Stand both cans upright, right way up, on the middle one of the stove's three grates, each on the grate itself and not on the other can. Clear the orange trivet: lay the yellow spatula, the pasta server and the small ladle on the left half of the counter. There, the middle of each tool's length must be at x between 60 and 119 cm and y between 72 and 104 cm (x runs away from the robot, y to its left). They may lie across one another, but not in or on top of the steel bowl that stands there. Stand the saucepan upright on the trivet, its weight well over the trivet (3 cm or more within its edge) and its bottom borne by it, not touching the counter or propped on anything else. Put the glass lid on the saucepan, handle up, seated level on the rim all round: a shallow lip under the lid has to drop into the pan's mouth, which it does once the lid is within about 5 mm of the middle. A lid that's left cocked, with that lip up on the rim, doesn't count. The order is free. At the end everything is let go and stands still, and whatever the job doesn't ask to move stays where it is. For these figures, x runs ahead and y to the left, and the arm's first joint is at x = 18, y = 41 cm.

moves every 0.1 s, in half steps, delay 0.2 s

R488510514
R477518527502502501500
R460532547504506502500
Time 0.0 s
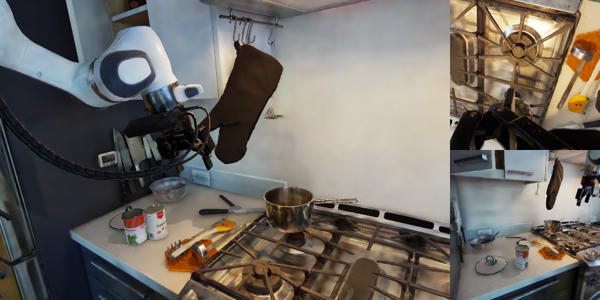C515 R477558418527596511413519546088e381472324

R448540563505508503500
R446544567507508504500
R444546570506508505500
R444546570506510505500
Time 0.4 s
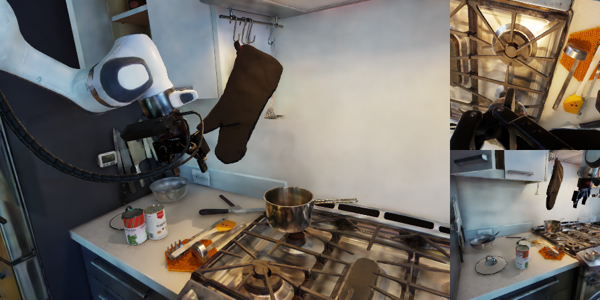C515 R471562425526596510414518547088e382471327

R442546574507510504500
R457534557507508504500
R456534556507508504500
R454536560509510505500
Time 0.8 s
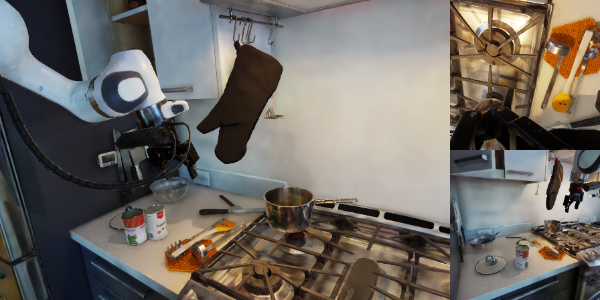C515 R463569435525596511415516550088e384471332

R446540567509510505500
R456532556506508505500
R453534557506508505500
R454534564506510505500
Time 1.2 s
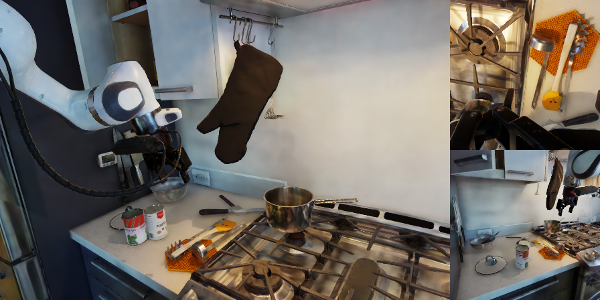C515 R456575442524596512416514553088e386470336

R447538574507510504500
R459528562507508504500
R458530564505508503500
R461532568505508503500
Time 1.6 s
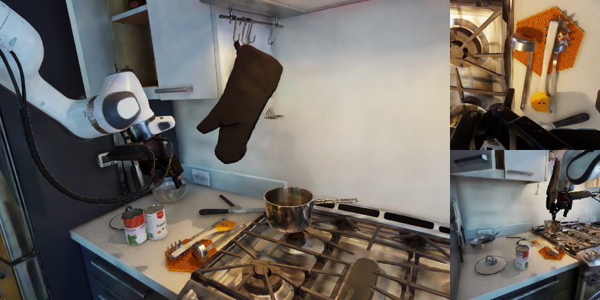C515 R449580449522596514418511556088e388470341

R455536576505510503500
R466528561504506502500
R465532565504506502500
R463532569504508502500
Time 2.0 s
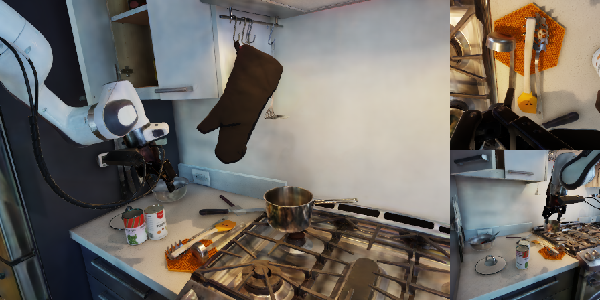C515 R441586457520597515420508559088e391471347

R460534569506508501500
R452538577506508501500
R451542578505508503500
R461534568504508502500
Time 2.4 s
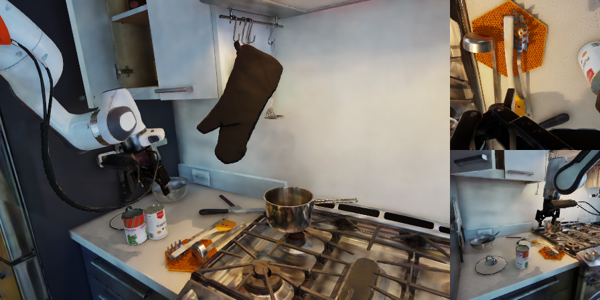C515 R436590464520597516421506561088e394472353

R461534572504508502500
R460536574506508501500
R470526559504506500500
R468526558504506500500
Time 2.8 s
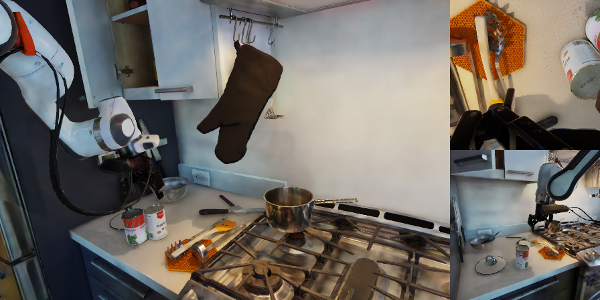C515 R429596472519597516423504564088e398474361

R472524555504506500500
R477518549504506500500
R477518545504506500500
R481514542504504500500
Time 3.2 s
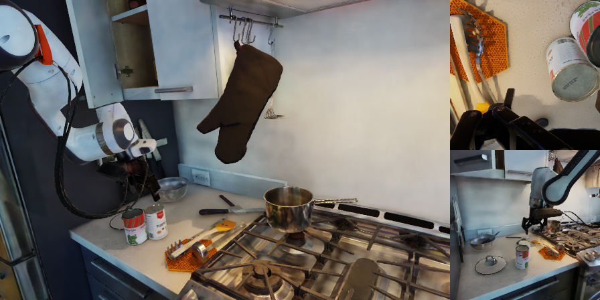C515 R424600479518597517425503566088e400477367

R483512538
R488508532
R490506529503504499500
R491506527
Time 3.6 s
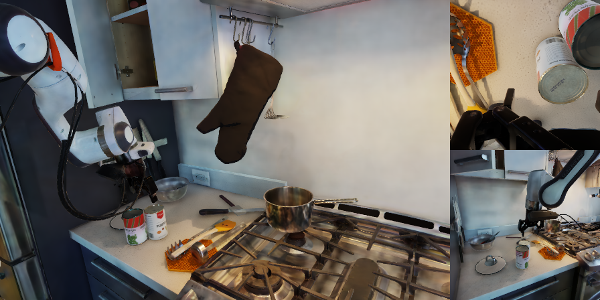C515 R421603482517597517425502567088e401479370

R490506529
R492506525
R492506525
R493506523503504499500
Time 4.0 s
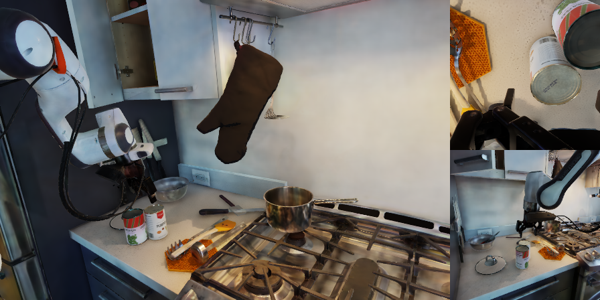C515 R419604484517597518426501567088e402480372

R496502521
R498500517
R502498514
R501496512
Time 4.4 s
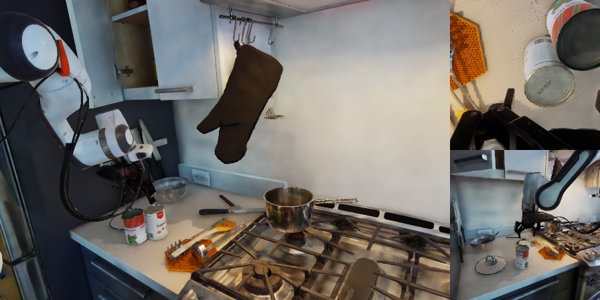C515 R418605485517597518426500568088e402480373

R501496512
R502496510
R502498510
R502500505
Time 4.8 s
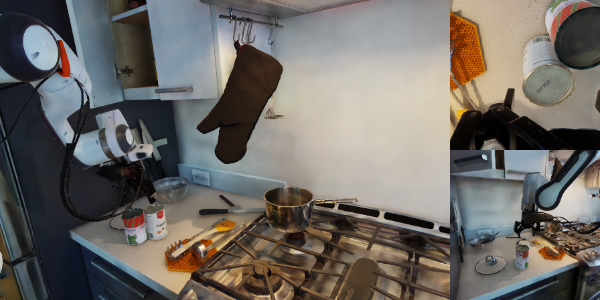C515 R418604486517597518427500568088e403480374

R503500504
hold
hold
hold
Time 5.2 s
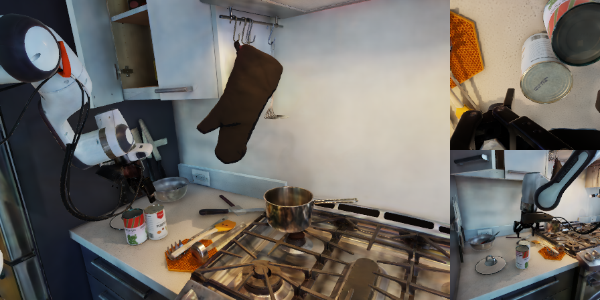C515 R418604487518597519427500568088e403481374

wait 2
R505514507500506500500
R512528515500512500500
R518546523500518500500
R520560531500522500500
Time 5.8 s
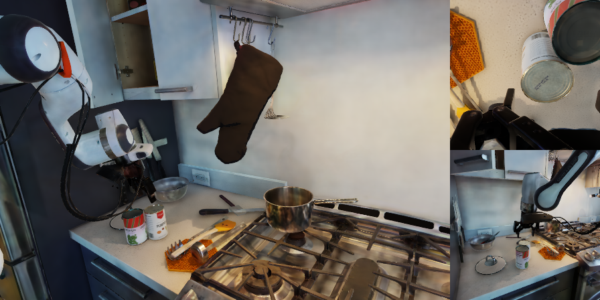C515 R419605487519597518429500570088e403482376

R514568525500516500500
R508566520499510502500
R503550513
R500538509
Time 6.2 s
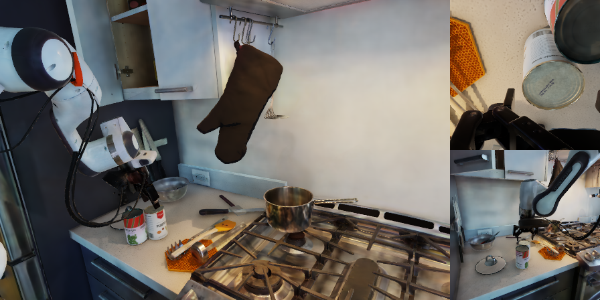C515 R422614490521597516435502576088e405486381

R501528507
R500524504
R498518504
R499516502
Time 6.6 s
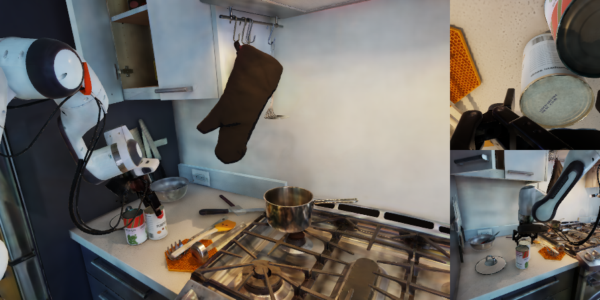C515 R422620490520597515436502577088e406489385

R499516502
R499516502
R499514502
R499512502
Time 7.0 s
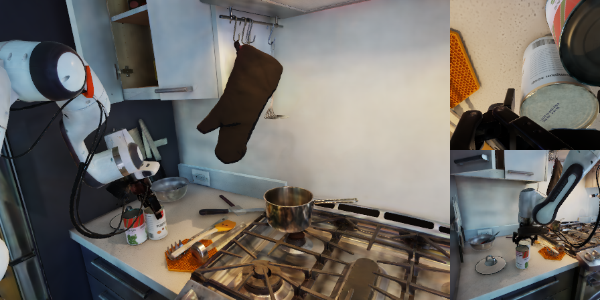C515 R422623490520597515436502577088e406490387

R499512502
R498508504
R498504504
R498502504
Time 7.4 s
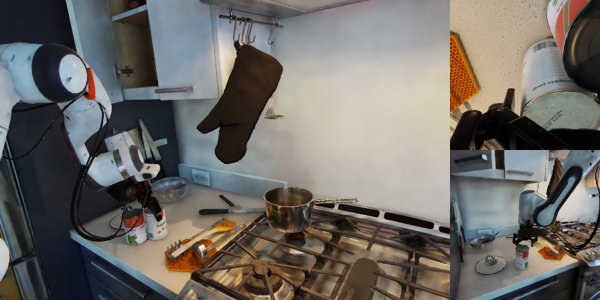C515 R422625490520597515436502577088e407490387

hold
hold
hold
hold
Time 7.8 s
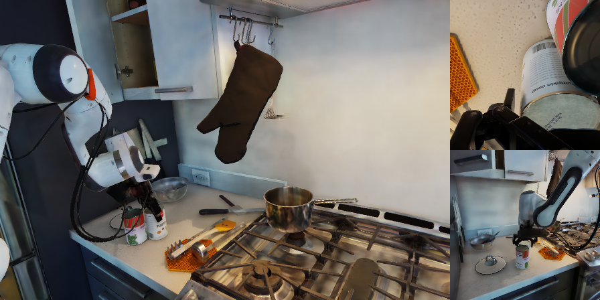C515 R422625490520597515436501577088e407491388

R500500500502500501460
R498500499500500500460
R499500497500500500460
R499500497500500500460
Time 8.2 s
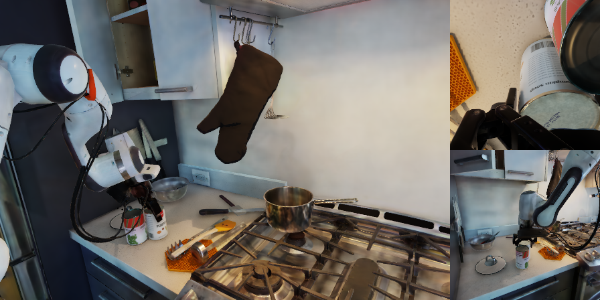C515 R422625491520597516436500577075e407491388

R499500497500500500460
R499500497500500500460
hold
hold
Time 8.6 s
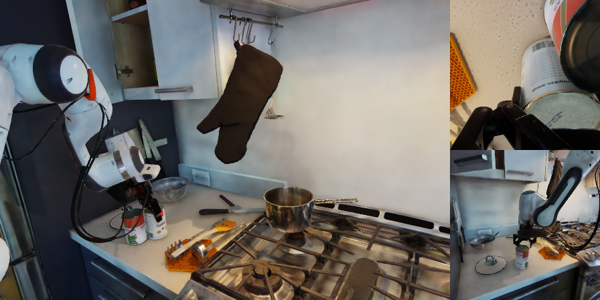C515 R422625490520597517436500577075e407491387

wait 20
R499480497
R499458497
R501416498
R502374501
R522344487
R542328470
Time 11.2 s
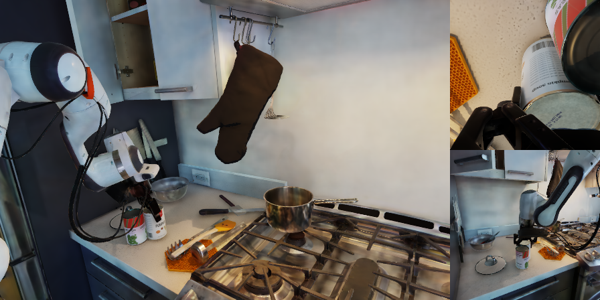C515 R421618490520597516437500578075e405487383

R541368467
R551410452498500499490
R555448445
R563468438496502503490
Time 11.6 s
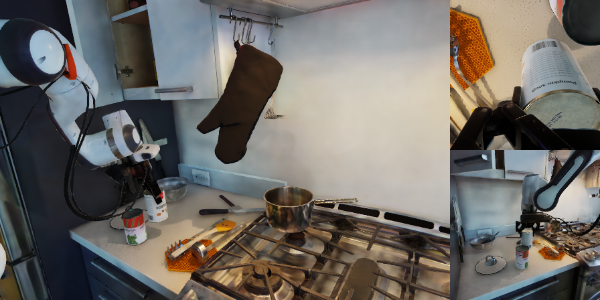C515 R427603486521596517438500578075e403481375

R552472455
R557468459502500501490
R560466461504500502490
R567464456
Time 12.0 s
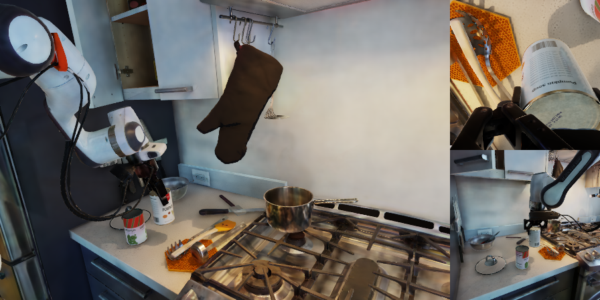C515 R437603476522597513441503581075e403478369

R556464466
R559464463506498501490
R562464462506500501490
R567466456
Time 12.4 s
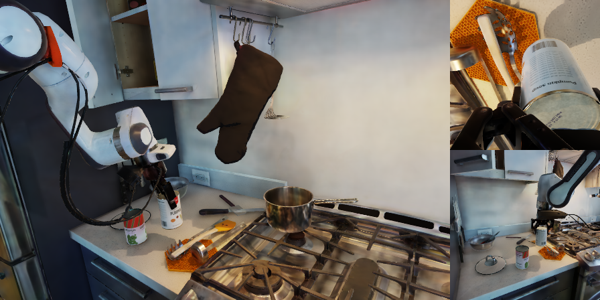C515 R445603469521597512442502582075e404477366

R558466466504498500490
R560466466505500498490
R563466465
R570466459507500499490
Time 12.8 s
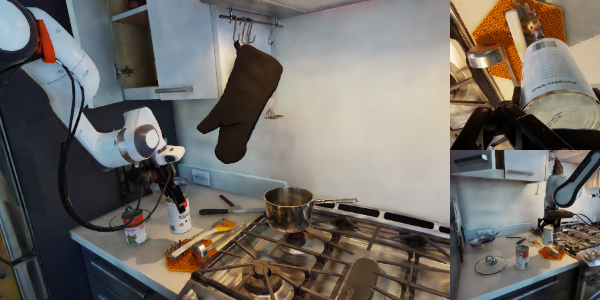C515 R453603461522597511445503583075e404476362

R558466469506498501490
R564466467504498500490
R567466465505498498490
R575466459505500498490
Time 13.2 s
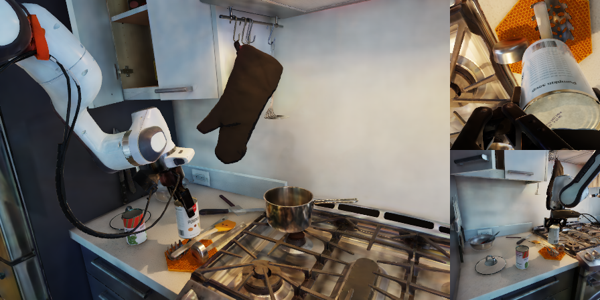C515 R462603453522597511447502585075e404475359

R562466471507498499490
R564466467507498499490
R566466467507498499490
R575466459505500498490
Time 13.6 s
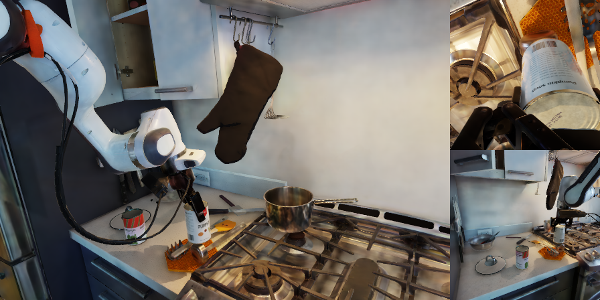C515 R472603444522597511449502586075e405474357

R565466470
R567466469
R570468468505498498490
R578468461505500498490
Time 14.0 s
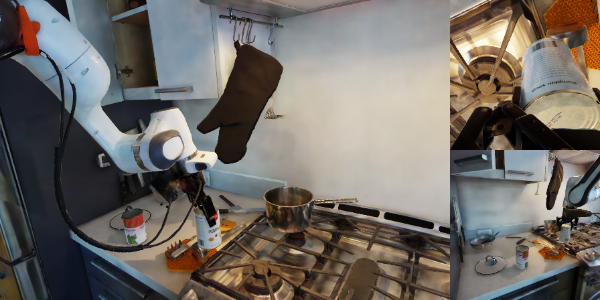C515 R479603437522597510451502587075e406474356

R566468471505498498490
R570468468506498496490
R573470467506498496490
R580472462506500496490
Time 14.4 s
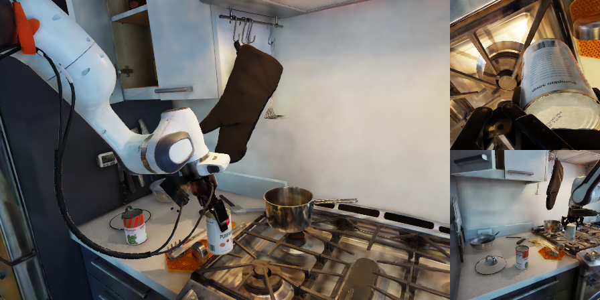C515 R488603430522597509453502588075e408474354

R570472473505498498490
R574474470505498498490
R580474471505498498490
R590476465506500496490
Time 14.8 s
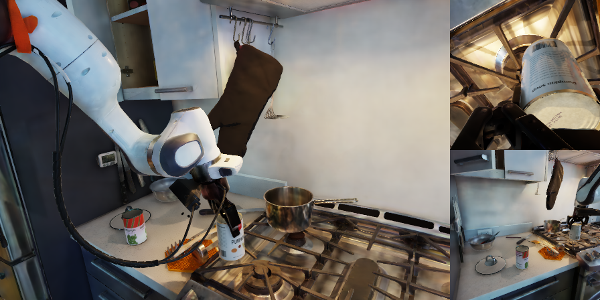C515 R497603420522597509456502590075e409474353

R581476478506498496490
R588476477505498496490
R592478477504498497490
R602478471504498497490
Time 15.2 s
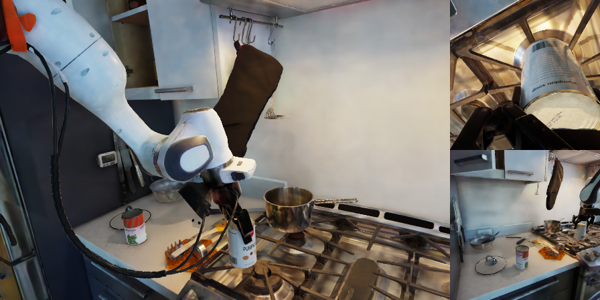C515 R504603413522597509458502591075e411474352

R590478481
R592478477504498497490
R594478474504498497490
R600478468504500497490
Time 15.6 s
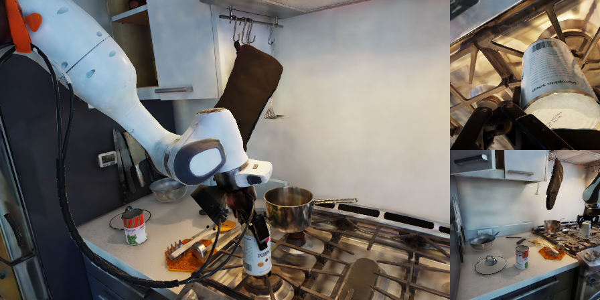C515 R514603405523597508460502592075e415475352

R588478477
R591478475
R593478471504498500490
R601478464504500500490
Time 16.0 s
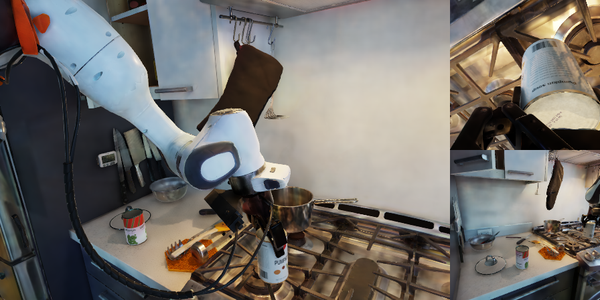C515 R522603398524597508462502593075e418477352

R588478473
R591478470
R591478470503498499490
R598478467
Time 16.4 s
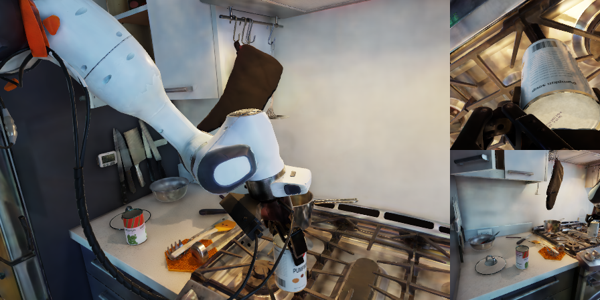C515 R531603391524597507465502594075e423478352

R604478459503498499490
R608480456503498499490
R599480465
R599480465504498500490
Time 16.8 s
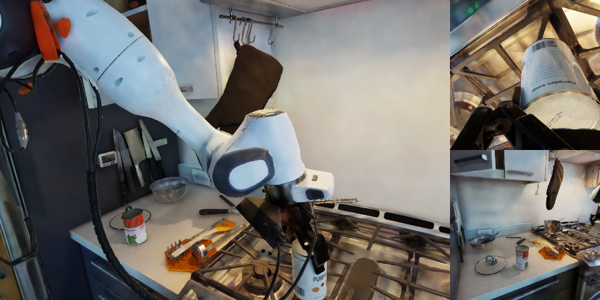C515 R541603382525597506467502594075e428481352

R599480465504498500490
R582480479
R582484479504498500490
R578488484
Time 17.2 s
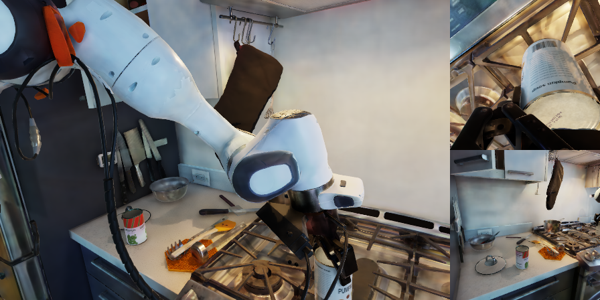C515 R550603374525597506470502595075e433484352

R568488490
R562498493504494500490
R555504499504494500490
R547506504504494500490
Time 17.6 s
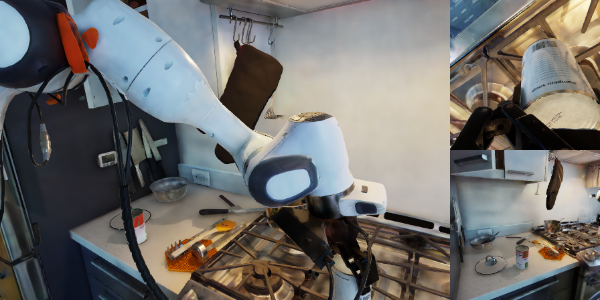C515 R556605370525597505471502596075e437487352

R543500508505494498490
R539496511505494498490
R538494513506494496490
R538494513506492496490
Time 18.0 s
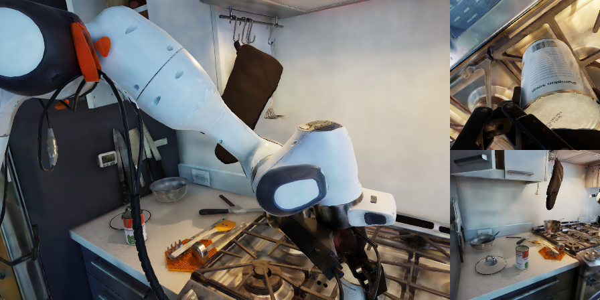C515 R557609369523597504472502596075e440489352

R538494513505492496490
R538494513505492494490
R540494514505494494490
R540490514505494494490
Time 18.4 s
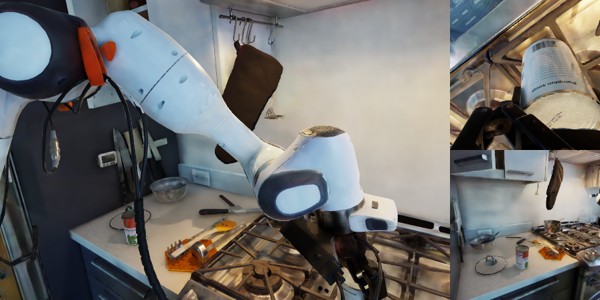C515 R557612368522597504472502596075e442490352

R537484515507494495490
R539480516507494495490
R539476516507494495490
R537476515507492495490
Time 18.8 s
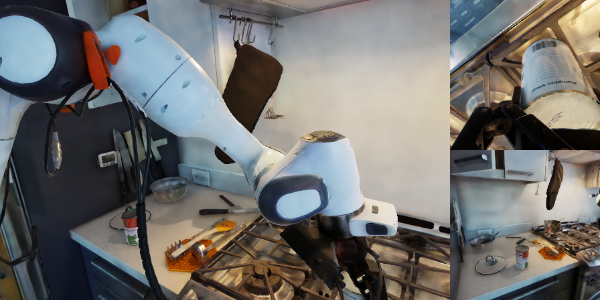C515 R557613368522597504472502596075e442491352

R537478515507492495490
R532482512505494496490
R522488509504496497490
R510496507
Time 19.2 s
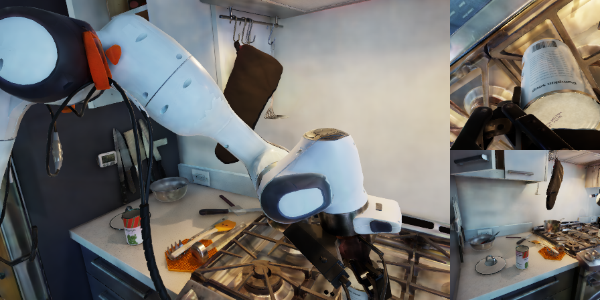C515 R561611369524597507470501595075e443491352

R502500505
R495502502
R494500499
R494498499
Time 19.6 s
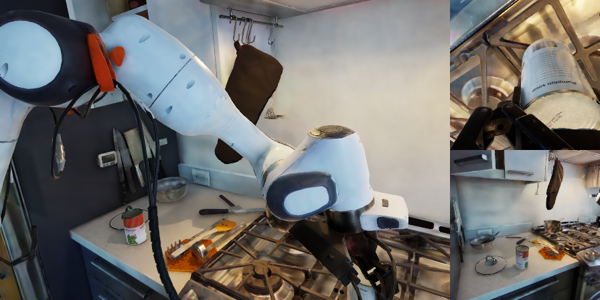C515 R563610370525596508469500595075e444492352

R496498498
R496496498
R496496498
R496496498
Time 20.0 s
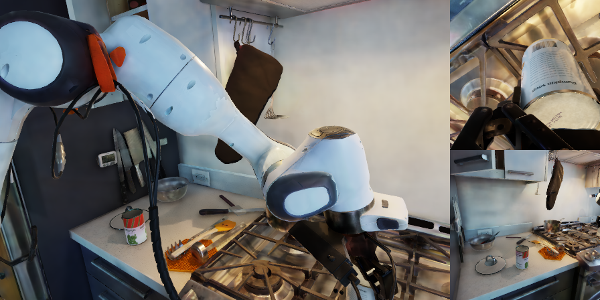C515 R562611370525597508469500595075e444492352

R503500504
R510504507
R510504507
R513510509
R515516510
R515518510
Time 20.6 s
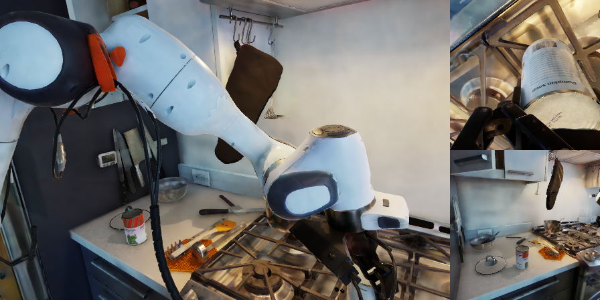C515 R563610371524597508469500595075e445493352

R515520510
R513520509
R510520507
R508520506
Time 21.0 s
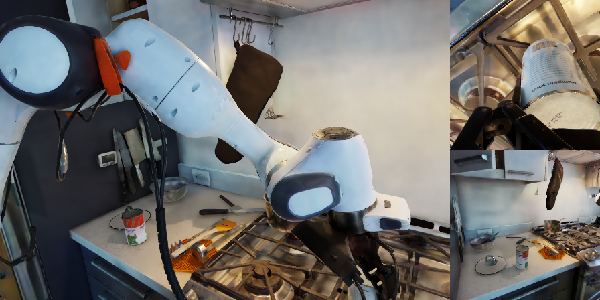C515 R564612371524597508468500595075e446494352

R509516505
R509512505
R509508505
R507508504
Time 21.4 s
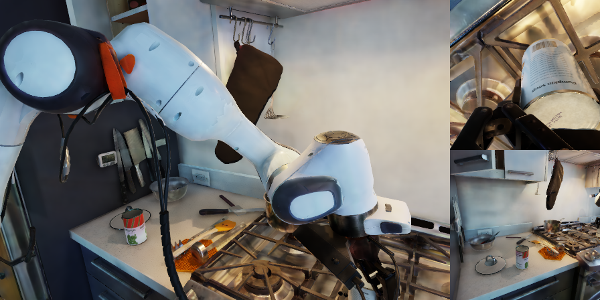C515 R564613372524597508469500595075e446495353

R507508504
R505508503
R505508503
R504508502
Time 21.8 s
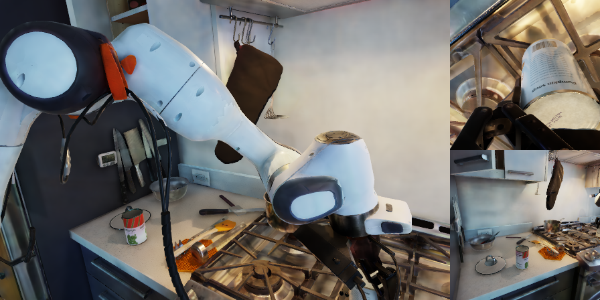C515 R565613372524597508468500595075e447495353

R502508501
R500508500
R497508501
R497508501
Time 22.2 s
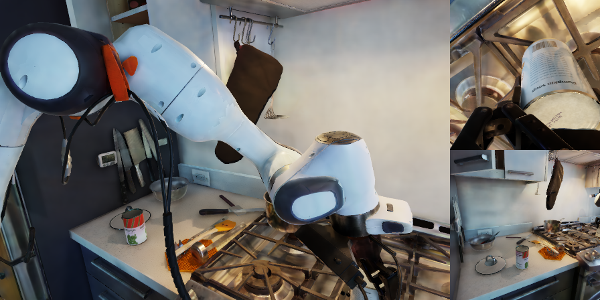C515 R566613372525597508469500595075e447495353

R497508501
R496504500
R496500500
R496500500498500499514
R496500500498500499513
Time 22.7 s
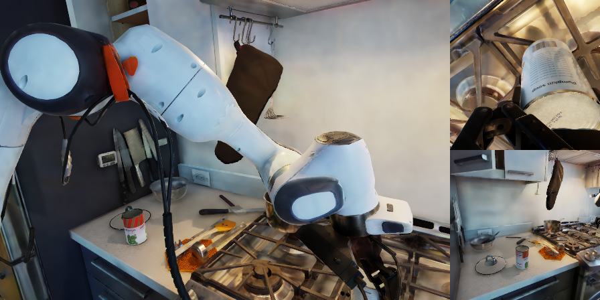C515 R566613372525597508469500595075e447495353

R496500500498500499513
R494500499497500501507
R495496497
R495496497
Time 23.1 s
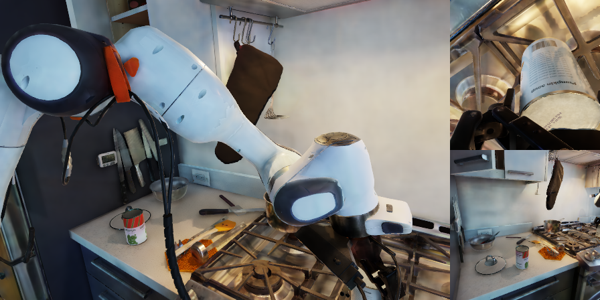C515 R566614373525596508469500595088e447496353

R496494495
R495494493
R495494493
R494496495
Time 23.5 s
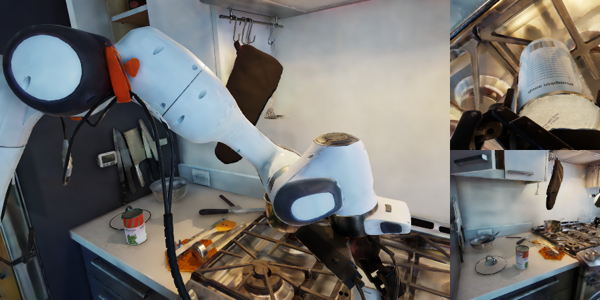C515 R566614373525596508469500595088e447496354

R495496497
R494496499
R494496499
R494498499
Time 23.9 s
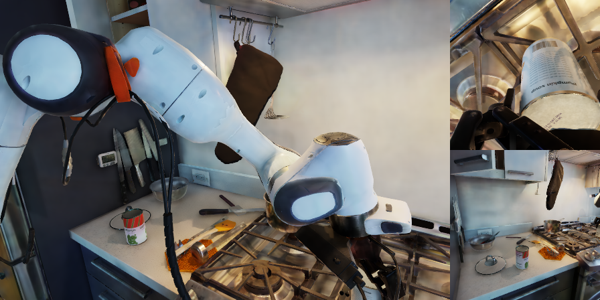C515 R566614372525596507469501595088e447496354

R494498499
R494500499
R496500498
R496502498
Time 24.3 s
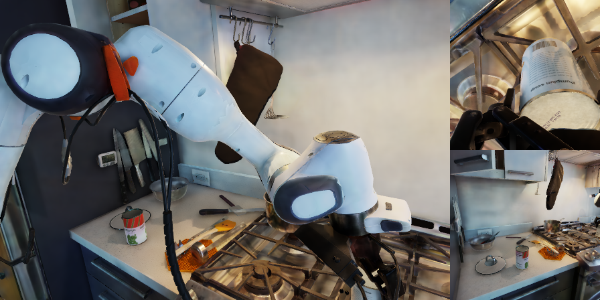C515 R565613372525597507469501595088e447495354

hold
hold
hold
hold
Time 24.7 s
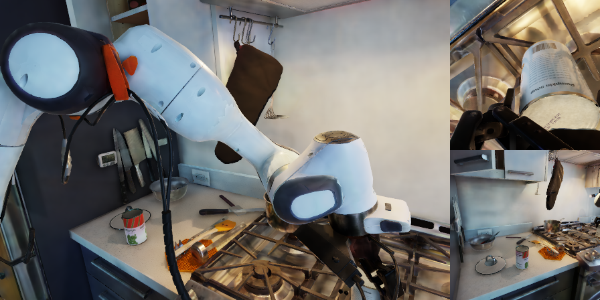C515 R565614372525597507469501595088e447495353

hold
R498478499
R492456498
R479418501
R465386502
R443402520502494501500
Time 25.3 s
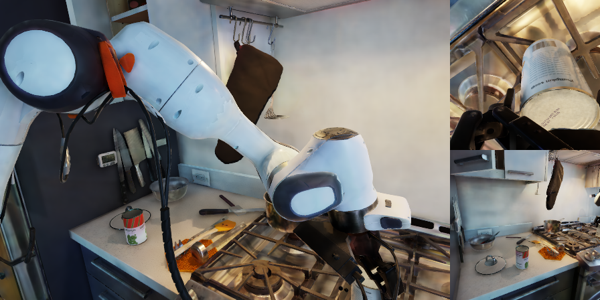C515 R565609372525597507469501595088e444492353

R424428535502488501500
R409462546502484501500
R426486539500486500500
R427500541500484500500
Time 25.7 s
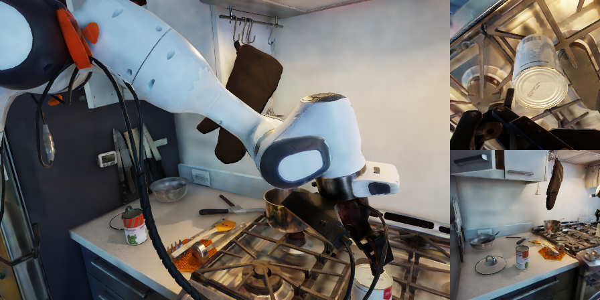C515 R557595376525597509466500594088e435485351

R431504543501482498500
R427504550500480496500
R442502542500482496500
R441500546501482494500
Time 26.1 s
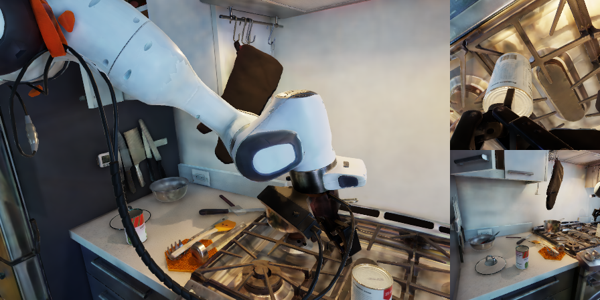C515 R545596382522597510460500592088e428481351

R440498548501480494500
R432500553501478494500
R444498543501482494500
R443498545501482494500
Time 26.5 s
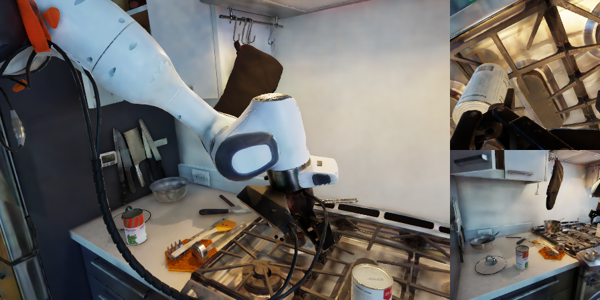C515 R535597389520597511454500589088e423478350

R441496546501480494500
R435498552501478494500
R448496545503482495500
R445496546504482493500
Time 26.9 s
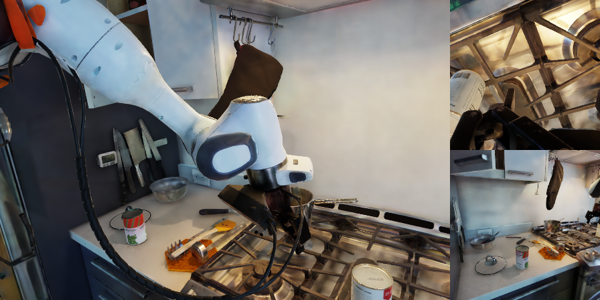C515 R524598396519597512447500585088e418476350

R444496548504480493500
R437498553504478493500
R448496545503482495500
R446496549503482495500
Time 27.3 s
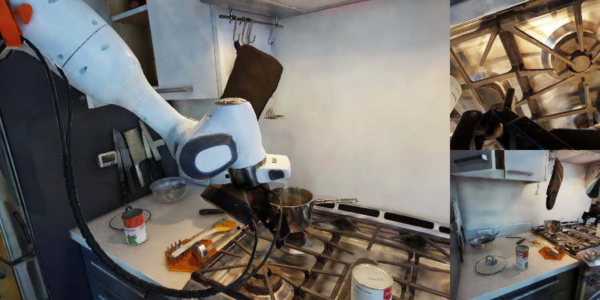C515 R514598402518597514441500580088e413474349

R445496551504482493500
R437496558504480493500
R450496549504482493500
R448496550503482495500
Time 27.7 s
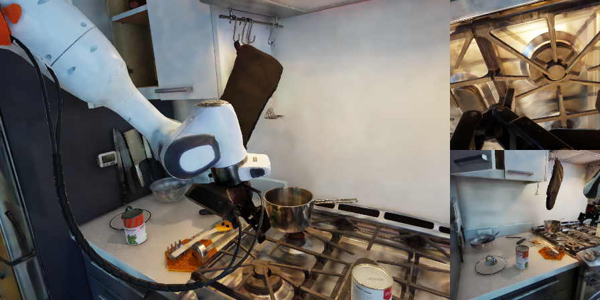C515 R504599409517597516434500575088e408473349

R445494551503484495500
R439496559503482495500
R451494551504484493500
R449494552505486494500
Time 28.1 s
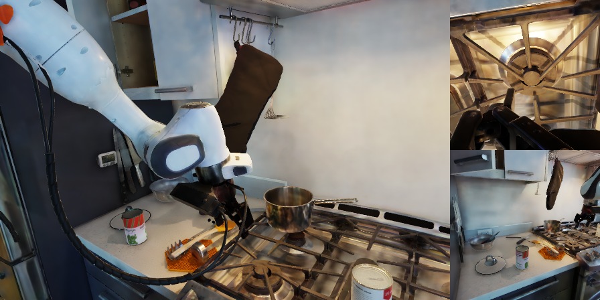C515 R494599416516597517428500570088e405472348

R446496553505486494500
R438496560505484496500
R449496552505488496500
R447494556505488496500
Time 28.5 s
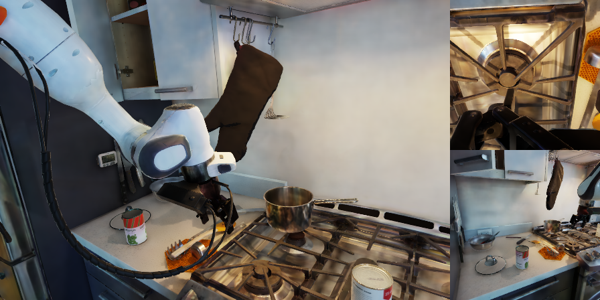C515 R483600423515597518422500562088e401472348

R443494559505488496500
R436496564505486496500
R449496555505488496500
R447496556505488496500
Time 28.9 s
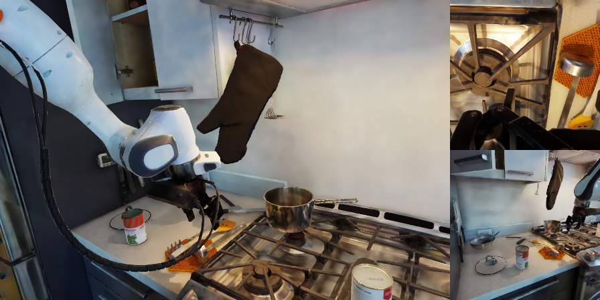C515 R472601430513597519418500557088e399471348

R446496558506486496500
R438496565506484496500
R449494557506488496500
R445494559506488496500
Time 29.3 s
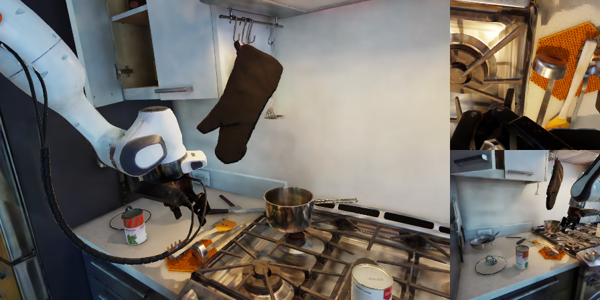C515 R463601437512597520413500550088e397471349

R441496562506488496500
R434496567506486496500
R447496560506488496500
R444498561506486496500
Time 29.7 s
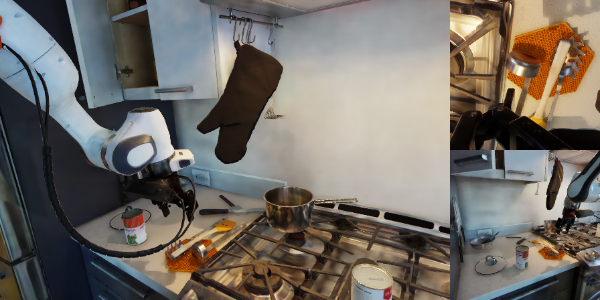C515 R454602442511597521411500545088e396471349

R442500565505486498500
R435502570505484498500
R447502565505488498500
R444502570505488498500
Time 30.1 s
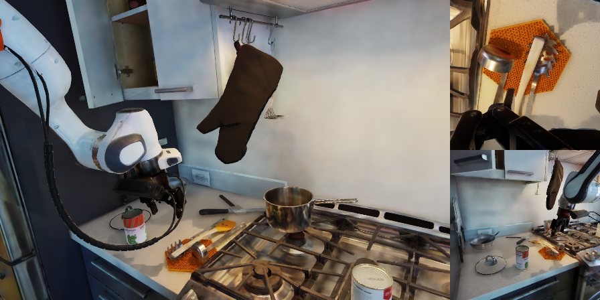C515 R444602448510597522407501538088e394471350

R442504578504486500500
R434504585506484501500
R451504578506488501500
R448504579506488501500
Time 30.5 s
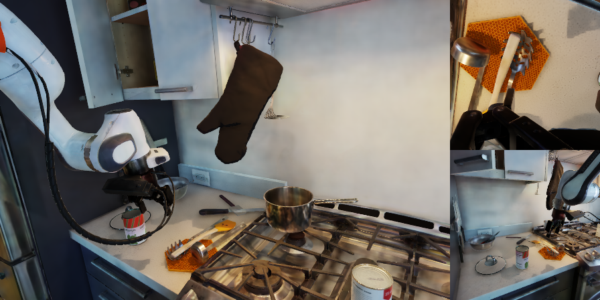C515 R432602454509597522405502530088e394472352

R444504584505488503500
R441504584505488503500
R432504589507486504500
R427506591505484503500
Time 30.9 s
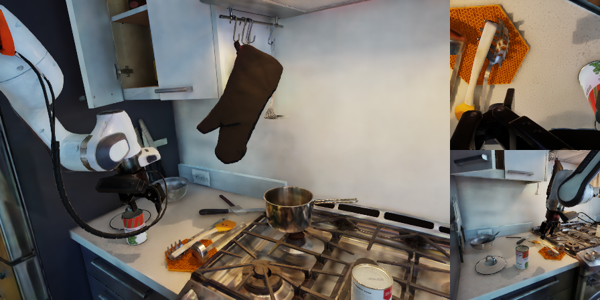C515 R425602460508597523403502524088e394472354

R444504579505488503500
R444504579504488505500
R448504575504490505500
R457504568504492505500
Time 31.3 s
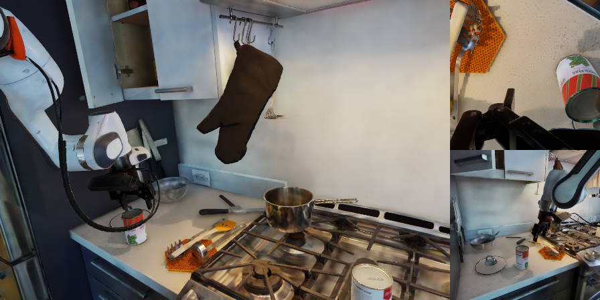C515 R415603467507597524401503517088e395473358

R458504564504492505500
R462504561504492505500
R466502559504494505500
R473502553503496504500
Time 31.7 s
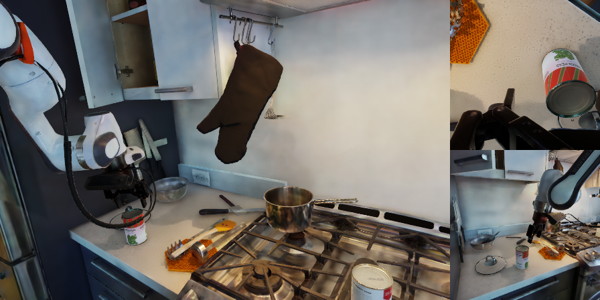C515 R410604471505597524401502512088e396474361

R475502550503496504500
R478500547
R477500545502498505500
R477500545
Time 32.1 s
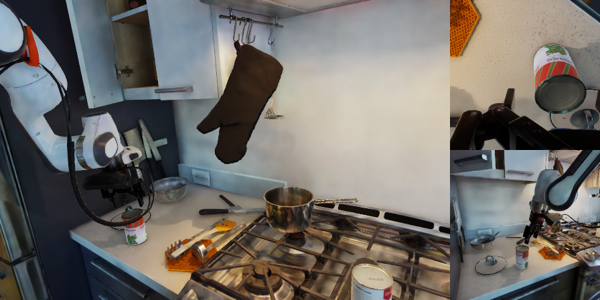C515 R406604474505597525400502510088e396475363

R477500545502498505500
R478500543503496504500
R482500540
R486500536
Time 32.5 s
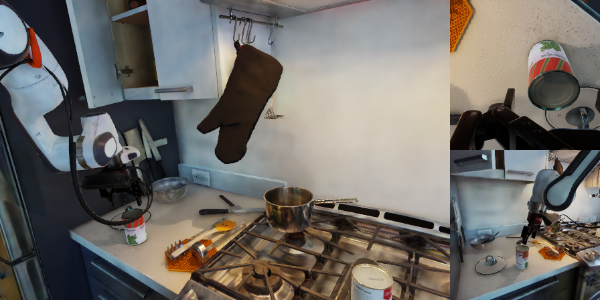C515 R404604476504597525400502508088e397475364

R490500533
R492500534
R493500532
R493500532
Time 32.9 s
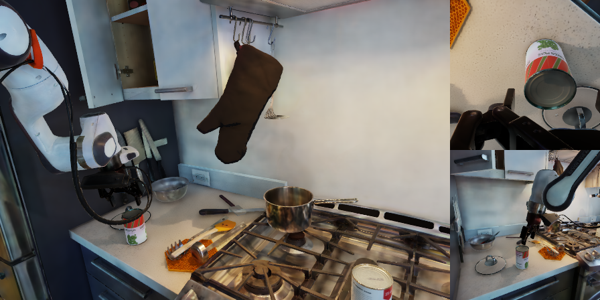C515 R404604476504597525400502507088e397476365

R493500528
R494502520
R496502512
hold
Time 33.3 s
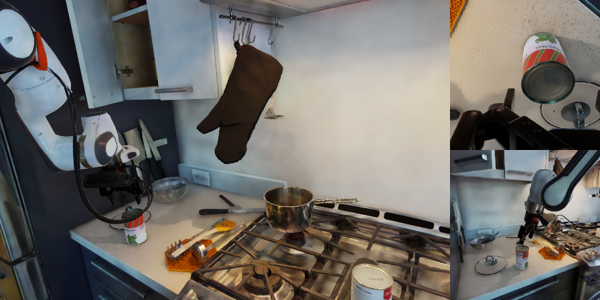C515 R403604480503596526400501507088e398476367

hold
R503498495
R503496495
R503496495
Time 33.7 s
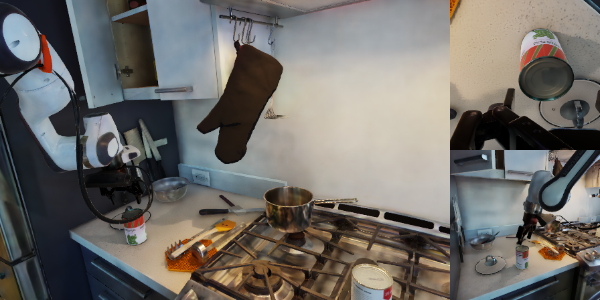C515 R402604481502596526400500507088e398477368

R503496495
R503496495
R503496495
R503496495
R502496496
R502498496
R502498496
R502500496
R500502496
R500502496
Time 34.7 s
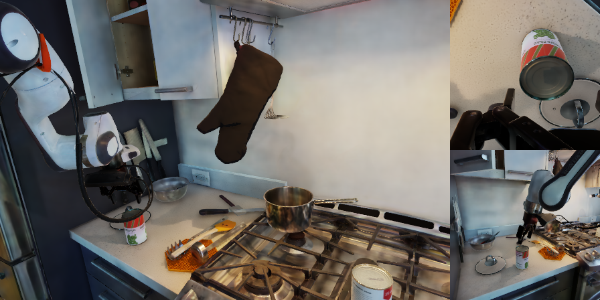C515 R402604481502596526400500507088e398477367

R500502496
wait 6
R501514512
R503530521
R502550532
R502570544
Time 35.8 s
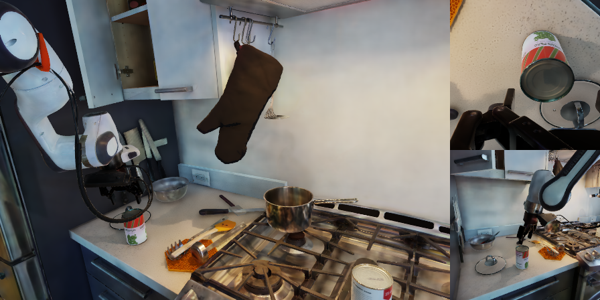C515 R403604480503597526400501507088e399477368

R501560546
R499564542
R497560537
R495550531
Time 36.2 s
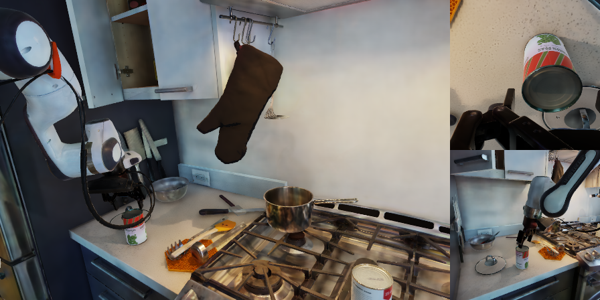C515 R403612482503597525400501507088e401480373

R495548527
R496544525
R497540523
R497532523
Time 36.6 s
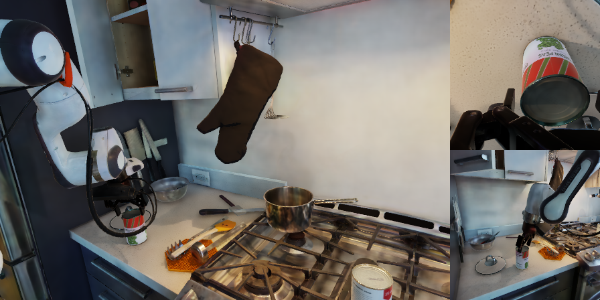C515 R403618482503597525400501507088e403482377

R497530523
R497530523
R498530521
R498528521
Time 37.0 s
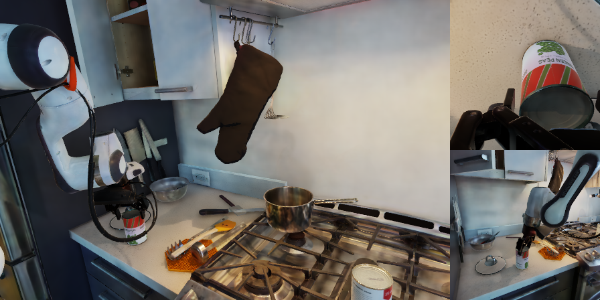C515 R403620482503597525400501507088e404483379

R498526521
R498526521
R500522522
R500520522
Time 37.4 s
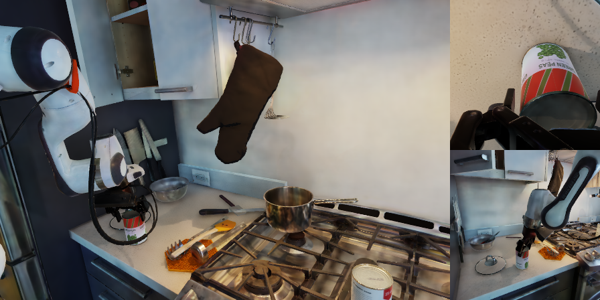C515 R403622482503597525400501507088e404484380

R499516524
R499516524
R497514523
R497514519
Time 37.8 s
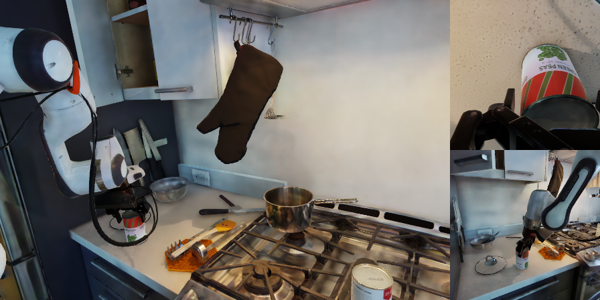C515 R403623482503597526400501507088e404485381

R498512513
R501506507
R503502504
hold
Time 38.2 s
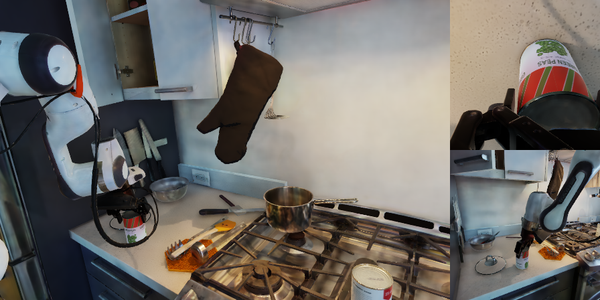C515 R403625485502596526400500507088e404486383

R501496498
R499496497
R499496497
R500496496
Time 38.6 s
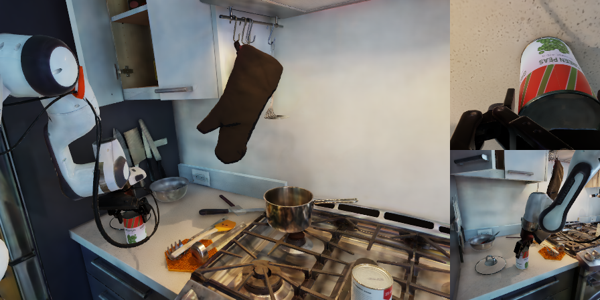C515 R403625485502596526400500507088e404487383

R500496496
R500496496
R500496496
R500496496
R500496496
R500496496
R500498496
R498498495
R498500495
R498500495
R498502495
R498500495
R499500497
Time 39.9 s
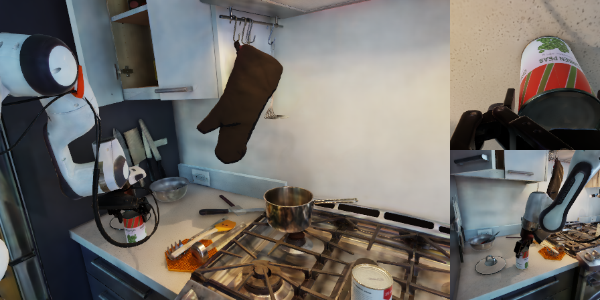C515 R403625485503596526400501507088e404487383

R498500499499500502460
R500500500499500502460
R500500500499500502460
R502500501497502501460
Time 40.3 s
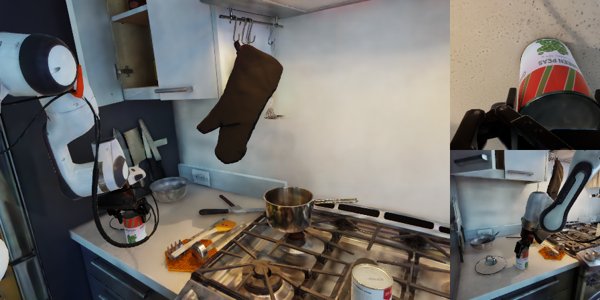C515 R403625484502596526400501507075e404486383

R502502501497502501460
R502502501497502501460
hold
hold
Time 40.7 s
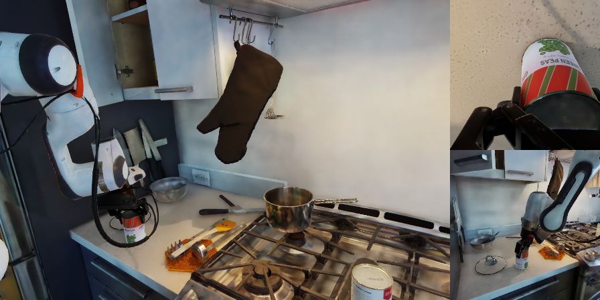C515 R403625484502596526400500507075e404486383

hold
hold
hold
hold
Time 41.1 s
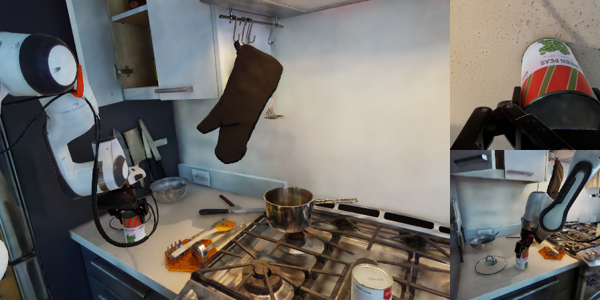C515 R403625484502597526400500508075e404486383

hold
hold
R501480503
R501460503
R501418503
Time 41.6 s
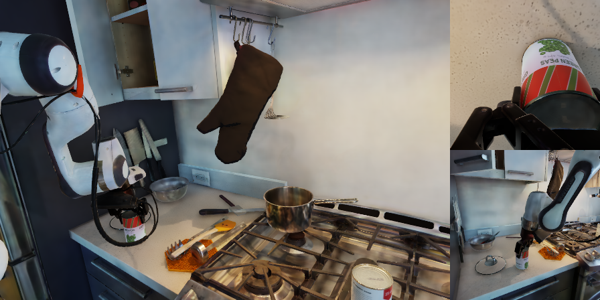C515 R403625484502597525400500509075e404486382

R502378505505496498490
R523348494506500496490
R545336478507504495490
R568372459505512494490
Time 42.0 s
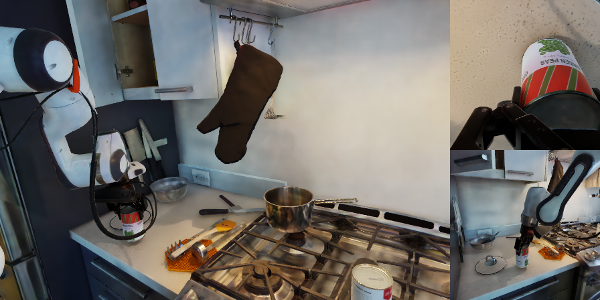C515 R403613484500597523401498511075e402482375

R582416441505518494490
R586454432505522494490
R562476444505516496490
R564482450505516496490
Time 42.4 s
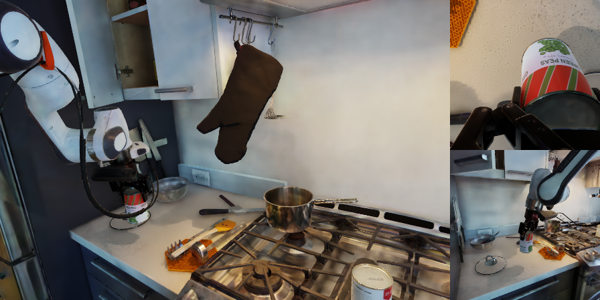C515 R413601479503597523402499519075e399476366

R567480453507516495490
R579476451507520495490
R566474462508516493490
R569474461510516494490
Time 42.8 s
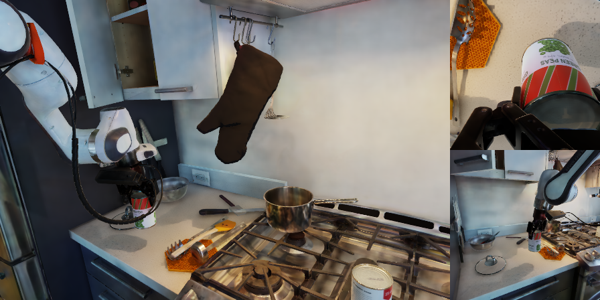C515 R422602471505598521404499529075e399475362

R570474459510518494490
R577474454510522494490
R565474466511516492490
R567474465511518492490
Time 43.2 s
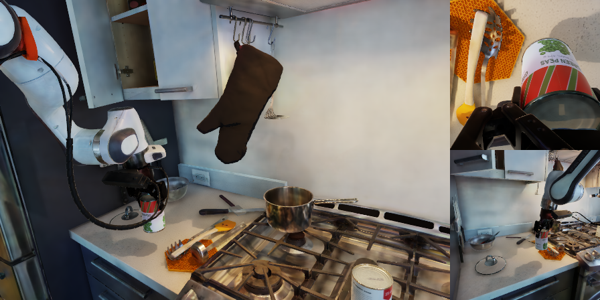C515 R433602463507598519408500539075e398474358

R571474462511520492490
R578474457511524492490
R564474467513520493490
R567474465511520492490
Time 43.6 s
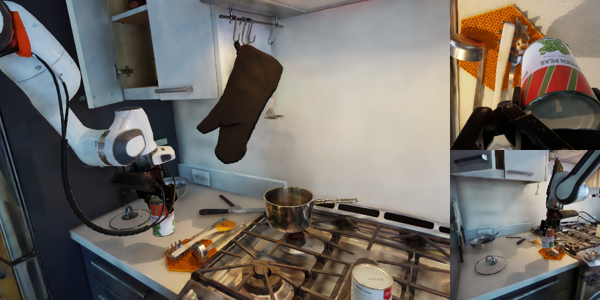C515 R442602457510598518411500546075e398473356

R568476463510522494490
R578476457510524494490
R564476467510520494490
R567476465511520492490
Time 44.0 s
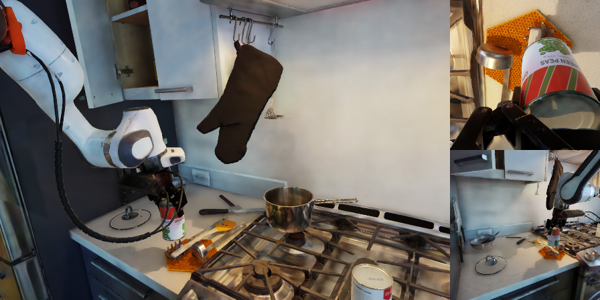C515 R451602450512598517416500555075e399473354

R570476464511522492490
R580476458511524492490
R566476468509520491490
R569476466509520491490
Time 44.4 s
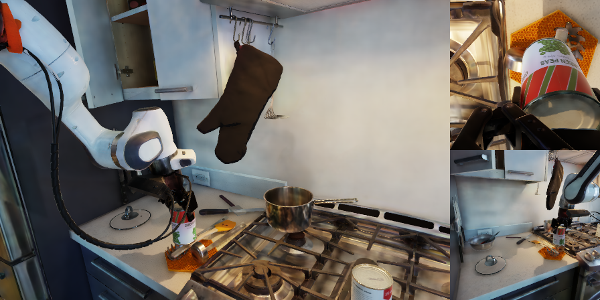C515 R462603442513598516423500564075e400473353

R572476465509522491490
R580476458509524491490
R568476467507518490490
R571478467507520490490
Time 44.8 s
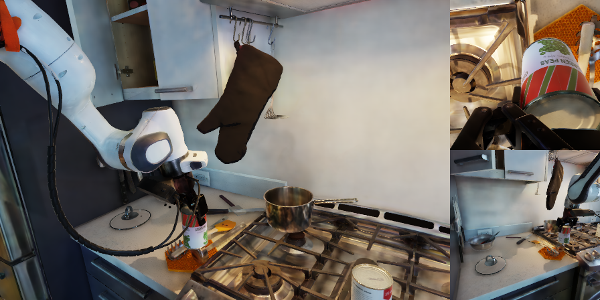C515 R470602437515598515430500571075e402472352

R575478467507520490490
R587478461507522490490
R575480471505518489490
R582480472505520489490
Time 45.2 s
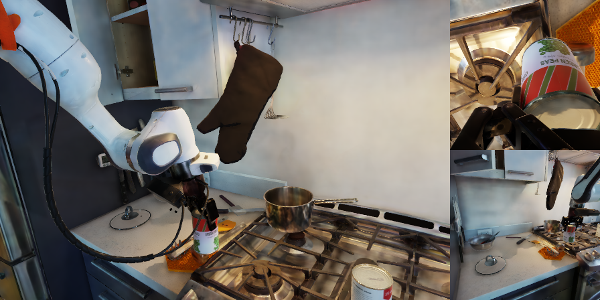C515 R479602429516598513437500578075e403472351

R586482472505520489490
R597484469505522489490
R583484477504518488490
R587486475503518490490
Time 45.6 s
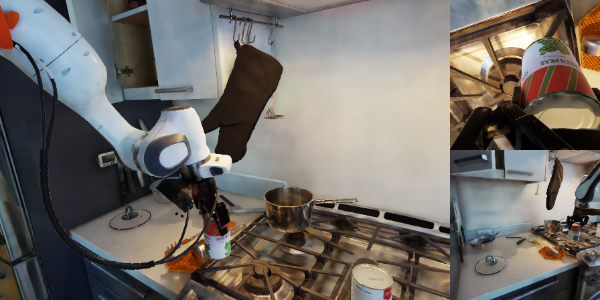C515 R489602421518598512447499585075e405473350

R591486472503520490490
R600486466503522490490
R585486474503518490490
R589486471500518491490
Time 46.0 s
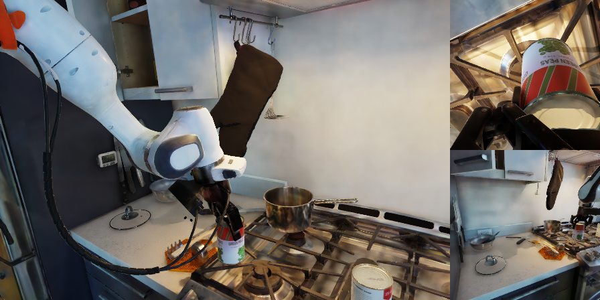C515 R497602416519598511455499589075e408473351

R592486469500520491490
R600486463500522491490
R585486469500518491490
R587486466499518493490
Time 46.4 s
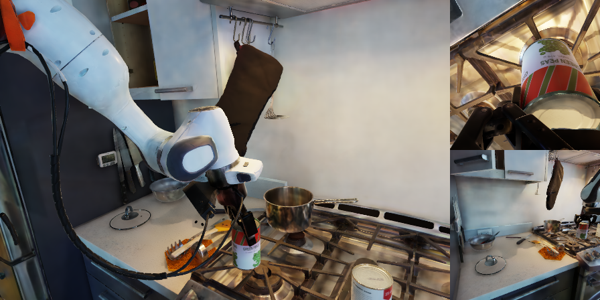C515 R507602410521597509464499593075e412475351

R589486462499520493490
R594486461499522493490
R601486455499522493490
R605486453499524493490
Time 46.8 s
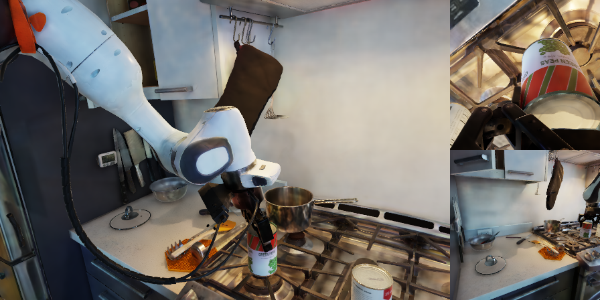C515 R518602403522597507475499597075e417476352

R594486461499520493490
R594488461499522493490
R596488461498522495490
R577486472498518495490
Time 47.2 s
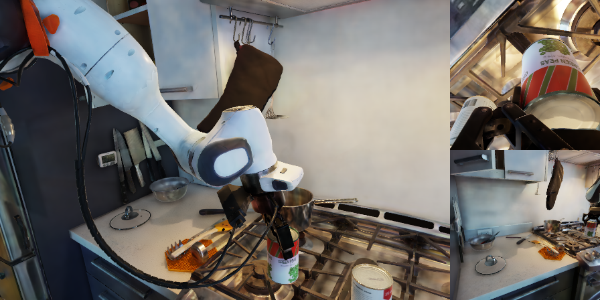C515 R529602395523597504485500599075e422478353

R576492474499518493490
R573496476499518493490
R562496480499516493490
R555506485498510495490
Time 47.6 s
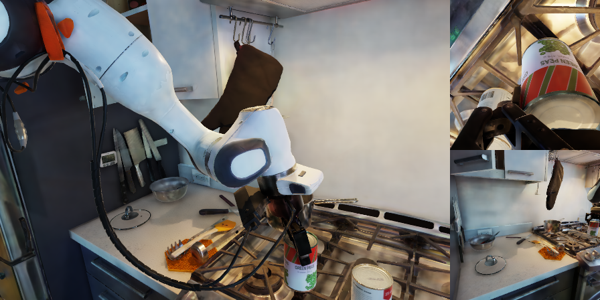C515 R536603391523597502493500600075e426481354

R548510489498506495490
R542512492499504493490
R536506496501504494490
R534502499502504492490
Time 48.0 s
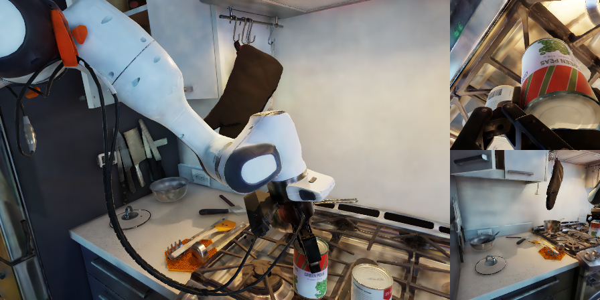C515 R540607388522597500497501600075e430483355

R533500501502502492490
R532500503503502490490
R531500505503502490490
R531500505503502490490
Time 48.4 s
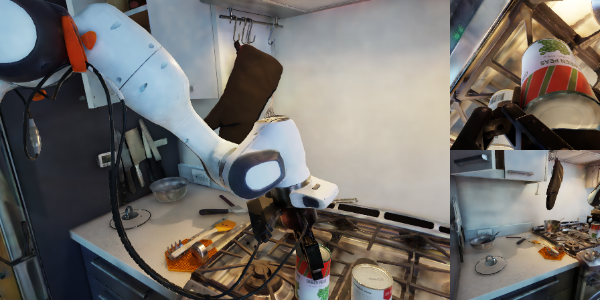C515 R540610387521598499497501600075e432484356

R531500505503502490490
R531496505503502490490
R531490505504502488490
R531486505504502488490
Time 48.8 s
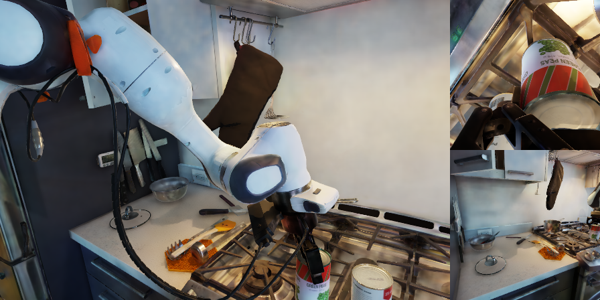C515 R540612387521598499497502600075e433485356

R531484505504502488490
R529484504503502490490
R529484504503502490490
R523486503502502492490
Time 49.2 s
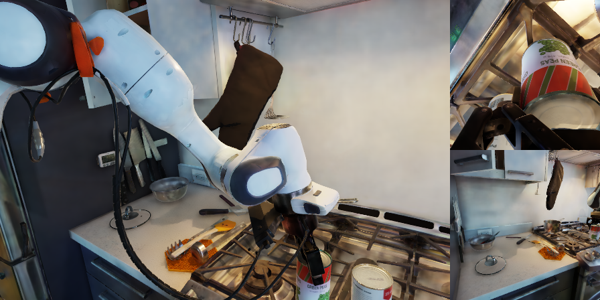C515 R541612387522597499498501600075e433485356

R517492502501500494490
R509496500
hold
hold
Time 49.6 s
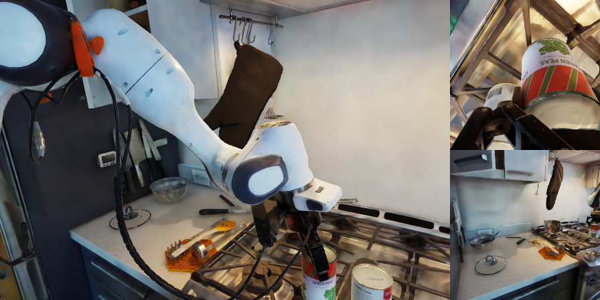C515 R544610388526597501498500600075e434486356

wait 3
R495504497
R491510495
R489510495
R488514494
R486514493
R484514492
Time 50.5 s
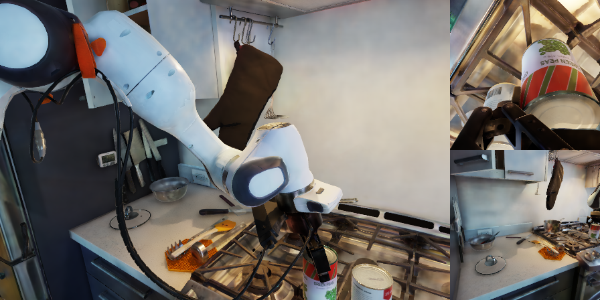C515 R544611388526597501498500600075e434486357

R484514492
R486514493
R486514493
R488510494
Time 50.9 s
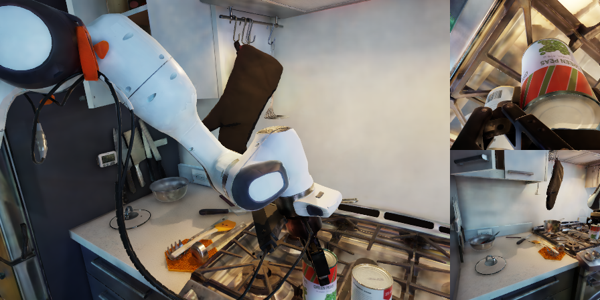C515 R544613388526597501498500600075e435486357

R487506495
R485506495
R485506495
R485506495
R485506495
R485506495
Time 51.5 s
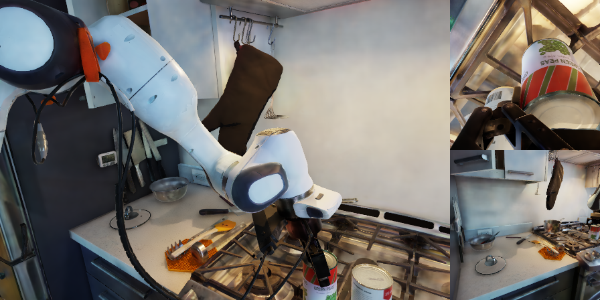C515 R544613388527596501498500600075e435487357

R485506495
R487506495
R488506496
R490506497
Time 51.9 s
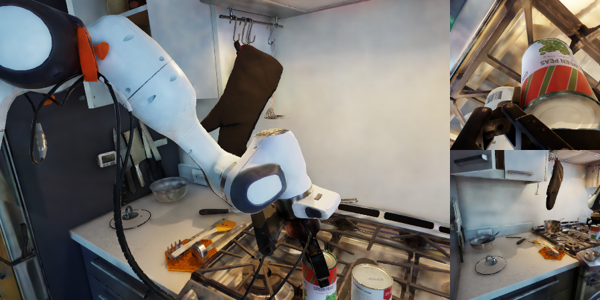C515 R543613387527596501498500600075e435486357

R492506498
R494506499
R496506500
R497506501
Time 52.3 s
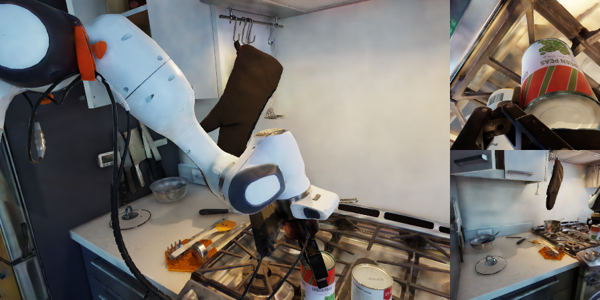C515 R543613387527596501498500600075e434486357

R497506501
R497502501
R497500501
R497500501499502502514
R497500501499502502513
R497500501499500502513
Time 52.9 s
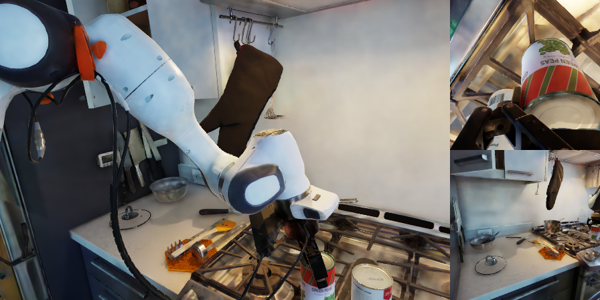C515 R543613387527596501498500600075e434486357

R501496503499500502506
R510490503
R512488504
R512488504
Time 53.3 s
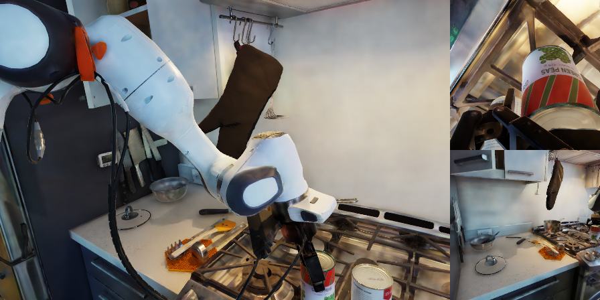C515 R541615386525597500498500600088e434486357

R512488504
R508492502
R506496501
hold
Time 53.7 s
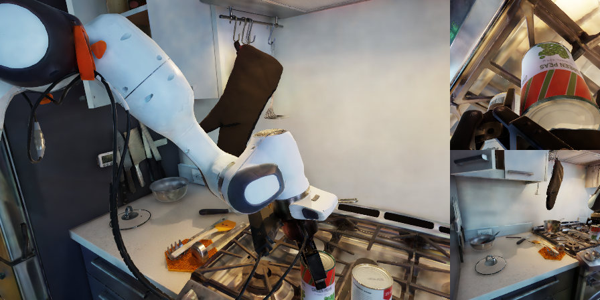C515 R542613387526597500498500600087e434486357

hold
hold
hold
hold
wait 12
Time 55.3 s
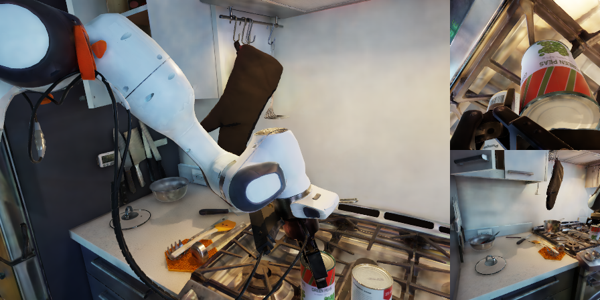C515 R542613387525597500498501600087e433485356

R496480498
R492458498
R482418500
R468384502
R449398526501492498460
R433430549501484498460
R417468566503478499460
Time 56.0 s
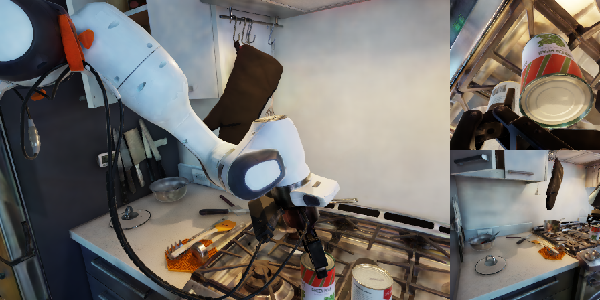C515 R542602388527596500497501600084e429482355

R412504572503476499460
R415520574503476499467
R422524573505474496476
R441516553503480495485
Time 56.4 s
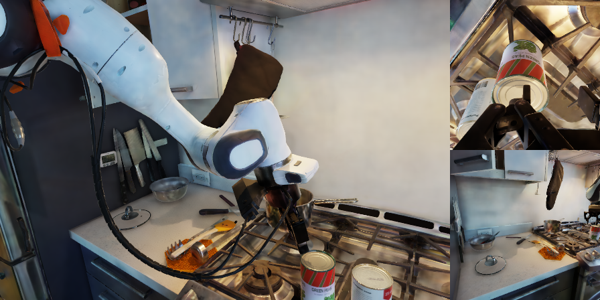C515 R531600400526596503486501599043e423479355

R444514552503480495494
R442514556503478495500
R437516567505476494500
R445512555505480496500
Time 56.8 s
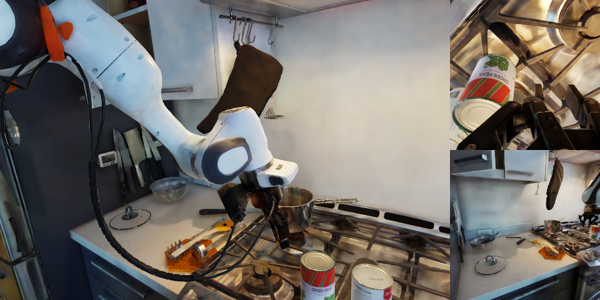C515 R525604408527596506477501597032e422479356

R444514557505480496500
R445516559505478496500
R441522567505476494500
R452518554503480495500
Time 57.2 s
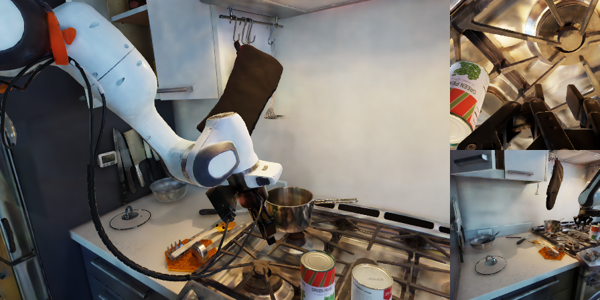C515 R517607418527596510467500594032e421479358

R451522556503480495500
R450524562505480496500
R444526570505478496500
R453522557505482496500
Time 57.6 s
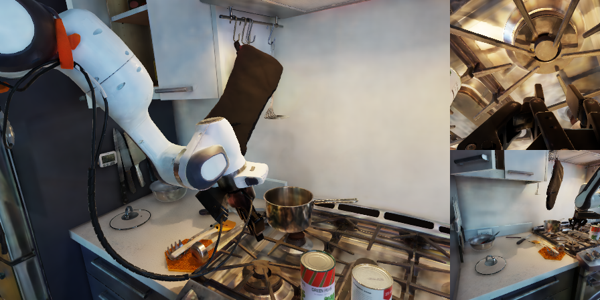C515 R511609426528595513458500591032e420480361

R451524560505482496500
R450524562505480496500
R447526569505480496500
R441528576506478496500
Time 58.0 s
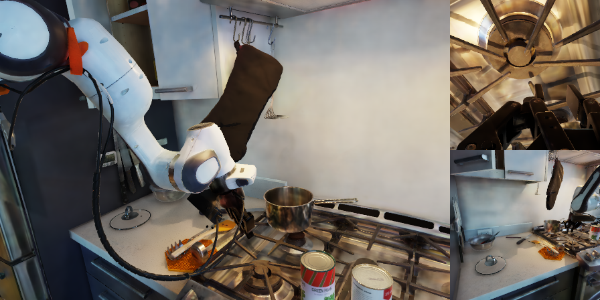C515 R505613435528595516449501586032e421481364

R439528579506478496500
R451524569506482496500
R453524570505482496500
R455524576505482496500
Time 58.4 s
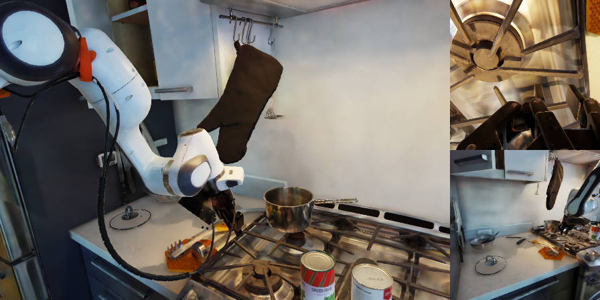C515 R495617446526594520438501579032e421483369

R466518561506488496500
R469518561506488496500
R474516556506488496500
R480512548505492498500
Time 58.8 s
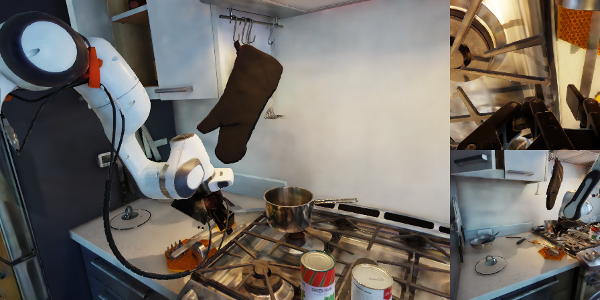C515 R488621455526594523431501573032e421485373

R479512545505492498500
R481510542505492498500
R482508540505492498500
R485506533505496498500
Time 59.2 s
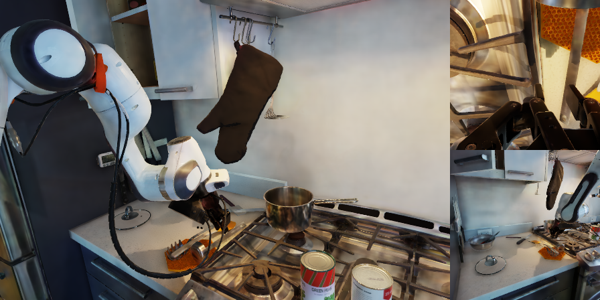C515 R485623460525594525428501569032e421487375

R486504531505496498500
R488504528505496498500
R488504528505496498500
R489504526
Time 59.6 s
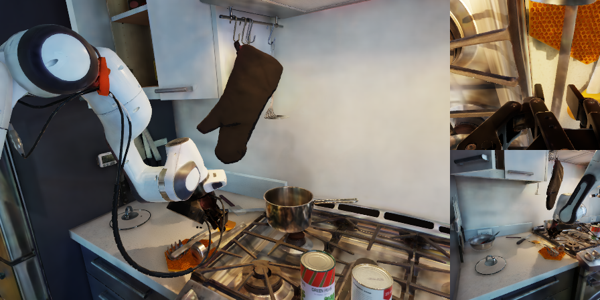C515 R483624463525594525426501567032e421488377

R489504526
R489502526505498498500
R494500521
R496500516
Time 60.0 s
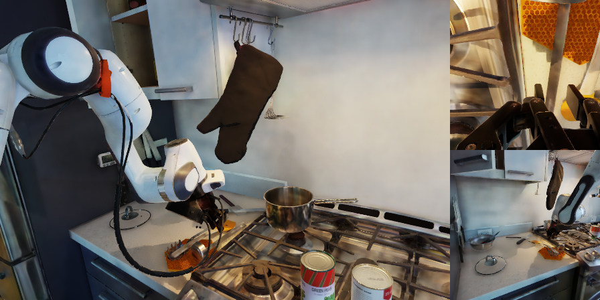C515 R482624465524593526425501566032e421489378

R501498512
R502498510
R502498510
R501498512
R500500509
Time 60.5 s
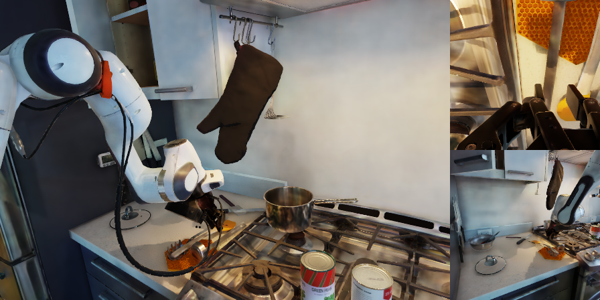C515 R481624466524593527424501565032e421489379

R499500506
hold
hold
hold
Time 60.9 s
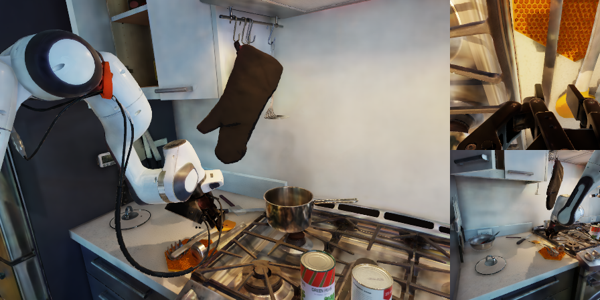C515 R481624467525593528425500566032e422490379

hold
R506514510500498500500
R512528520500494500500
R518546527500494500500
R519556530500492500500
R517550524500492500500
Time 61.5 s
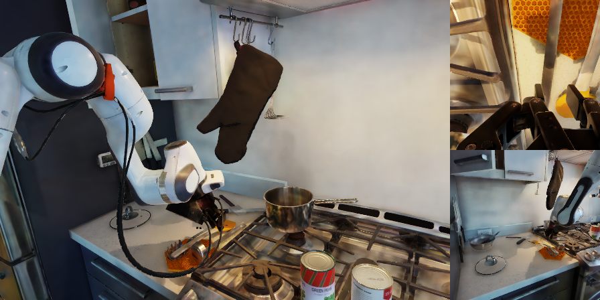C515 R483628469525593528424500565032e423492381

R512546515500492500500
R509538509500494500500
R507532504
R506522501
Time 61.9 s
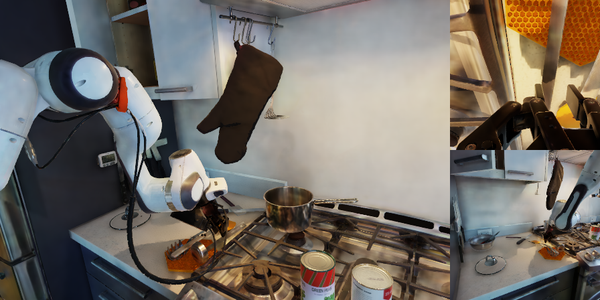C515 R483635471524593529424500565032e426497385

R505518498
R504516497
R504516497
R501514498
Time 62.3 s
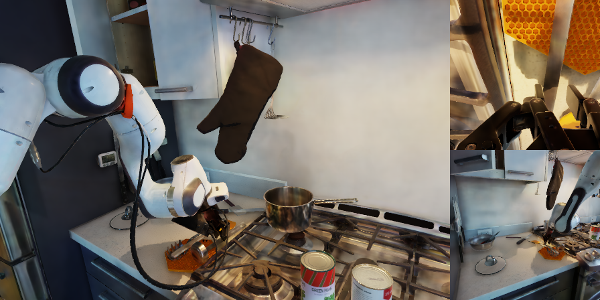C515 R484638471524593529424499565032e427499387

R501514498
R501514498
R503510499
R503506499
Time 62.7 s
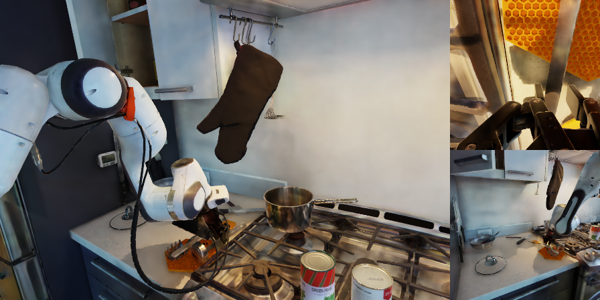C515 R484640471524593529423499564032e428500388

hold
hold
hold
R502500501498496499468
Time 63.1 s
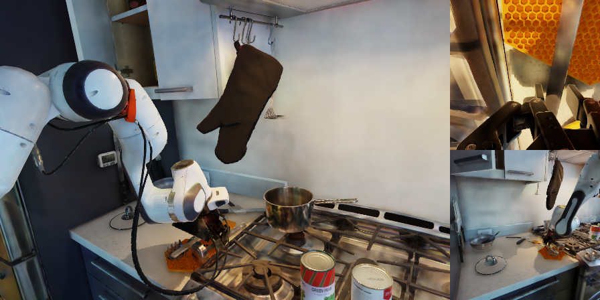C515 R484641471524593529423499564032e428501388

R502500501498496499468
R501500498498496499472
R501502498498498499481
R499502497498500499485
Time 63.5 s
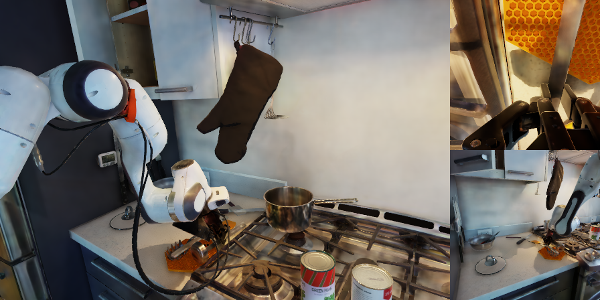C515 R484640471524593529422500563015e428501388

R501502498500500500485
R501502498500500500485
hold
hold
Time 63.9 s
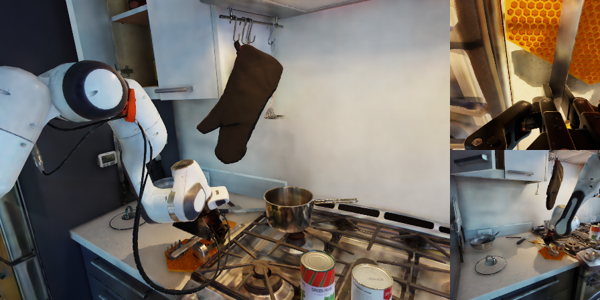C515 R484641471524593529422501563015e427501388

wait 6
R496482494
R491462487
R482422477
R471384469
R444366478499492502490
R419364488496484503490
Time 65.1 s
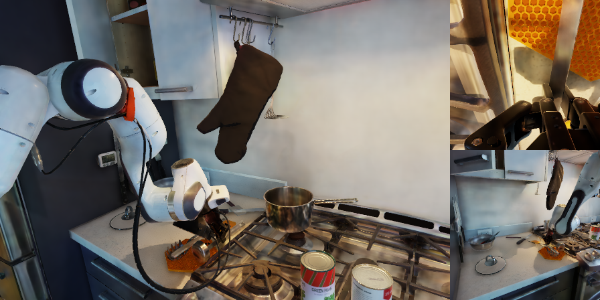C515 R484634471525592531422500562015e426497385

R402396506496472503490
R398430520496466503490
R410460522497466501490
R418480528497466501490
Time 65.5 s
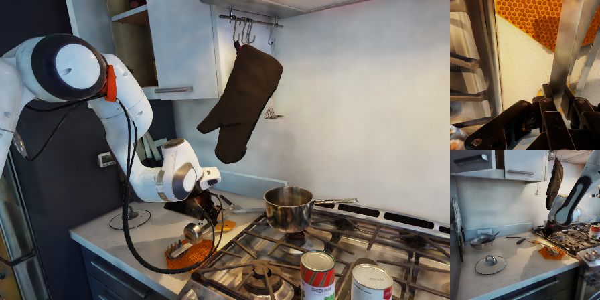C515 R472621475520592534414500551015e422490379

R422486534497464501490
R426486539497466501490
R424488547497464501490
R424488556498464499490
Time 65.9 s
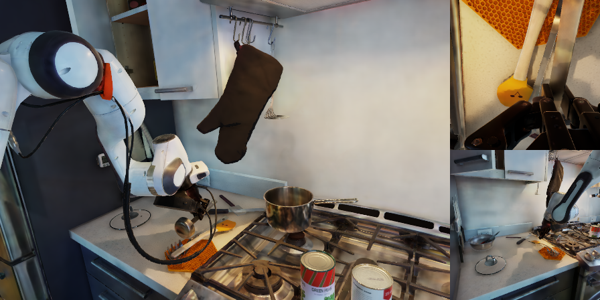C515 R462620480514592537407500537015e422489378

R432488559500466500490
R432488564500464500490
R431490566500464500490
R436490564500464500490
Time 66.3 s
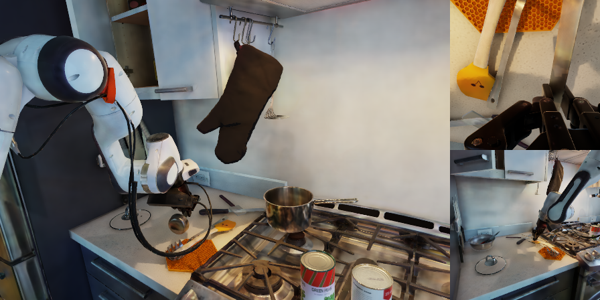C515 R451620488508592539402500519015e423490379

R433490565500464500490
R432490567498462499490
R435488566498464499490
R434488567500462500490
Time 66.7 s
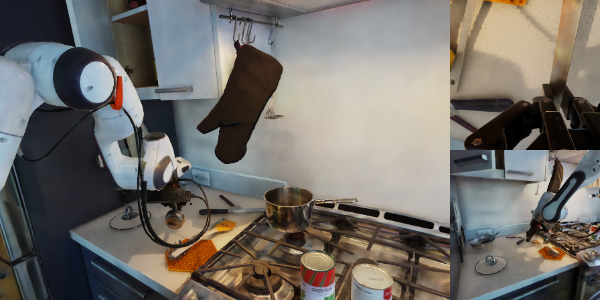C515 R440620497500591540400500501015e425493382

R433488569500462500490
R441488562500466500490
R441496562501464498490
R441502562501462498490
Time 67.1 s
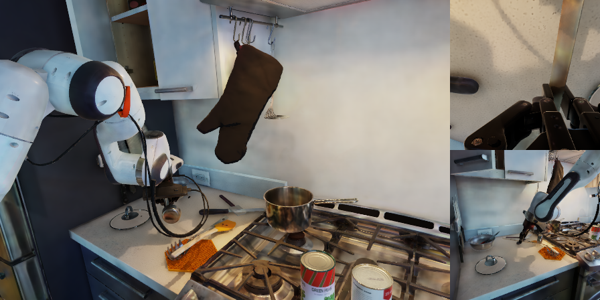C515 R429620506492591540402499482015e427498385

R446524558499470497490
R450544553499482497490
R467538542499490497490
R476544533500494496490
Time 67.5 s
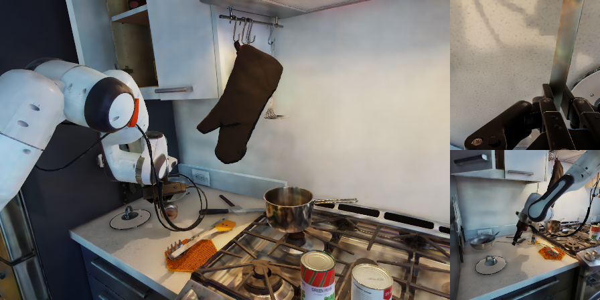C515 R421623512486591539405498468015e429504390

R487542529501496494490
R494530524501498494490
R497526523503500495490
R497520523503500495490
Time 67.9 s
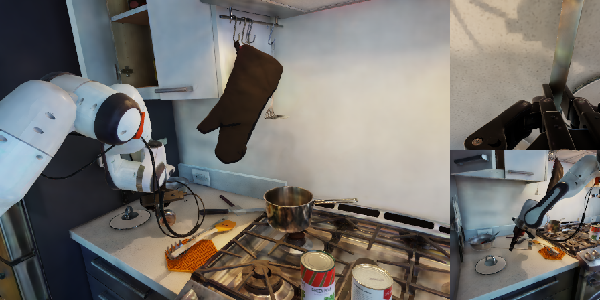C515 R417633515484592537406497466015e429511395

R498516521504500493490
R499508520504500493490
R500504518505500496490
R500500518505502496490
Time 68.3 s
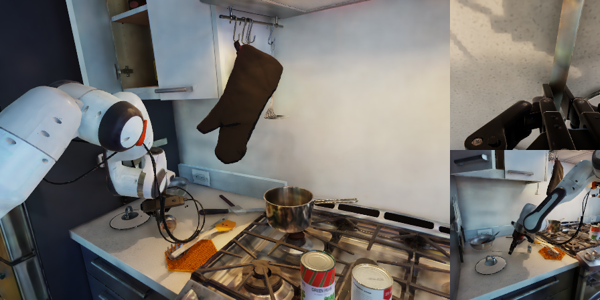C515 R417638515484592537406498465015e429514397

R503500517503502495490
R501500516503500495490
R501500516503500495490
R499502515503500495490
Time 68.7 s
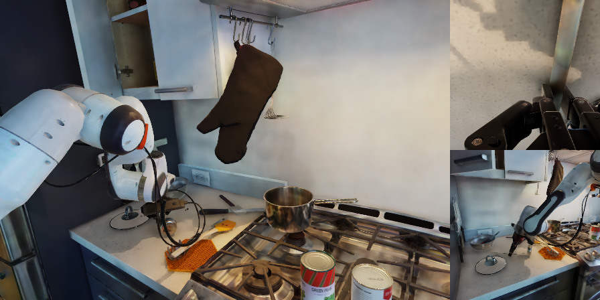C515 R417640515484592537406498466015e429515398

R500502513
R499502511
R499502511
R499502511
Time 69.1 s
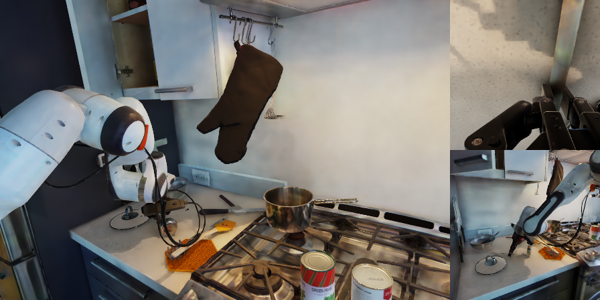C515 R417640516484591538406498465015e429516399

R497502510
R498502508
R498502508
R498500508
R499500506
hold
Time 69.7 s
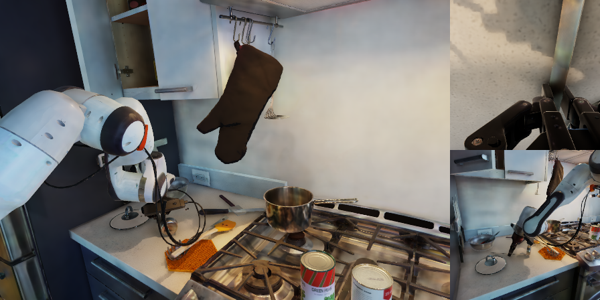C515 R417640517486591538406500465015e428516399

hold
hold
hold
hold
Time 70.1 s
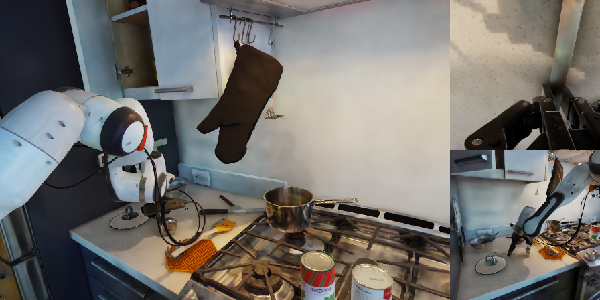C515 R417640518486591538406500465015e428516399

R498500499500502500519
R498500499500502500519
R499500497500500500519
R501500498500500500510
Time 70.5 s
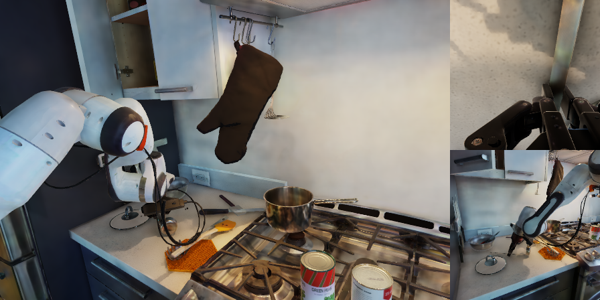C515 R417640518486591538406500466023e428517400

R504500497
R505498498
R505498498
R504500497
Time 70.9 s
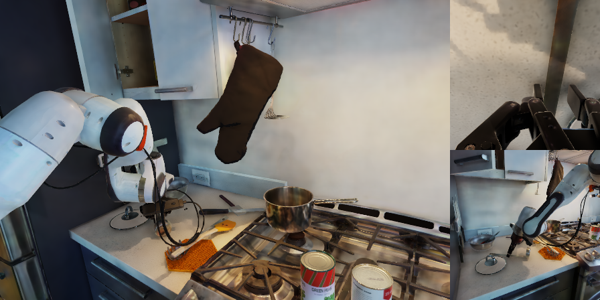C515 R416641518486591539406500466034e428517400

R504500497
R504498497
R502500496
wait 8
R497498496
R497478496
R497458496
R511424488500508500500
R521392477497518501500
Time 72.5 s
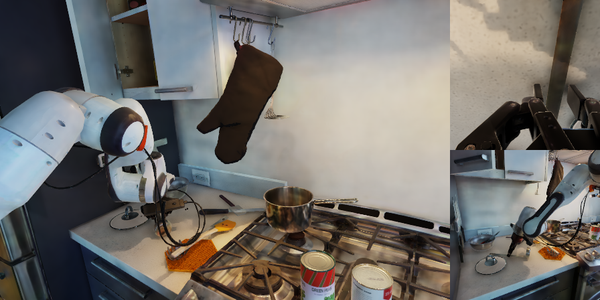C515 R417640518487591539406500466034e428515399

R538378456496532500495
R549376435493544501495
R557404419493546501500
R563432411493546501500
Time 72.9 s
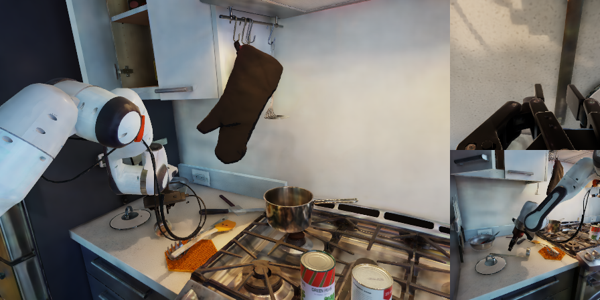C515 R425627516492591541402500481028e426507394

R556456416495540502500
R556472421497538501500
R556478425499538502500
R552480432499538502500
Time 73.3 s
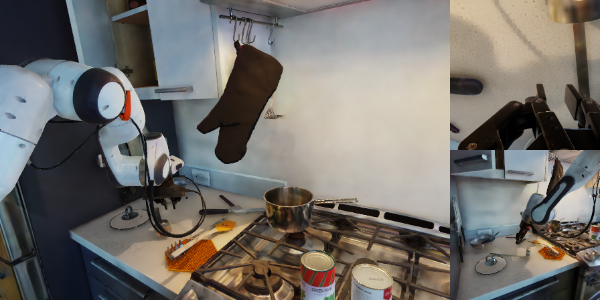C515 R435622506500592539400500499028e424499388

R553478435500538500500
R552474437502540501500
R542472445502534501500
R544472444502534501500
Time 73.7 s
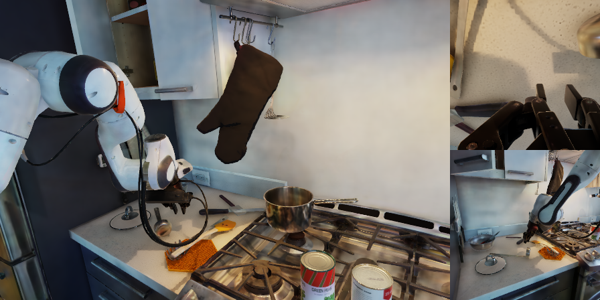C515 R448623495508593537402501520028e422494385

R547474443502536501500
R533474456502530501500
R533476456504530502500
R533476456504530502500
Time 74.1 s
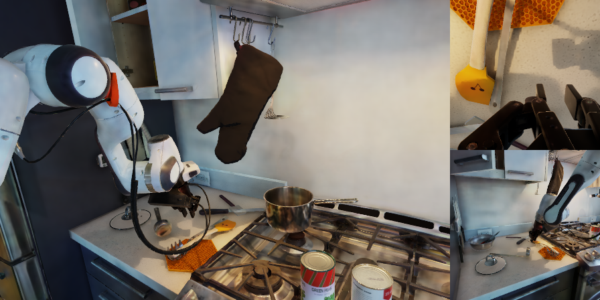C515 R457623488514593534406501534028e420492383

R521476468504524502500
R521476468504522502500
R516476472504522502500
R512478477504518502500
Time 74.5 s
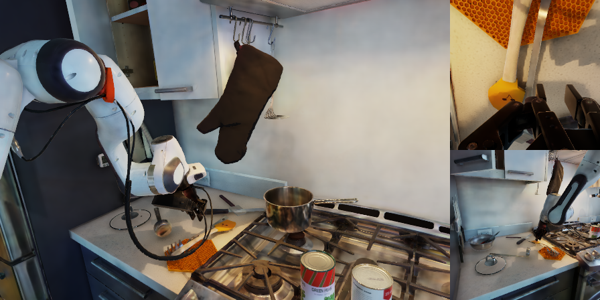C515 R464623482518593532411501545028e419491382

R509478478504518502500
R507478481504516502500
R504478484504514502500
R498478490504510500500
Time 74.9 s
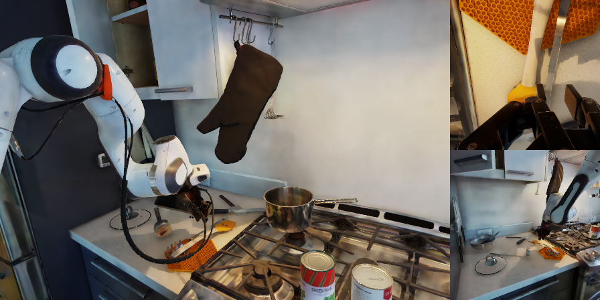C515 R469623478520593530415501553028e419490381

R495478493504510500500
R495478493504510502500
R495478493504510502500
R494478495504508502500
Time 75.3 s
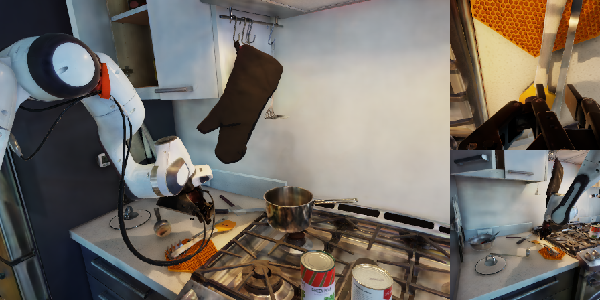C515 R471623476522593530418502557028e418490381

R495478493502508501500
R492478494502508501500
R488480496502506501500
R485480499
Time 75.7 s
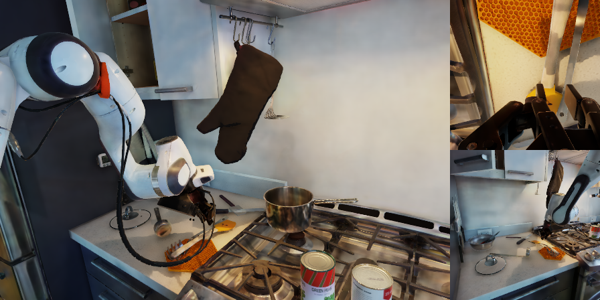C515 R473623475523593529420502560028e418490381

R484480501
R484480501
R484480501
R484480501
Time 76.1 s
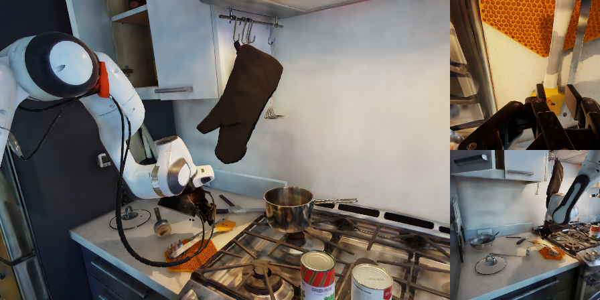C515 R473623474524593529420502560028e417489381

R487486498
R495492497
R500500496
R504504497
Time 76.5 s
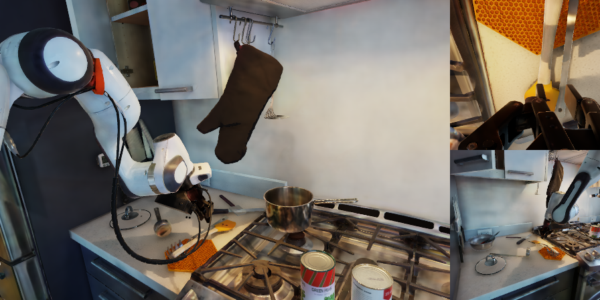C515 R471620475523593530421500561028e416488380

R503504499
R502504501
R501504503
R501504503
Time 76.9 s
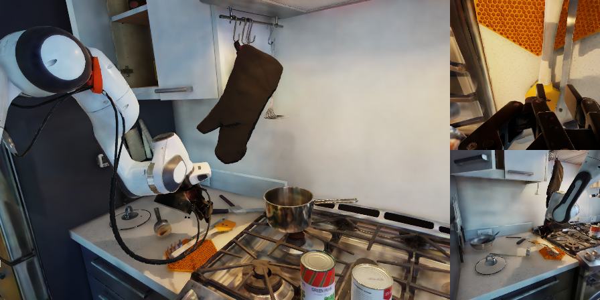C515 R471620474523593529421501561028e416488380

R503502504
R503502504
R502502505
R502502505
R502502505
R502502505
R502502505
R502502505
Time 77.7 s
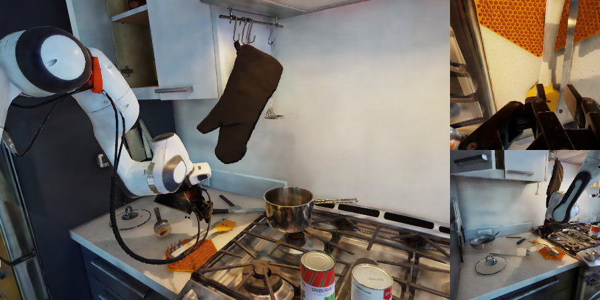C515 R471620474523593529421501561028e416488380

R502502505
R501502503
hold
hold
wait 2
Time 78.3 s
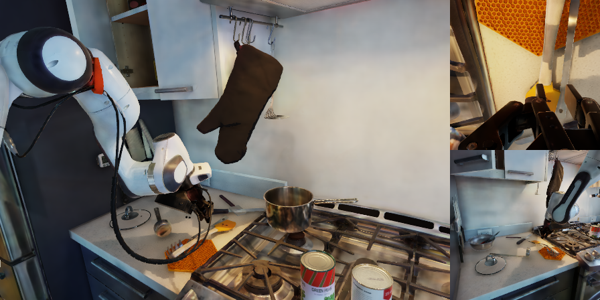C515 R471621475523593529421501561028e417489381

hold
R506518505
R511536510
R515556514
R519566516
R519556516
R518548514
R513540509505500498500
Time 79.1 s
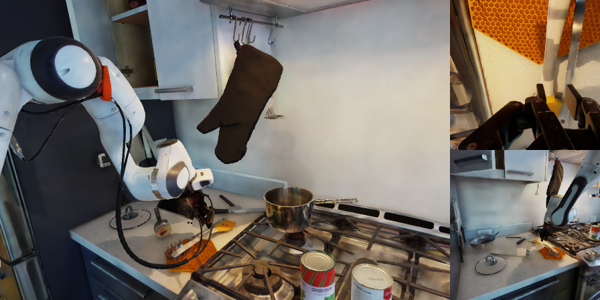C515 R472630475522594527421501561028e419493385

R511532505506500496500
R509522505506500496500
R507518504
R505514503
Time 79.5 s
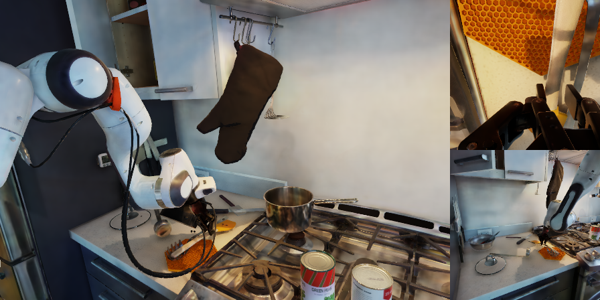C515 R473635476522594528421500561028e420496388

R504514505
R503514504
R503514504
R504514502
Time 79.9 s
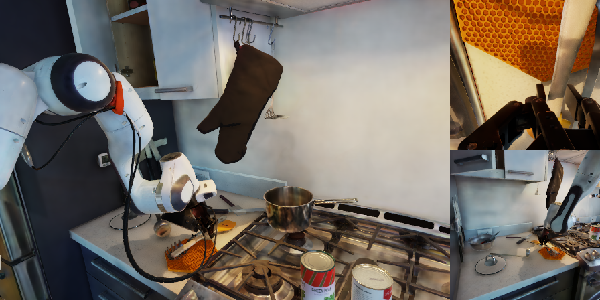C515 R473637475522593528420501561028e421498389

R505510503
R504504505
R504500505
R504500505
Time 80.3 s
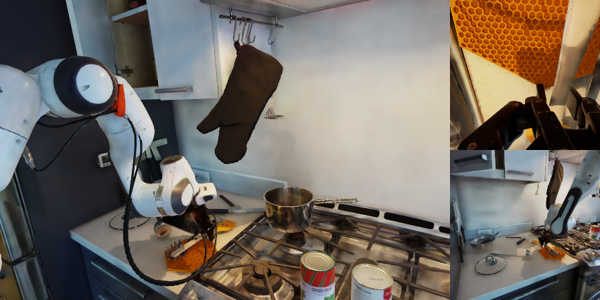C515 R473639475522593528420501560028e421499390

R504500505
R504500505
R504502502
hold
hold
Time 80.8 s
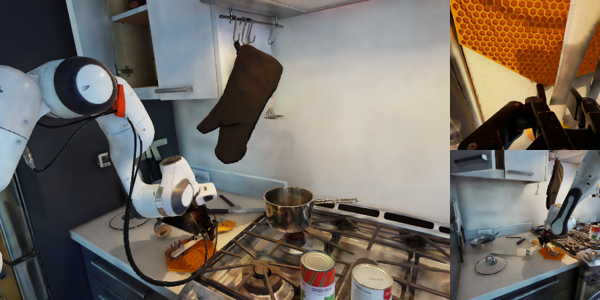C515 R473639476523593530420501560028e421499391

hold
hold
hold
R496500498499498502471
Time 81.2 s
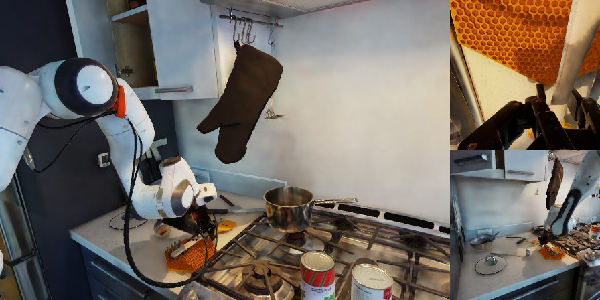C515 R474639476523592530421500561028e421500391

R496500498497498501471
R496500498497498501475
R493500501499498502483
R493500501499498502483
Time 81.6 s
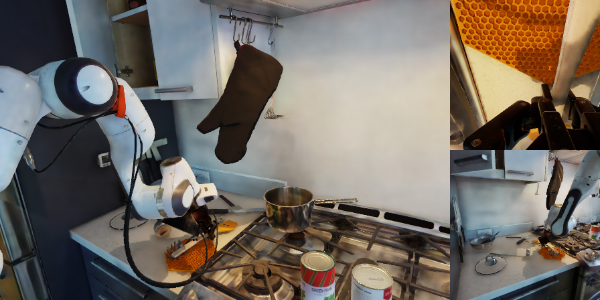C515 R474639476524592530421500561017e421500391

R493500501499498502483
R493500501
R493500501
R493500501
R494500499
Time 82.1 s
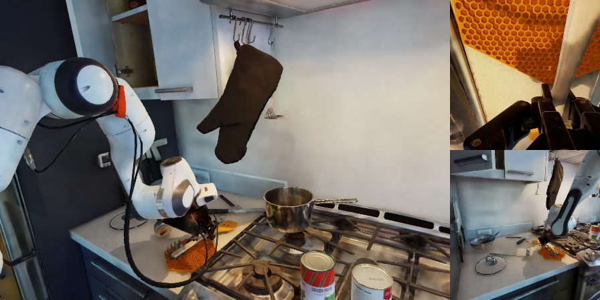C515 R474639476523592530421500561017e421500391

R494500499
R494500499
R494500499
R494500499
R494500499
R494500499
R494500499
R494500499
R493480492
R491458487
R489418474
R492378458
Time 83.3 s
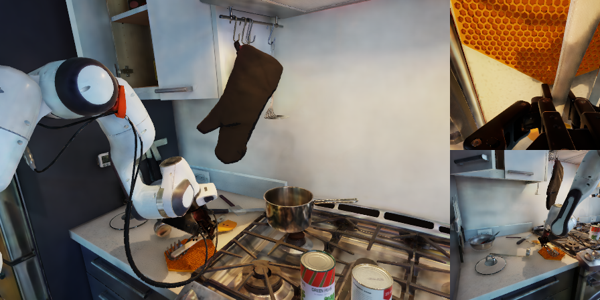C515 R473638477523592531420499560017e420497389

R483352446496504498490
R470340440496506498490
R446372448497520496490
R427410458499536497490
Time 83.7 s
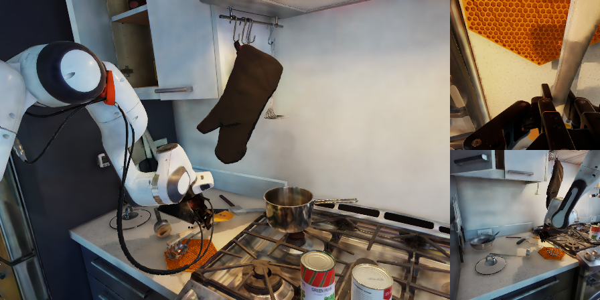C515 R471623475523592530421500561017e416490383

R410450474499548497490
R404478487501554498490
R430488491501544498490
R439488496501544498490
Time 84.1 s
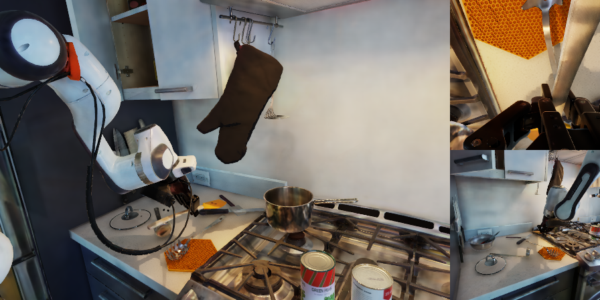C515 R458613473530592525433502575017e405482376

R444486496502548496490
R461482498502540496490
R452480507503542495490
R444480512503546495490
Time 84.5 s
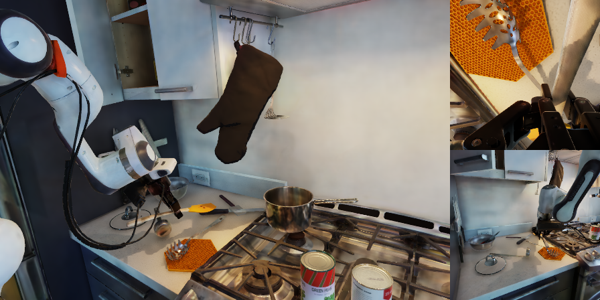C515 R445614473535592517452502588017e398481377

R459480510501538494490
R450480515501540494490
R444482517501544494490
R457486514503538495490
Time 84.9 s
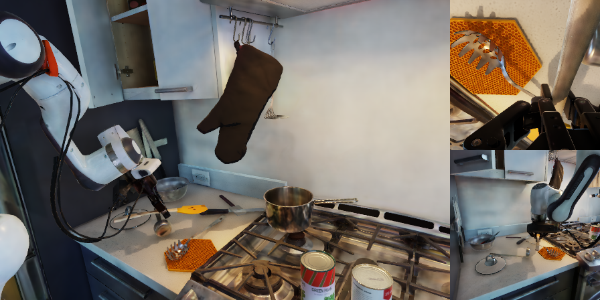C515 R436613474538592511467502595017e394481377

R445492519502540496490
R435498521501546498490
R448500518501540498490
R436500524501542498490
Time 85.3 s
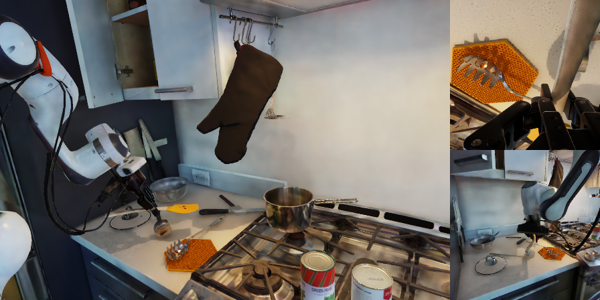C515 R427611475542590504486502599017e389482378

R429500524501546498490
R443500520498540499490
R432500524498542499490
R427500524500546500490
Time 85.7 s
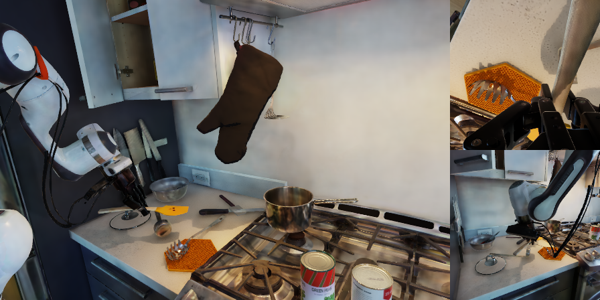C515 R415611478544590495508501600017e385485382

R440500521500540500490
R435506523501542498490
R431512521499548497490
R428530522498544499490
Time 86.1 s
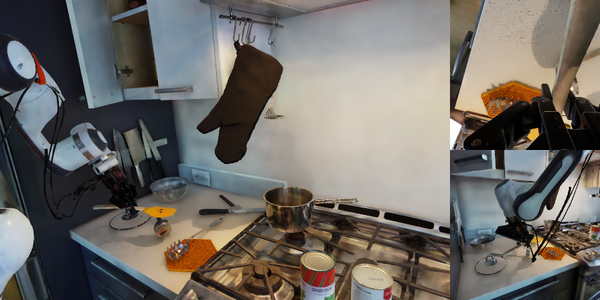C515 R407611479544589489524500597017e381488386

R425546524500538500490
R439570523500526500490
R452584518499516502490
R471568512497510501490
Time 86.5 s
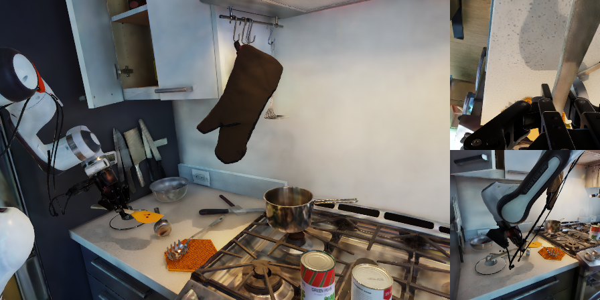C515 R396616481542589482541499591017e377494391

R479566514499508502490
R480562517503506504490
R482550518502506505490
R484546514502504505490
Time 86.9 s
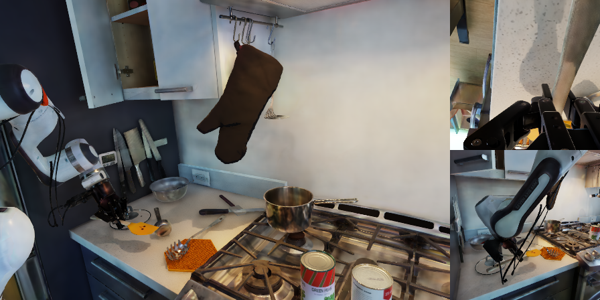C515 R393627481543588479544501590017e374500397

R486542515504504506490
R487538516504504505490
R490528515504504505490
R491524513504504506490
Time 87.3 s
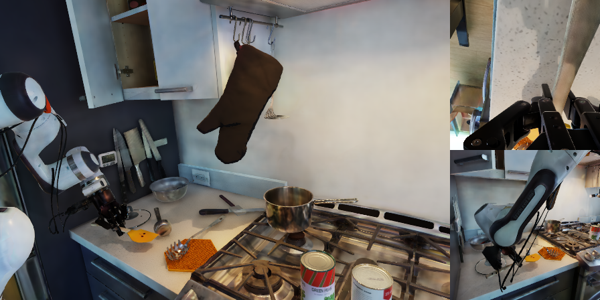C515 R392634481543588479544501590017e372504399

R491520513502504505490
R492520512502504505490
R492522512504504506490
R492522512504506506490
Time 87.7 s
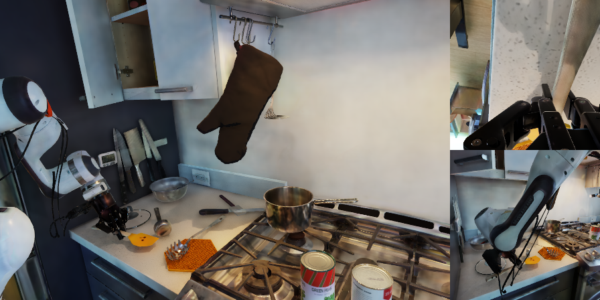C515 R392637481543588478543501590017e372506401

R494522512504506506490
R494516512504506506490
R494510512504504505490
R495506513504504505490
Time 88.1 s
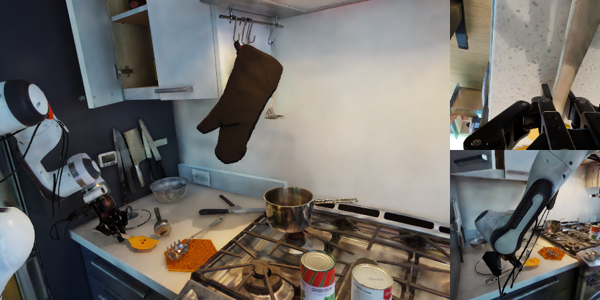C515 R392640481543588478544501590017e372507401

R495504513502504505490
R495502513502504505490
R495502511502504505490
R497502510
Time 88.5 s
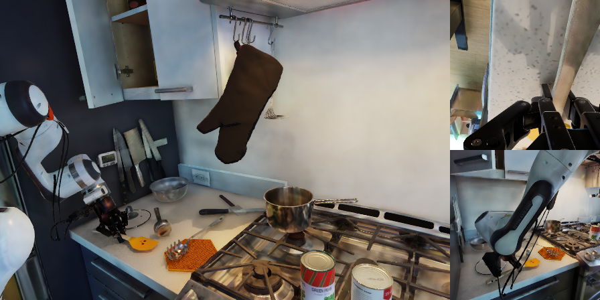C515 R391640482542588479544500590017e372507402

R501502507
R503502504
R504502502
hold
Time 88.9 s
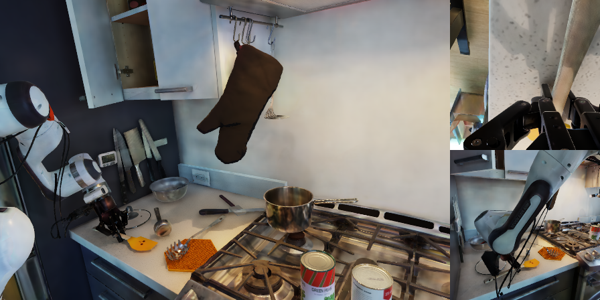C515 R391640483540589479546500589017e372508402

hold
hold
hold
R500500500500500500517
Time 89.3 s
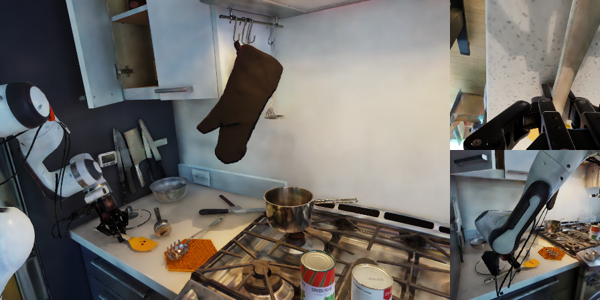C515 R391640483540589479546501589017e372508402

R500500500500500500517
R500500500500500500517
R498500499500500500509
hold
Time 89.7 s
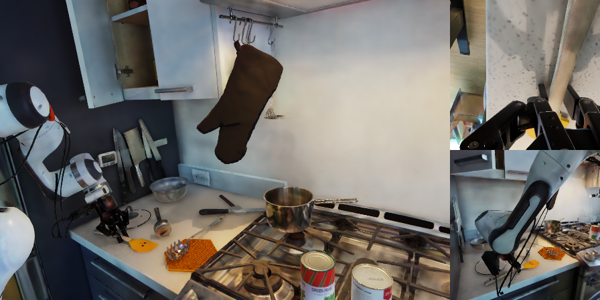C515 R391640483540589479545501589033e372508402

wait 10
R501478498
R501456498
R503422499499490502500
R506392496498480504500
R519380485497466505500
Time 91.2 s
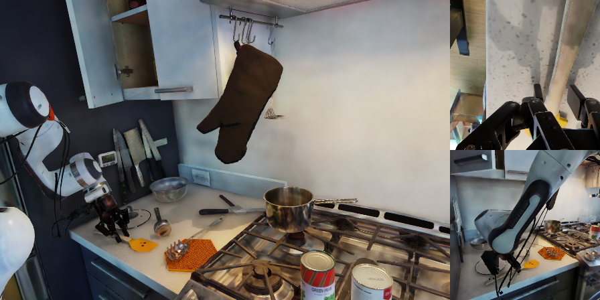C515 R390637485540590481543501590034e372505400

R533380470495456506500
R560410448495448506500
R578440434494446508500
R569470439497460505500
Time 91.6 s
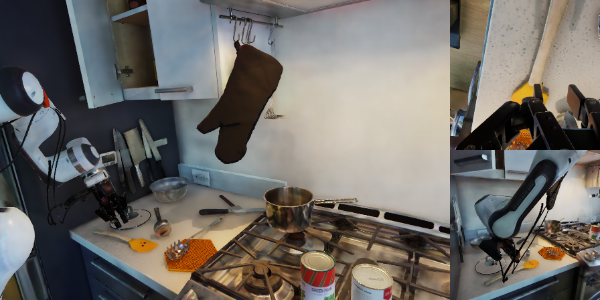C515 R394622486539591487524503597034e376497394

R573484436497460505500
R575490437498458508500
R564490445499462506500
R572488442499460506500
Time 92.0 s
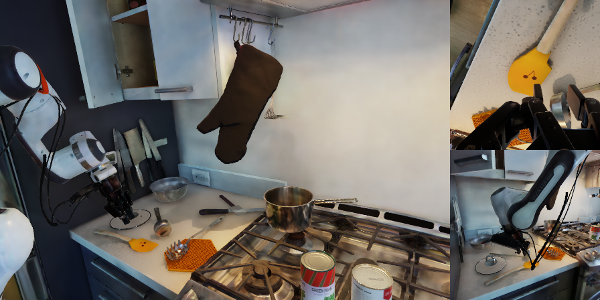C515 R404621480537593493504506600034e381490388

R576486442499456506500
R563484447499462506500
R569484448498460508500
R575484451498454508500
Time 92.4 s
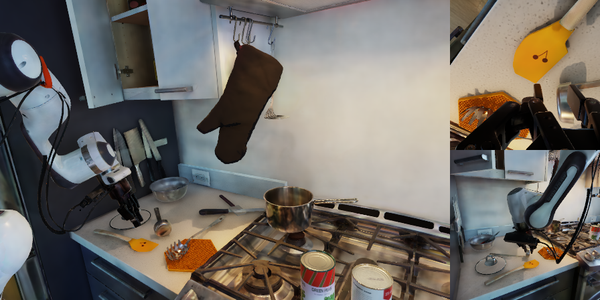C515 R415621475534594499485506599034e387486383

R559486458499462506500
R570486459499458506500
R573488463499454506500
R557488468497462505500
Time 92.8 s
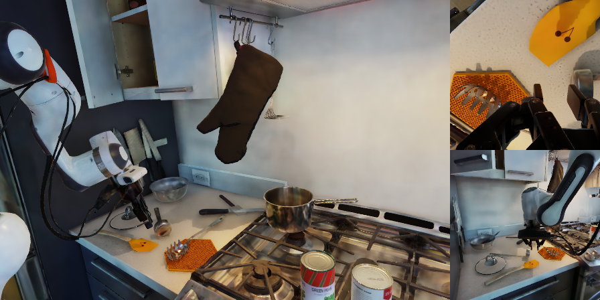C515 R424621471530595504469506595034e392483380

R563490474499462506500
R565490479497456510500
R568492485498454513500
R574492491498452513500
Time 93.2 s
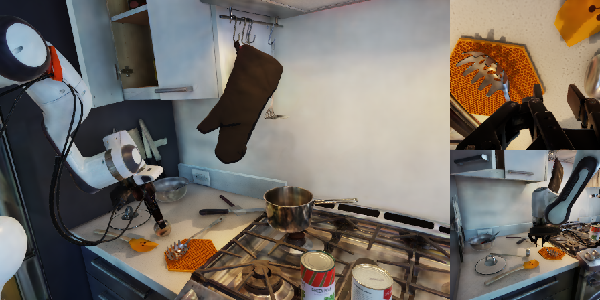C515 R436620469526596508450506586034e397482378

R572492496499456511500
R565494504498458508500
R540496509499470506500
R534498517500474504500
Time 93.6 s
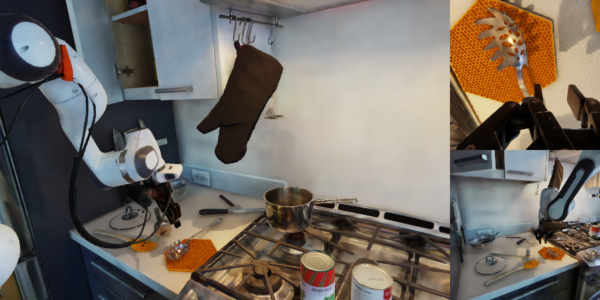C515 R449619468518598512432504573034e403483377

R528502519500476504500
R525504517498480504500
R528504516498482504500
R527504514497484505500
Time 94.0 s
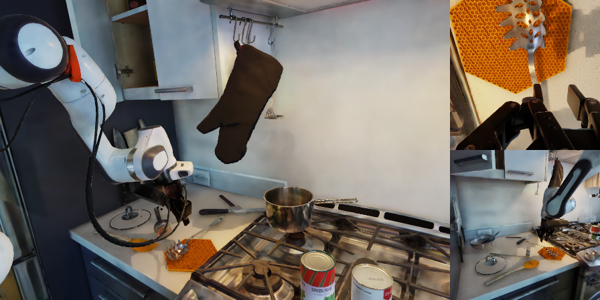C515 R454619470515598515423502564034e407484377

R523504512497484505500
R516502508495488504500
R512502506495490504500
R511502505495490504500
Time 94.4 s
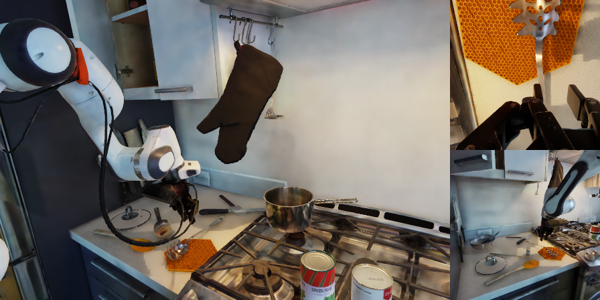C515 R458619471513598516419501559034e410485378

R511500505495490504500
R512500506495490504500
R512500504496492503500
R507500504496494503500
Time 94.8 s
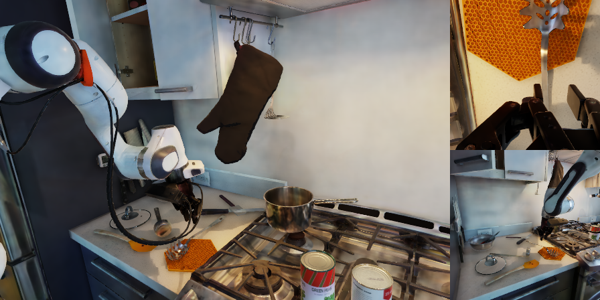C515 R460619472511598516417501556034e411485379

R502502501496496503500
hold
hold
hold
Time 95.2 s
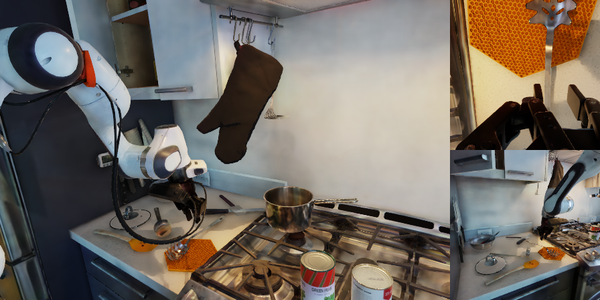C515 R461619472511598516416501554034e412486379

hold
hold
hold
hold
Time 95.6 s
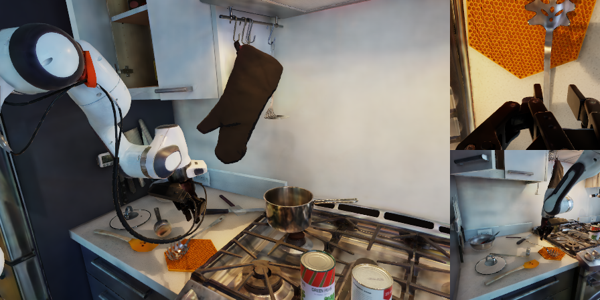C515 R461619472510598515415501553034e412486379

hold
hold
hold
hold
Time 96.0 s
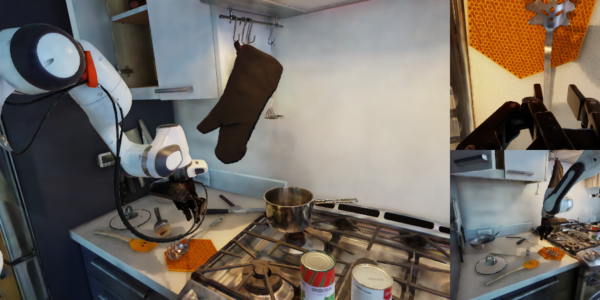C515 R461620472510599514415501553034e413487380

hold
R503518504505498498500
R506538510510496494500
R507560513515494492500
R506570510519492489500
R505562503515494492500
R502552496510496494500
R500538496507496495500
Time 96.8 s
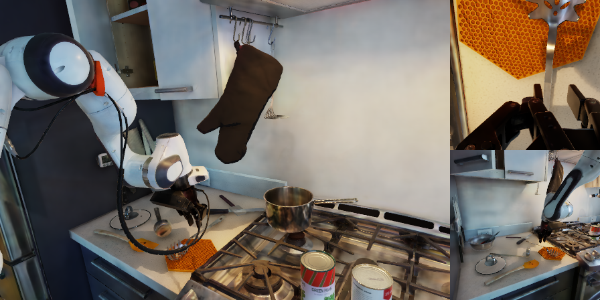C515 R462628474512597521414500551034e415490383

R497528496505496496500
R497518496505498496500
R497514496505498496500
R497514496505498496500
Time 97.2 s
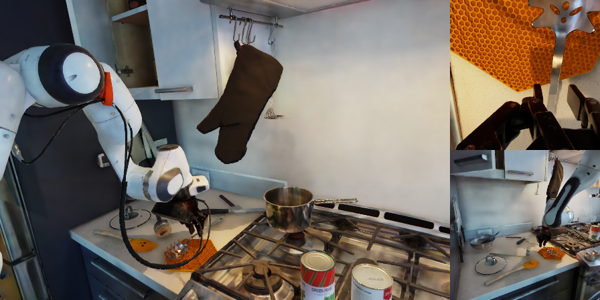C515 R462634474512597522414500550034e417493387

R498516495505498496500
R498516495
R498516495
R498514495
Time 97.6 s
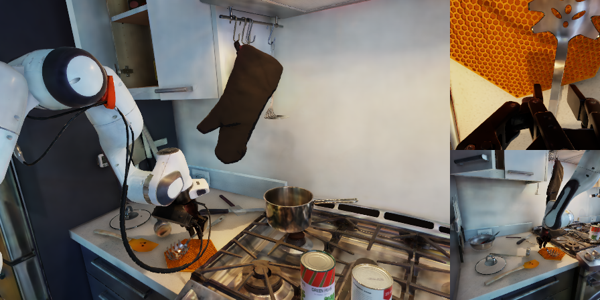C515 R462637474512597522414500550034e418495388

R498510495
R500504496
hold
R499498497
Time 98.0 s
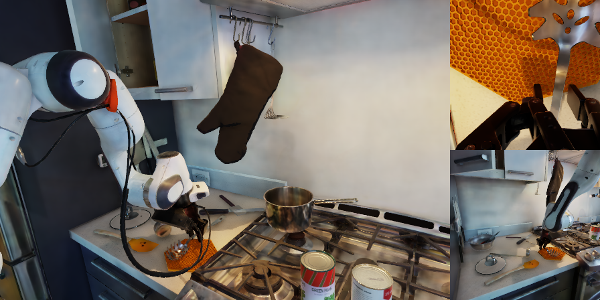C515 R462639474512597522414500550034e418496389

R499496497
R499496497
R498498495
R499500493
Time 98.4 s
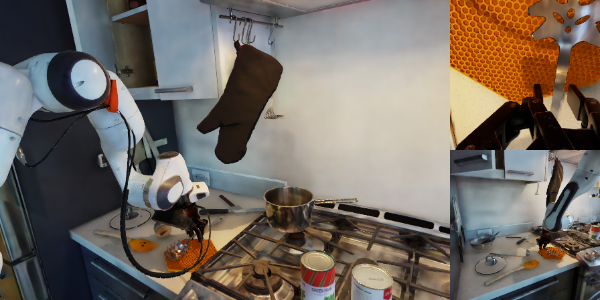C515 R462639474513596523413500550034e418496389

R499498493
R500498496
R498496499
R498496499
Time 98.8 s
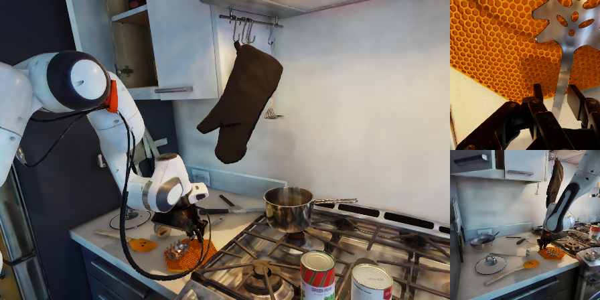C515 R462639473514596524413500549034e418496389

R498496499
R498496499
R498496499
R498496499
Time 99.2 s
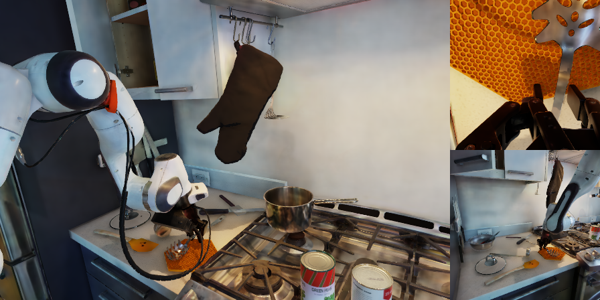C515 R462639473514596524413501549034e418496389

R499496497
hold
hold
hold
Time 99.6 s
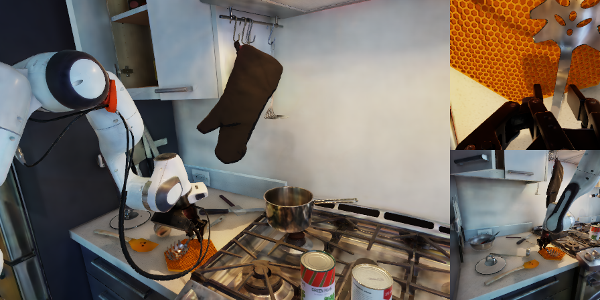C515 R462639473514596524413500550034e418496389

R500500500499500502466
R500502500499500502466
R500502500499500502470
R500502500499500502479
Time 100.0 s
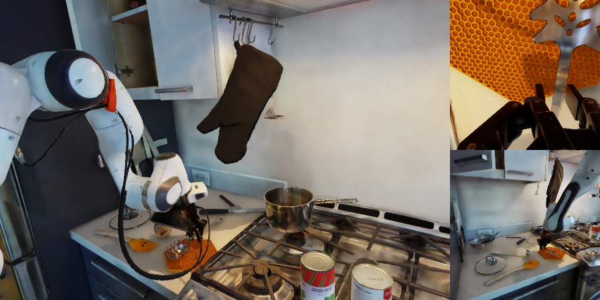C515 R462638473514596524413500550016e417495388

R500502500499500502488
R500502500499500502489
R500502500499500502489
hold
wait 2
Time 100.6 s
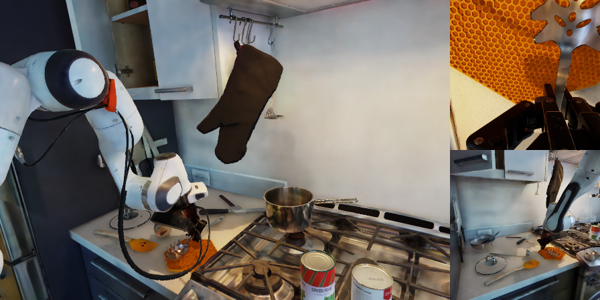C515 R462638473514596524413500550011e418495388

hold
hold
hold
hold
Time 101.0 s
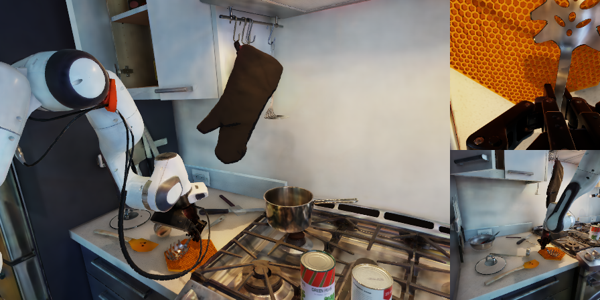C515 R461638473514596524413500550011e418495388

hold
R501480503
R501458503
R499416506
R498378508
R489374521502488496490
R477386531504476497490
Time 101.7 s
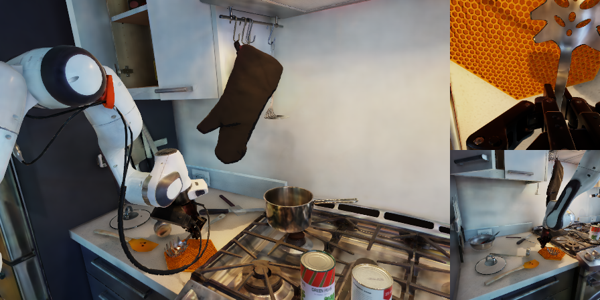C515 R461629474513596523413500549011e416491384

R468422540503462499490
R468454544503452499490
R468480553502448501490
R470494563504446502490
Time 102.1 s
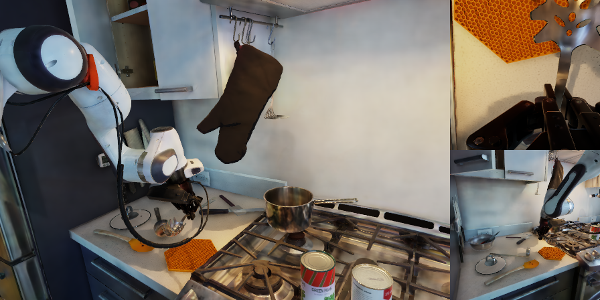C515 R457617479510596525406501535011e414486379

R468500571504446502490
R466504579506446501490
R467508582506446501490
R466508584505446503490
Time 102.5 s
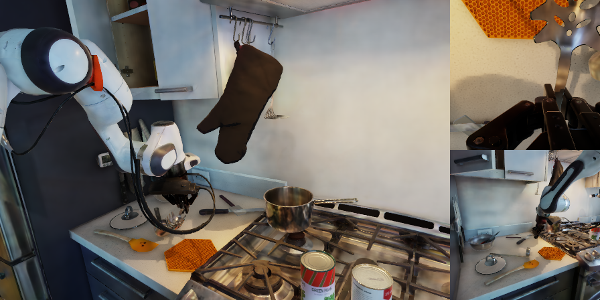C515 R450615487502596526400501504011e417488380

R468508585505446503490
R467506586505446503490
R469506587505444503490
R467508586505444503490
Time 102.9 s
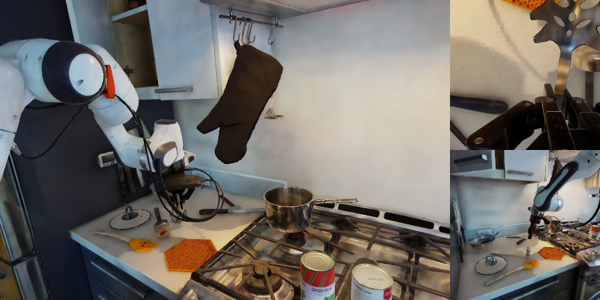C515 R444616495495596526402500479011e420492383

R469508587505444503490
R471510588506444501490
R473510587506446501490
R474512586504448500490
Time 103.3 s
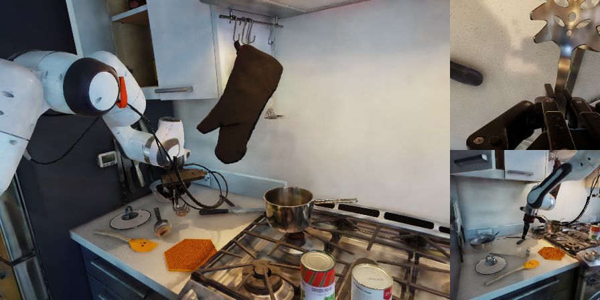C515 R437615506485596523414499449011e424499388

R477518580504450500490
R480522575505452498490
R480542575505464498490
R476560573505474498490
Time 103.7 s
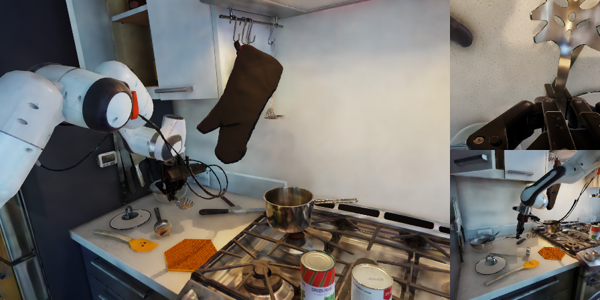C515 R432615514479596519429498429011e427506393

R479578568505486498490
R482584558505492498490
R492572546504496497490
R501562538505498496490
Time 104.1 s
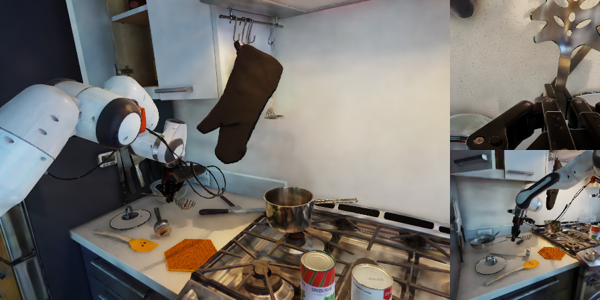C515 R428622519476596517435498424011e428514398

R507552535505498494490
R506546532505498494490
R505538530505498494490
R506536528505500494490
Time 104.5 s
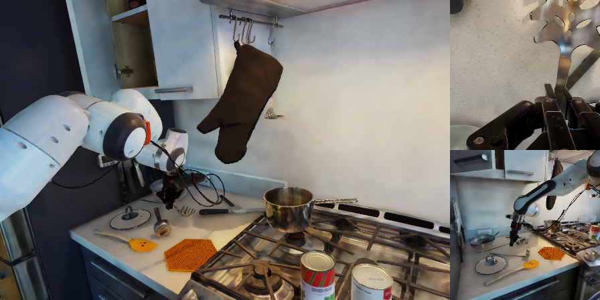C515 R428630521475595516436496424011e428520401

R506534528506500492490
R505534525506500492490
R505532525506500492490
R505532525508500493490
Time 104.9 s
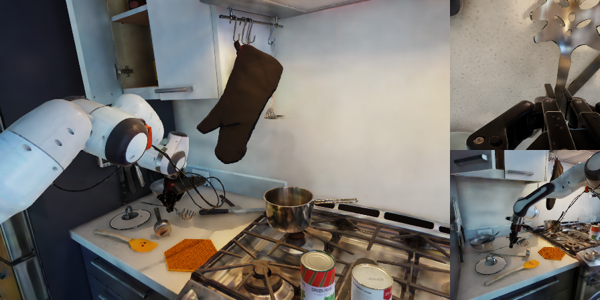C515 R428633521475595516436496424011e428523402

R505534525508500493490
R506528523508500493490
R506524523506498492490
R506518523506498492490
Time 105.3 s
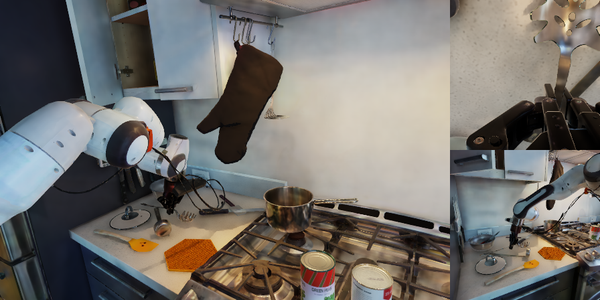C515 R427635521474595516435496424011e428524403

R506516523506498492490
R506516523506500492490
R504516522506500492490
R503516520505500494490
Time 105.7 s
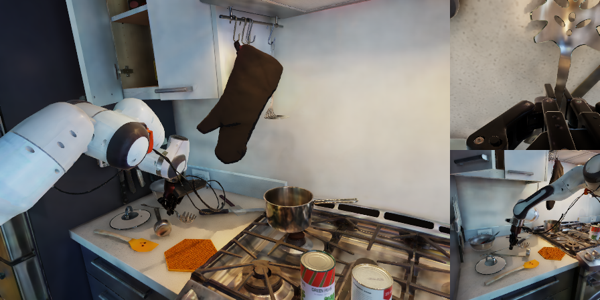C515 R428636522476595517436497424011e428525403

R502512514
R503506508
R505500503
R504496500
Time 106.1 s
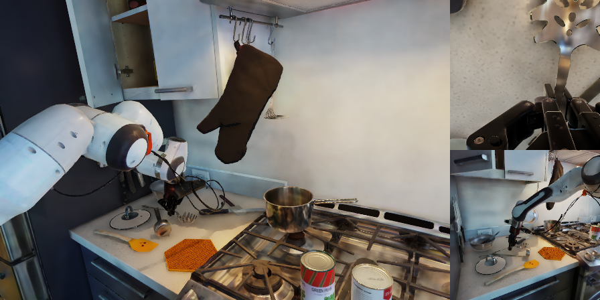C515 R428638524478596519436500423011e427526404

R503496499
R499498497
R497498496
R498500495
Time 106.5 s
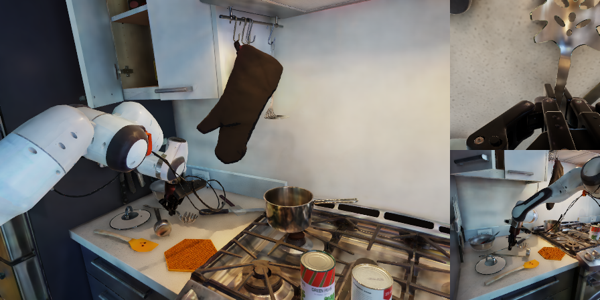C515 R429638525478596519436500424011e427527405

R498500495
R498498495
R498500495
R498498495
R498498495
R498500495
R498500495
R498500495
R497498496
R497498496
R497498496
R496496498
R498496499500500500524
R498496499500500500524
R501496498500500500522
R501498498500500500513
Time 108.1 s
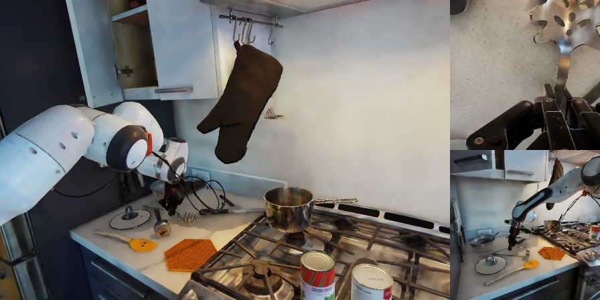C515 R428638525478596519436500423024e427526405

R499500497500500500505
hold
hold
hold
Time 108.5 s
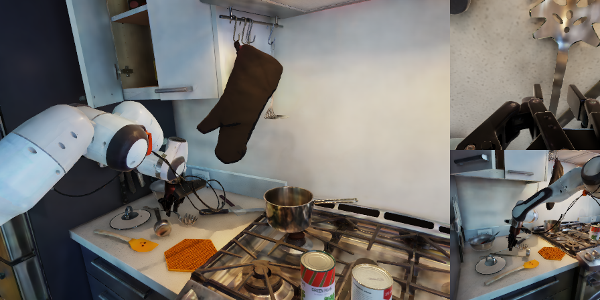C515 R428637524478596519436500423034e427526404

hold
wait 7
R502480501
R503458499
R517422489500510500500
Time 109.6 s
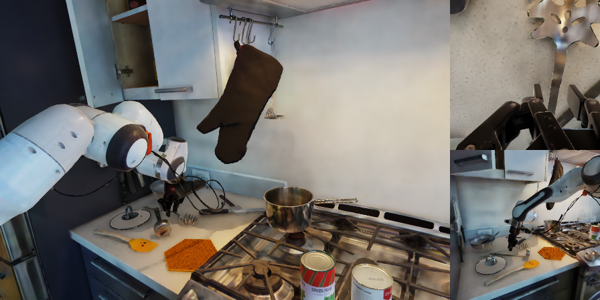C515 R428637524478596519436500423034e427525404

R531396478499520502500
R546388445500534504512
R553392417499544506512
R542424396500544504509
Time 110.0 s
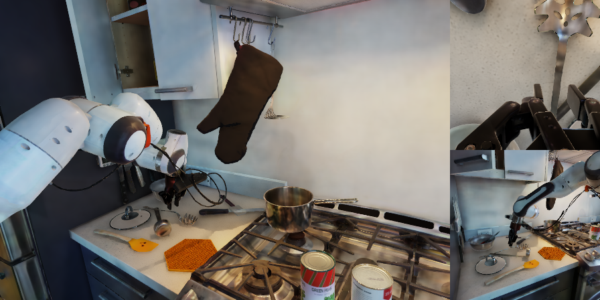C515 R433625524480595523430502429037e428518400

R528454384500540504500
R512476380500536504500
R498488407500528504500
R498488411500526504500
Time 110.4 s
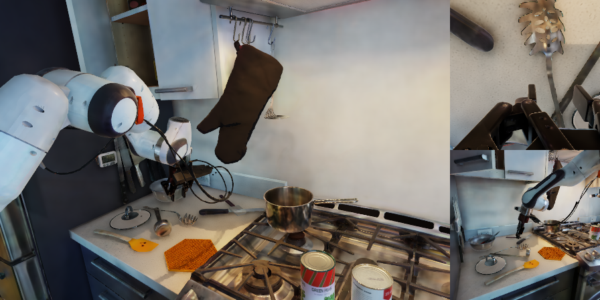C515 R441616509483595528416501446046e428502389

R500484412503528504500
R504480408503532504500
R504480426501526503500
R506478422501526503500
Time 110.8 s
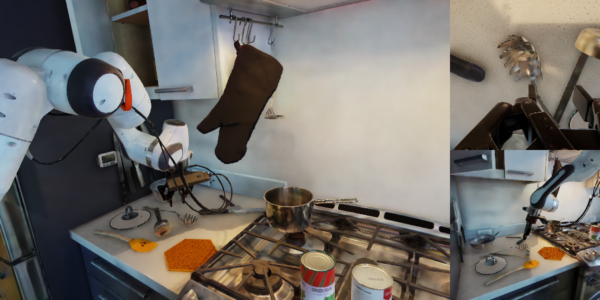C515 R442615498486594530410500456046e426494382

R506476422504528502500
R508476414505532503500
R506478431504526502500
R511476429504526502500
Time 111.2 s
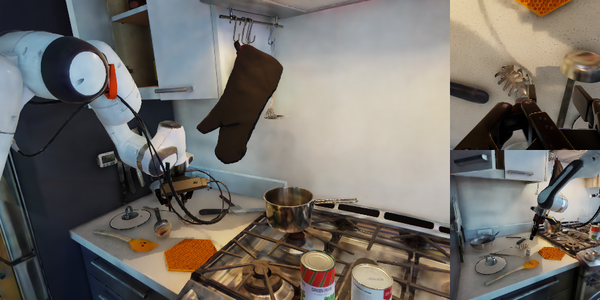C515 R444614486489594533405500469046e422487374

R515474431504528502500
R520472425505532503500
R516476443504526502500
R523474442504524500500
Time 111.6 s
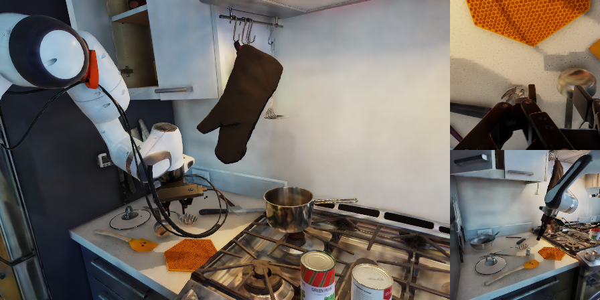C515 R447613473493594535401499483046e418482368

R531472444506526501500
R539470437506528501500
R532472456504520500500
R537470458504520500500
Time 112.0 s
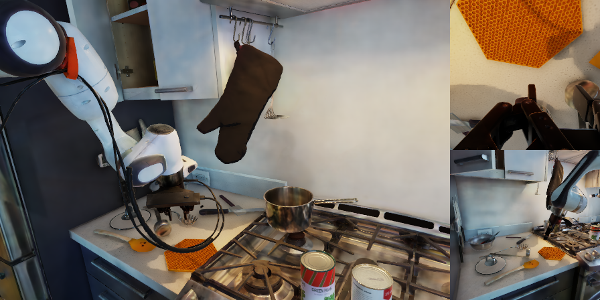C515 R452612460498593536400497500046e412478362

R544470462506522501500
R553468457508526502500
R542472470507520499500
R549472475507520499500
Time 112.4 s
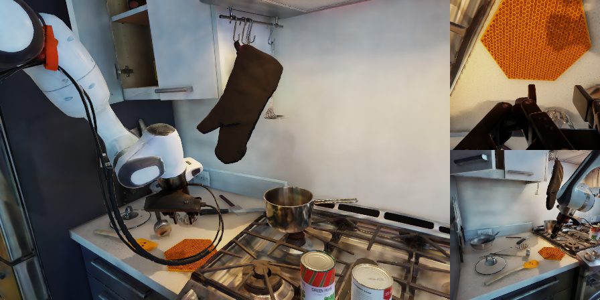C515 R460610451502593537401497515046e408475358

R554470478507522499500
R566468475506524501500
R555472485506520501500
R562472489507522504500
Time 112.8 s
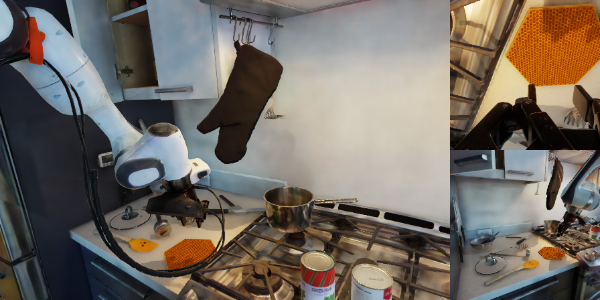C515 R469608443508593537404497527046e406474356

R564472492507526504500
R575470493509530505500
R563472505507524504500
R571470514507524504500
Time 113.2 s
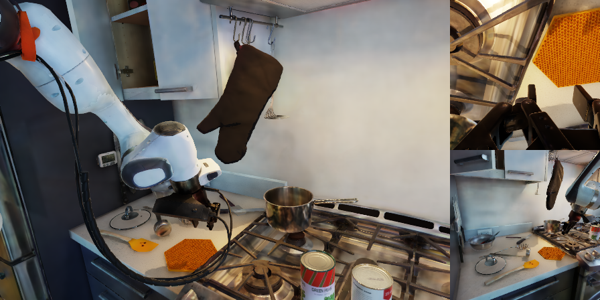C515 R477606437512592537407497538046e406474354

R580470523507526504500
R596470524509530505500
R577478530507522504500
R582484537509522505500
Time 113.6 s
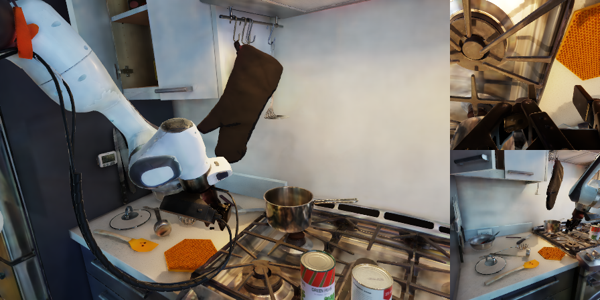C515 R487603433517592536414496551046e408474353

R590488544509524505500
R603486548509530505500
R587490549507522504500
R588492556507522504500
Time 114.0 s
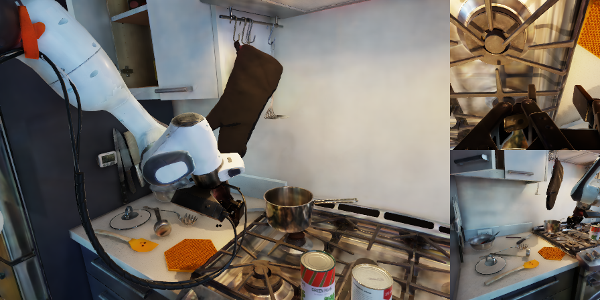C515 R498601433521591535422494562046e412475354

R591494564507524504500
R598492568507526504500
R606494570506528505500
R611496568506530505500
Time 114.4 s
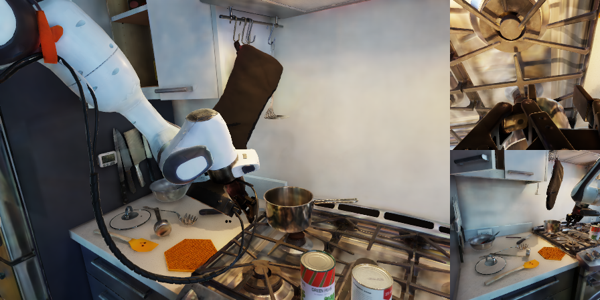C515 R509599435525591534431493572046e418477355

R598500563504524506500
R599500562504524506500
R601500561502526505500
R581500553500520504500
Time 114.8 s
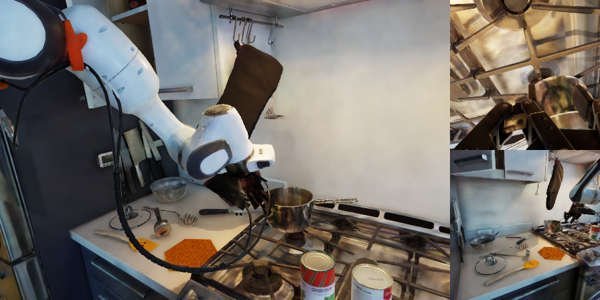C515 R523597441530590532444489582046e425482359

R579502552500518504500
R574504549500516504500
R563504543500514504500
R561504543498512504500
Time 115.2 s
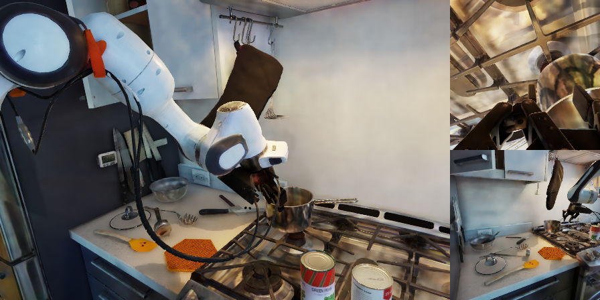C515 R531596444532590531452487587046e429485363

R556504540498512504500
R552504540496510503500
R540504536496508503500
R536504534496506503500
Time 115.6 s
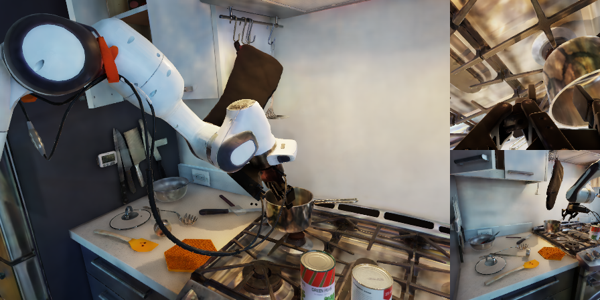C515 R538596446533590529459486590046e432488366

R534506531496504503500
R535504529496504503500
R533506528496504503500
R532506530496504503500
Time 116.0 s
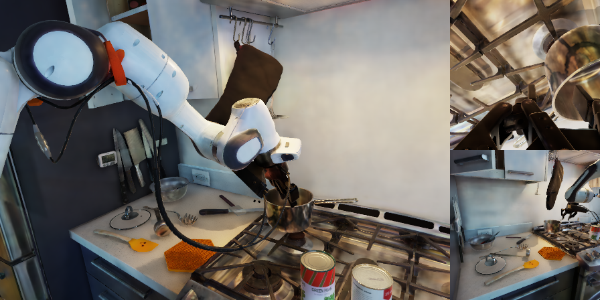C515 R541595447534590529462485591046e434490367

R530506529496504503500
R526506529
R520506526
R517506524
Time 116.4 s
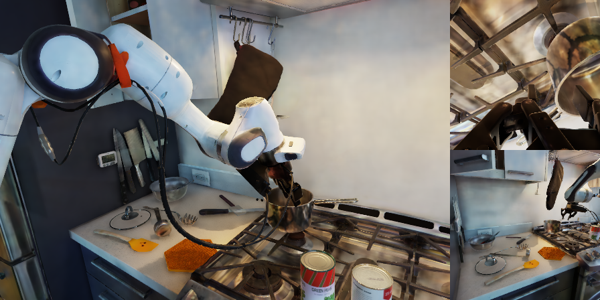C515 R543595448534590528464485592046e435491368

R513506522
R513506522
R511506522
R513504522
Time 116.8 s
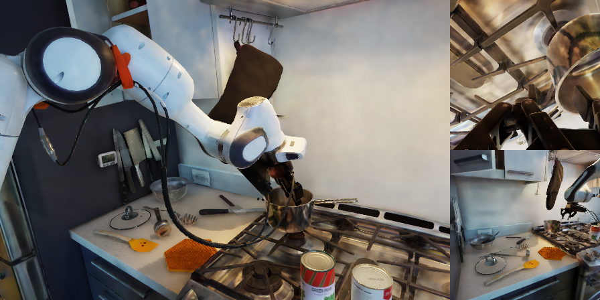C515 R544596448534590527465485592046e436492369

R515498519
R514492512
R509490505
R504492500
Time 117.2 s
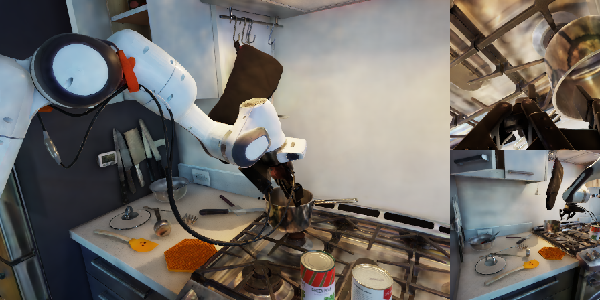C515 R545597451533591526464486592046e437494370

R499496497
R496498498
R495500497
R495500497
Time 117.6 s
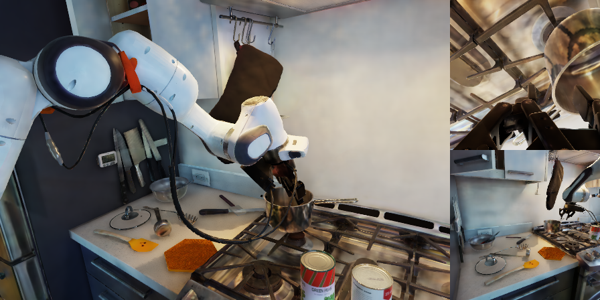C515 R546596452533591526464486592046e437494371

R495500497
R495500497
R495500497
R495500497
R495500497
R495500497
R495500497
R496498498
R496498498
R498496499
R498496499
R507506508
R517518520
R528534532
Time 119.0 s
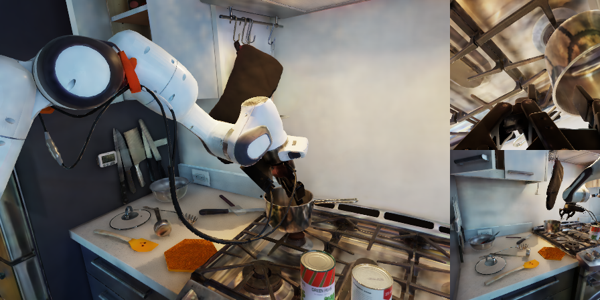C515 R546596451533591526464486592046e437494371

R540548545
R541544543
R543550542
R544550538
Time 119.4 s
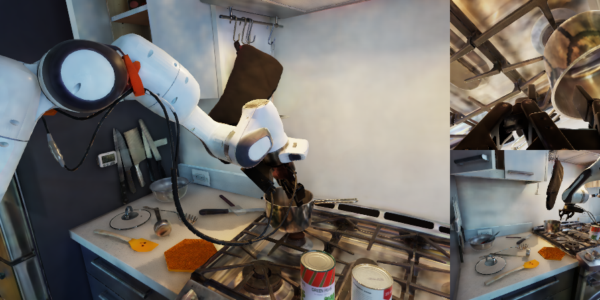C515 R547600454533591526464486592046e439497372

R540542532
R536540530
R534538526
R532534525
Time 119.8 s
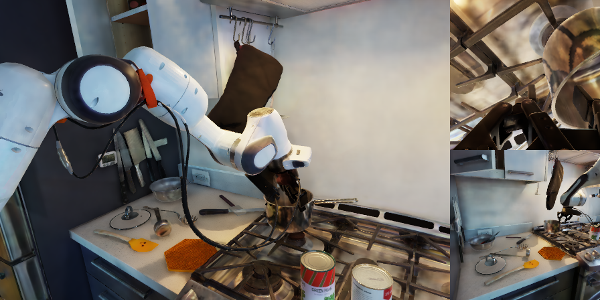C515 R549605456532591526464486592046e442502375

R528528523
R528526523
R527524523
R528526521
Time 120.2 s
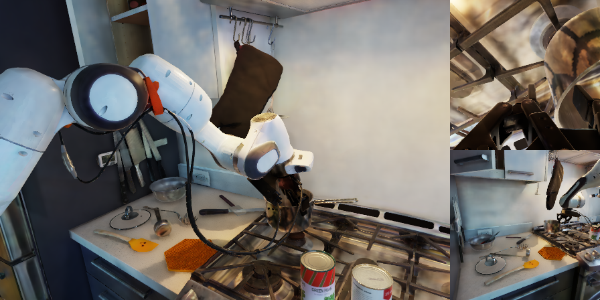C515 R550609457532591526464487592046e444504376

R528526521
R528524521
R526520520
R526516520
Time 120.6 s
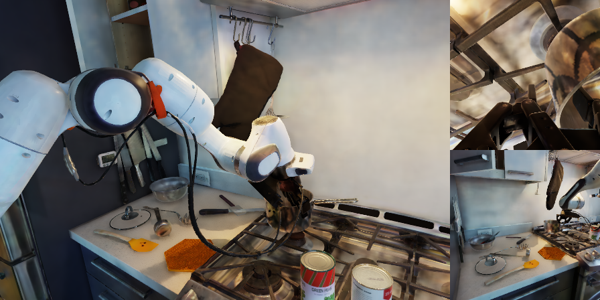C515 R551611457531592525464487592046e444506377

R524512519
R524510519
R522510518
R522510518
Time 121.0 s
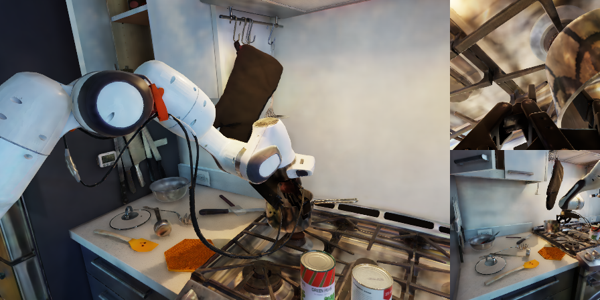C515 R551612458531591525464487592046e445507377

R520510514
R515508510
R511504505
R506500501
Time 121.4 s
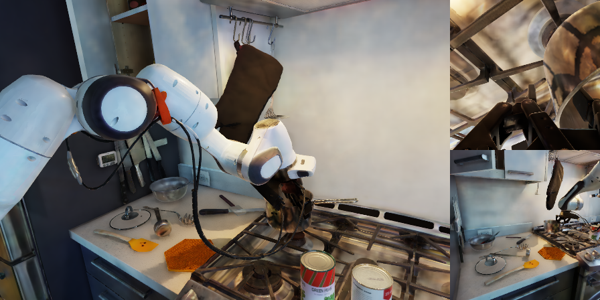C515 R553613460533591526464486592046e446509378

R502496496
R498496495
R497496496
R496498495
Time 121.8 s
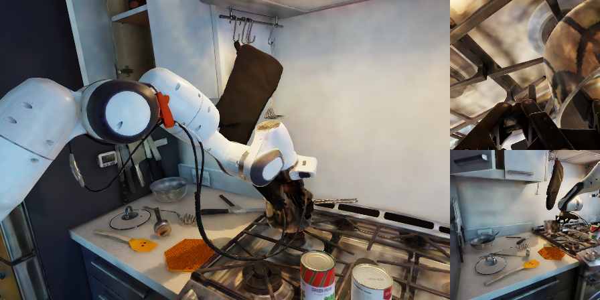C515 R554613460534590527464486592046e447510379

R495498497
R495498497
R495498497
R496498495
R496498495
R496498495
R495498497
R495498497
R495498497
R495500497
R495500497
R495502497
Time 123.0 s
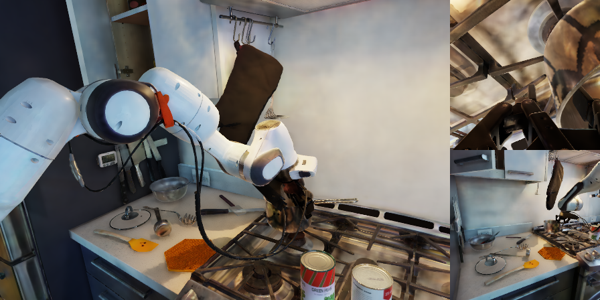C515 R554613460534590527464486592046e446510379

R496500498
R498500499500500500460
R498500499500500500460
R500500500500500500460
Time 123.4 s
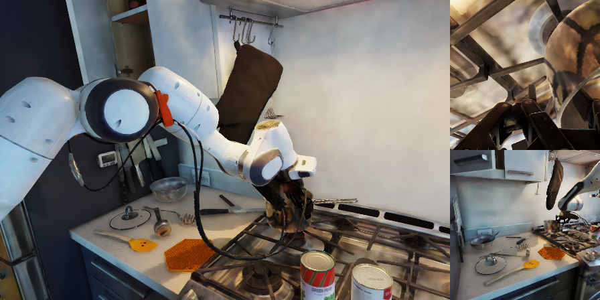C515 R554613460533591526464486592038e446510379

R500500500500500500467
R502500501500500500476
R502500501500500500485
R502500501500500500493
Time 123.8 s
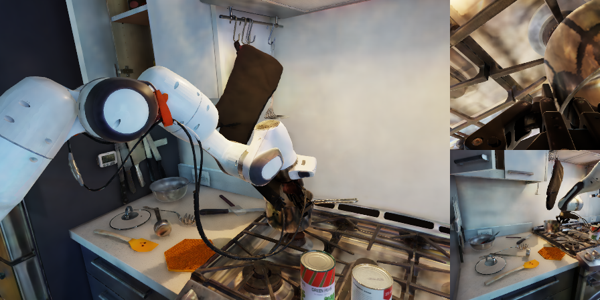C515 R554613460533591526464486592007e446510379

R502500501500500500494
R502500501500500500494
hold
hold
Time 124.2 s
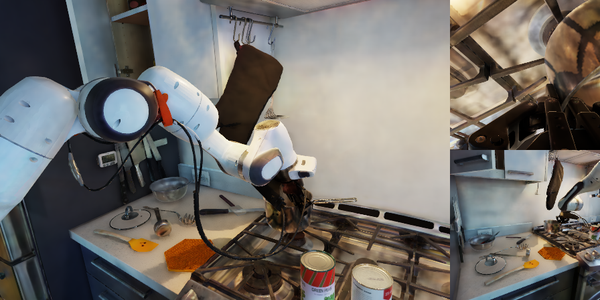C515 R554613460533591526464486592006e446509378

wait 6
R498480499
R494458495
R463434488500494500494
R438412482501488498494
R412418480501480498494
R394430479501474498494
R385448479504470497494
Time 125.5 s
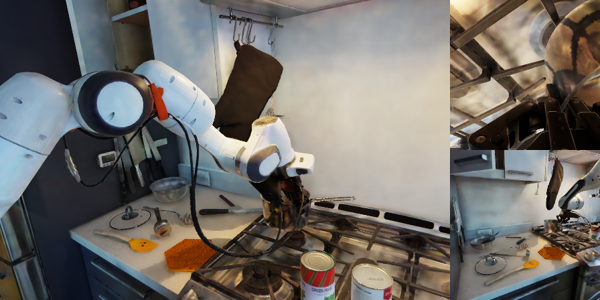C515 R547608458531591526461488591006e442503376

R410462483506476496494
R415468481506476496494
R415468481507476495494
R410466483509472496494
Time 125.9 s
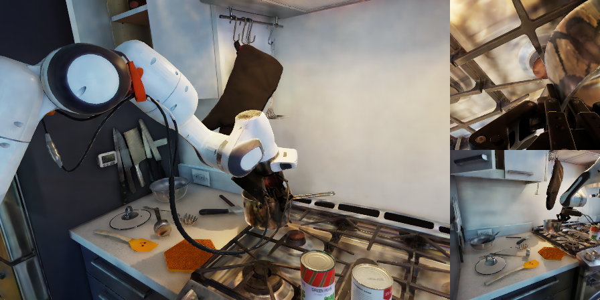C515 R532607455527592528450489586006e436494371

R428462488510478494494
R426460487510478494494
R421458487510478494494
R412460487508474493494
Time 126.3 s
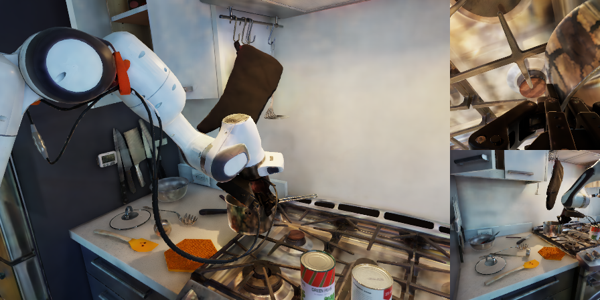C515 R522607453523592531442488580006e433489367

R432460488508480493494
R430460487508480493494
R429460486508478493494
R422460485508476493494
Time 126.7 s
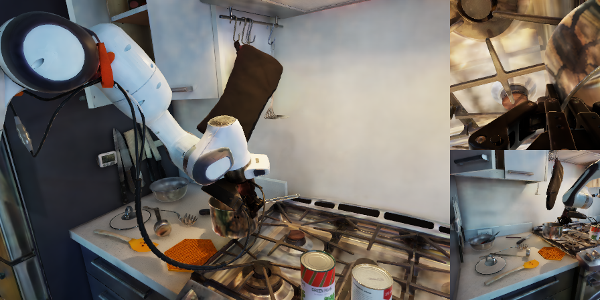C515 R509607451518592534433486573006e429485363

R416460484506474492494
R412462482507474490494
R427462485507478490494
R428464483505478489494
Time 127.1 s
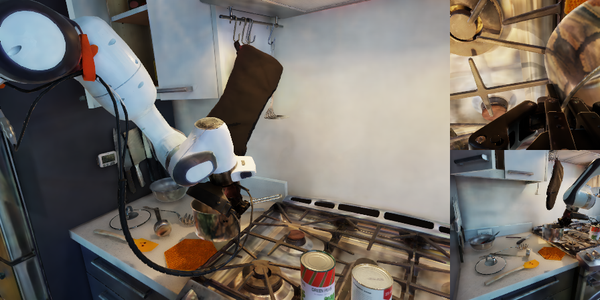C515 R493607449512592537424484563006e423480359

R429466482505476489494
R453466487505482489494
R458478490505484489494
R466488492505484489494
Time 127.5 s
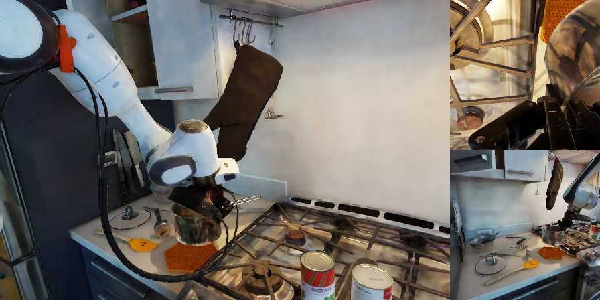C515 R482607447508592539418484555006e417478357

R479490498505488489494
R490498502505492491494
R500500504505498491494
R507500508506500492494
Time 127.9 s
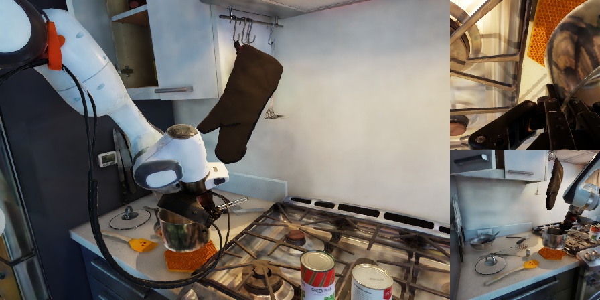C515 R475610445506592539414484549006e414476356

R512496513506500492494
R514498516508500493494
R518498518508500493494
R519498521508500493494
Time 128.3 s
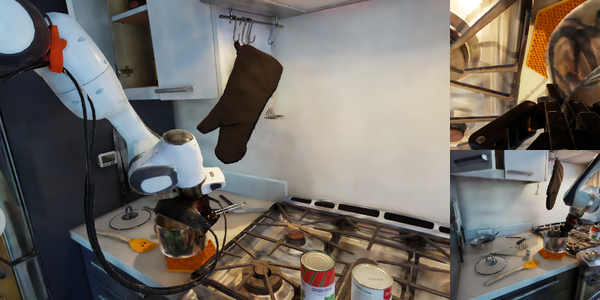C515 R474613443506592539414485548006e416477357

R519498521508500493494
R519498521508500493494
R519496521508502493494
R520490519508502493494
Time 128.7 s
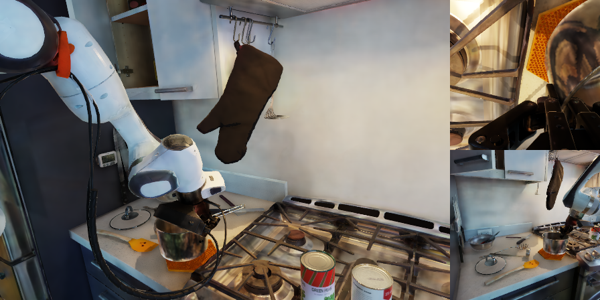C515 R474616443506592539413485548006e418478358

R521486520505502494494
R521480520505500494494
R521478520506500492494
R521478520506500492494
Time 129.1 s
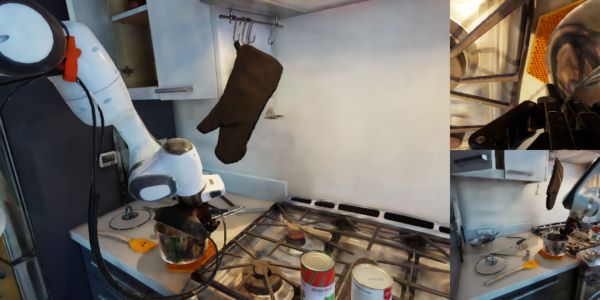C515 R473617443506592539414485548006e419479358

R521478520506500492494
R517480520507500495494
R511484517
R510488512
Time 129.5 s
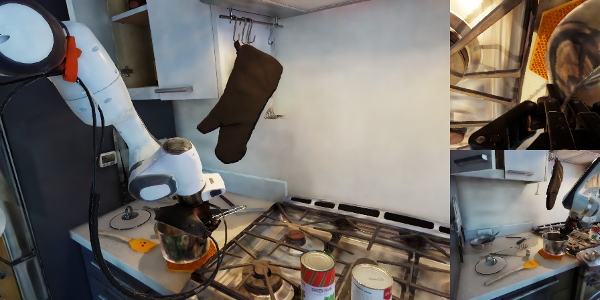C515 R475616444509591540413487548006e419479358

R506496505
hold
hold
R497504501
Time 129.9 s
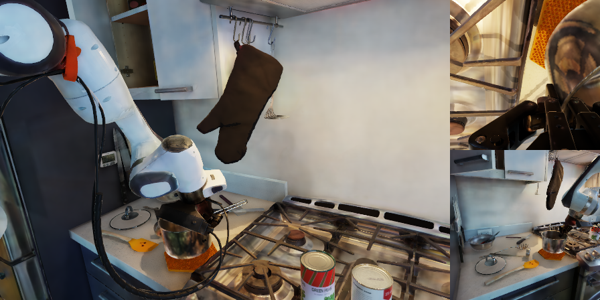C515 R476614445509590542413487548006e420479358

hold
hold
R501508503
R503516504
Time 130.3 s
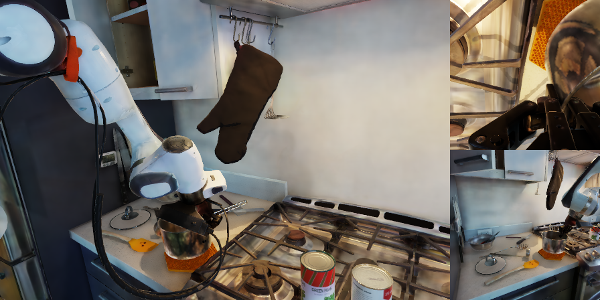C515 R476615446509590542413486548006e420479358

R503524504
R502528505
R502522505
R502520505
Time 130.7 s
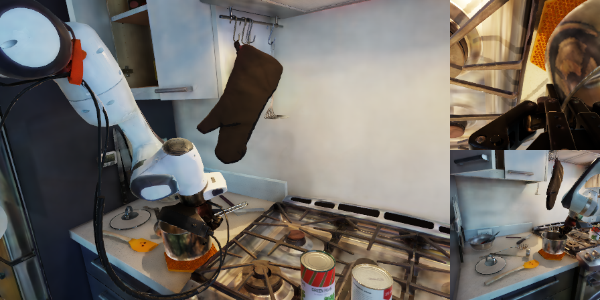C515 R476617445509590542413486548006e423480358

R502518505
R502516505
R500516504
R500516504
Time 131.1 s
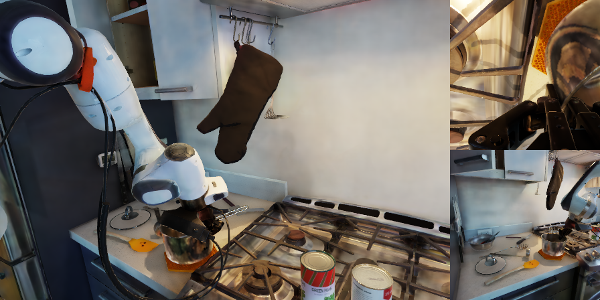C515 R477620446509590542414486548006e426482359

R500516504
R498516504
R498512504
R498508504
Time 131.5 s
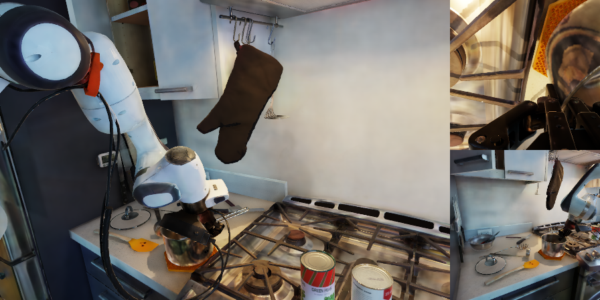C515 R477622446509590543414486549006e428483359

R498504504
hold
hold
hold
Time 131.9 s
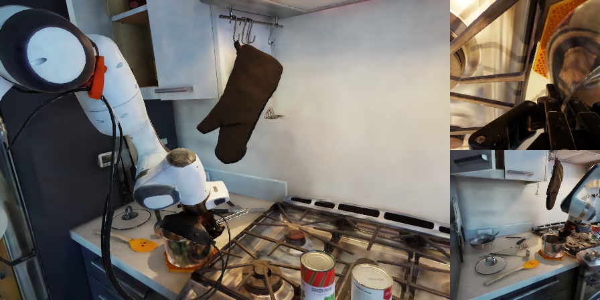C515 R477623446509590543414486548006e429483359

hold
hold
hold
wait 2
R500500496497502501534
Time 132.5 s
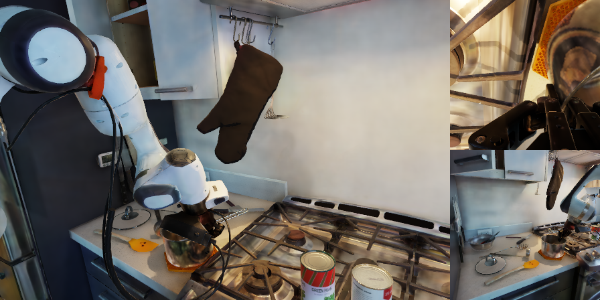C515 R477623447509590542413486547006e428483360

R500500496499502502534
R500500496499502502531
R495506488499502502522
R492508485496500503514
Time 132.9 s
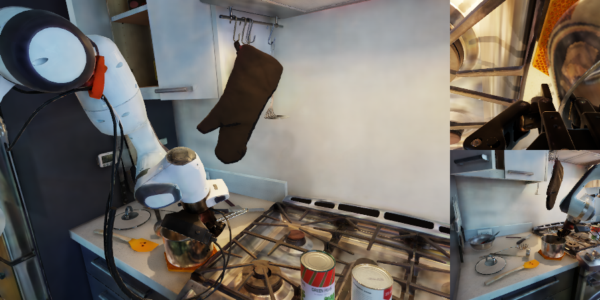C515 R478622448510590543413487548026e428483360

R492510485496500503505
R491508487
R489506490
R489504495
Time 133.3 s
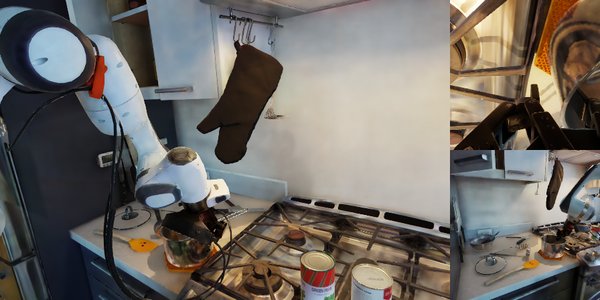C515 R478622447510590542414487549040e428483360

R492500498
R496498500
hold
hold
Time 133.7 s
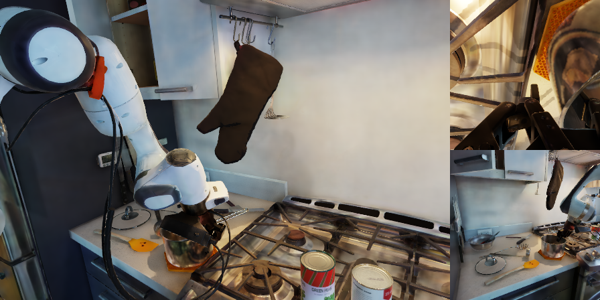C515 R477623446509591542413486548040e428483360

hold
hold
hold
hold
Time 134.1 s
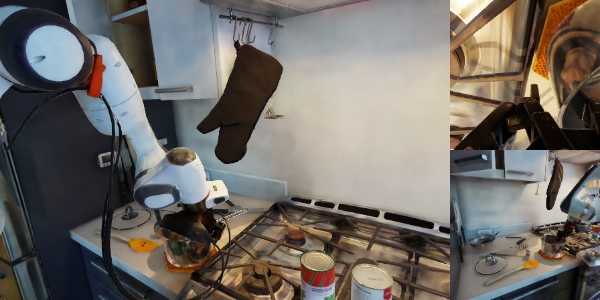C515 R477623446509591541413486548040e426482360

R497482492
R497464483
R486430475500500500524
R475402469501500498524
R454412494499496497521
R436434519496490495512
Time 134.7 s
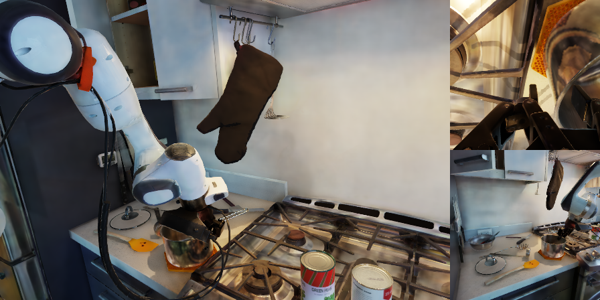C515 R476616445508591541413486547052e421480358

R425460541493488496500
R442484534495492497500
R447496543496492498500
R449500548496490498500
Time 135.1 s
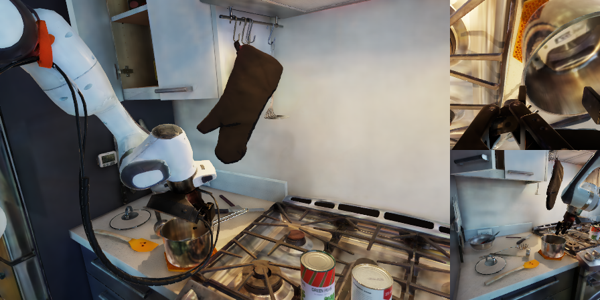C515 R466607449507592539410489543065e409475357

R444500561496488498500
R458502552498492499500
R454502560497492501500
R455502567497490501500
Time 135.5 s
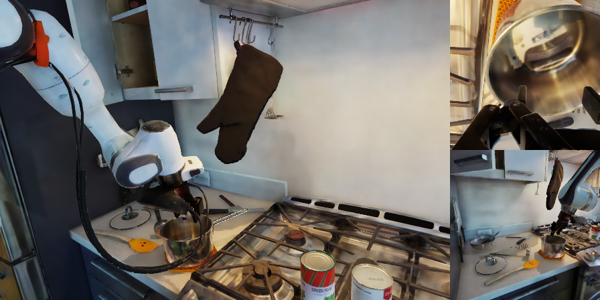C515 R457607455507593536408492539065e407475358

R447502578497488501500
R460502569501492503500
R456506574500490504500
R453510575498490504500
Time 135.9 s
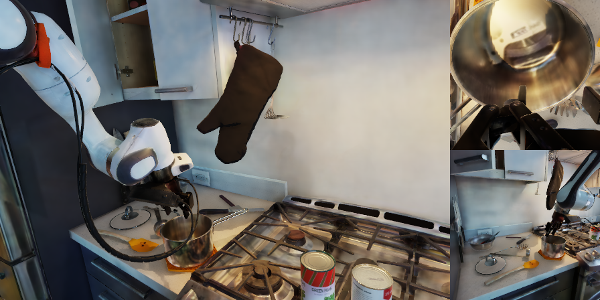C515 R449607462507594534406494534065e406475360

R444510584498488504500
R456510572500490504500
R451512574498490504500
R450514576496490503500
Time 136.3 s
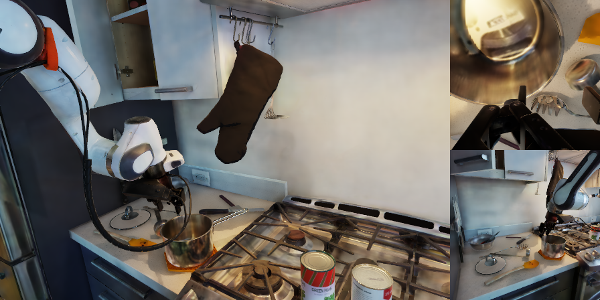C515 R440607470506594532404496529065e407477363

R441516584496488503500
R454516573498490504500
R451518574497490505500
R448520575495488504500
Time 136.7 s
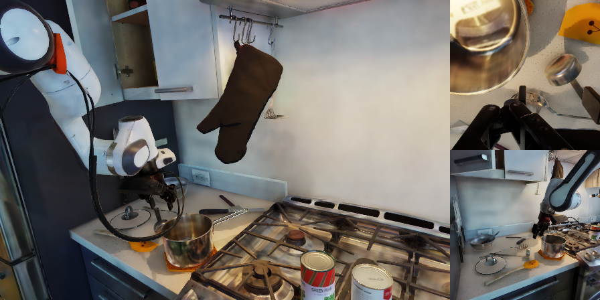C515 R431607477505595530403497524065e407478367

R438520583496488503500
R450518571498490504500
R447522574498490504500
R444524575496488503500
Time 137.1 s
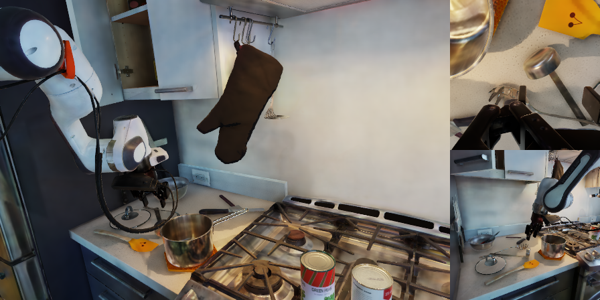C515 R423608484504596528402498519065e408480372

R438526583495488502500
R450524571495490504500
R447524574495490504500
R444526575495488504500
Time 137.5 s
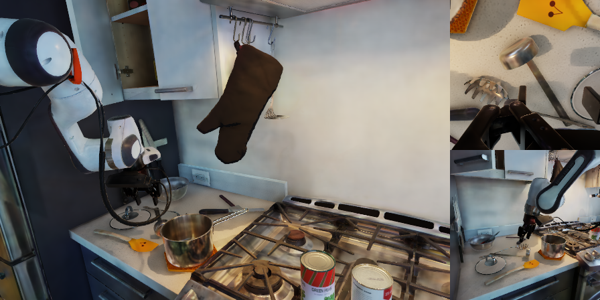C515 R415609491503596526401499515065e407483376

R442526578496488503500
R431528582495488502500
R427530586495488502500
R439528576496490503500
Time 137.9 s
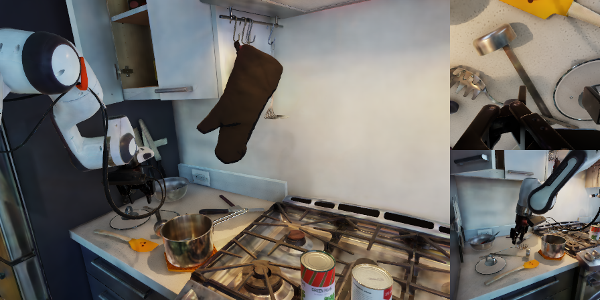C515 R405610499502597524400500508065e407487383

R440528577495488504500
R440530577494488504500
R457528566496490503500
R455528567496492503500
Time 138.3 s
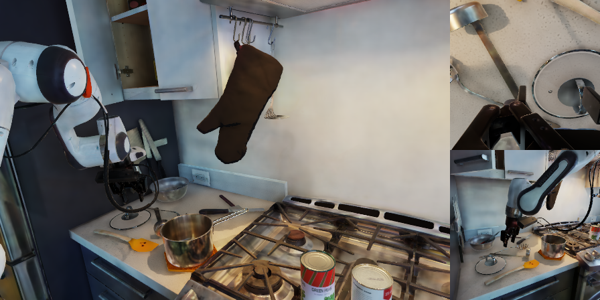C515 R397611505502598521400501504065e405491388

R457528561496492503500
R464526553496494503500
R465526552498494504500
R468524549498494504500
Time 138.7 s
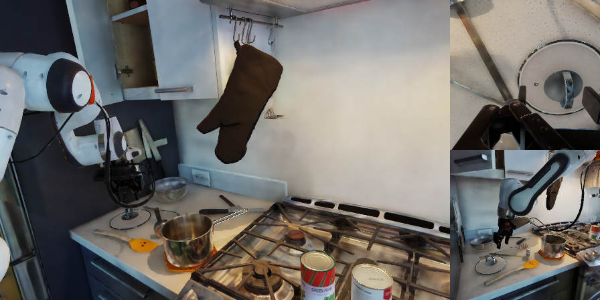C515 R391612511502598519400502500065e404495393

R470524545498494504500
R477524540498496504500
R479524537498496504500
R483524534498496504500
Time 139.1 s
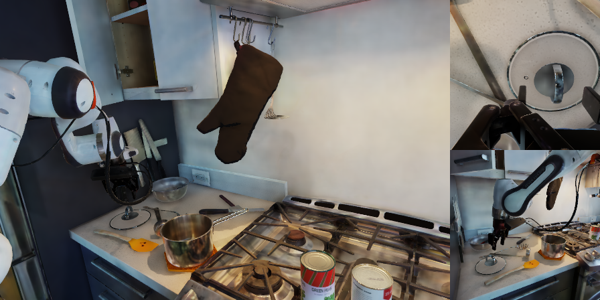C515 R387613515502598519400502498065e403498396

R481522533498496504500
R482522531498496504500
R482522531498496504500
R482522531498496504500
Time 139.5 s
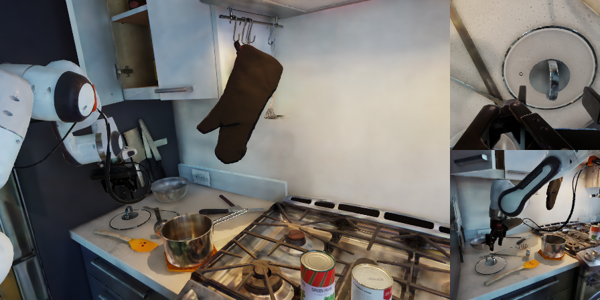C515 R385613516502598518400502497065e402500398

R485522529498496504500
R490522524
R494522521
R496522521
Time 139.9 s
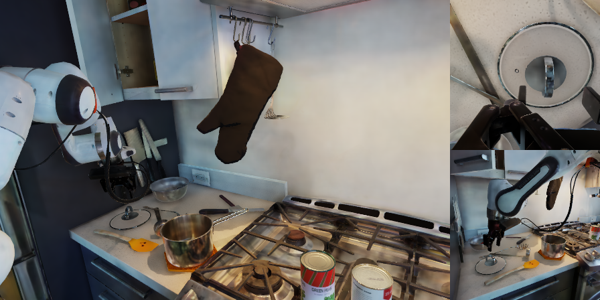C515 R383613518502598517400502496065e401501399

R494520520
R494520520
R494518517
R496514512
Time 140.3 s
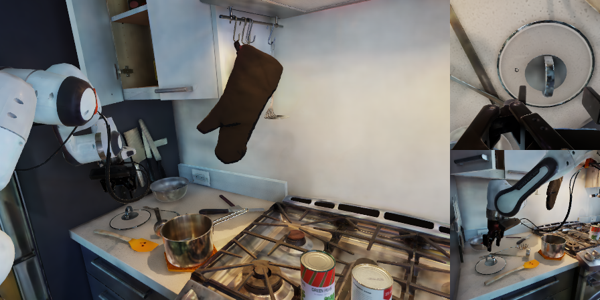C515 R383614519501598517400502496065e402502400

R496506507
hold
R498496499
R497494496
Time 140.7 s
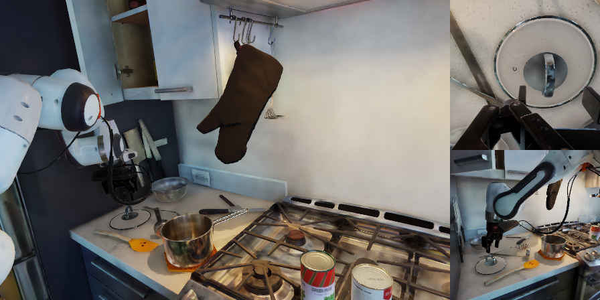C515 R383617521500599517400501495065e402505402

R496496494
R496496494
R496496494
R498498495
R501498494
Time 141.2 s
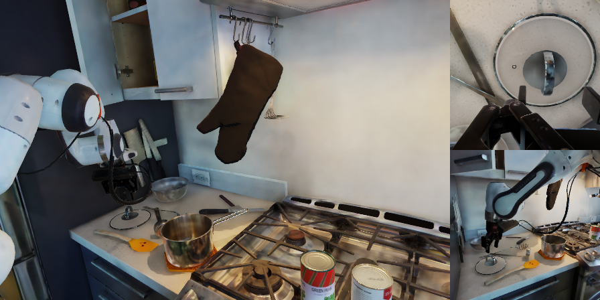C515 R383616521500598517400501494065e402505402

R501498494
R501498494
R501498494
R501498494
R501498494
R503498495
R503500495
R502500496
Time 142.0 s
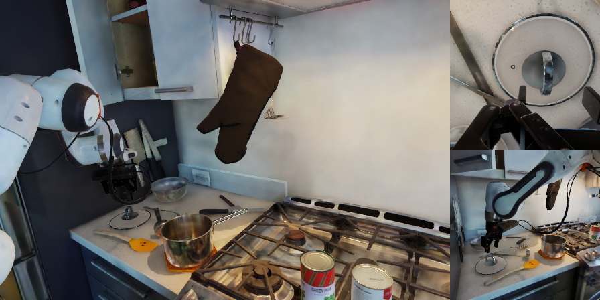C515 R383616521500599517400501495065e402505402

hold
hold
hold
hold
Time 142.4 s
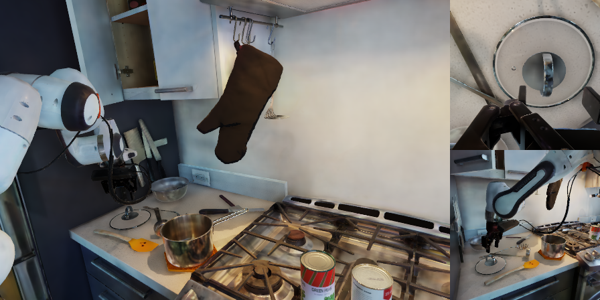C515 R383616520500599517400501495065e402505402

hold
R500514513502498501500
R499526524502496501500
R499544533502494501500
R498556539502494501500
R499554542
R499552542
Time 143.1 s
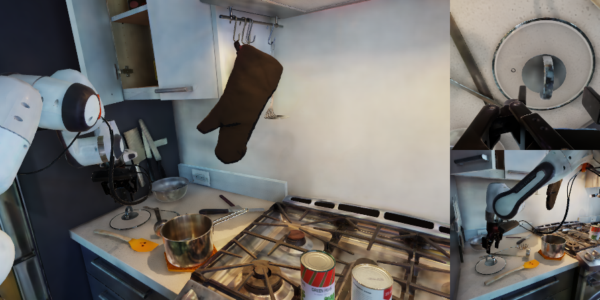C515 R383619520499599516400500492065e402506402

R499546538
R498542535505498498500
R499534533505498498500
R499530533506498496500
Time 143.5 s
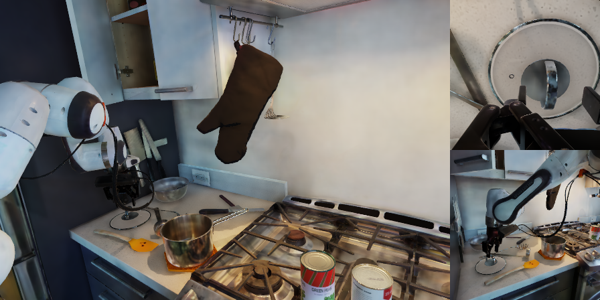C515 R383625520498599515400499492065e403510405

R500528531506500496500
R500530531506500496500
R498528530506500496500
R499528529506500496500
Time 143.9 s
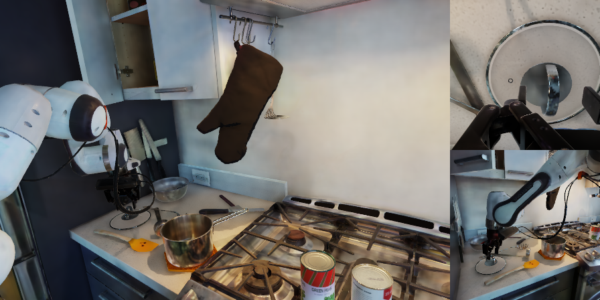C515 R383627520497599514400499492065e403511406

R499528529506500496500
R501524530506500496500
R501520530506500496500
R501516530506500496500
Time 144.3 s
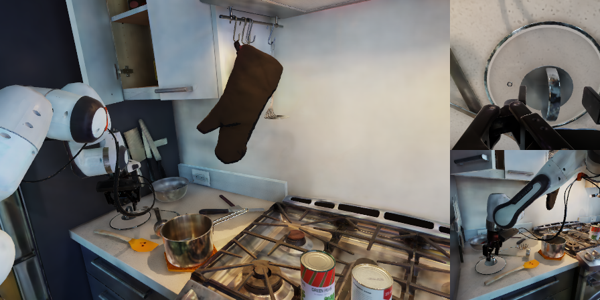C515 R383629520497599514400498492065e403512406

R500514531506498496500
R500514531506498496500
R500514527506498496500
R499512520
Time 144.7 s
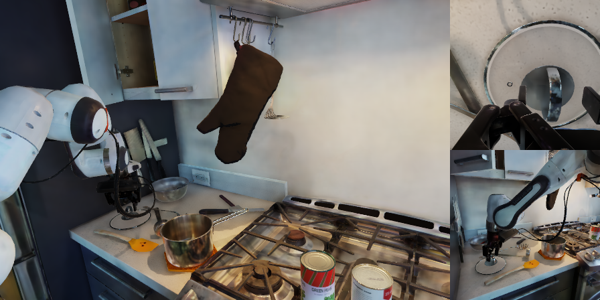C515 R383630522498599516400499491065e403513407

R501508512
R502502505
R502496501
R501494498
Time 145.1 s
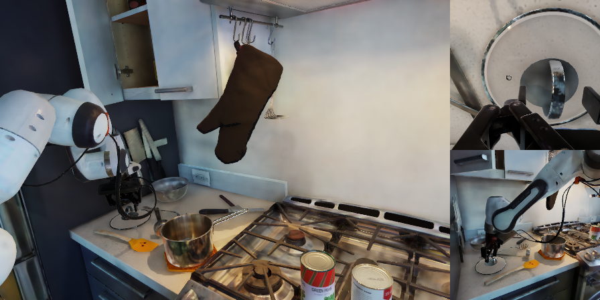C515 R383632524498598518401500490065e402515408

R500496496
R501496494
R499498493
R499498493
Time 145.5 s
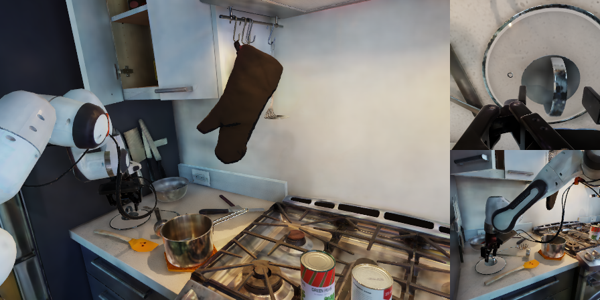C515 R383632525498598518400500490065e402516408

R499498493
R499498493
R499498493
R499498493
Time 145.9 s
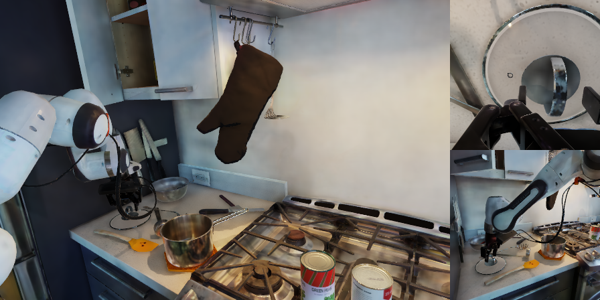C515 R383632525498598518400500491065e402516408

R499498493
R501498494
R501496494
R500496496
R502498496
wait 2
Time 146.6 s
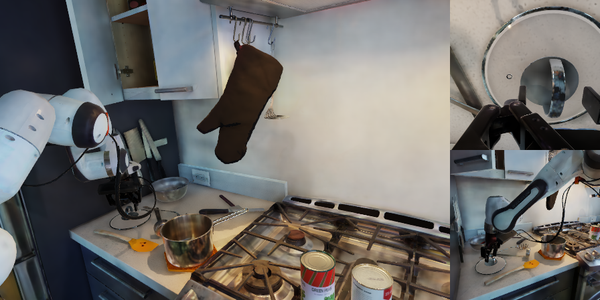C515 R382631524499598518400500491065e402515408

hold
R502500501500502500460
R502500501500502500460
R502500501500500500460
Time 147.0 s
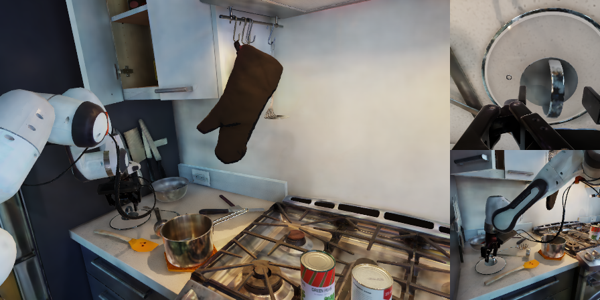C515 R382631524499598517400500491056e402515408

R502500501500500500460
R502500501500500500460
R502500501500500500467
R500500500500500500476
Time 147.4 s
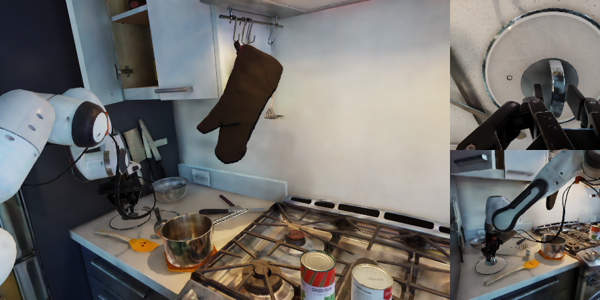C515 R383631524499598517400500491024e402515408

R499500502500500500485
R499500502500500500487
R499500502500500500487
R499500502500500500487
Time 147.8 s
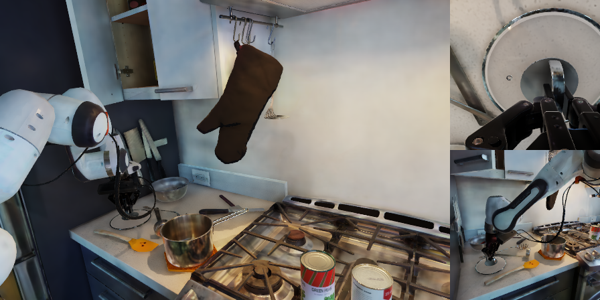C515 R383631524499598517400500491013e402514407

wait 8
R499478502
R499456502
R509416491
R519380480
R535384457
R547404434
R556430416496496503490
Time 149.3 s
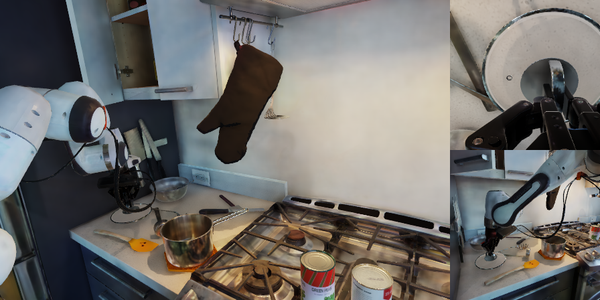C515 R385620525500598519400502493013e403509404

R544458422495496504490
R542466423495494504490
R541464424497494505490
R545458424500494504490
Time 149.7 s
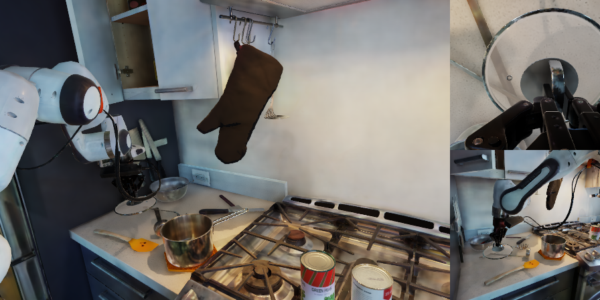C515 R395612516502599517400503494013e406499397

R536460438502494505490
R539458437504496505490
R540456435504496505490
R544454431504494505490
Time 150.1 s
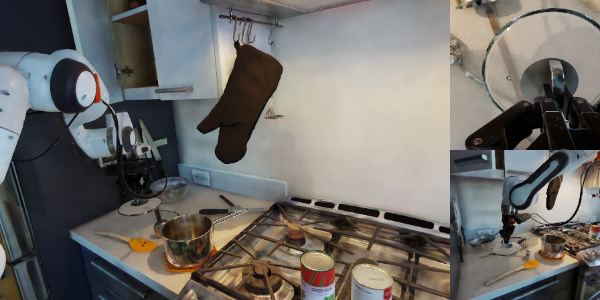C515 R403608507501599516400502493013e408493390

R536458442504494505490
R540458440504494505490
R541456438504494505490
R547454434504494505490
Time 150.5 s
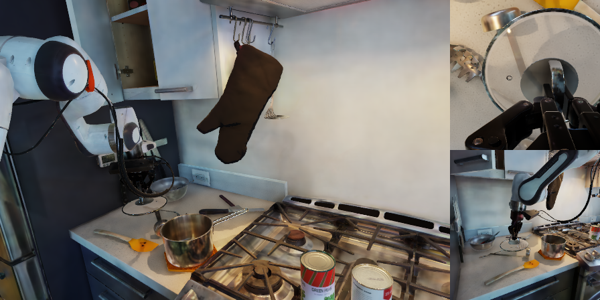C515 R411604499501599515400502493013e408487382

R539460446505496503490
R542462445505500503490
R542466440505502503490
R548466437505504503490
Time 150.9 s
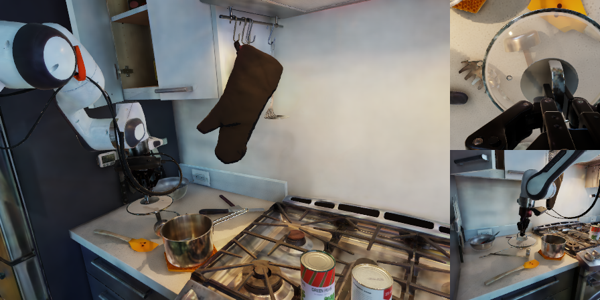C515 R420600489500599515400501495013e407482374

R540470448506504501490
R543474446506510501490
R547480443506516501490
R554484438506520501490
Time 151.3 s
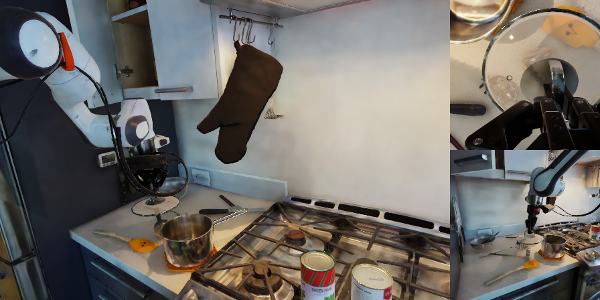C515 R428598482501599514400501499013e406479369

R542484454506516501490
R545484451507518499490
R546484449507520499490
R546486449507522499490
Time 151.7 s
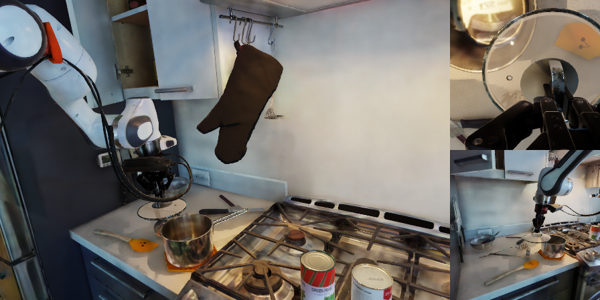C515 R437597472502599514401501511013e404476363

R553486444506526501490
R557484441506528501490
R544484457507522499490
R543484459507520499490
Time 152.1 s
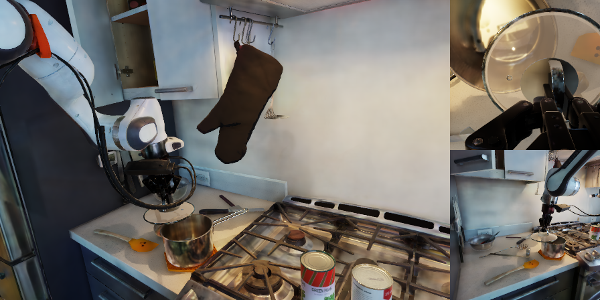C515 R444598464504599514402501521013e402475360

R537484463507520499490
R528486472507518499490
R527486473507516499490
R524486479507514499490
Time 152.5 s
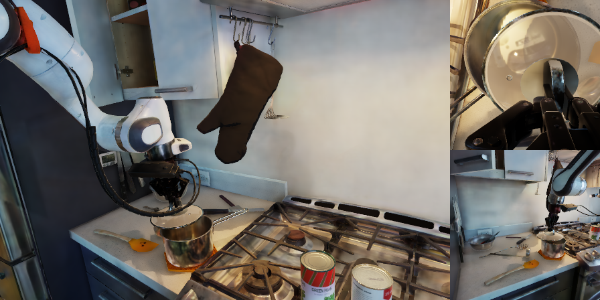C515 R452597456506599513405501531013e401474357

R523486482507514499490
R516486490507510499490
R513486493507508499490
R512486495506508501490
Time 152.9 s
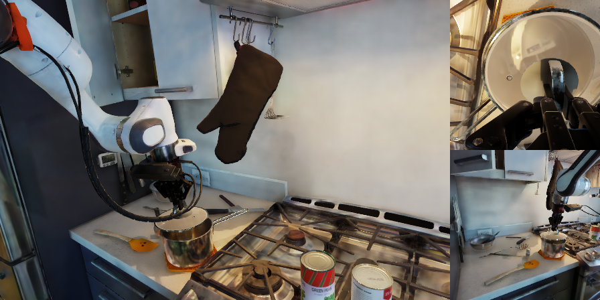C515 R455597453507599513407502536013e401473355

R512486495506508501490
R512488495507508499490
R512488495507508499490
R512488495507506499490
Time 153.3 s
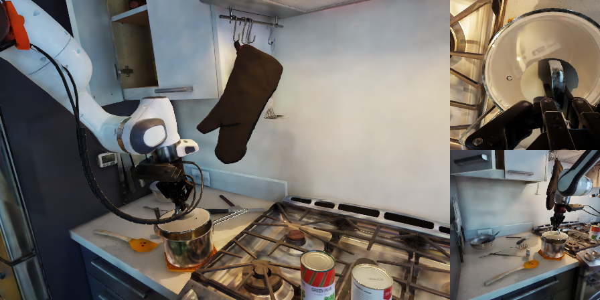C515 R457597451507599513408501539013e400473355

R508486497507504499490
R505486503507504499490
R502486505507502499490
R500486509506502501490
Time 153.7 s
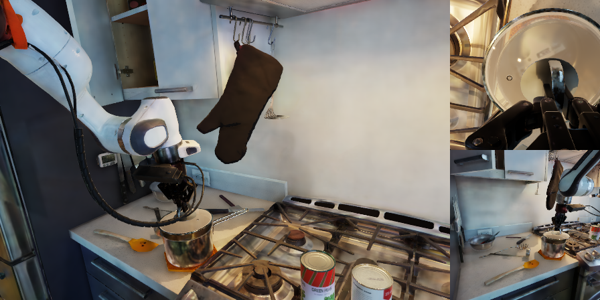C515 R458597449507599513409501542013e400473354

R500488509
R500488509
R501488507
R500492504
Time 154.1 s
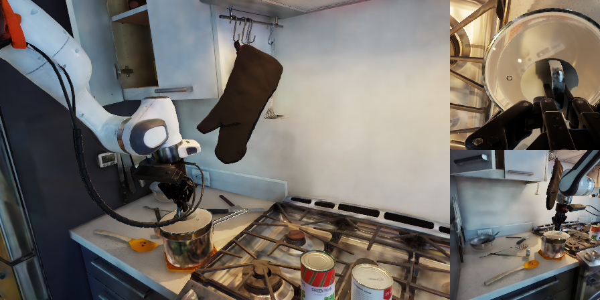C515 R458597450507599514410500543013e400473354

R499496502
hold
hold
hold
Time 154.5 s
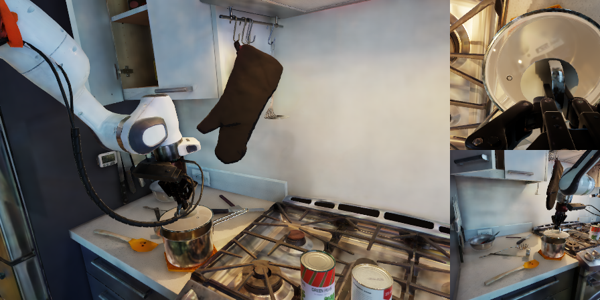C515 R459595450507598516410500543013e399472353

hold
hold
hold
R497512510
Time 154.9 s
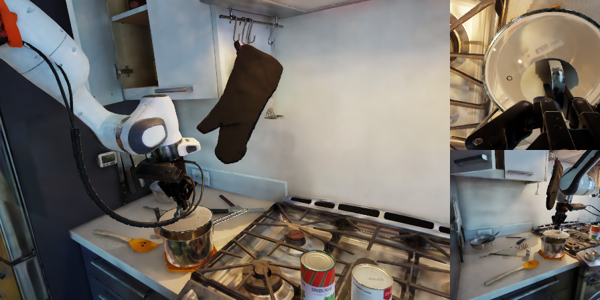C515 R458595450507598516409500542013e399472353

R496524516
R496524516
R497532519
R500534518
R502532519
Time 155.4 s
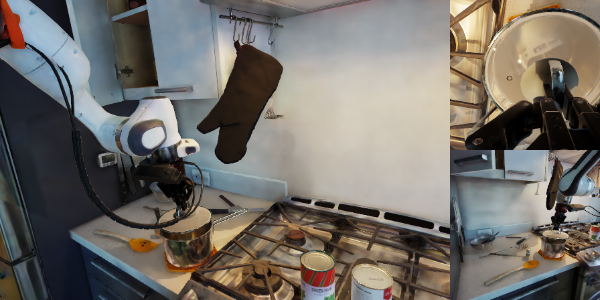C515 R457597451507598517409500541013e400473354

R503532515
R504530513
R503526511
R504524509
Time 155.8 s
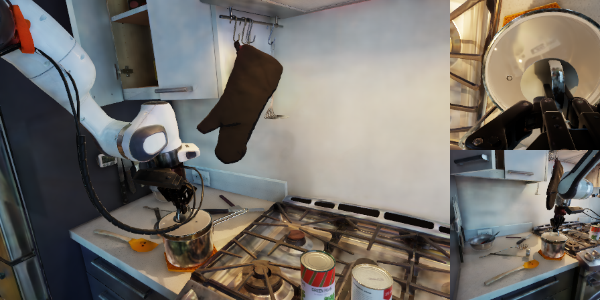C515 R457601452506598517409499541013e402473356

R504522509
R504522509
R504522509
R504518506
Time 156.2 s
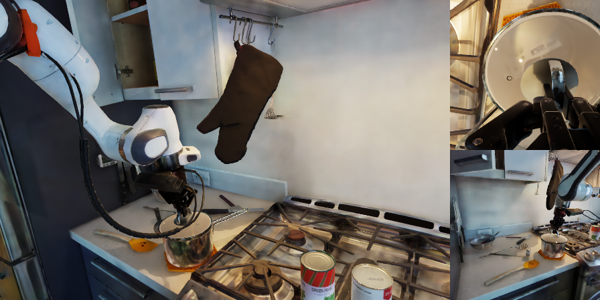C515 R457603452506598517409499541013e404474357

R504514506
R504512506
R504510506
R504510506
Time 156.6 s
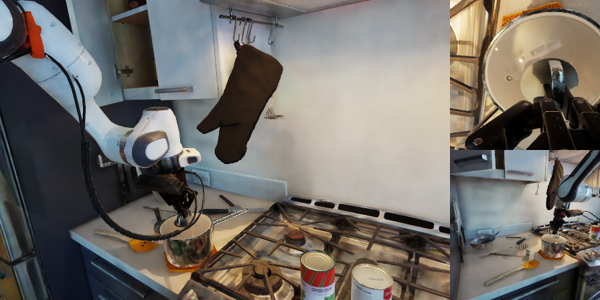C515 R457604453506598517409498541013e404474358

R504508506
R503506508
R501502507
R501500507
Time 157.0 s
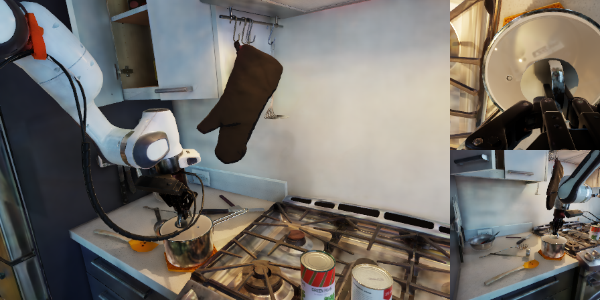C515 R457605453507598516409500542013e405475359

R502500505
hold
hold
hold
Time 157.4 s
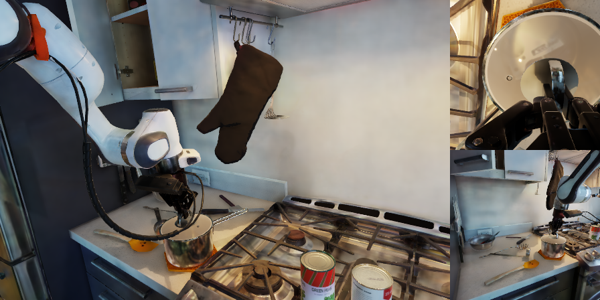C515 R457605454507598516409500542013e405475359

hold
R499500497
R497500496
R497500496
R497500496
R497500496
R497500496
R497500496
R499500497
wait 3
R499500497498500499537
R499500497498500499537
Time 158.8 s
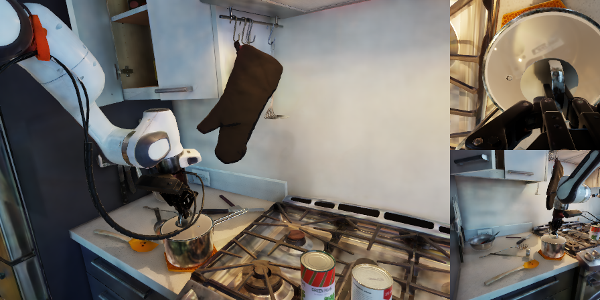C515 R458605454507598516409500542013e405475359

R499500497500500500535
R500500500501500498526
R500500500501500498517
R500500500501500498509
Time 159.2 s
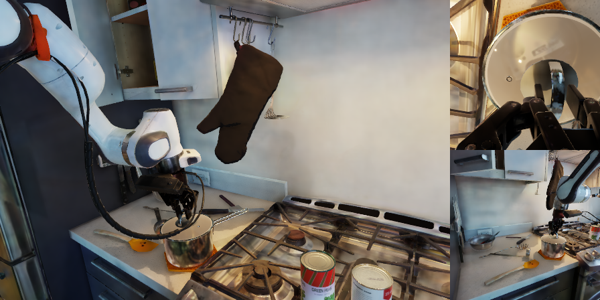C515 R457605453507599515409500542041e405475359

hold
hold
hold
hold
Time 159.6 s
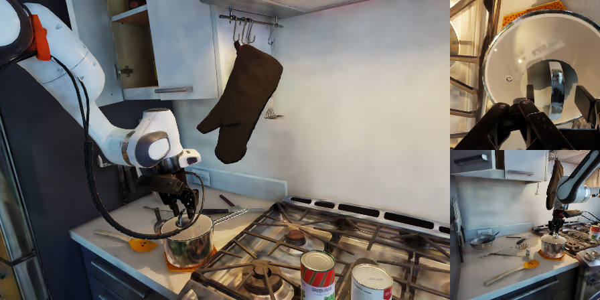C515 R457605453507599515409500542050e405475359

hold
hold
hold
hold
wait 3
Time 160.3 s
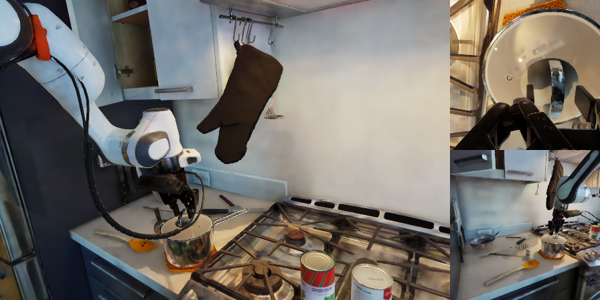C515 R458605454508598516409501542050e405475359

hold
hold
hold
hold
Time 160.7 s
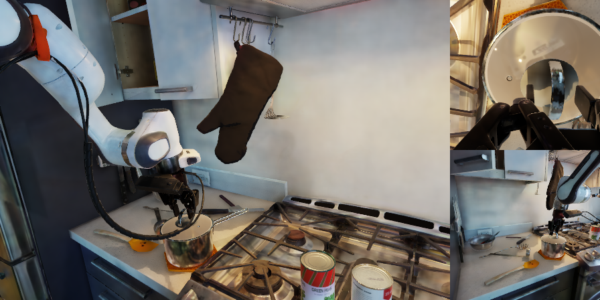C515 R457605453508598516409501542050e405475359

R500480496500500500538
R498462495500500500538
R497444489499500502535
R490432484498500504526
R487432482498500504517
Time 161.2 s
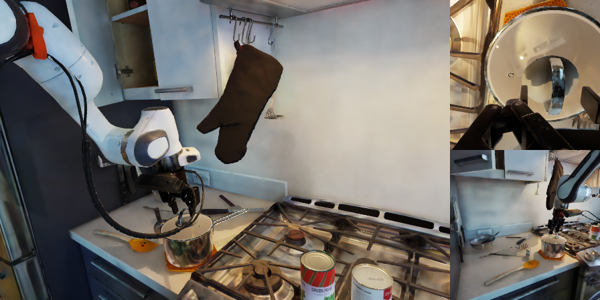C515 R458602454510598517409502542070e403474357

R486436484497498505509
R485448486499496506500
R484458487499496506500
R487470491499496506500
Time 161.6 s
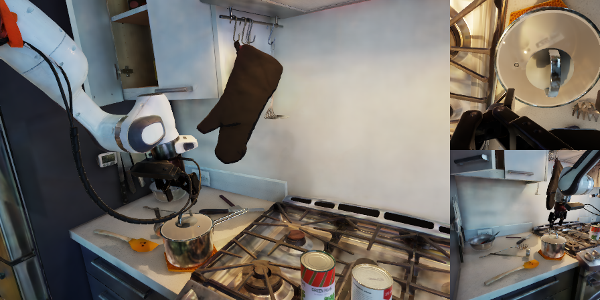C515 R458592452511598516410503544088e398472353

R486480493498496508500
R485490495498496508500
R487496495498494508500
R487500498498494508500
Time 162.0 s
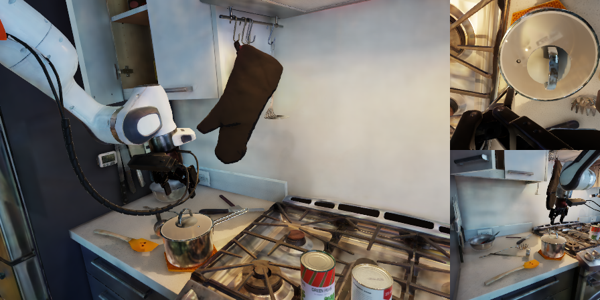C515 R458588451511598516410503544088e395471350

R487500498498494508500
R487500498498494508500
R487500498498494508500
R491500500499496506500
R496498503
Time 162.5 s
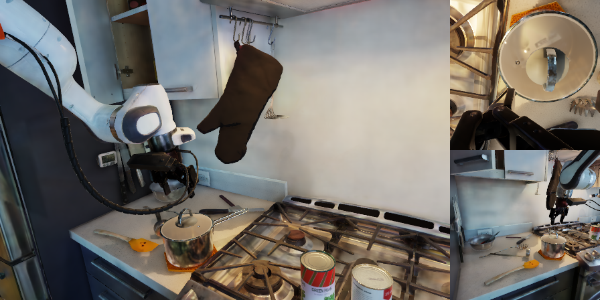C515 R457588450510598516410502543088e395471350

R498498504
R500498504
R502498505
R502498505
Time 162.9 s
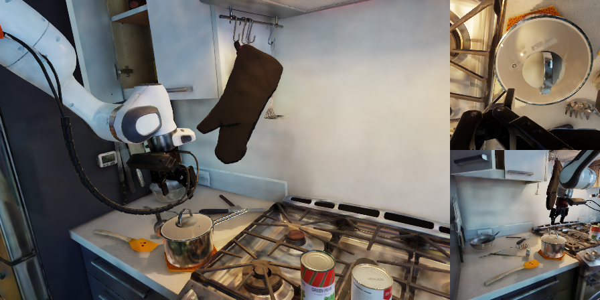C515 R456588450508598516409500542088e395471350

R503498504
hold
hold
hold
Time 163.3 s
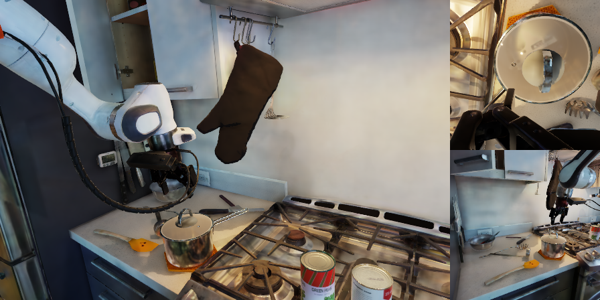C515 R456587450508598516409500542088e395471350

hold
hold
hold
hold
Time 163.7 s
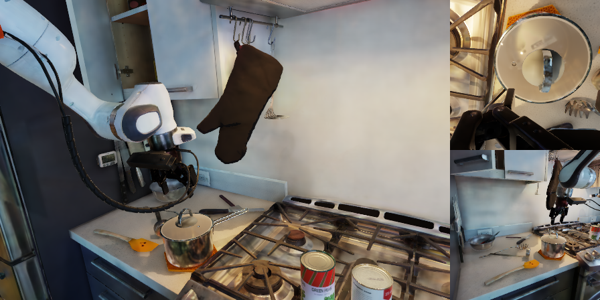C515 R456587450508598516409500542088e395471350

hold
hold
hold
hold
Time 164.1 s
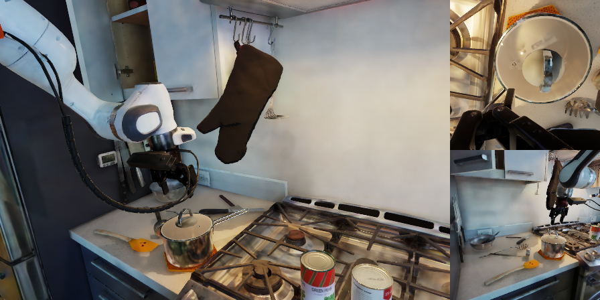C515 R456588450508598516409500542088e395471350

hold
hold
hold
hold
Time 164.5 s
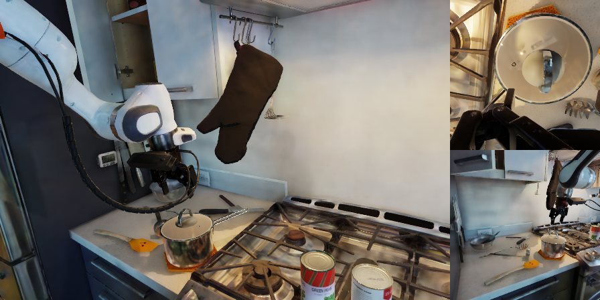C515 R456588451508598516409500542088e395471350

done
